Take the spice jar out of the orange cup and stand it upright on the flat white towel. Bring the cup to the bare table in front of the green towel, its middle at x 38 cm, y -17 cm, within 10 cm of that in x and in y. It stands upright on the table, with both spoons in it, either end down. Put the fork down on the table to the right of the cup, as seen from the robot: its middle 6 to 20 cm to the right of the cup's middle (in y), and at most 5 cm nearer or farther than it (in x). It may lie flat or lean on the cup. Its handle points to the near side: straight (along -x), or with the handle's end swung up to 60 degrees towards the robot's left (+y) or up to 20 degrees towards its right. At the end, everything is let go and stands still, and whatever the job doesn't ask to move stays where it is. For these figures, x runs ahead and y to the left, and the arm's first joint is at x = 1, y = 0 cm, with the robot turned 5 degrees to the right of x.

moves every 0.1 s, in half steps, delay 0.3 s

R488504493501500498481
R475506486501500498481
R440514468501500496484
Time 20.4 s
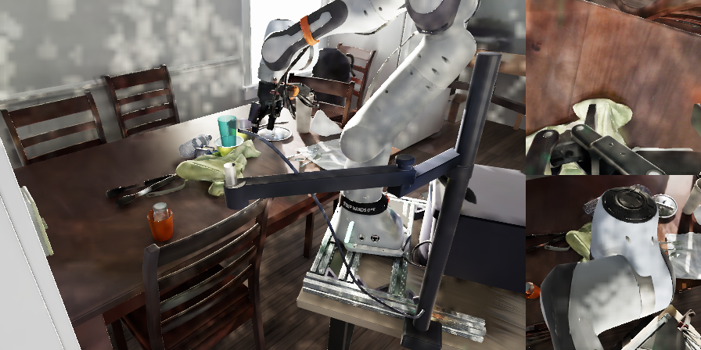C529 R495625534484598491445484418089e591518467

R407522453505500493494
R368530436506502491500
R344538426506502490500
R330542425506502490500
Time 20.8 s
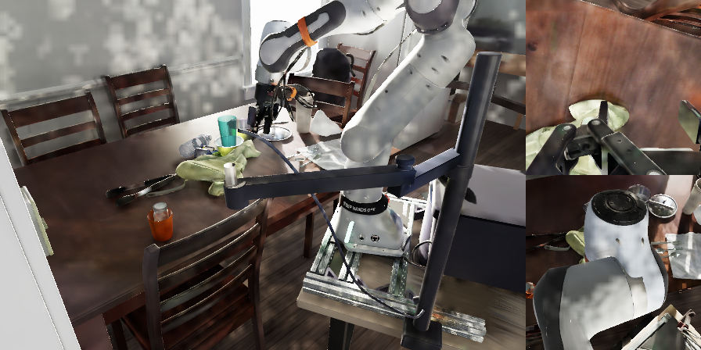C529 R491626530486599492446485417070e588517469

R323546424505502487500
R323550426505502487500
R320554427503502488500
R321564430504502489500
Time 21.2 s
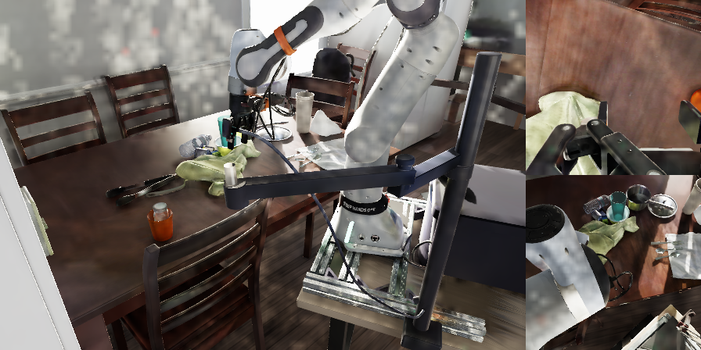C529 R470631517491600496446492416070e573515474

R322572433504502491500
R326584434506504491500
R330592435505504493500
R344594443504502495500
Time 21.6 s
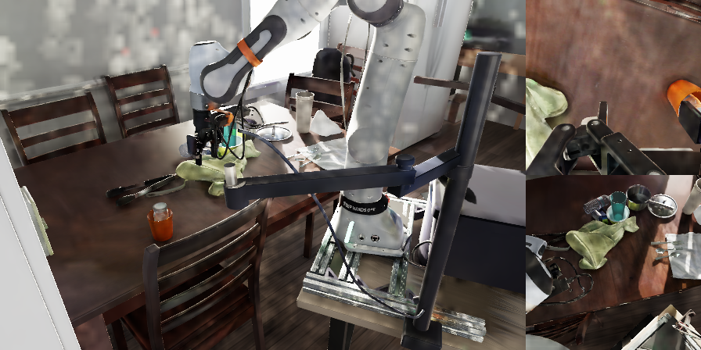C529 R447639504497600498446496416070e550516479

R356594450
R386576468
R411556480
R442530494
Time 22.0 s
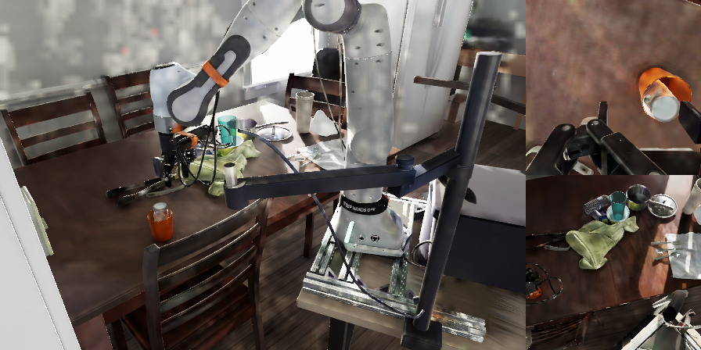C529 R429650495500600499446499416070e531522482

R461510500
R475498503
R483492504
R486494503
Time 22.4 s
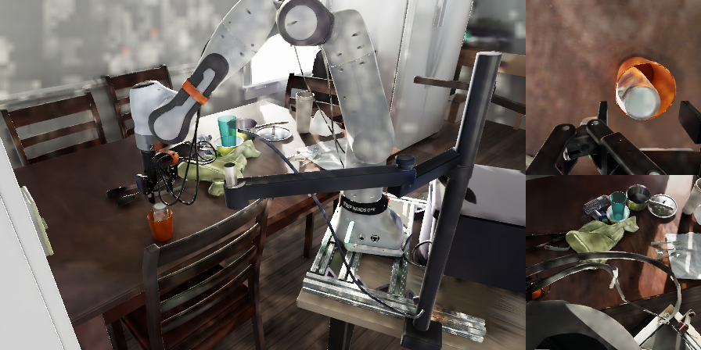C529 R418660491501600499446499416070e518530483

R488494502
R491496501
R494500500
hold
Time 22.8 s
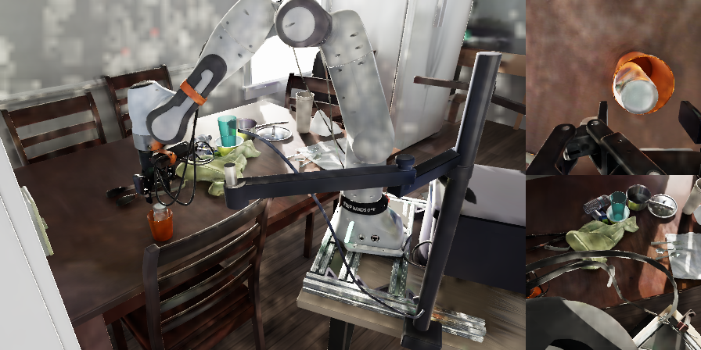C529 R416659491500600500446500416070e517530483

hold
hold
hold
hold
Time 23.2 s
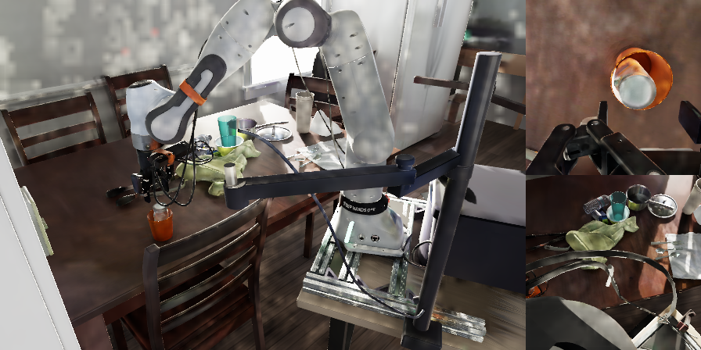C529 R415659491500600500445500416070e517531483

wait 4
R504518500
R504532500
R504544500
R503538499
R498534499
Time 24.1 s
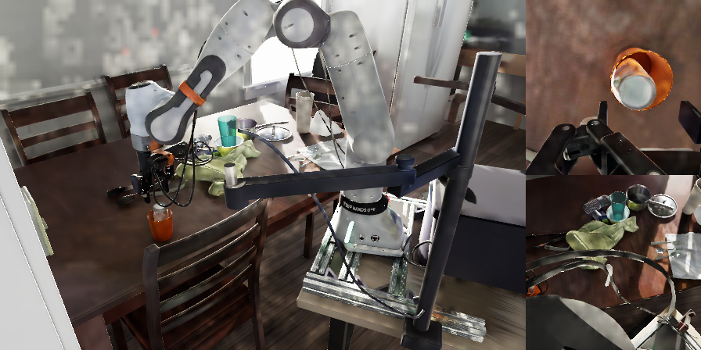C529 R416660491500600500445500416070e516531483

R496530500
R496526500
R496524500
R495524502
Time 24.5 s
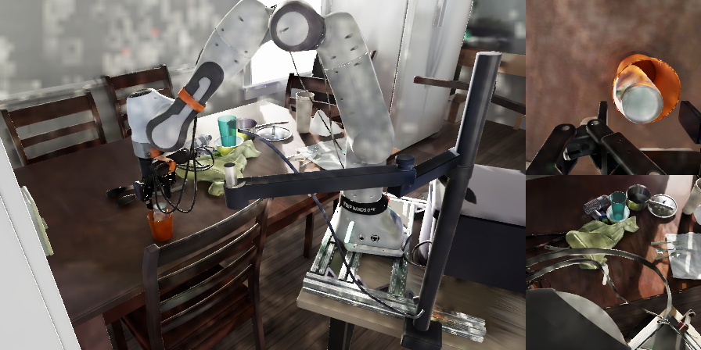C529 R417665491502600500445501416070e514533484

R495524502
R495524502
R495518502
R495512502
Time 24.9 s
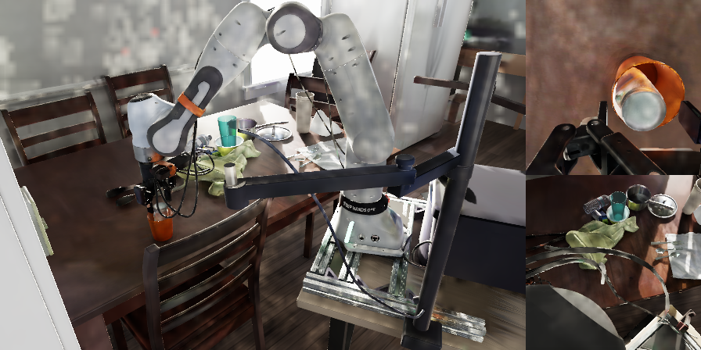C529 R417668491502600500445501416070e512534484

R495506502
R494502504
R497502503
R500502504
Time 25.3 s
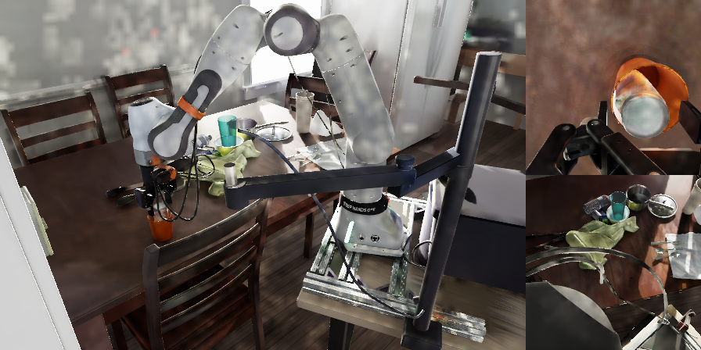C529 R417671490502600500445501416070e511535484

R503502503
R504502501
R504500500
R504500500
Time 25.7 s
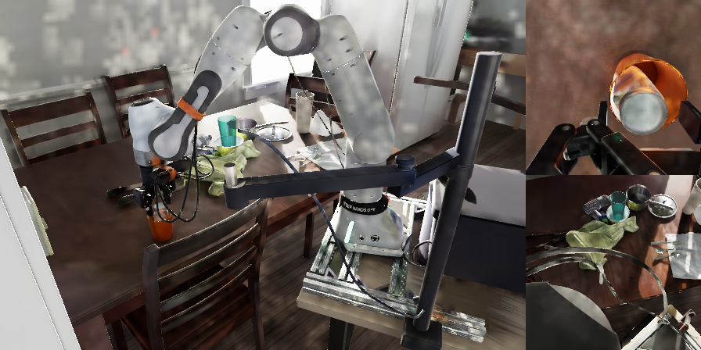C529 R415671491500600500445500416070e511535484

R504500500
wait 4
R502496501500500500460
R502496501500500500460
R502496501500500500460
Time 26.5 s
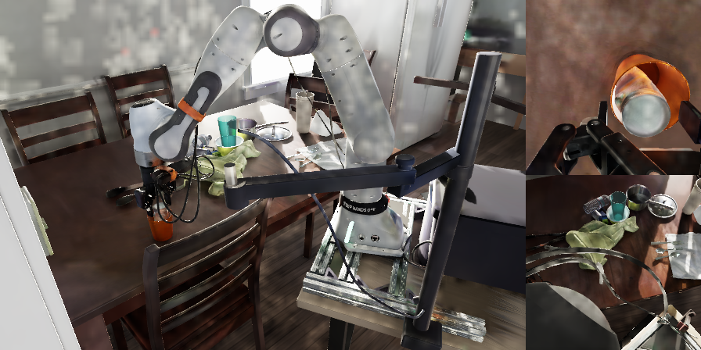C529 R416671491500600500445500416070e511536484

R502496501500500500460
R502496501500500500460
R502496501500500500460
R500496500500500500460
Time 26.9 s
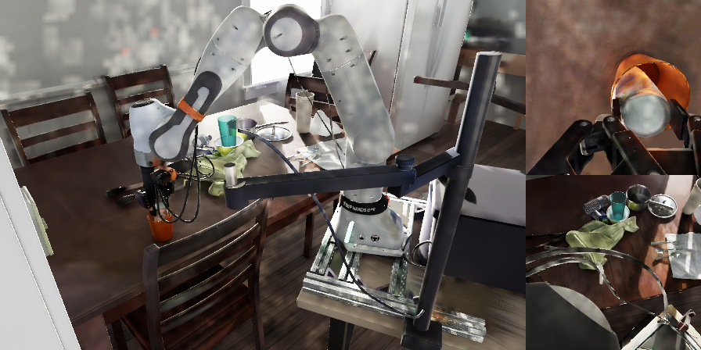C529 R416671491500600500445500416048e511535484

R500496500500500500460
R500496500
R501498498
R503498499
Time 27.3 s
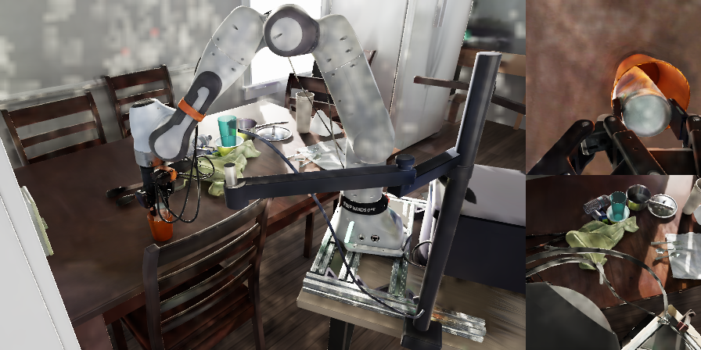C529 R416671491500600500445500416047e511535484

hold
R499486497
R494474493
R493446491
R493424484
R498400484
R497388486
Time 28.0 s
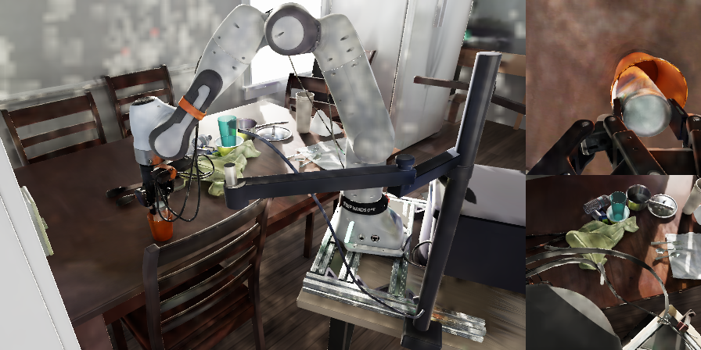C529 R415668491499600501445500416047e513534483

R498376488
R498372488
R504382495495504496490
R512394498495506496490
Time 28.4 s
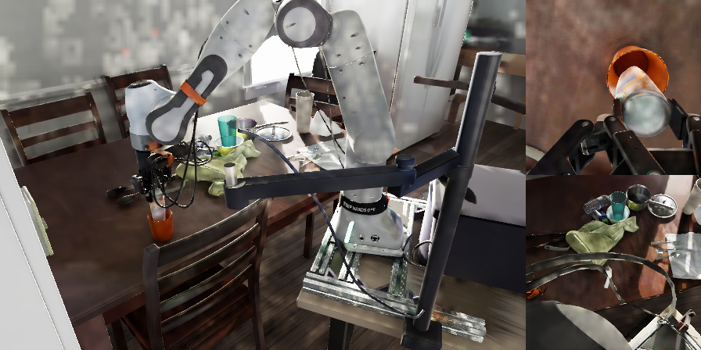C529 R415656490498600502446501416047e518529482

R538428524493516495490
R562456550493524497490
R597484581493534497490
R622502599493540497490
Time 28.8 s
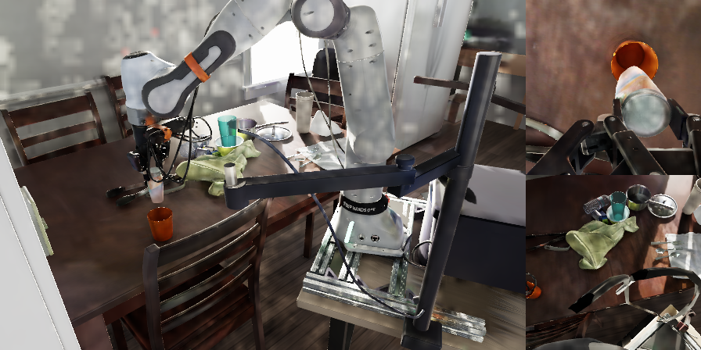C529 R416636491498600503444502417047e528523481

R636508607494544500490
R639508606495546502490
R636508603494546504490
R634508602494546504490
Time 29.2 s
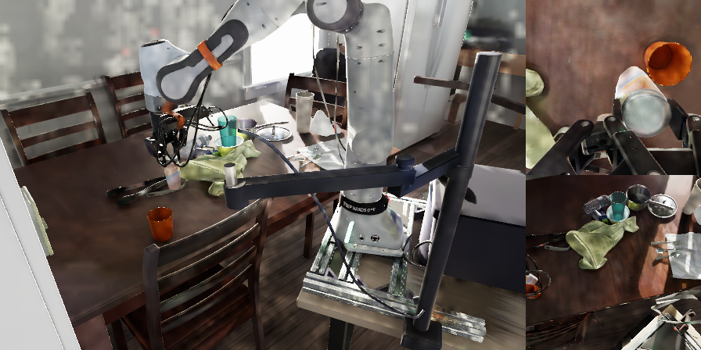C529 R432635507502600502429503429047e537519482

R630506602495546507490
R627506603495548507490
R624506605497548507490
R624504606498546506490
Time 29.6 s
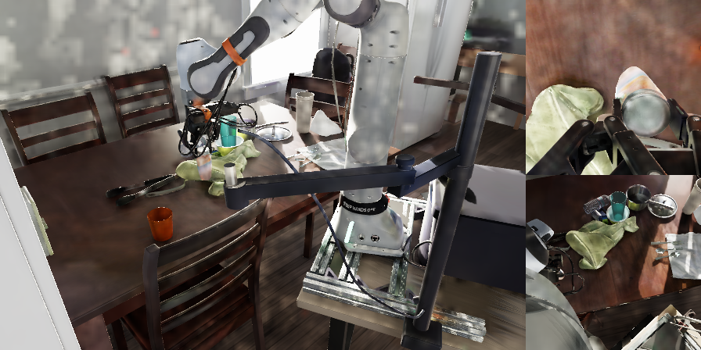C529 R453637525503600502415503448047e548516483

R623504608500546506490
R621504612500546504490
R622504617501546503490
R622504621503544503490
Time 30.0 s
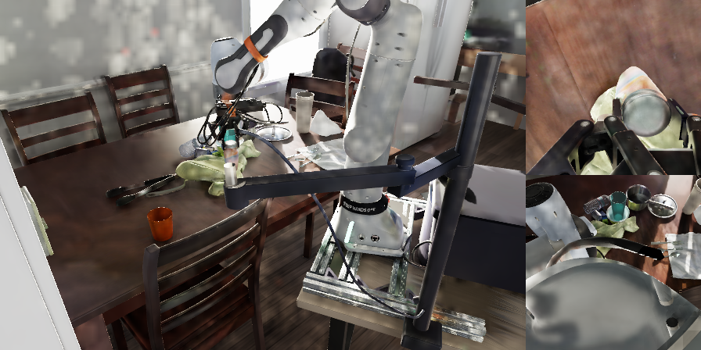C529 R474639542502600499405501470047e557515483

R622504623504544501490
R621506625504544501490
R620506627502546501490
R620508631502546501490
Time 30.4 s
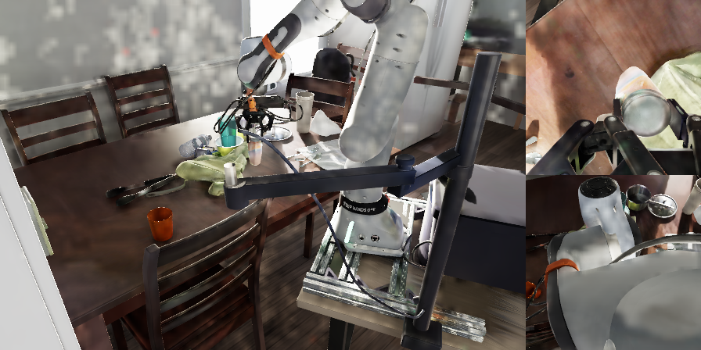C529 R494640560501600499400500494047e562514484

R621512635503546499490
R618512643503546499490
R616514649501546496490
R615514650501546498490
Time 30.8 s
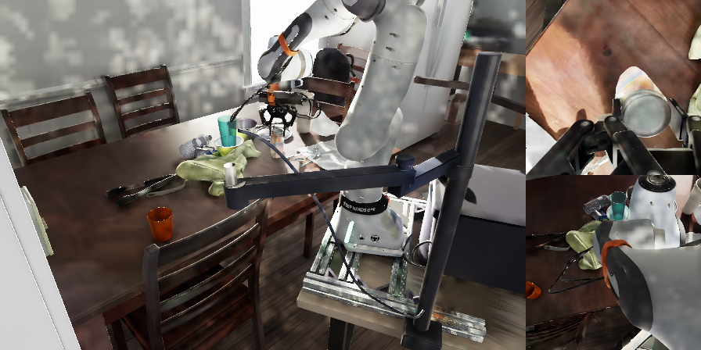C529 R515641576499600499402499517047e564515487

R614516654501546498490
R615518655501544498490
R608518647499538497490
R600518638499534497490
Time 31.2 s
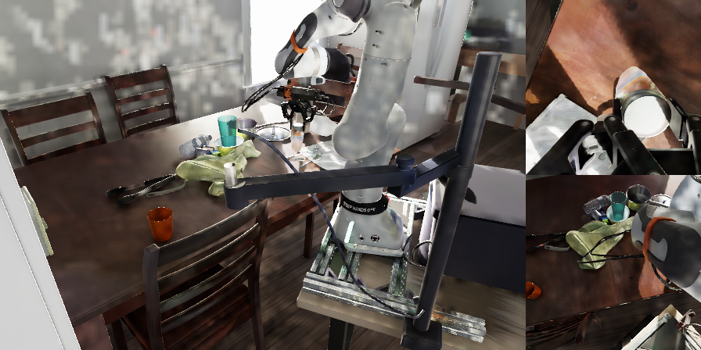C529 R535642593499600500409499542047e561516494

R573516610497524497490
R548514585496514499490
R520510557496506499490
R504506540
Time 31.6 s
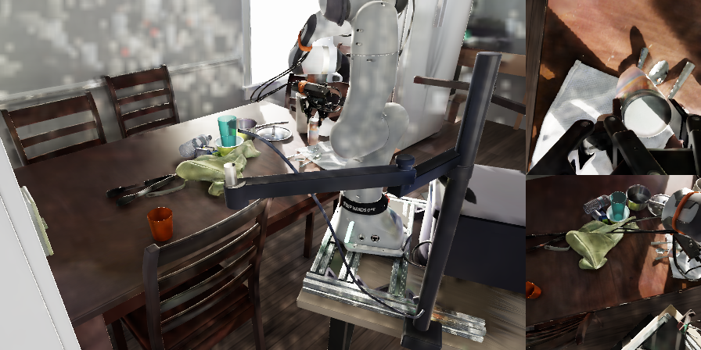C529 R552644610500600502420499560047e556519504

R495502528
R493500523
R494500521
R496500522
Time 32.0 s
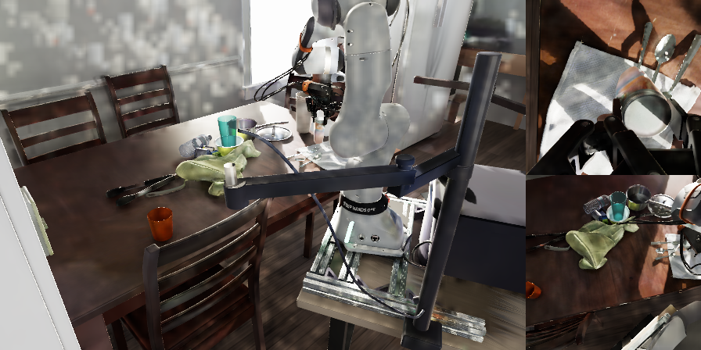C529 R555645614501600502422500563047e553522509

R498502516
R500502511
R499502504
hold
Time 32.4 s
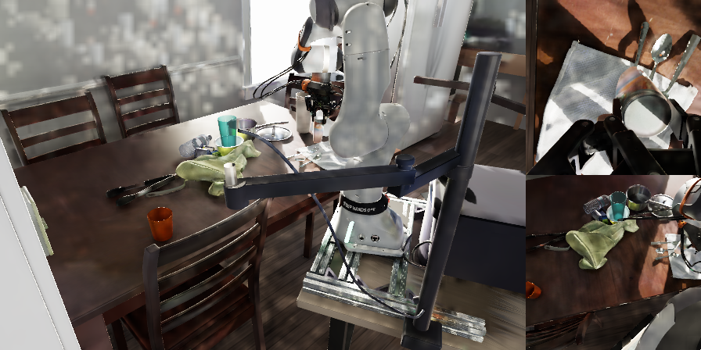C529 R554645616500600501422500563047e552522510

R497498497
R499498497
R500496496
R500496496
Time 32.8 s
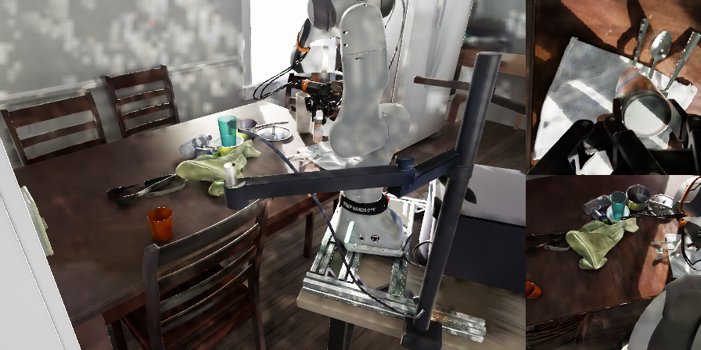C529 R554645617501600500422501562047e551523512

R499496497
R499496497
R499496497
R499496497
R508500501
R520504504
R549514517
R575522527
R607538544
R627552559
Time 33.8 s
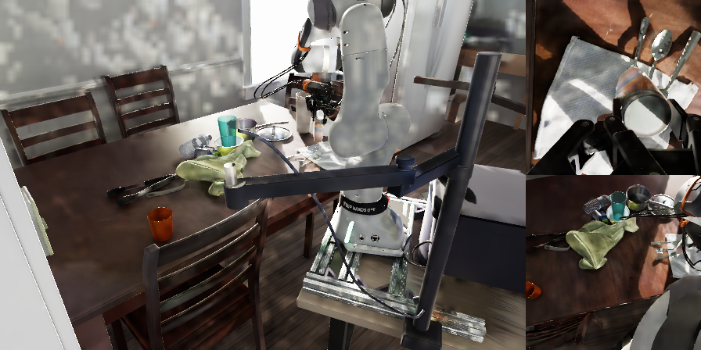C529 R556645618500600500422500562047e552524513

R613572557
R589586552
R550598541
R523602535500498494490
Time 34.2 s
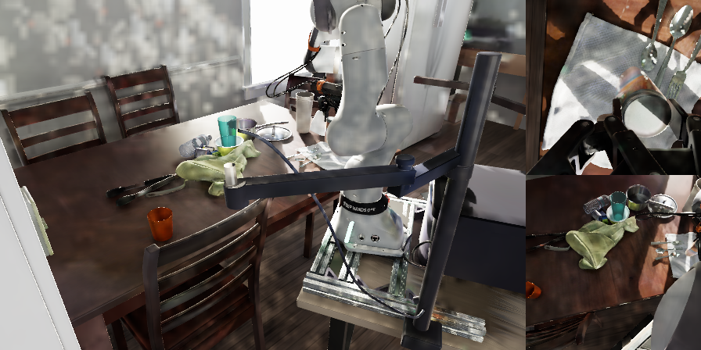C529 R570648621498600501422498563047e554526517

R509590527502498494490
R506574524502498494490
R509556521504498495490
R512546520504500495490
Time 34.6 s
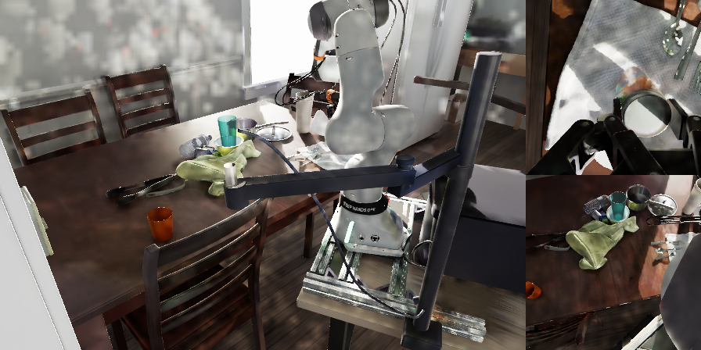C529 R578659624498600499422499563047e553532526

R512538520504500495490
R512536518504500495490
R511530517504500495490
R511524517504500495490
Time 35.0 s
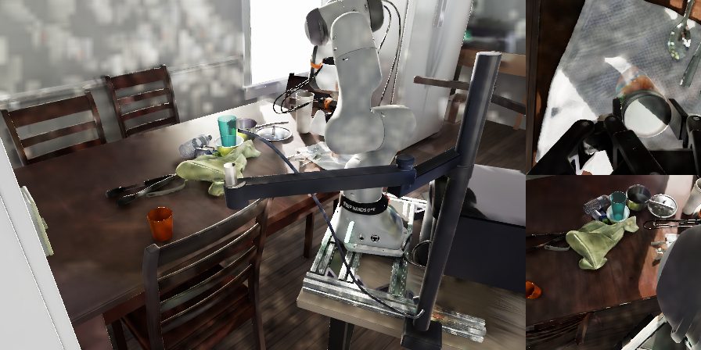C529 R578667625498600498422500562047e552536530

R511518515504498495490
R511516515504498495490
R511514515504500495490
R511514515504500495490
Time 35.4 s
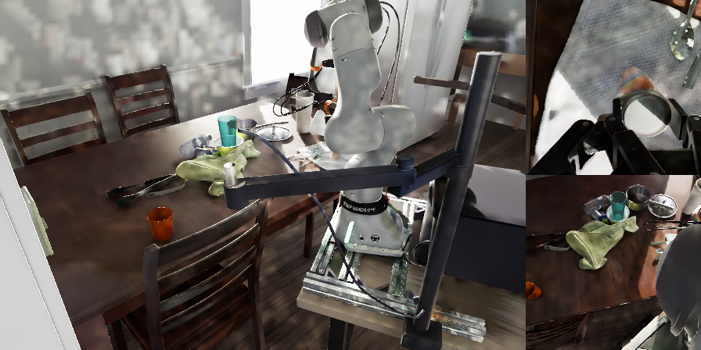C529 R578669625498600498422500562047e552537532

R510514513
R507510509
R502506505
R503504503
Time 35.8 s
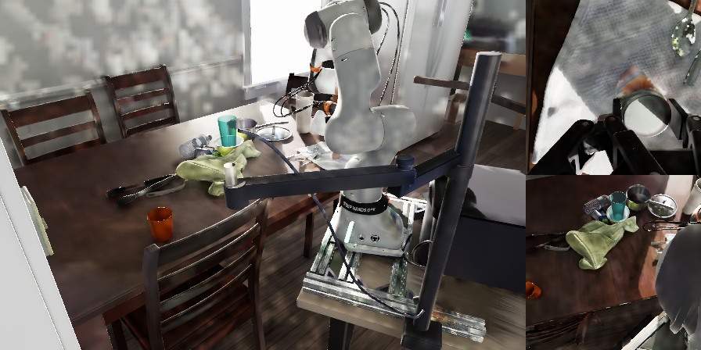C529 R579670626500600499422500562047e552538532

R503504499
R503504499
R501504498
R501504498
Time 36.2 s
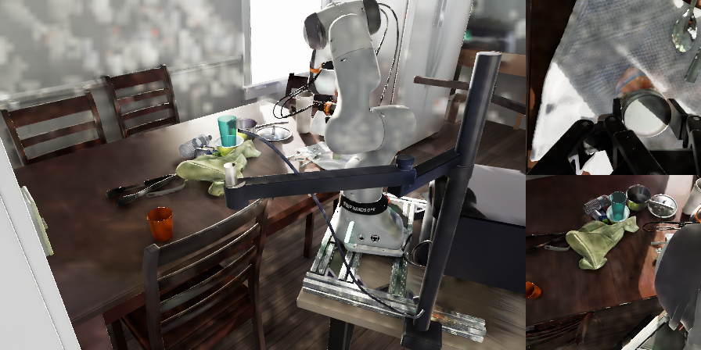C529 R579671627500600500422500562047e551539533

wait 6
R501496498500500500515
R501488498500500500515
R501456498500500500515
R501422498500500500510
R491384490500498500500
R477356476497494501500
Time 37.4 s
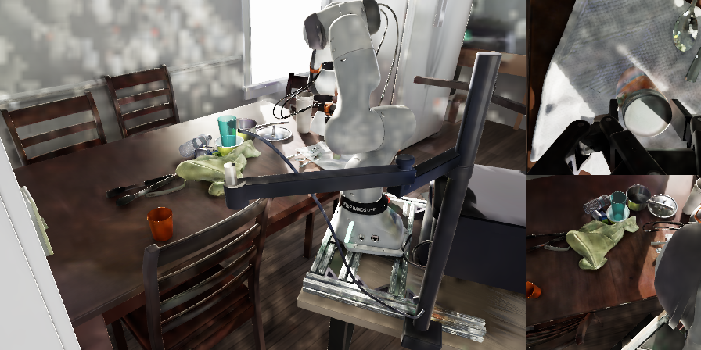C529 R579671627500600500422500562057e551538533

R445366444496488505500
R417390416496482505500
R388428379493474506500
R368458354493468506500
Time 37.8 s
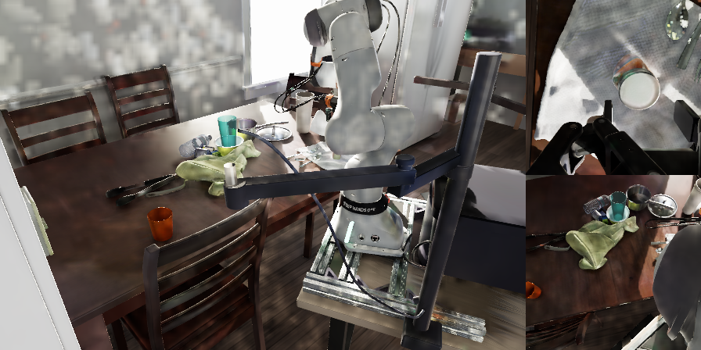C529 R579660629502600502420500560062e551535529

R358474341494464504500
R354478340498462506500
R354478340500460506500
R357478343500460506500
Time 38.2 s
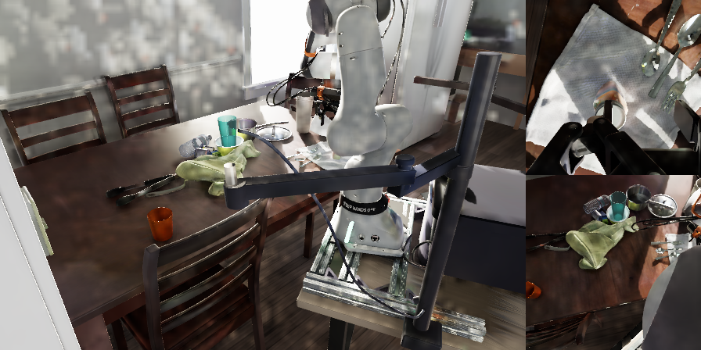C529 R561652616500600500411500545062e552525515

R361476345502460507500
R362476347502460507500
R366478349502460507500
R367478351502460505500
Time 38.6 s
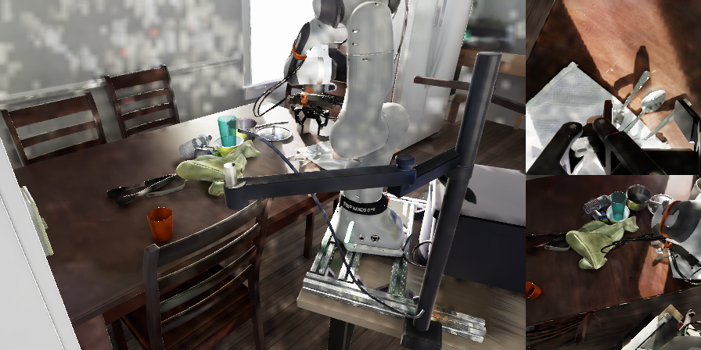C529 R542653600499600499404499527062e554520504

R370480355502462505500
R371480357502462505500
R372482360503460503500
R375482363503460503500
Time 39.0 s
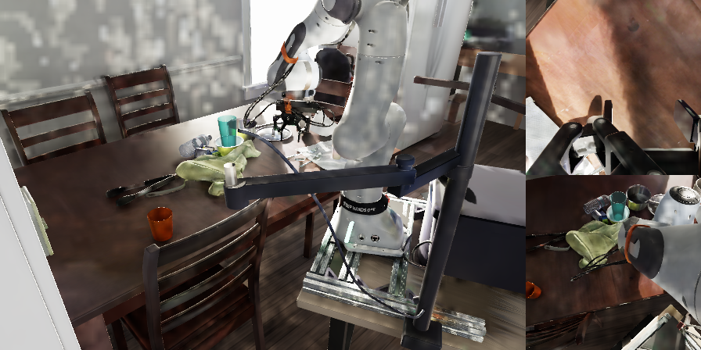C529 R519652581497600498400497505062e557516494

R377484364503460503500
R377484366501462503500
R376486368500462504500
R373486369500462504500
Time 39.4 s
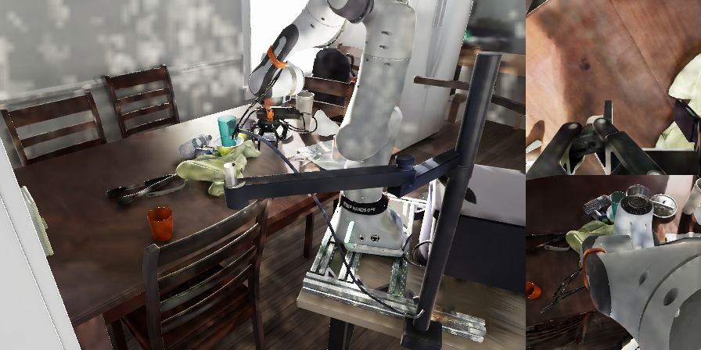C529 R495652559495600497402495480062e556515488

R372486372500462504500
R370488376500462504500
R366494381499464504500
R363500384499466502500
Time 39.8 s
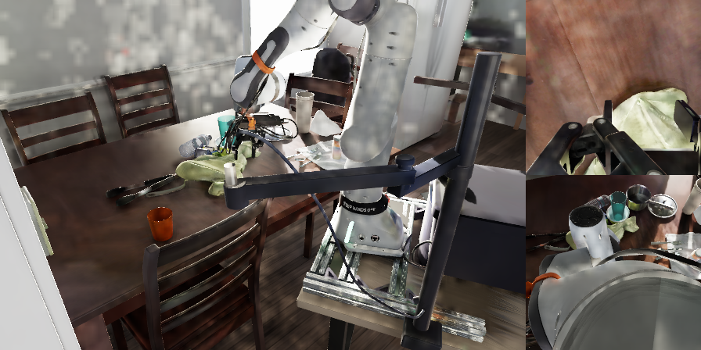C529 R475652540494600496409493459062e553515485

R361510388499470502500
R359518389500474500500
R359528389498482499500
R359534389498488499500
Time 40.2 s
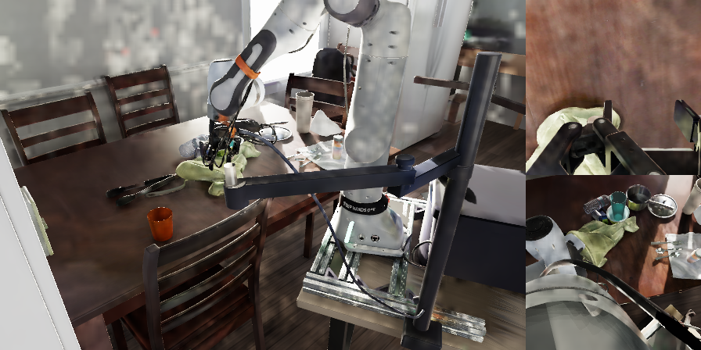C529 R455652521493600495419492441062e545517484

R368538399498494499500
R379540409
R406530438
R431518458
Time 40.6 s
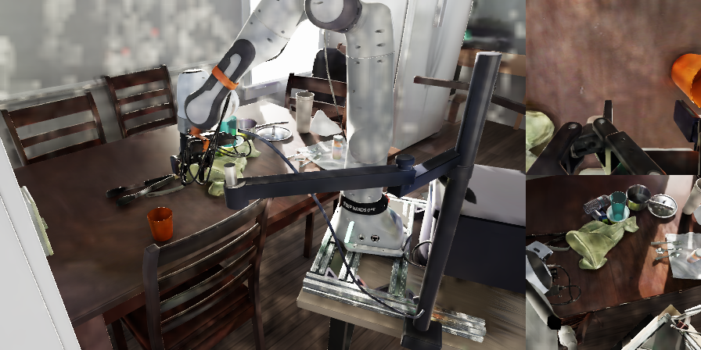C529 R435657503493600494426490433062e532522484

R457504483
R478492496
R490484503
R497482503
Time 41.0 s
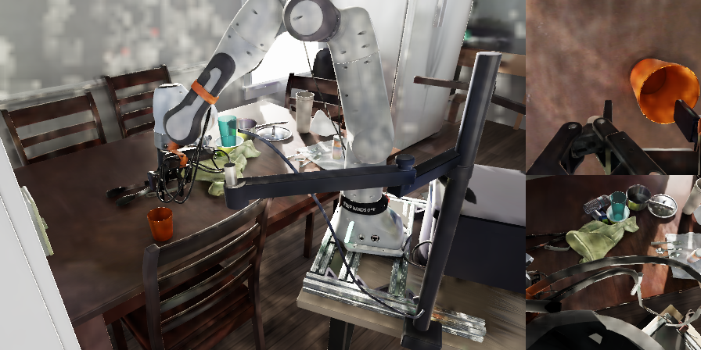C529 R424663495493599492426489433062e522527484

R499480502
R501482503505502498500
R504484501
R507486498
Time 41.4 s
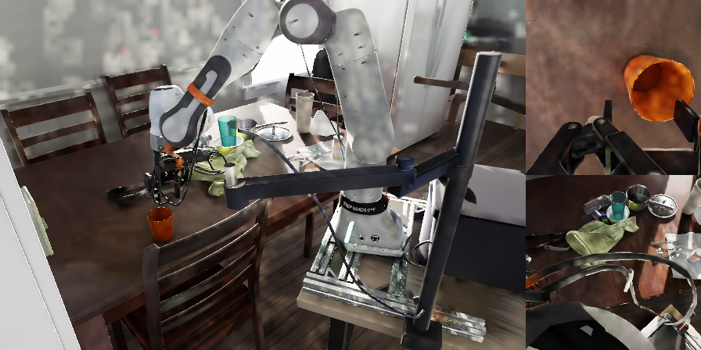C529 R422664494493599492426489434062e520528484

R510488497
R510490497
R508492501
R506496500
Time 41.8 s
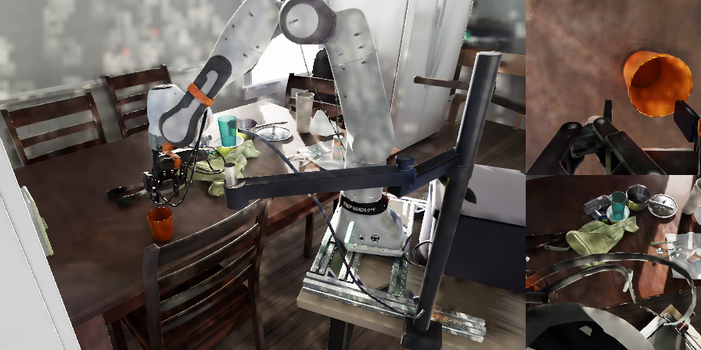C529 R421662494493600494425491434062e520528484

R506500502
R504502501
R504504500
R503502499
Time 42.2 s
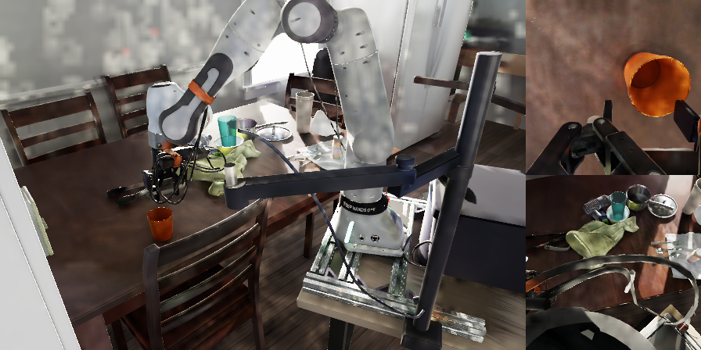C529 R422661494494600494425491434062e521528483

R503502499
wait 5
R500524500500500500478
R499546502500500500478
R497560501499500502481
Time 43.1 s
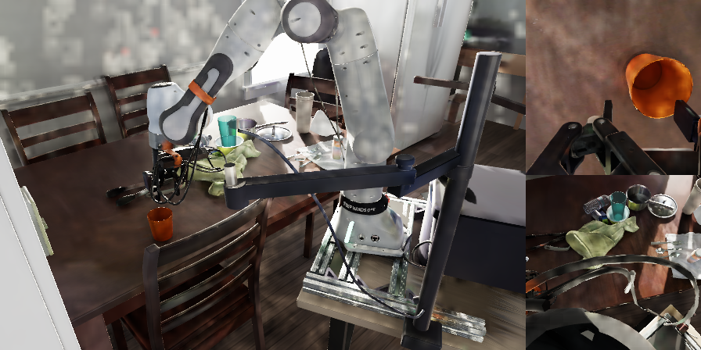C529 R422661494494600494425492434062e521528483

R492554503501500503490
R488554502
R487548501
R484544502
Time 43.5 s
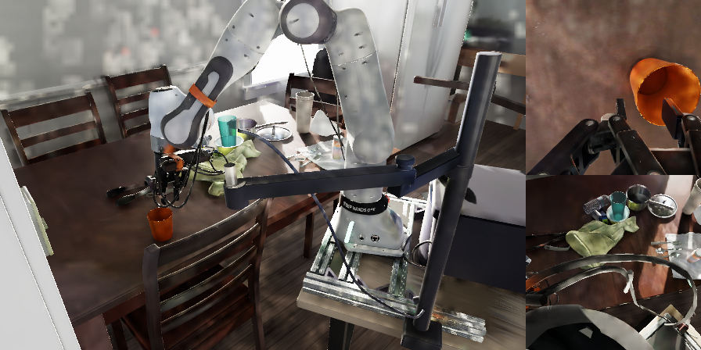C529 R424666494495600494425492434040e519529484

R484540502
R484536502
R484534502
R484534502
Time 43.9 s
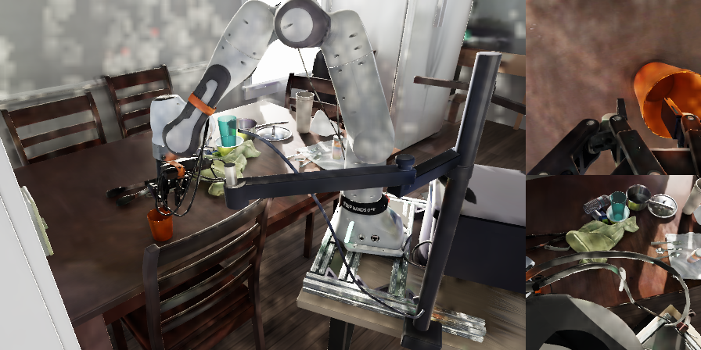C529 R424671494495600494425493434040e517531484

R484534502
R481530503
R481524503
R481518503
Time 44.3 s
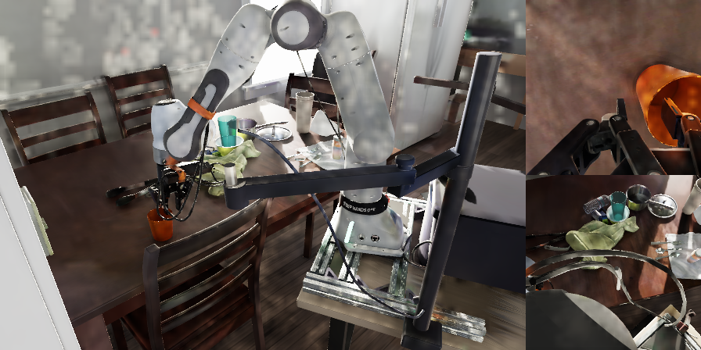C529 R425674494495600494425493434040e515532484

R481514503
R481514503
R484514502
R487510501
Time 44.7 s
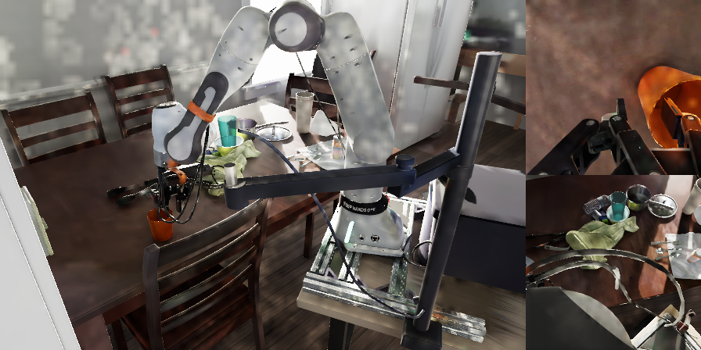C529 R425675494495600495425493434040e514533484

R489506500
R494502500
hold
hold
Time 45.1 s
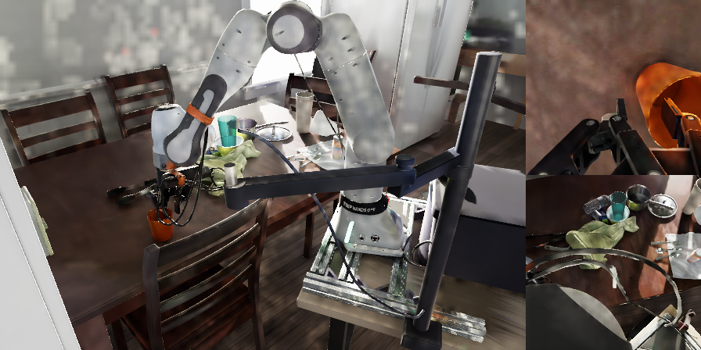C529 R423677495494600495425492434040e513534485

hold
R503498499
R503498499
R503498499
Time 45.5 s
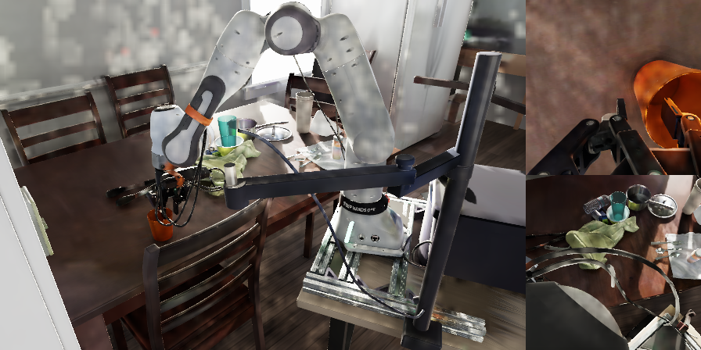C529 R422677495494600495425492434040e512535485

R503498499
R503498499
R503498499
R503498499
R503498499498500499460
R503498499498500499460
R503498499498500499463
R503498499500500500473
R503498499500500500482
R503498499500500500491
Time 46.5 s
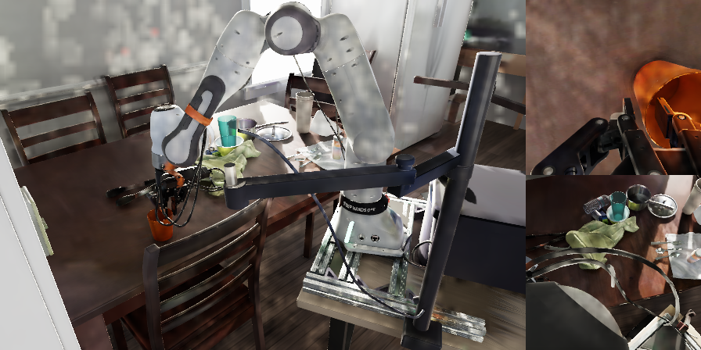C529 R422677495494600494426492434018e512535485

R503498499500500500495
R503498499500500500495
R503498499500500500495
R503498499
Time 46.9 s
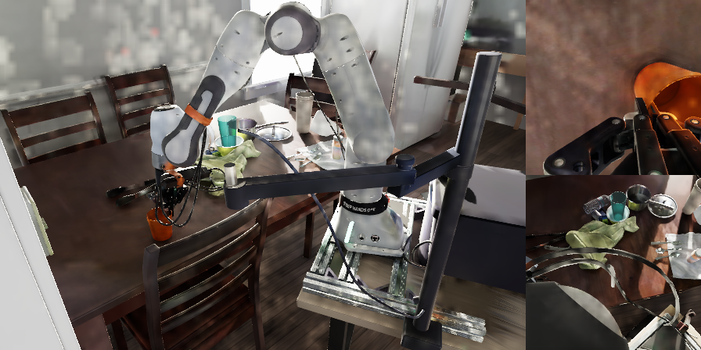C529 R422677495494600494426491434005e512534485

R503498499
R503498499
R503498499
R503484499
R503470499
R511434504
R520402510499504497495
R551394529499508497495
R578398548499514497495
R620432573501522498495
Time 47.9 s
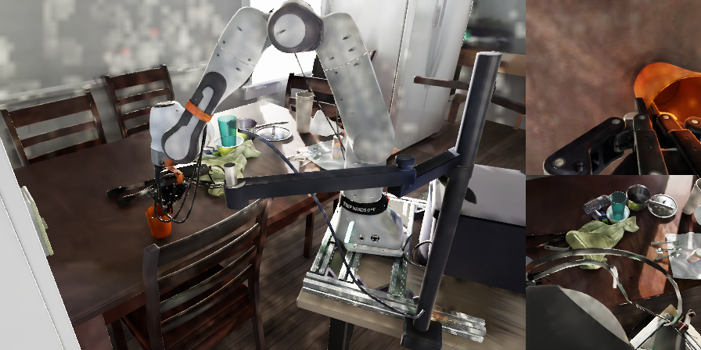C529 R422671495493600494426491434005e516531484

R647462590501526498495
R664484597500528500495
R667492600499530502495
R663494600501530503495
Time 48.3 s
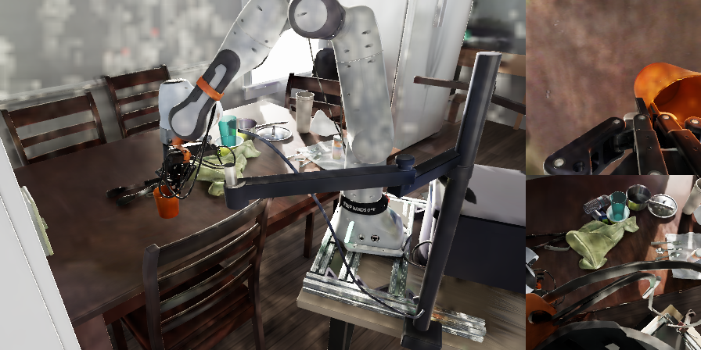C529 R431660502493600495421491439005e527524484

R659492599502530505495
R653490598502528505495
R651490598502528505495
R648490599502528505495
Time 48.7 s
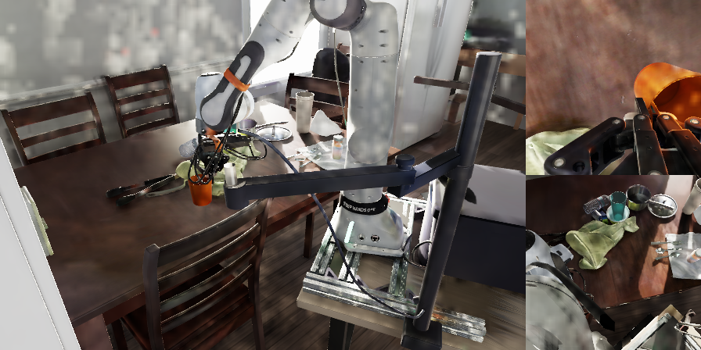C529 R459659520495600495412493454005e542518485

R647490601504530506495
R638498597505528504495
R631506592505524504495
R594530571506516502495
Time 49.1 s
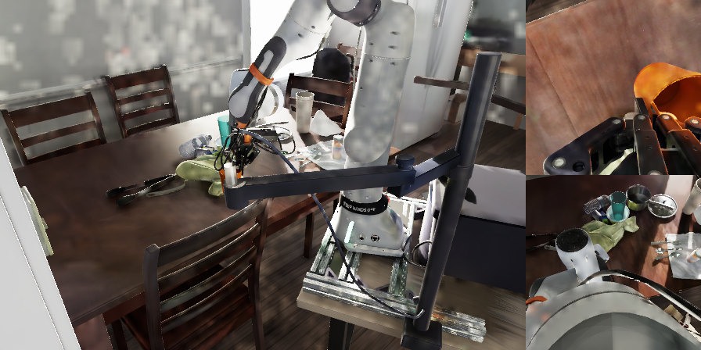C529 R482659534494600495405492468005e554515485

R563550553506510502495
R528568532506504500495
R508582524506502500495
R498576523505500498495
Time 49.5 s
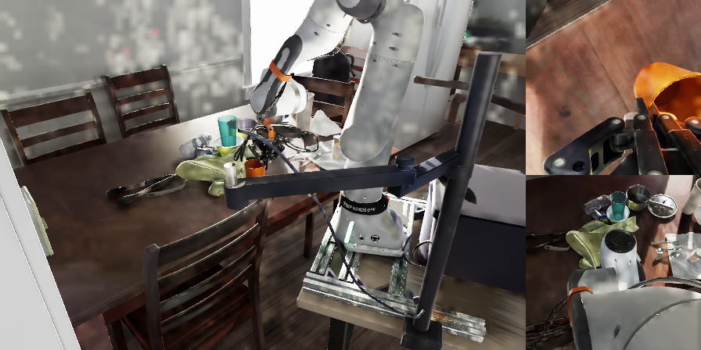C529 R500662545491600496403490479005e558515486

R496568522506500496495
R492554525506498496495
R487542527506498496495
R485528528505498498495
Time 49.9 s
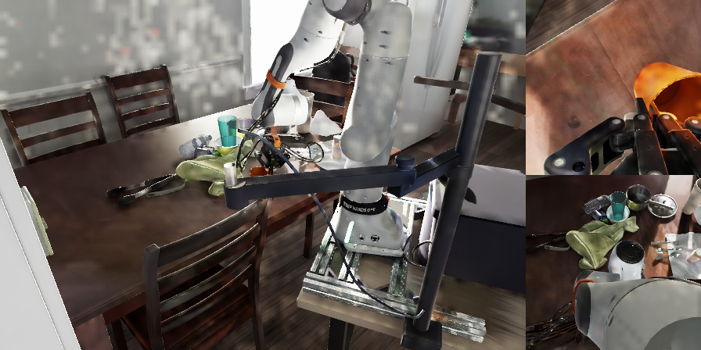C529 R503670544490599496402489481005e552516490

R483518528
R483512526
R485508526
R486508525
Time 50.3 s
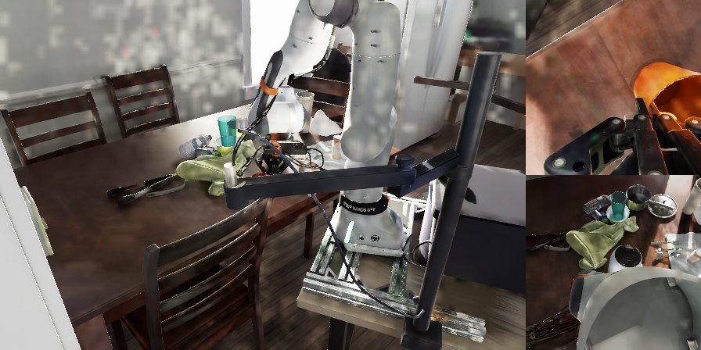C529 R503676544491600496402491480005e545518493

R486508525
R489508522
R494508515
R498504510
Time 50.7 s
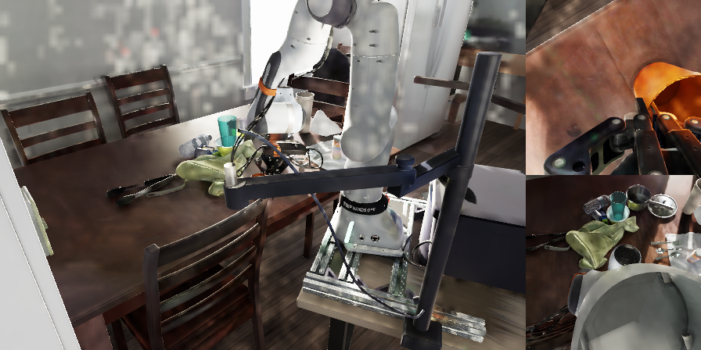C529 R502676545491600497402491480005e544519493

R500502504
hold
hold
R503498497
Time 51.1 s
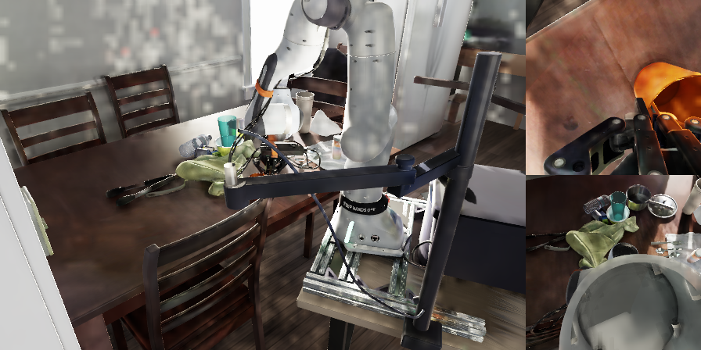C529 R501677548492600498402491480005e542520494

R503498497
R503498497
R503498497
R503498497
R501498496
R501498496
R501498496
R501498496
R501492496500500500531
R501484496500500500531
R501452496500500500530
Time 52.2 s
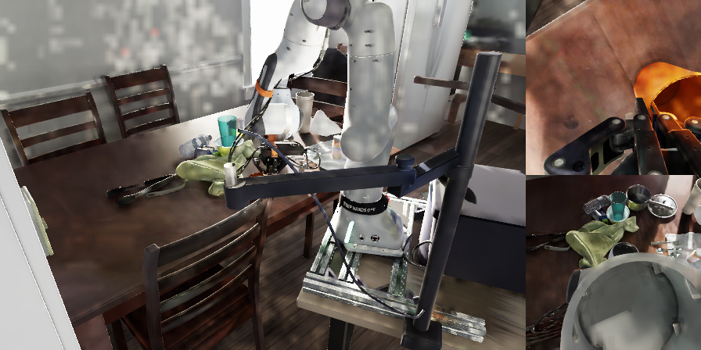C529 R501677548492600498402491480005e542520495

R501418496500502500520
R506390502499508502512
R511374504499514502500
R532400528502530501500
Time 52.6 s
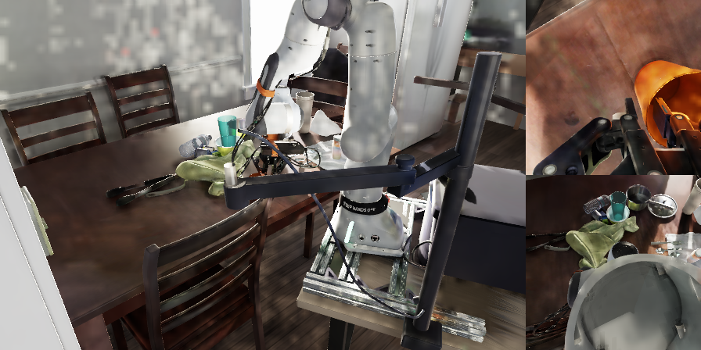C529 R501674549493600499403493478033e546518493

R550432552503544497500
R577474588507564492500
R592502616509576488500
R600516640510586485500
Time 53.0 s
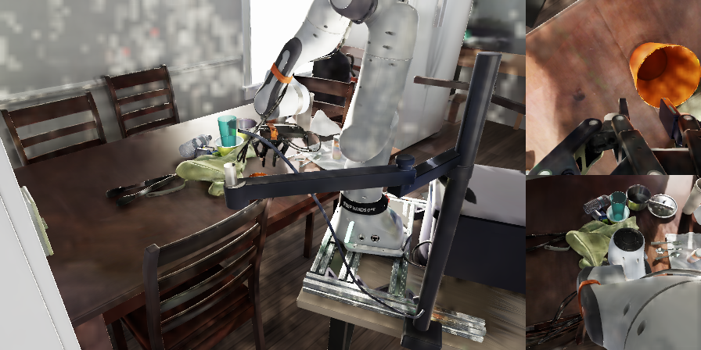C529 R503660554492600502401492488036e558515488

R599522659513590484500
R599530670514592482500
R597534675514594480500
R595552675514584482500
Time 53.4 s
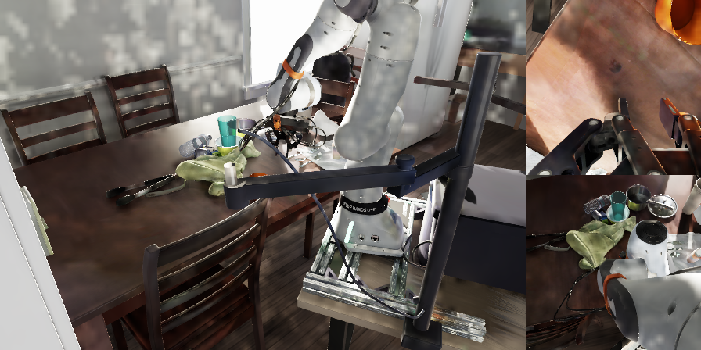C529 R516659568497600507402495522036e560515489

R592566671514576482500
R581586654510556485500
R567600636507540488500
R545592604506524491500
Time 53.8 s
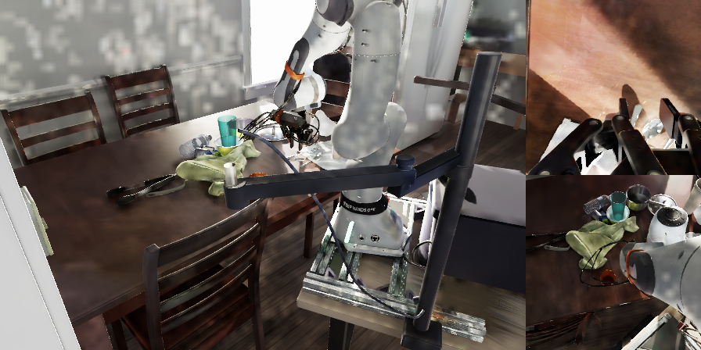C529 R533663592509599512424499565036e551520503

R527576579503514493500
R507550552501506496500
R497526535
R492510525
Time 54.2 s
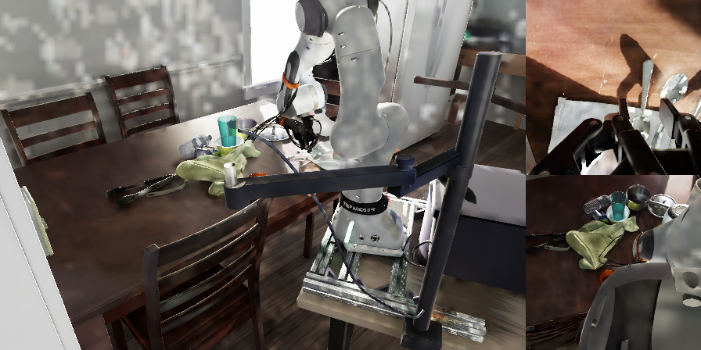C529 R543675607515598513435500576036e543528516

R493502519
R493500517
R496502511
R499504508
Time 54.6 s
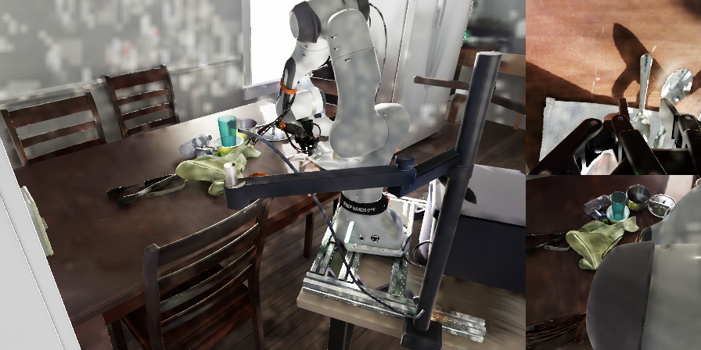C529 R543678610516598512436501577036e540532521

R501506503
R502504501
hold
hold
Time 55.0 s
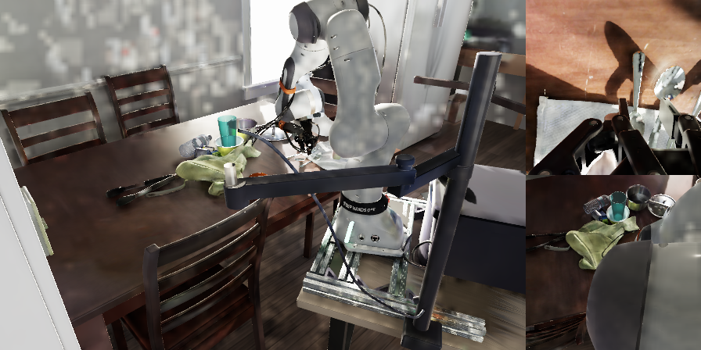C529 R543678611516598513436500577036e540533521

hold
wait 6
R501520498500500500489
R501540498500500500489
R501554498500500500491
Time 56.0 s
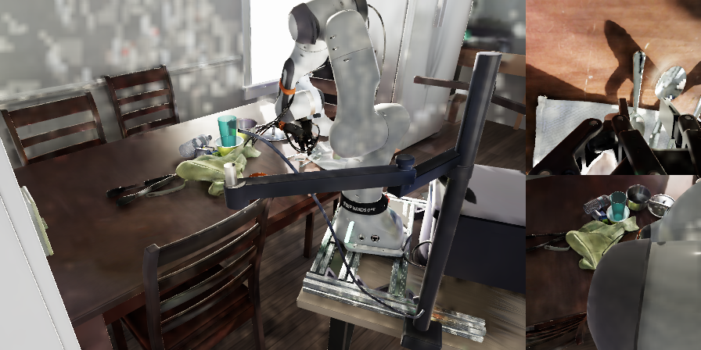C529 R543678611516598513436500577036e539533522

R502548501
R503546503
R502538507
R501534509
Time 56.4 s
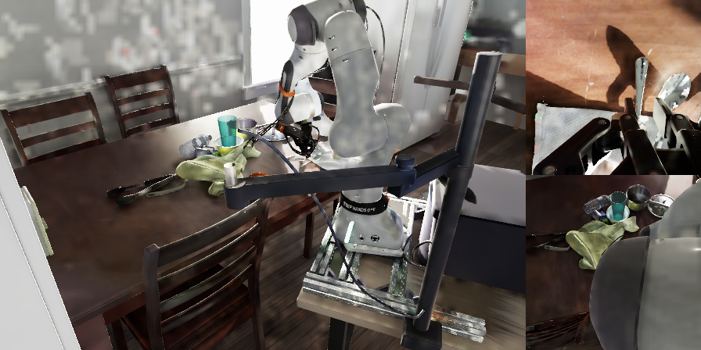C529 R543683610516598512436501577025e539535524

R501530509
R501528509
R499528508
R499528508
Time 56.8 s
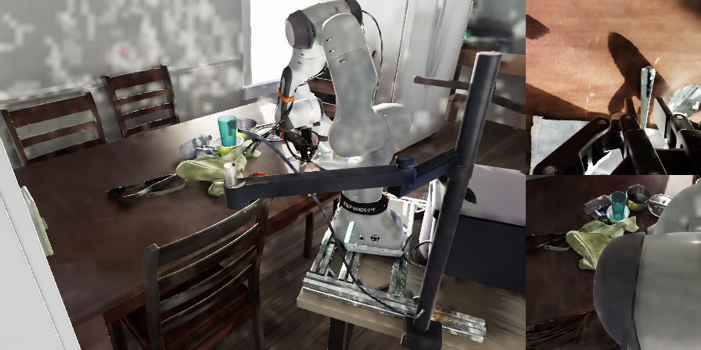C529 R543687610516598512436501577025e537538527

R499526508
R501520509
R502514507
R502510507
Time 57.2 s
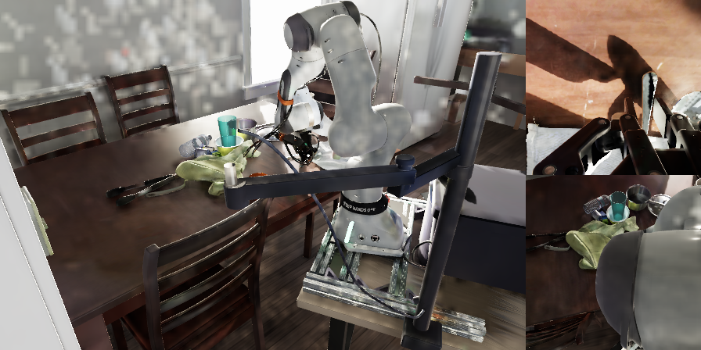C529 R543690610516598512436501577025e537540528

R500508506
R500506506
R500506506
R500506504
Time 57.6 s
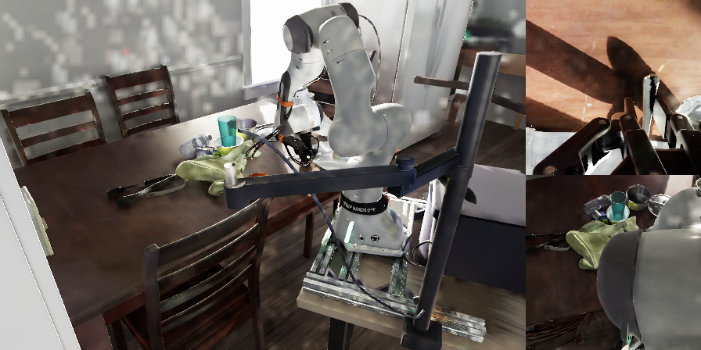C529 R543691611516598512436501577025e536541529

R501506503
R500506500
R500506500
R500506500
R500506500
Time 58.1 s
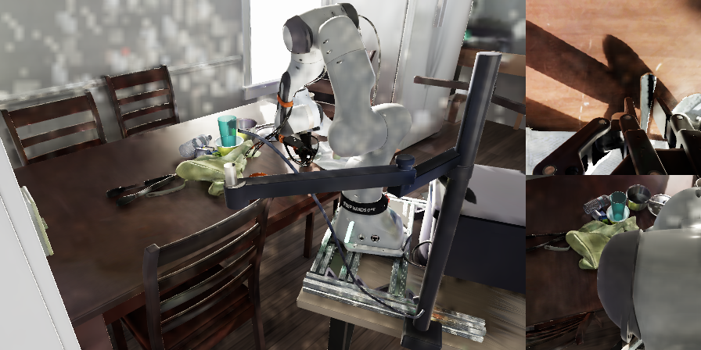C529 R543691611516598513436500577025e536541529

R501506498
R501506498
R501506498
R501506498
R501506498500500500475
R501506498500500500475
R501506498500500500478
R500500500500500500487
R500500500500500500489
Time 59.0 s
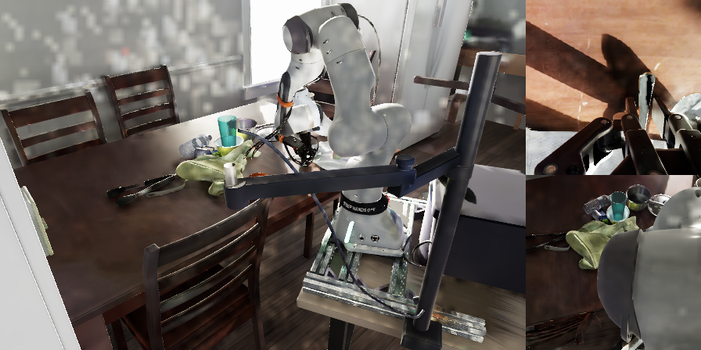C529 R543691612516598513436500577013e536541529

R500500500500500500490
R500500500500500500490
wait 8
R500486500
R500474500
R497434497
R496394494497498501490
R477364472487494510490
R459346445476488517490
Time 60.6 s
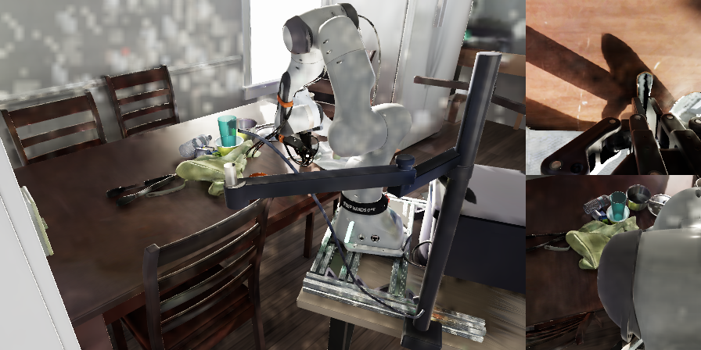C529 R543691612516598514436499577011e537540528

R431352408463482528490
R410368379450476539490
R397382358443470546490
R394390355441466548490
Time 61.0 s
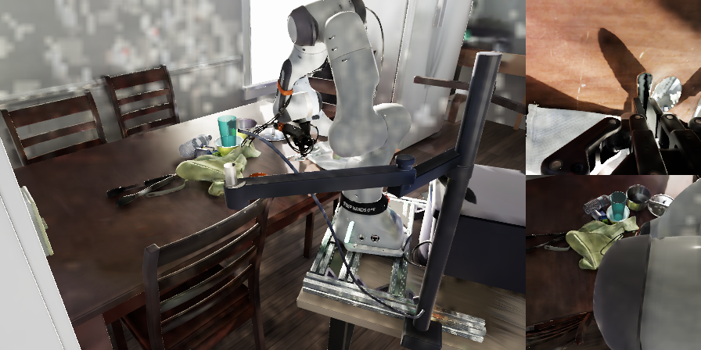C529 R538676610510599506433502574011e541533522

R392394359440466549490
R391396361440466549490
R401404375444468545490
R413412387450470540490
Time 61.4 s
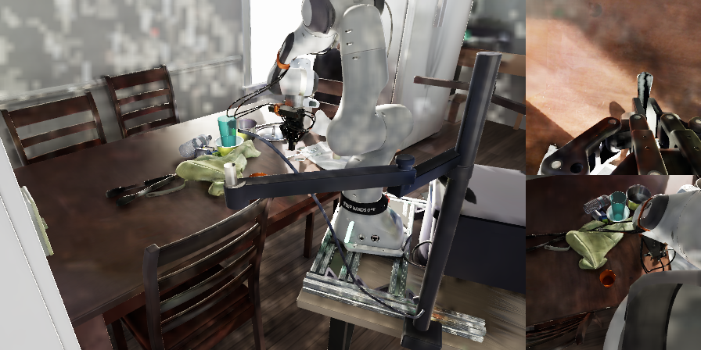C529 R521663590488596476421505562011e548526515

R439430414460478530490
R459446439470484521490
R484464464481492510490
R497474480488496504490
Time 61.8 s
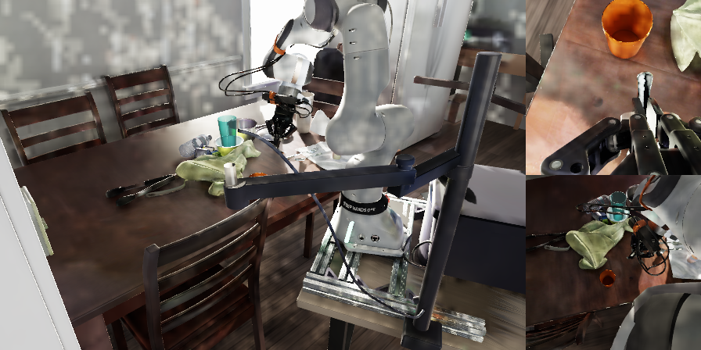C529 R505652573473582450412500548011e549525514

R505478487492498499490
R507478488494498500490
R507478488
R507478488
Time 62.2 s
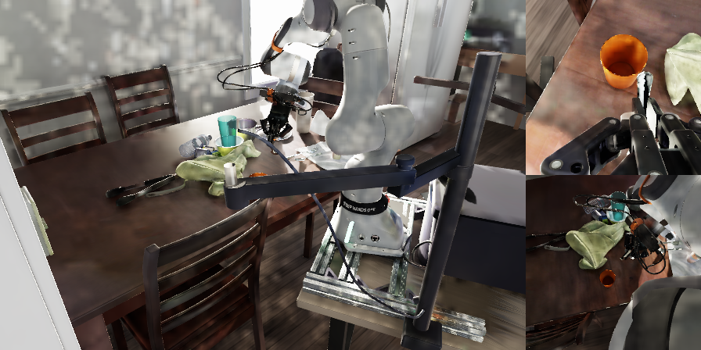C529 R502650570471578444411499545011e548526515

R508480490
R507484494
R507488494
R506492496
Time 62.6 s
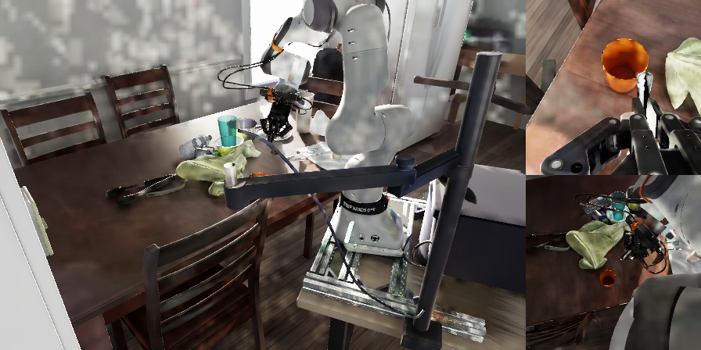C529 R502649569471576442410499544011e548526515

R506494496
R506498496
R506500496
R507504494
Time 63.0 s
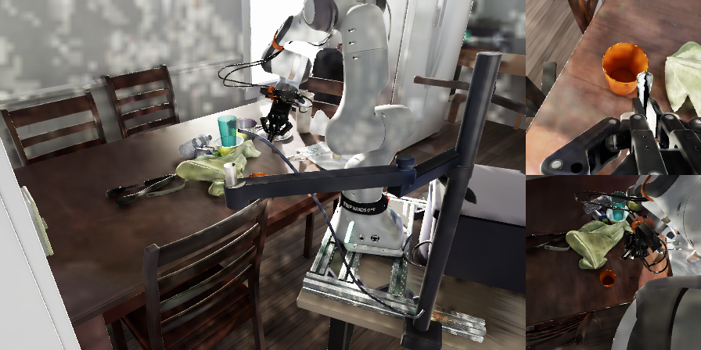C529 R502648569471576442410499544011e549526515

R506504496
R504504495
hold
hold
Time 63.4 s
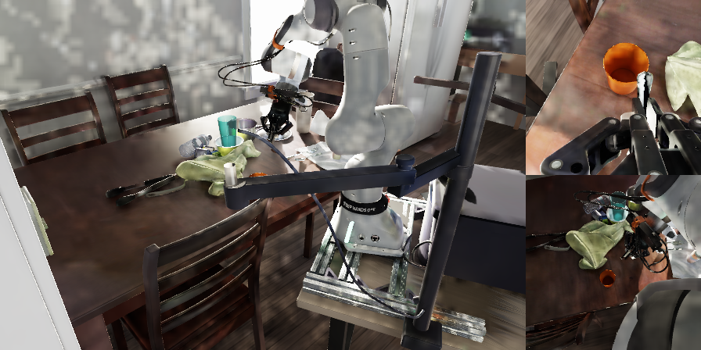C529 R503647569471576442410500544011e549525514

hold
hold
hold
hold
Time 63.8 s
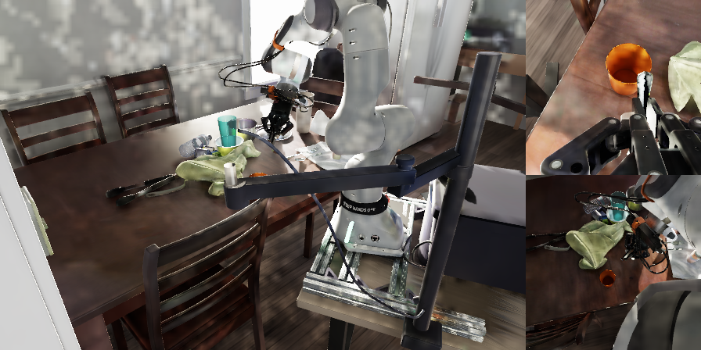C529 R503647568472576442410500544011e549525514

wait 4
R493500491496502500490
R487496478490502505490
R472488446479500511490
R456478416465502518490
R440470395456502526490
R433466386450502528490
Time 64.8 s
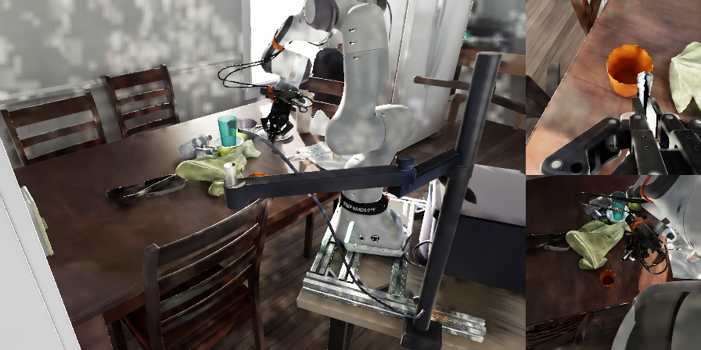C529 R503648567472575441410501544011e549525514

R437478393452500529490
R442490406457500528490
R455522435467502524490
R465550458477502519490
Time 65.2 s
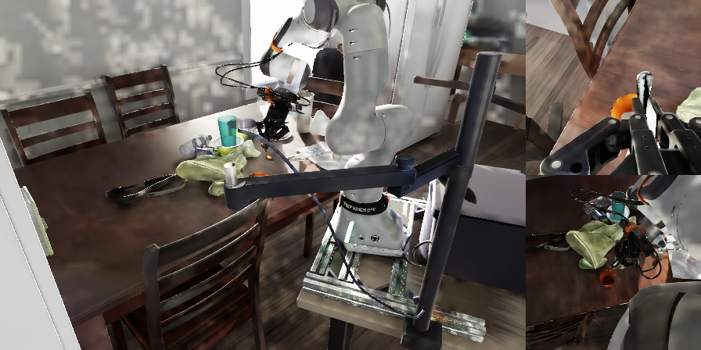C529 R495643549466558426410504544011e548526515

R474568479485502516490
R479578494490502513490
R478582502496502511490
R478580506497502512490
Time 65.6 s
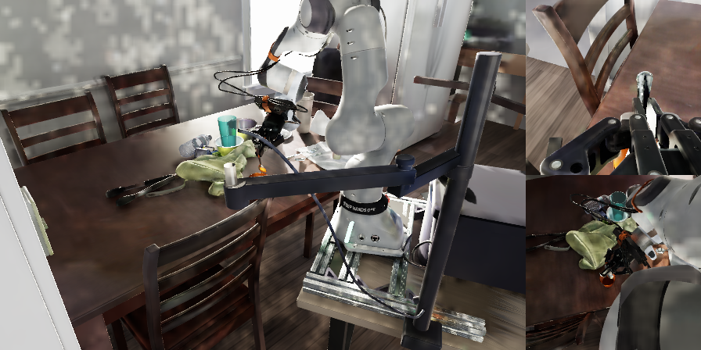C529 R492647540463547420410504544011e546528518

R476570512498502510490
R475562514498502510490
R474552518498502510490
R474546518498502510490
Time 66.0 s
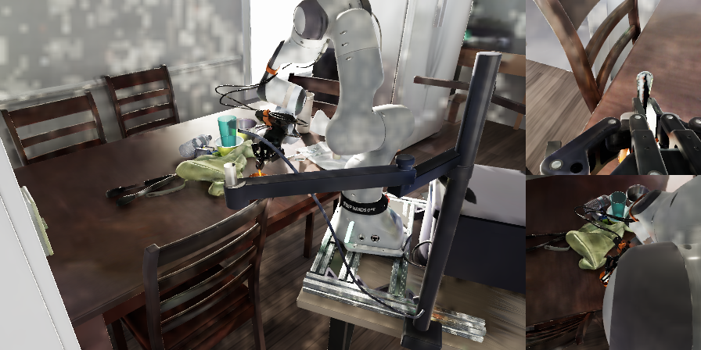C529 R492659538463544419410504544011e542534524

R474532518498502510490
R474522516498502510490
R474512516500504511490
R474508516500504511490
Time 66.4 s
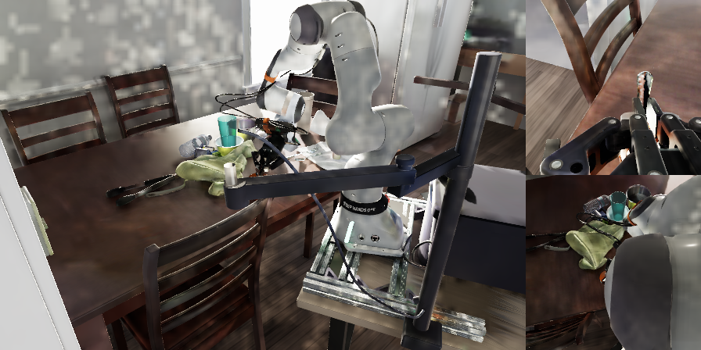C529 R492665538463544418410504543011e540537527

R477506515500504511490
R477506515500502511490
R482508512499502508490
R488506508
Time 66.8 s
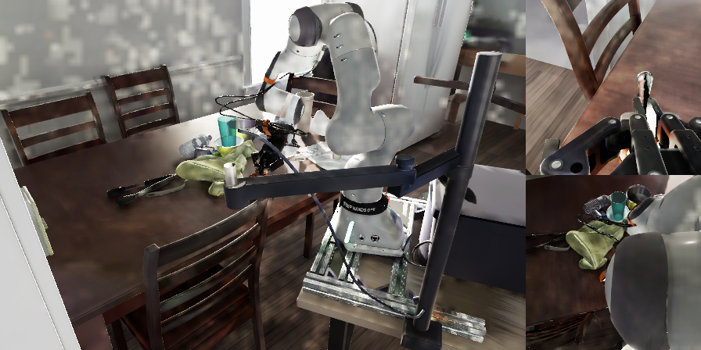C529 R492666538462544418410503544011e540539529

R494504504
hold
R502496501
R502494501
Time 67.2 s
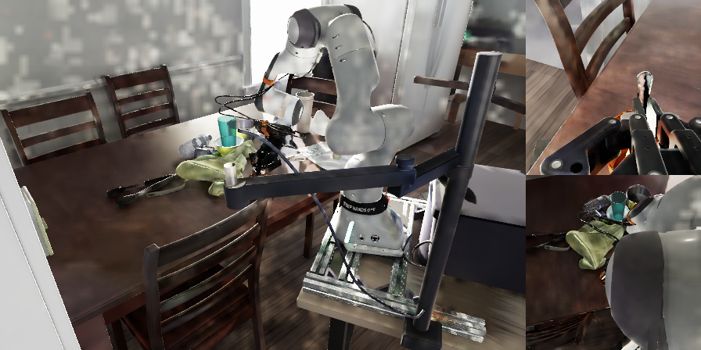C529 R489667540460543419410501544011e539540530

R503492499
R501492496
R501492496
R501494496
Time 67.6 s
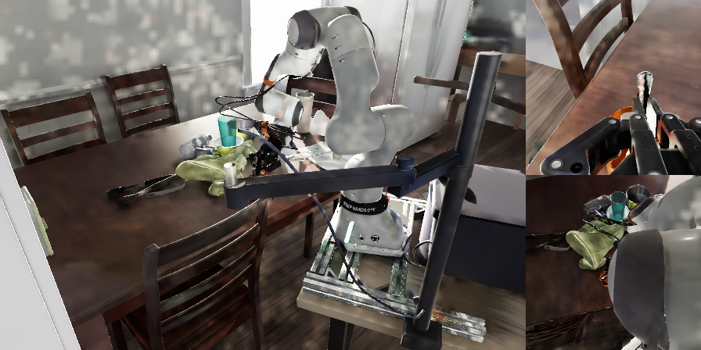C529 R489668541459542419411500545011e539541531

R501494498
R501496498
R501496498
hold
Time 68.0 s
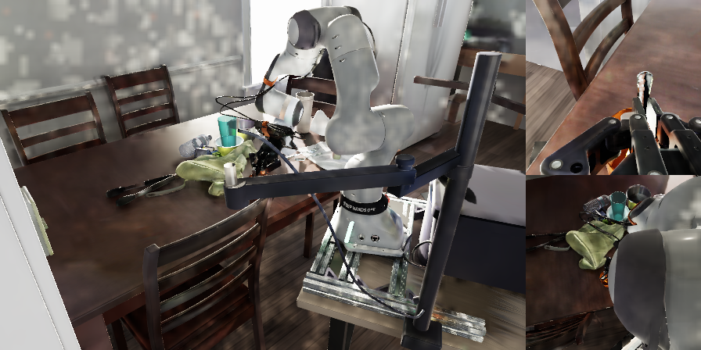C529 R489667540460542419411500545011e539541531

R502498501501500498520
R502498501501500498520
R507492509501500498520
R512488520501500498511
R528474550
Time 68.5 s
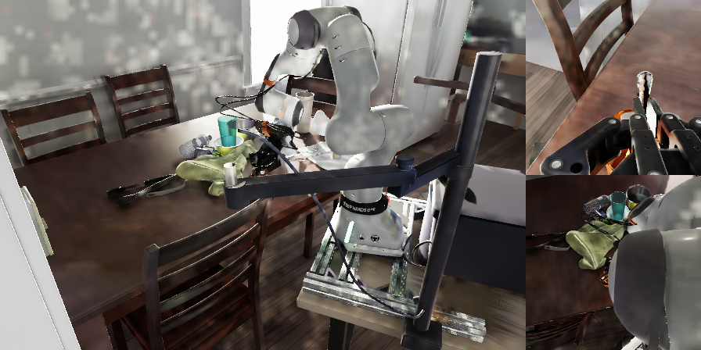C529 R489667540460542419410500545015e539540531

R544462575502500494500
R560470594512504485500
R568480602522508476500
R576494607535512464500
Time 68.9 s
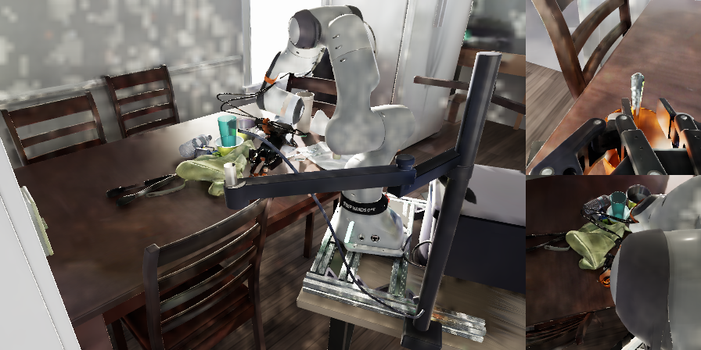C529 R490665543459542419411499545031e540540530

R581508611548516454500
R584516619557520447500
R585516617561522444500
R587516613561522442500
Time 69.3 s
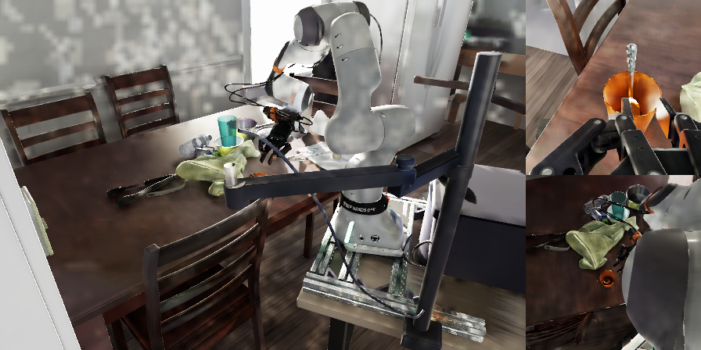C529 R501662562460558429414503551031e544536528

R589516612563522443500
R589518612563522443500
R591518613562522445500
R591516613562522447500
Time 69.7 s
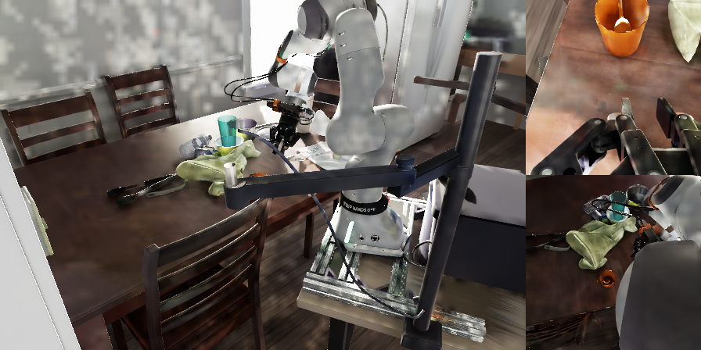C529 R512663580470582452421507561031e545531522

R592516616562522447500
R592526622558520452500
R592538628554518455500
R586556622539514466500
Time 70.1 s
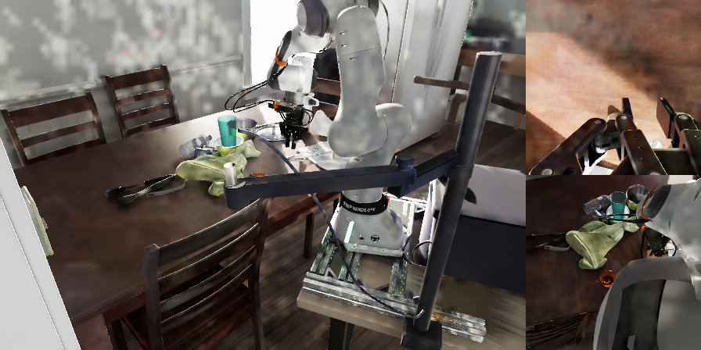C529 R528665601495599487433507573031e543528517

R578570614527508474500
R557566595515502482500
R541554581511498487500
R522538558507498492500
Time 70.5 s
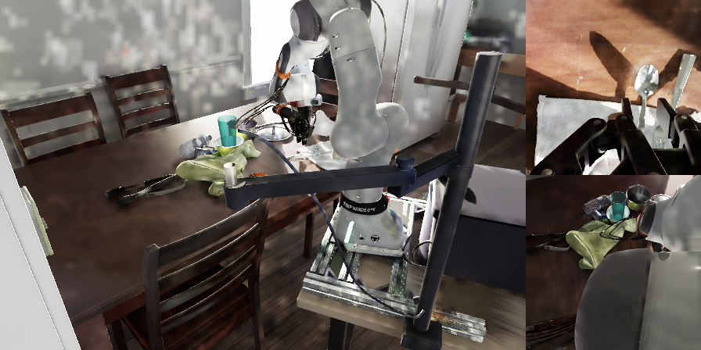C529 R540669617512599508441501581031e539532520

R508524540506496496500
R498514527503496497500
R495510519503496497500
R493510517
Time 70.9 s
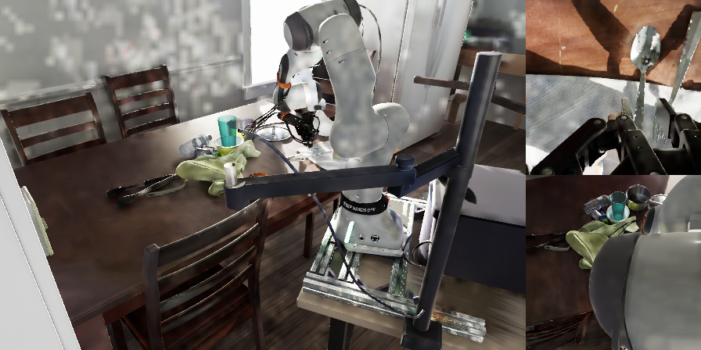C529 R546675624516598511442501581031e536538526

R494510515
R496512511
R496510509
R500506506
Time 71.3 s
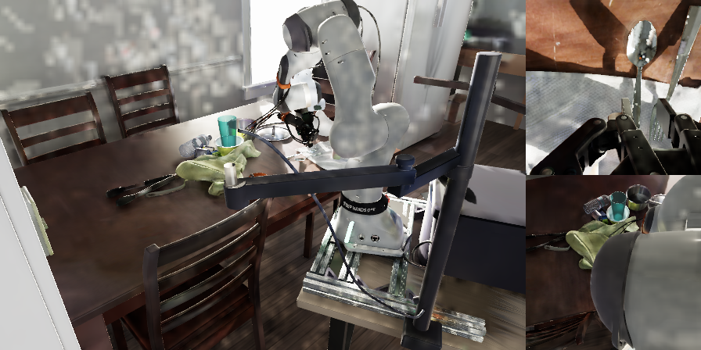C529 R546675625517598511442501581031e536539527

hold
hold
R501496498
R501496498
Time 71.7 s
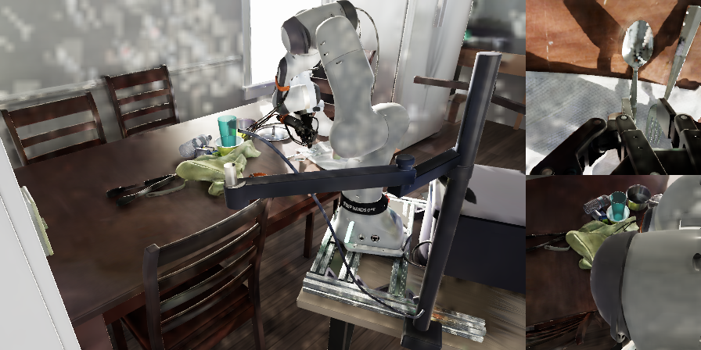C529 R545677627517598512441501581031e535540528

R501496496
R501496496
R501496496
R501496496
R501496496
R501496496
R502520494
R503538493500502500500
R503552493
R502550494
R499550497
R498546499
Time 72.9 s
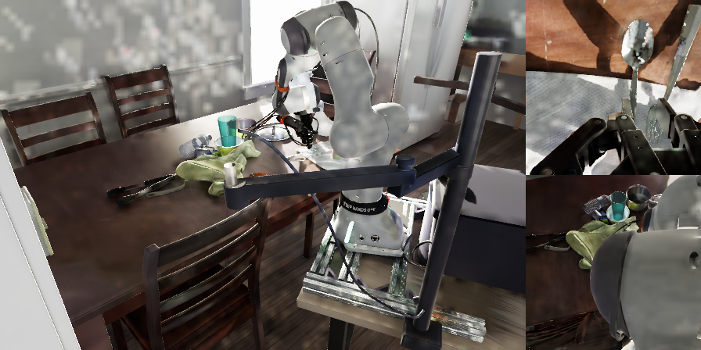C529 R546679627518598512440501580031e534541529

R497544503500504504500
R497540503500506506500
R496538505500506506500
R495536507500504504500
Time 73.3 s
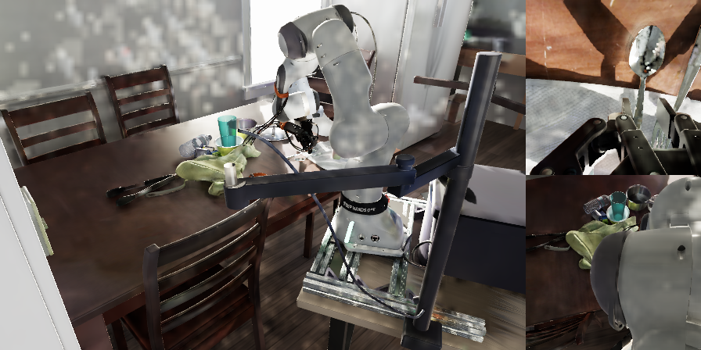C529 R546683626519597512440502580031e533544530

R494534509500504504500
R492534510500504504500
R492530510500504504500
R494524510502504505500
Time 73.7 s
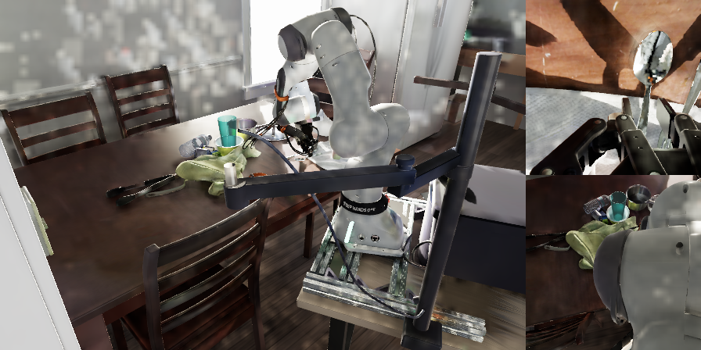C529 R547687625519597512440502580031e533545532

R494518510502504505500
R494516509500504506500
R495516507500504506500
R495514507500504506500
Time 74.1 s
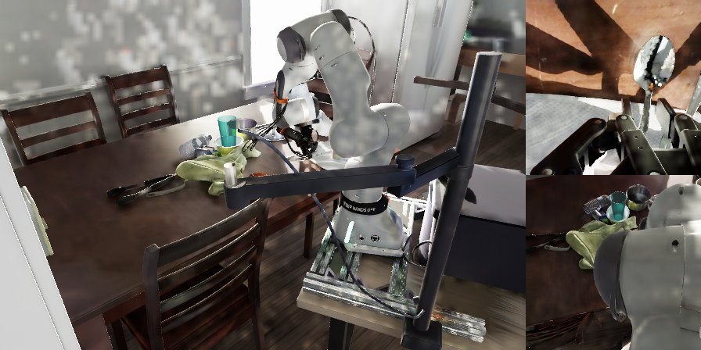C529 R546689625519597513440502580031e532547532

R497512507
R498510506
R499506504
hold
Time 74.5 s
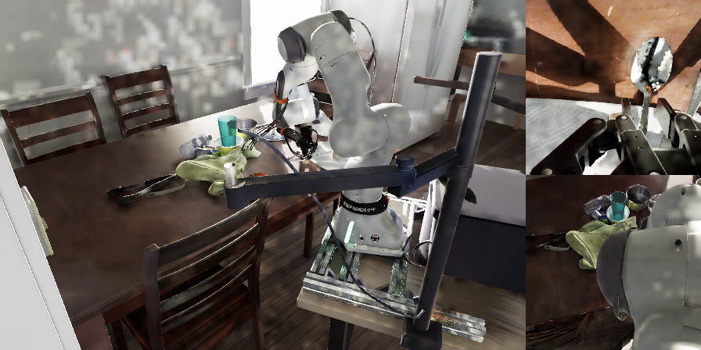C529 R546690626517598512442500581031e533547533

hold
hold
hold
hold
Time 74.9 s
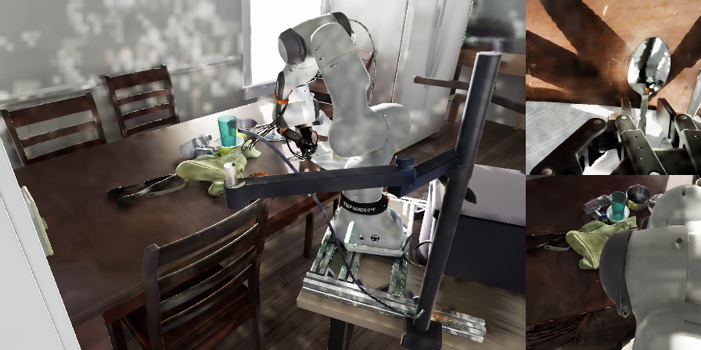C529 R546691626517598512441500581031e533548534

R501498498500500500470
R501498498500500500470
R501498498500500500472
R501498498500500500482
R501498498500500500488
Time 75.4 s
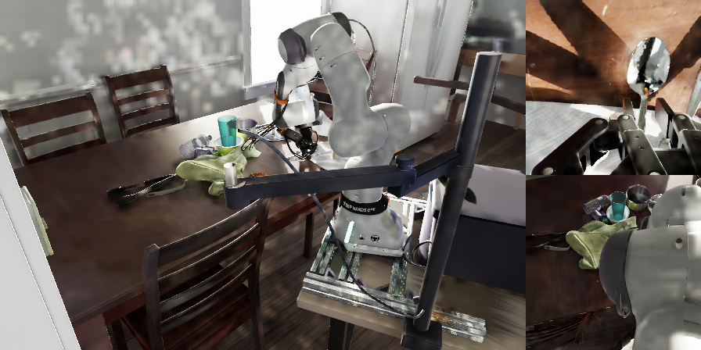C529 R546691626517598512441500581019e533548534

R501498498500500500488
R501498498500500500488
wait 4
R501486498
R501472498
R498434495
R497400490497498501490
R480380462487494506490
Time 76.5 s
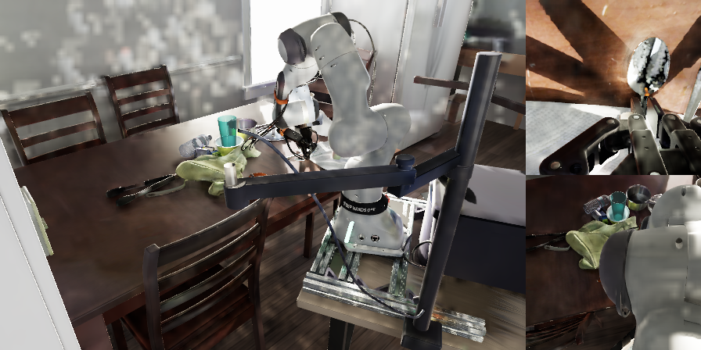C529 R546691627517598513441500581013e533547533

R464372432478490513490
R442386391466482521490
R425402363459474529490
R411418343451470537490
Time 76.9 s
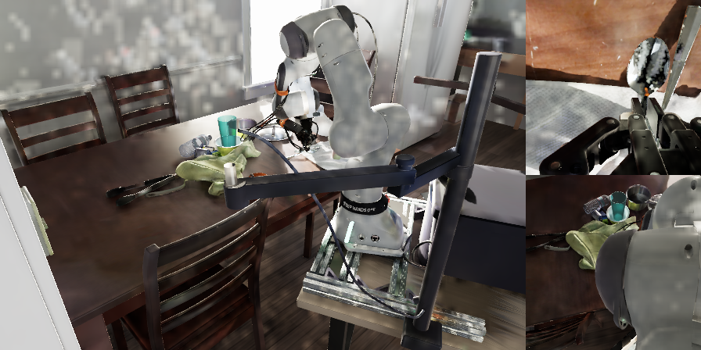C529 R544680628514598512440499580013e535542530

R403428337450470540490
R405430338449470542490
R405432342449470542490
R407432343450468540490
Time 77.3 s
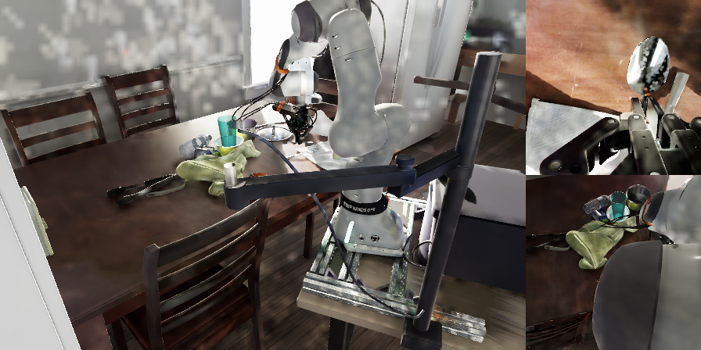C529 R530665609497599490429505570013e542530520

R408432346450468540490
R417438360454472536490
R427442375457476533490
R448456409467482524490
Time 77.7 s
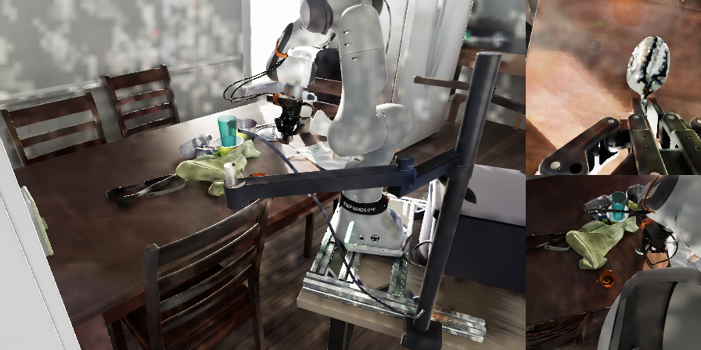C529 R515656586480591464417504556013e547526514

R465466435474488516490
R484476464484494509490
R495482481488498504490
R502486490492500499490
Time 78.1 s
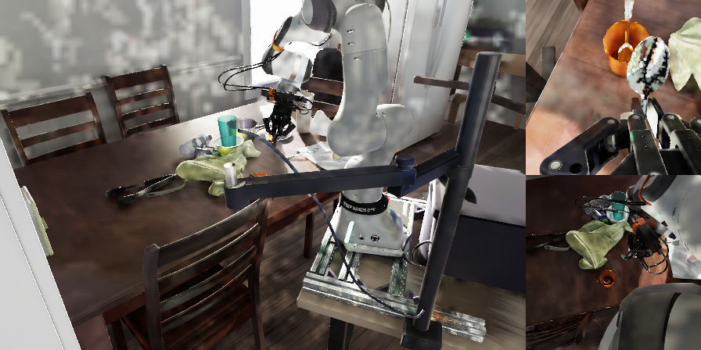C529 R505650572473581448411500546013e547525513

R504488495494502498490
R504488495494502498490
R502488494494502498490
R501490496
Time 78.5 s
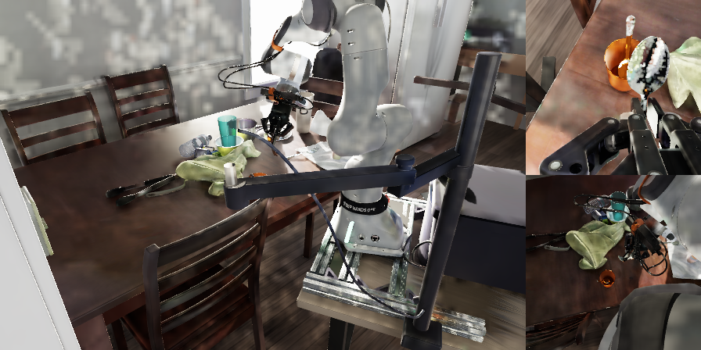C529 R503649569471578444410498544013e547525513

R501492498
R501496498
hold
hold
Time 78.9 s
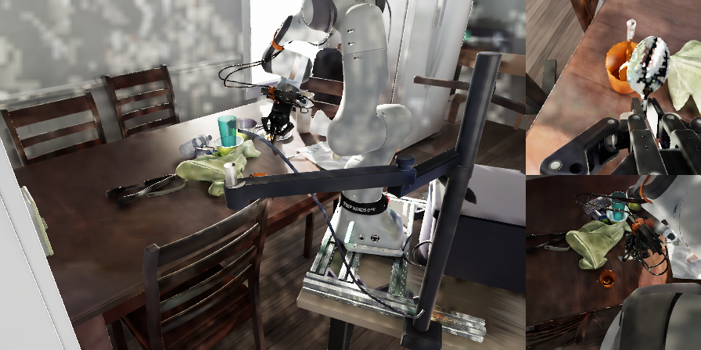C529 R503648568471577443410499544013e547525513

hold
hold
hold
hold
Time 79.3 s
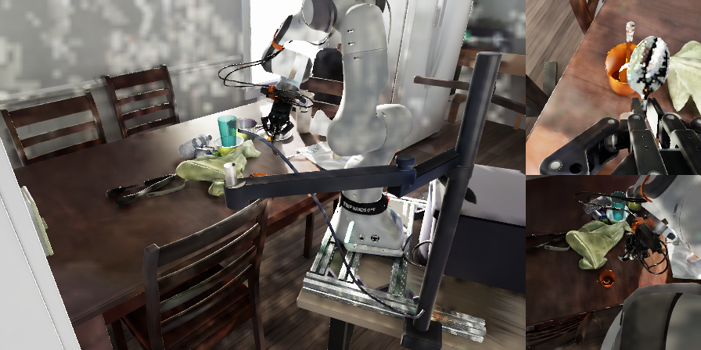C529 R503647568471577443411500545013e548525513

R498498488497498501490
R492496477495498502490
R477492448487498506490
R462486423479500509490
R449484400473502513490
R443482387472504517490
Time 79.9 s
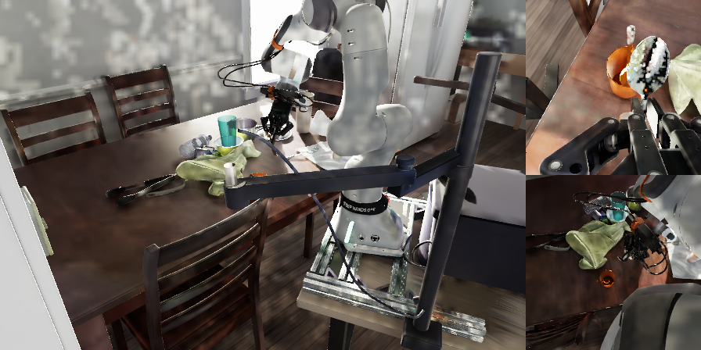C529 R502647566472575440410501544013e547525513

R447496393474504516490
R454510404477504515490
R467538431485502511490
R480562453492502510490
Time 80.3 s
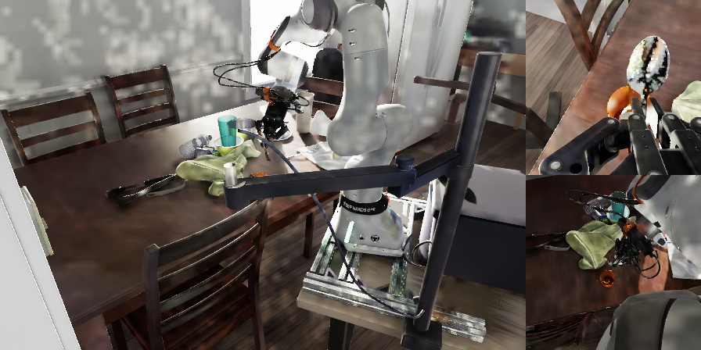C529 R495644552468564430410502543013e547525512

R488582476497502507490
R491598490500502506490
R491600496
R490598498
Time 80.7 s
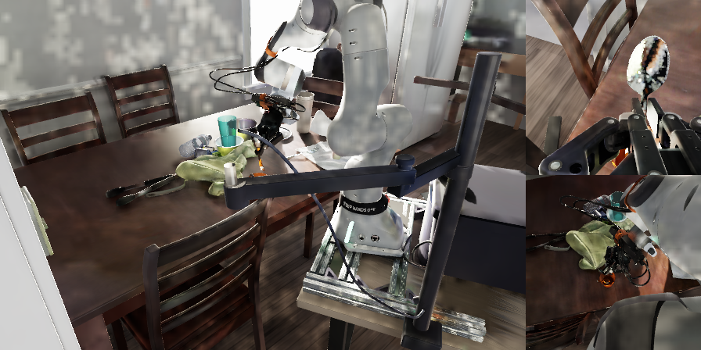C529 R492648543466557426410503544013e545526513

R490586503505502504490
R491576507505502504490
R490566509505500504490
R489560511505500504490
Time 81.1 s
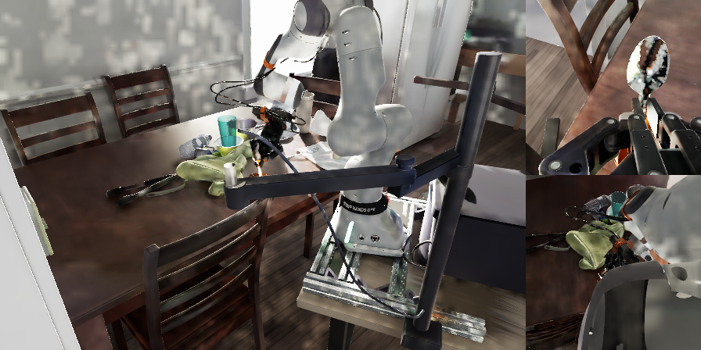C529 R492659541465556425410503544013e542530518

R489548511505500504490
R489538511505502504490
R489530511507502505490
R489526511507502505490
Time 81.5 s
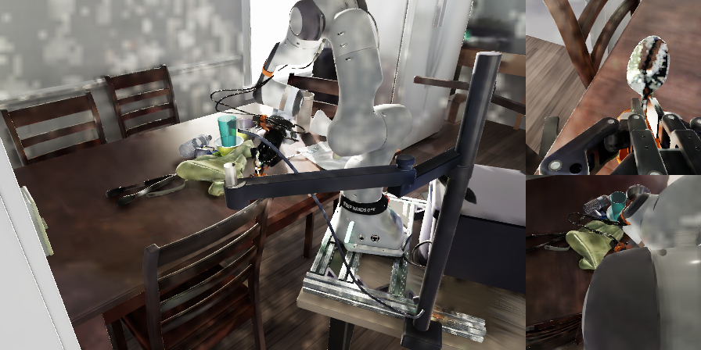C529 R492664541465556425410503544013e540532521

R492524510507500503490
R492524510506500502490
R493520506
R496516505
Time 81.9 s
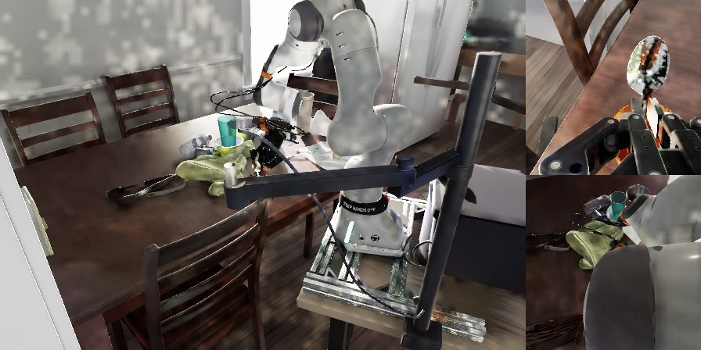C529 R491666541464556425410502544013e539534522

R499510504
R503504503
R503498503
R502496501
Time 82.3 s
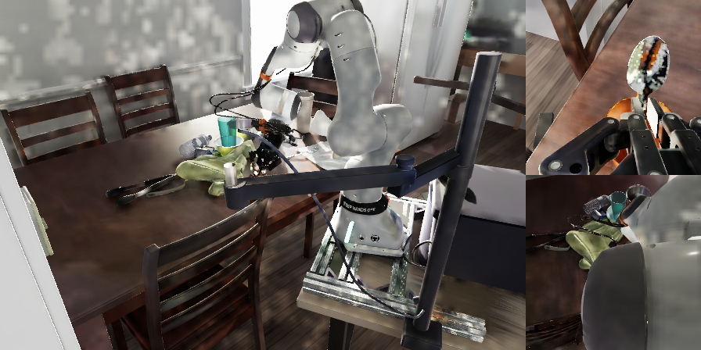C529 R490669542464557426410501544013e538534523

R500496500
R501496498
R501496496
R501496496
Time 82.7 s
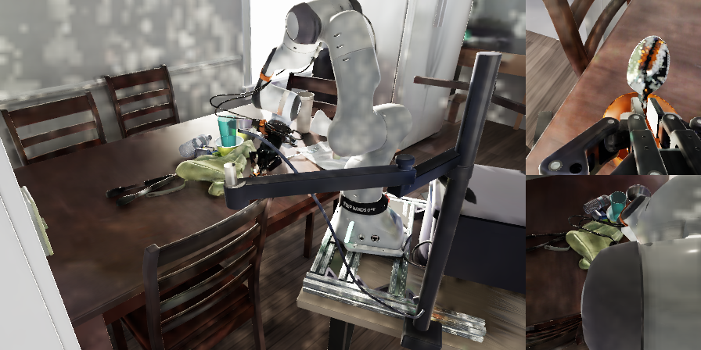C529 R490669542464557426410501544013e537535523

R501496498
R501496498
R501496498
R501496498500500500521
R501496498500500500522
R506490507500500500521
R511486517500500500513
R523472546
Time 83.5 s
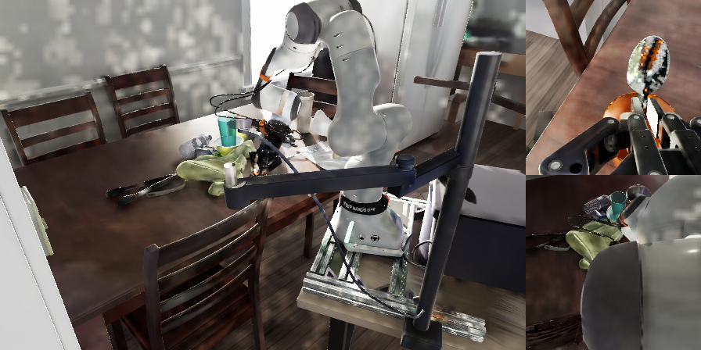C529 R490669542464557426410501544021e537535523

R537458570500502500500
R557462606511510487500
R573472632522518476500
R580486645532526463500
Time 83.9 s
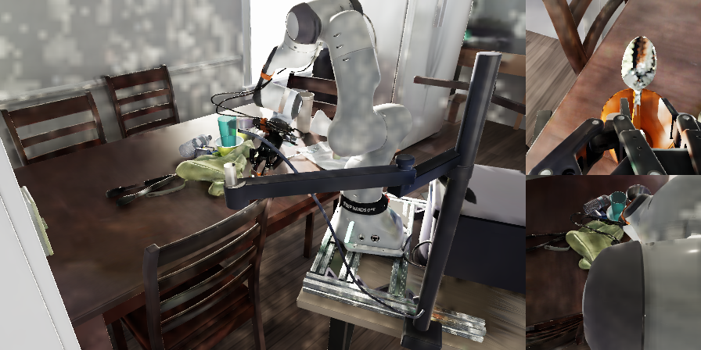C529 R491668546463558427411500545034e538535523

R581498654539532455500
R579508654543536450500
R578512653546538447500
R576514652546538447500
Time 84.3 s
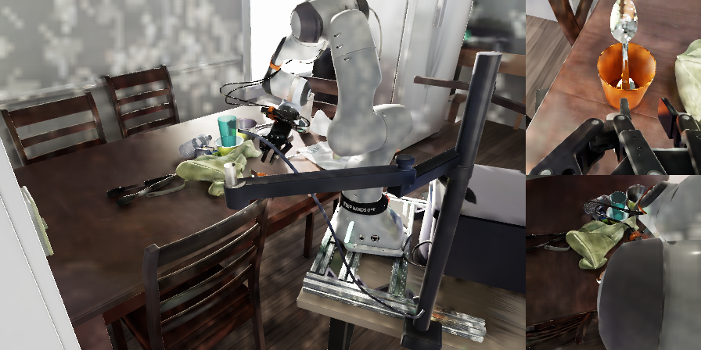C529 R503664569463571441417503556034e541533523

R575514654546538447500
R577516655546538449500
R578518657546538449500
R577532659540534453500
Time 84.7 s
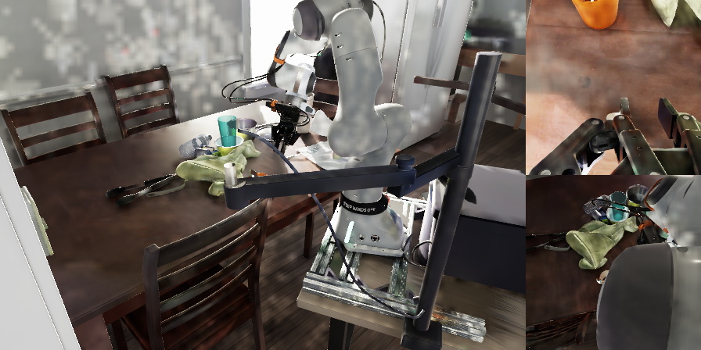C529 R514666592473591467432506573034e542531520

R577546661536530458500
R569562647526522467500
R563574634518516475500
R547568604509508482500
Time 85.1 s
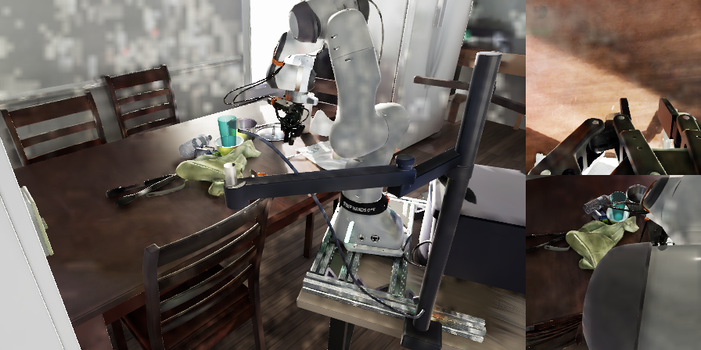C529 R525666614489599492448501585034e538534522

R534558582505504487500
R521540556503502493500
R510526536
R502518522
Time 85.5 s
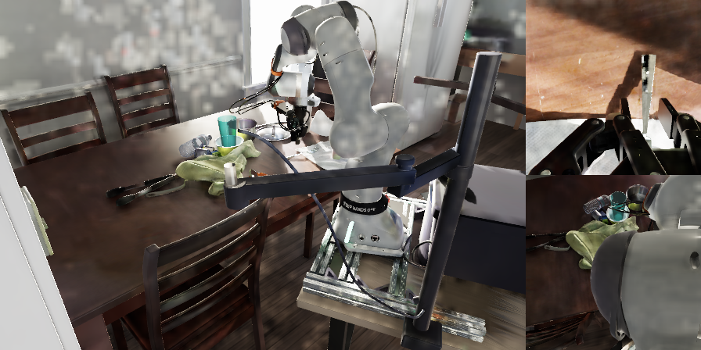C529 R532673627498600499453500588034e534541529

R500512515
R500512511
R501512509
R502512505
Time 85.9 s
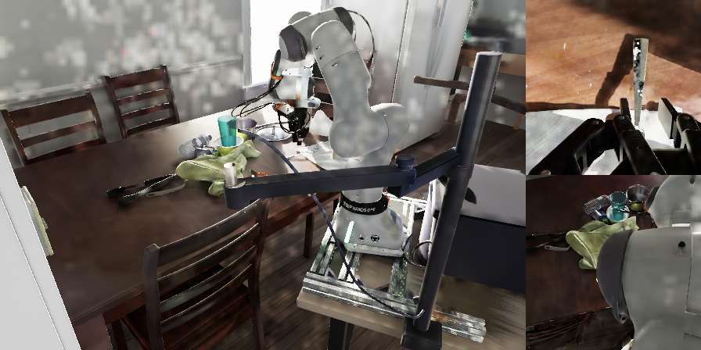C529 R534675632500600500453500588034e533546532

R501508503
hold
hold
hold
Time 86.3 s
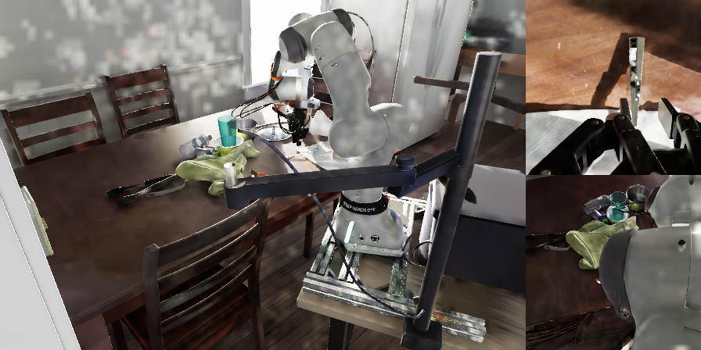C529 R534677633500600500454500589034e533547533

hold
hold
hold
hold
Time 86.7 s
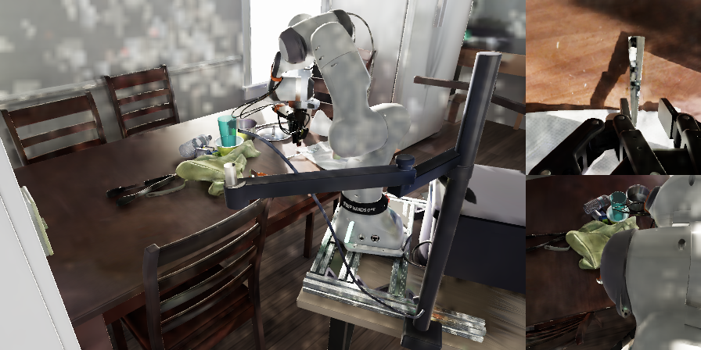C529 R534677633500600500454500589034e534547534

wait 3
R506520500
R512538503
R516552504
R513548505
R509546506
R502540507
R496536509
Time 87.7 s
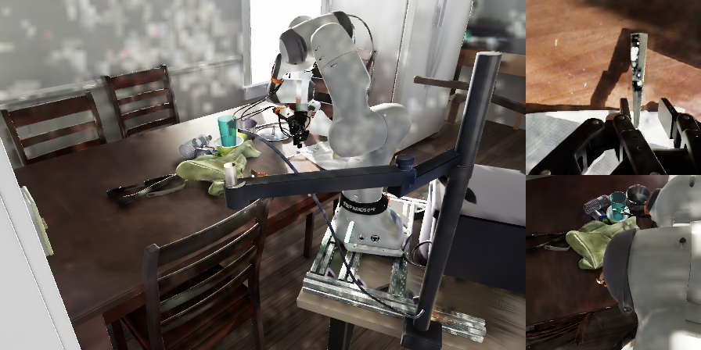C529 R536682633501600500455501589034e534549535

R494534509
R496532511
R496532511
R496530511
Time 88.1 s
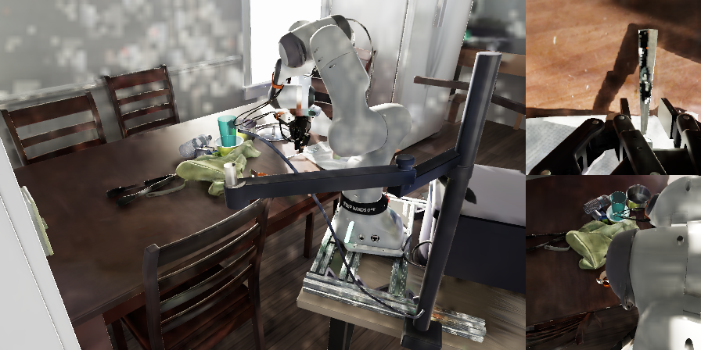C529 R537686633502600500454501589034e534551537

R496530511
R496524509
R496518509
R494514509
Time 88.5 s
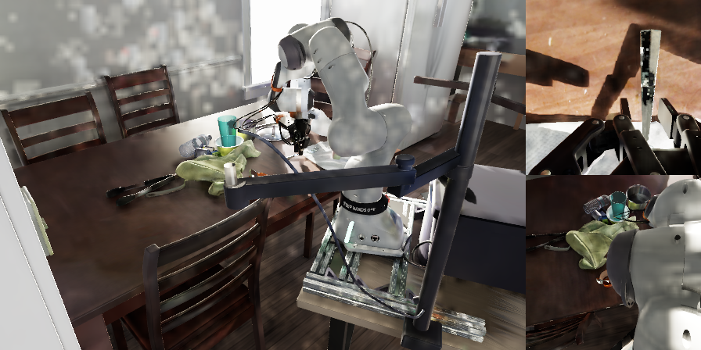C529 R537689633502600499455501589034e533553538

R494510509
R494510509
R497510507
R500508506
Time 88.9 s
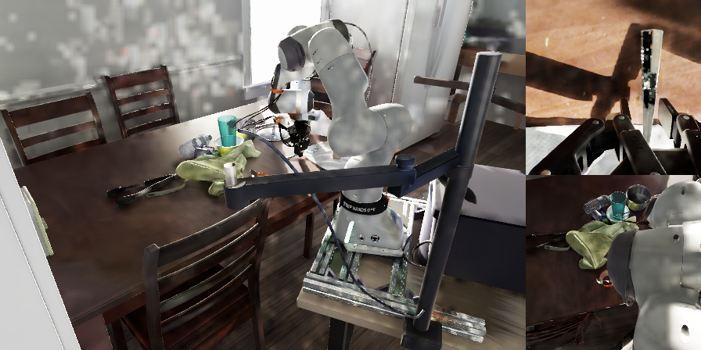C529 R537690633502600500455501589034e533554539

R500504504
hold
hold
hold
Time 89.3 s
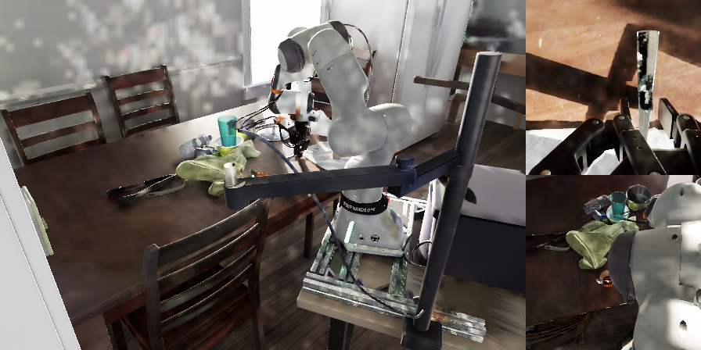C529 R536692634500600500454500589034e533555539

hold
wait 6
R500500496500500500466
R500500496500500500466
R500500496500500500469
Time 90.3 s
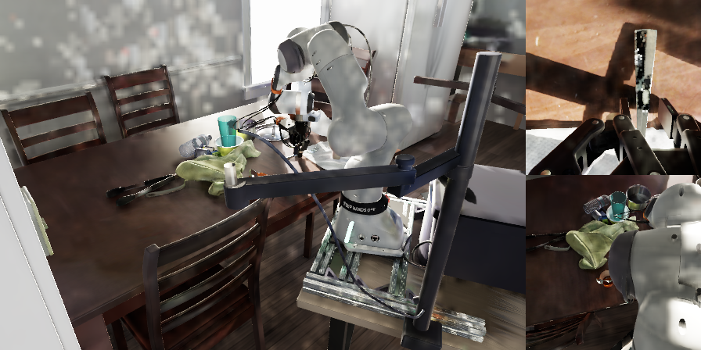C529 R536692634500600500454500589034e533556540

R500500496500500500479
R500500496498500499488
R500500496498500499488
R500500496498500499488
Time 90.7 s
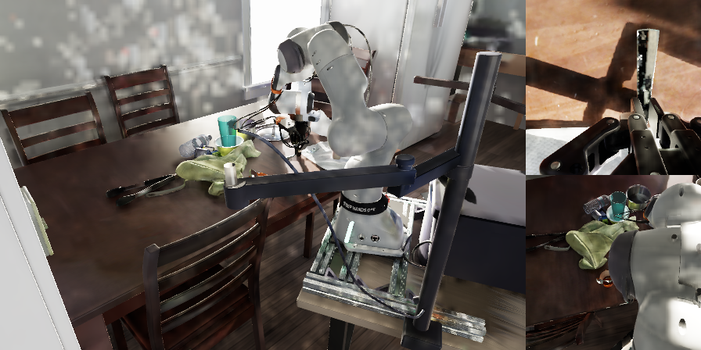C529 R536692635500600500454500589012e533556540

R500500496
R500500496
R500500496
R500500496
R500486496
R500474496
R498440493500496500490
R499408491501492498490
R494408476501478498490
R488418459500464500490
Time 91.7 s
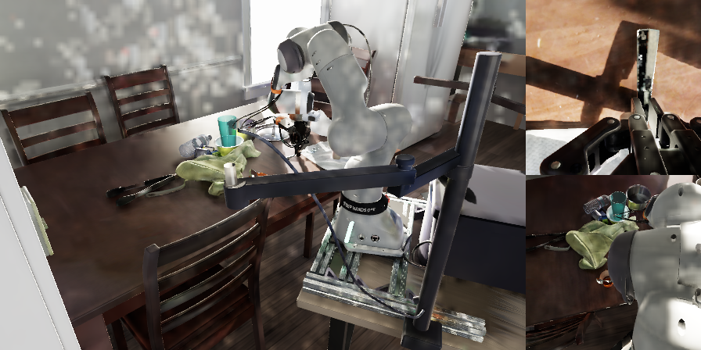C529 R535691634500600500453500588012e533554538

R476446428500440500490
R470468407500420500490
R460482390501402498490
R454484383504390500490
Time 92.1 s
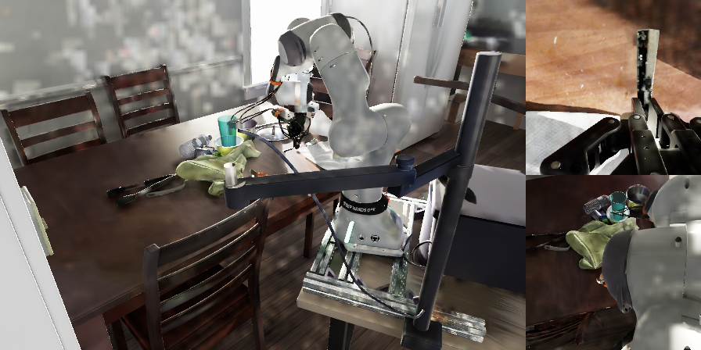C529 R533680631500600500441500580012e533547534

R451484380506384502490
R451480378506380502490
R454476381506380502490
R455474384507380503490
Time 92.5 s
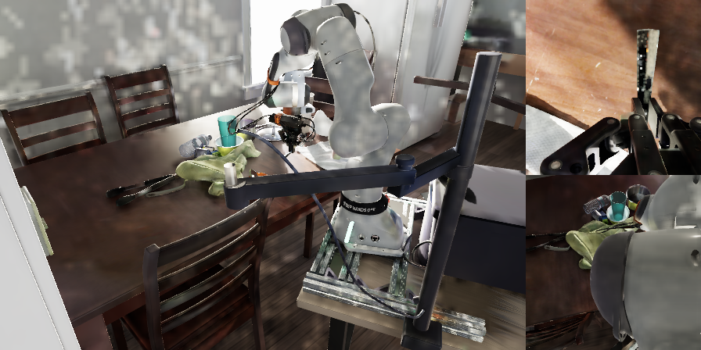C529 R526680617501600497412502547012e535541528

R455474386507380503490
R455476386507380505490
R456476393507386505490
R459476402507392505490
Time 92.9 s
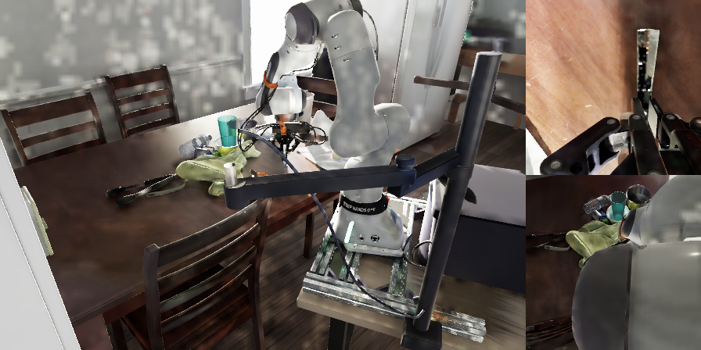C529 R517680596501600496402500480012e537532520

R471486426509412504490
R479498449509432504490
R492518476509458504490
R499534497507476503490
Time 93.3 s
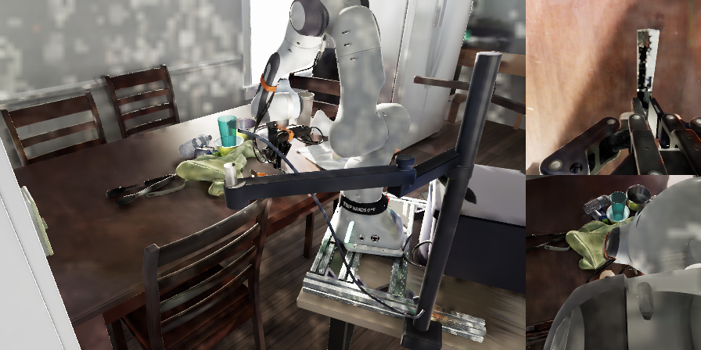C529 R509680579501600496427498432012e539528514

R502538512507488503490
R501540520507492503490
R500538522507496503490
R496534522507498503490
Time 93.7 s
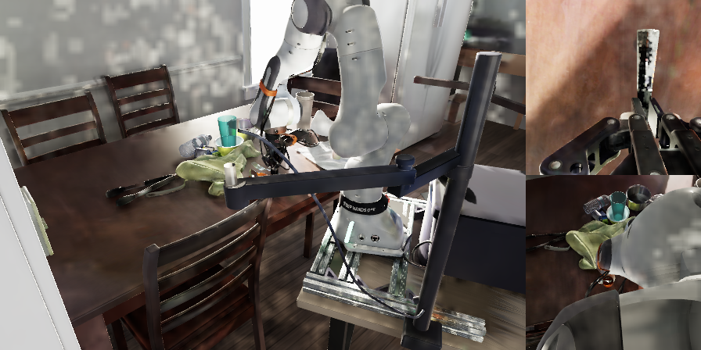C529 R508684574501600497439498421012e539528513

R493530523507498503490
R491526524507498505490
R490518526507498505490
R489510528507498505490
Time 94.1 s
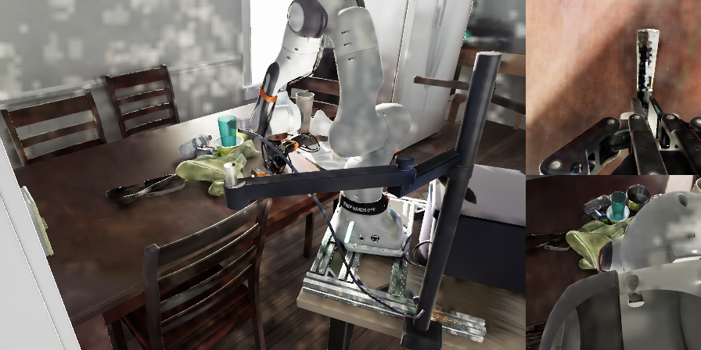C529 R509688573502600497440499420012e537530516

R488504530507500505490
R488502530507500505490
R488500530507500505490
R489500528507500505490
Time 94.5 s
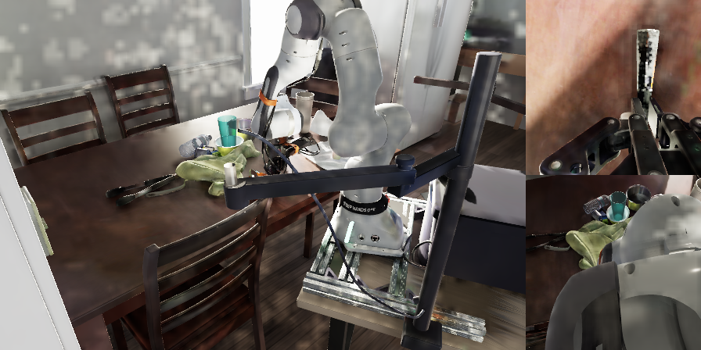C529 R509691573502600497441499420012e536531518

R491502522
R494502515
R495502507
hold
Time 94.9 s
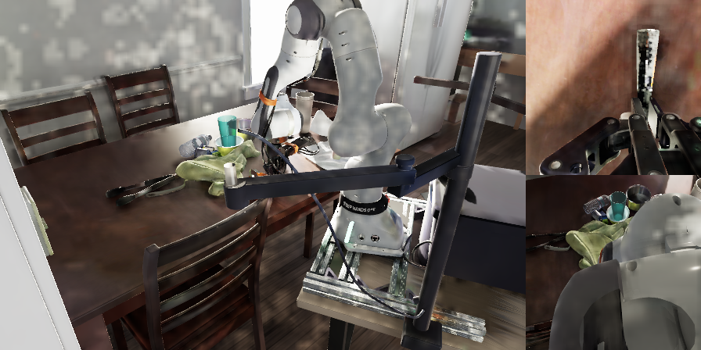C529 R509691575501600499441500420012e536532518

hold
hold
hold
hold
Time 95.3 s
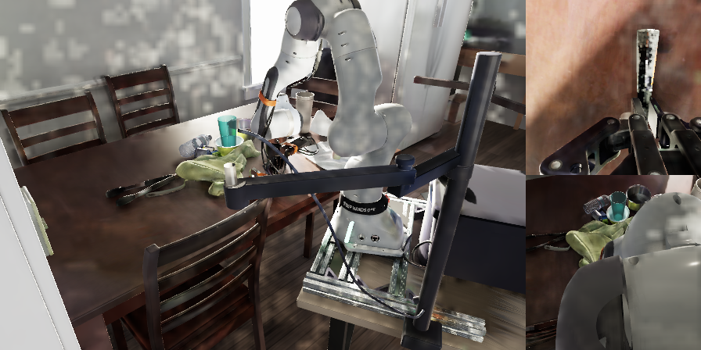C529 R508691576500600500441500419012e536532519

R501494498500500500540
R501488498500500500540
R501460498500500500540
R501430498500500500540
R495384490498500499540
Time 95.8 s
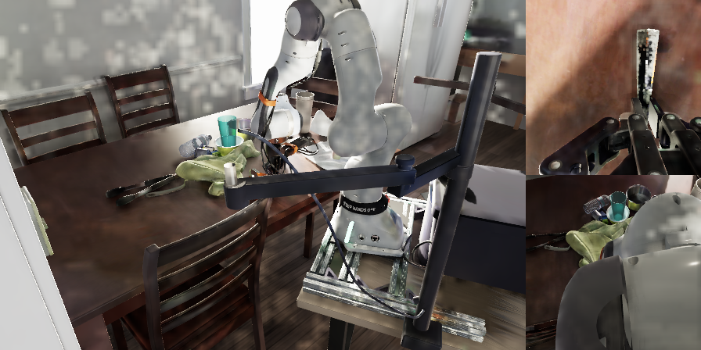C529 R508691576500600500441500420017e536532519

R494348476497500497540
R485324456497500497540
R479314438497502497531
R481330428500502496522
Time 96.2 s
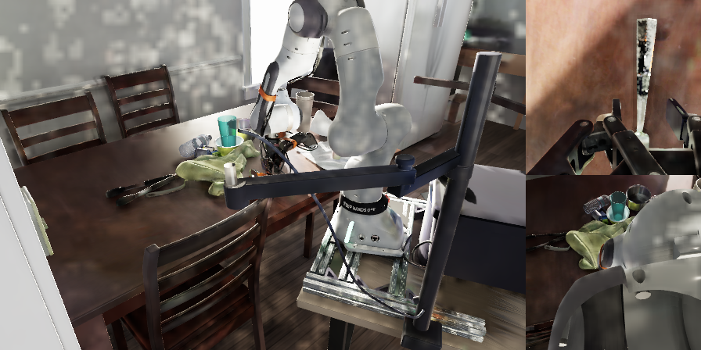C529 R505682579499600501441500419057e540528513

R488348427500502496514
R501390438500504494505
R511424451498504493500
R518458464498504493500
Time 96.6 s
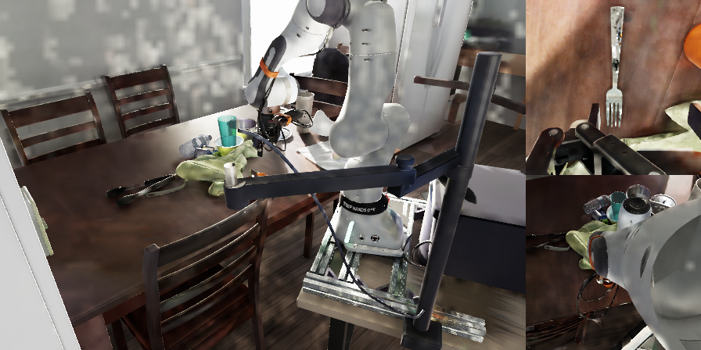C529 R499660574498600500442499418086e548519499

R521482474498504493500
R521494478498504493500
R521498480498504493500
R520496482498504493500
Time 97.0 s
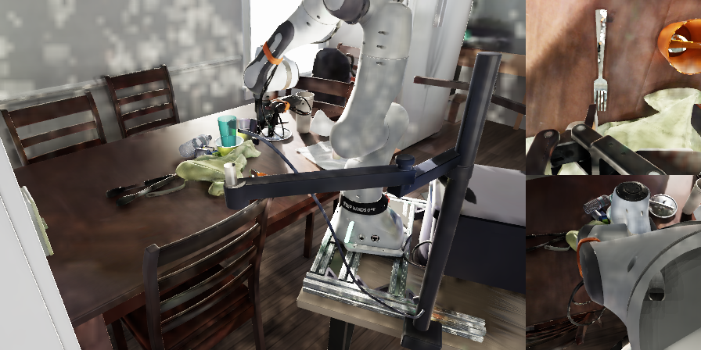C529 R497648570497600500442498418088e555516490

R519494484498504493500
R517494485500504494500
R511492489
R507494492
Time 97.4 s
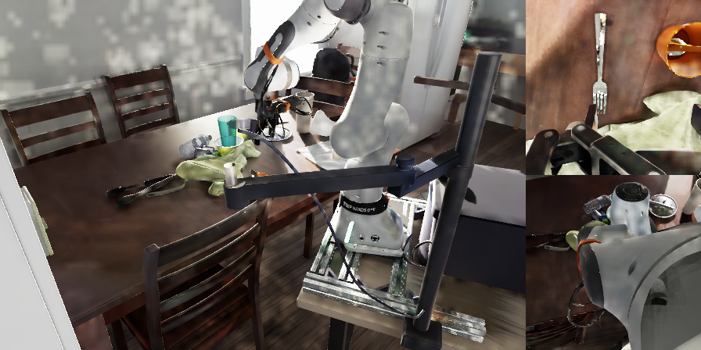C529 R498648569499600500442499419088e555515489

R503496497
hold
hold
R499504502
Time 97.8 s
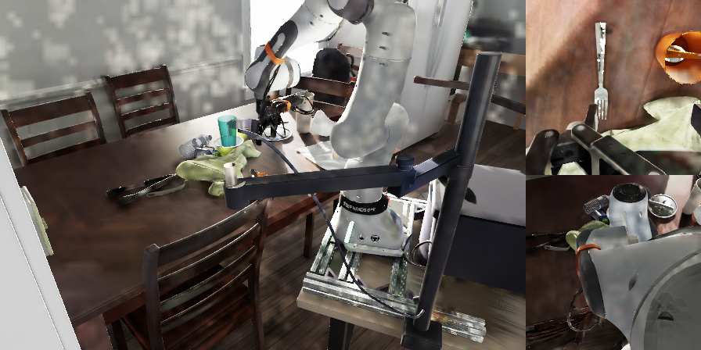C529 R499647567500600500441500419088e557515487

R499504502
R499504502
R499502504
R499502504
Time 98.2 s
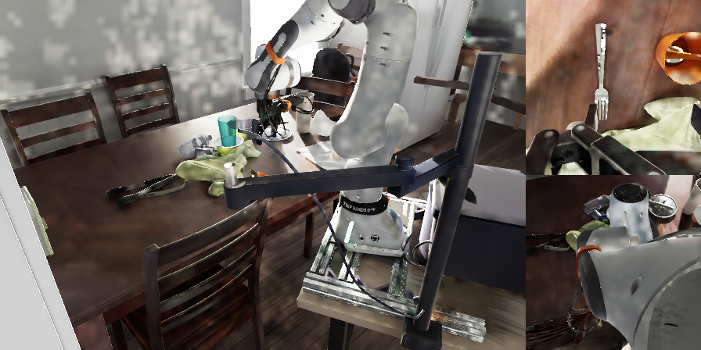C529 R500647567500600500441500420088e557515487

R499502504
R499502504
R499502504
R499502504
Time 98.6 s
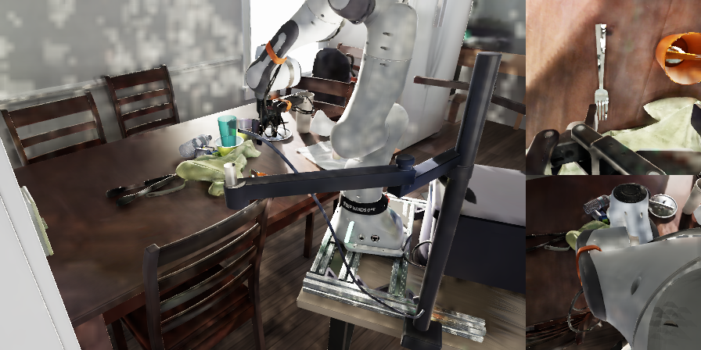C529 R500647567500600500441500420088e557515487

R499502504
R499502504
R499502504
R499502504
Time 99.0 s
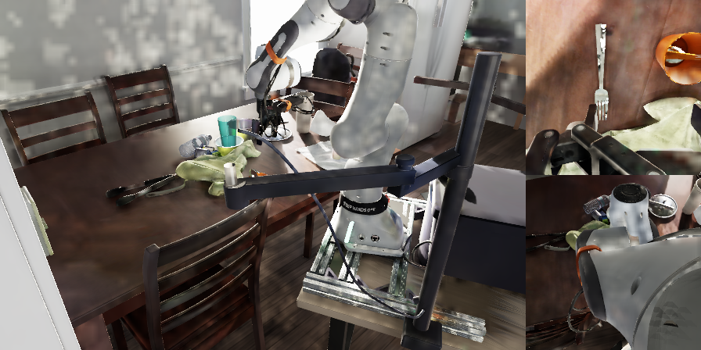C529 R500647567500600500441500420088e557515487

R497500503
R497500503
R496500505
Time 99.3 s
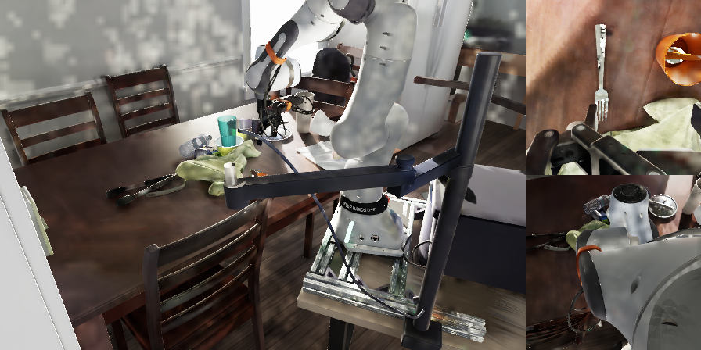C529 R500647567500600500441500420088e557515487

R497500503
done
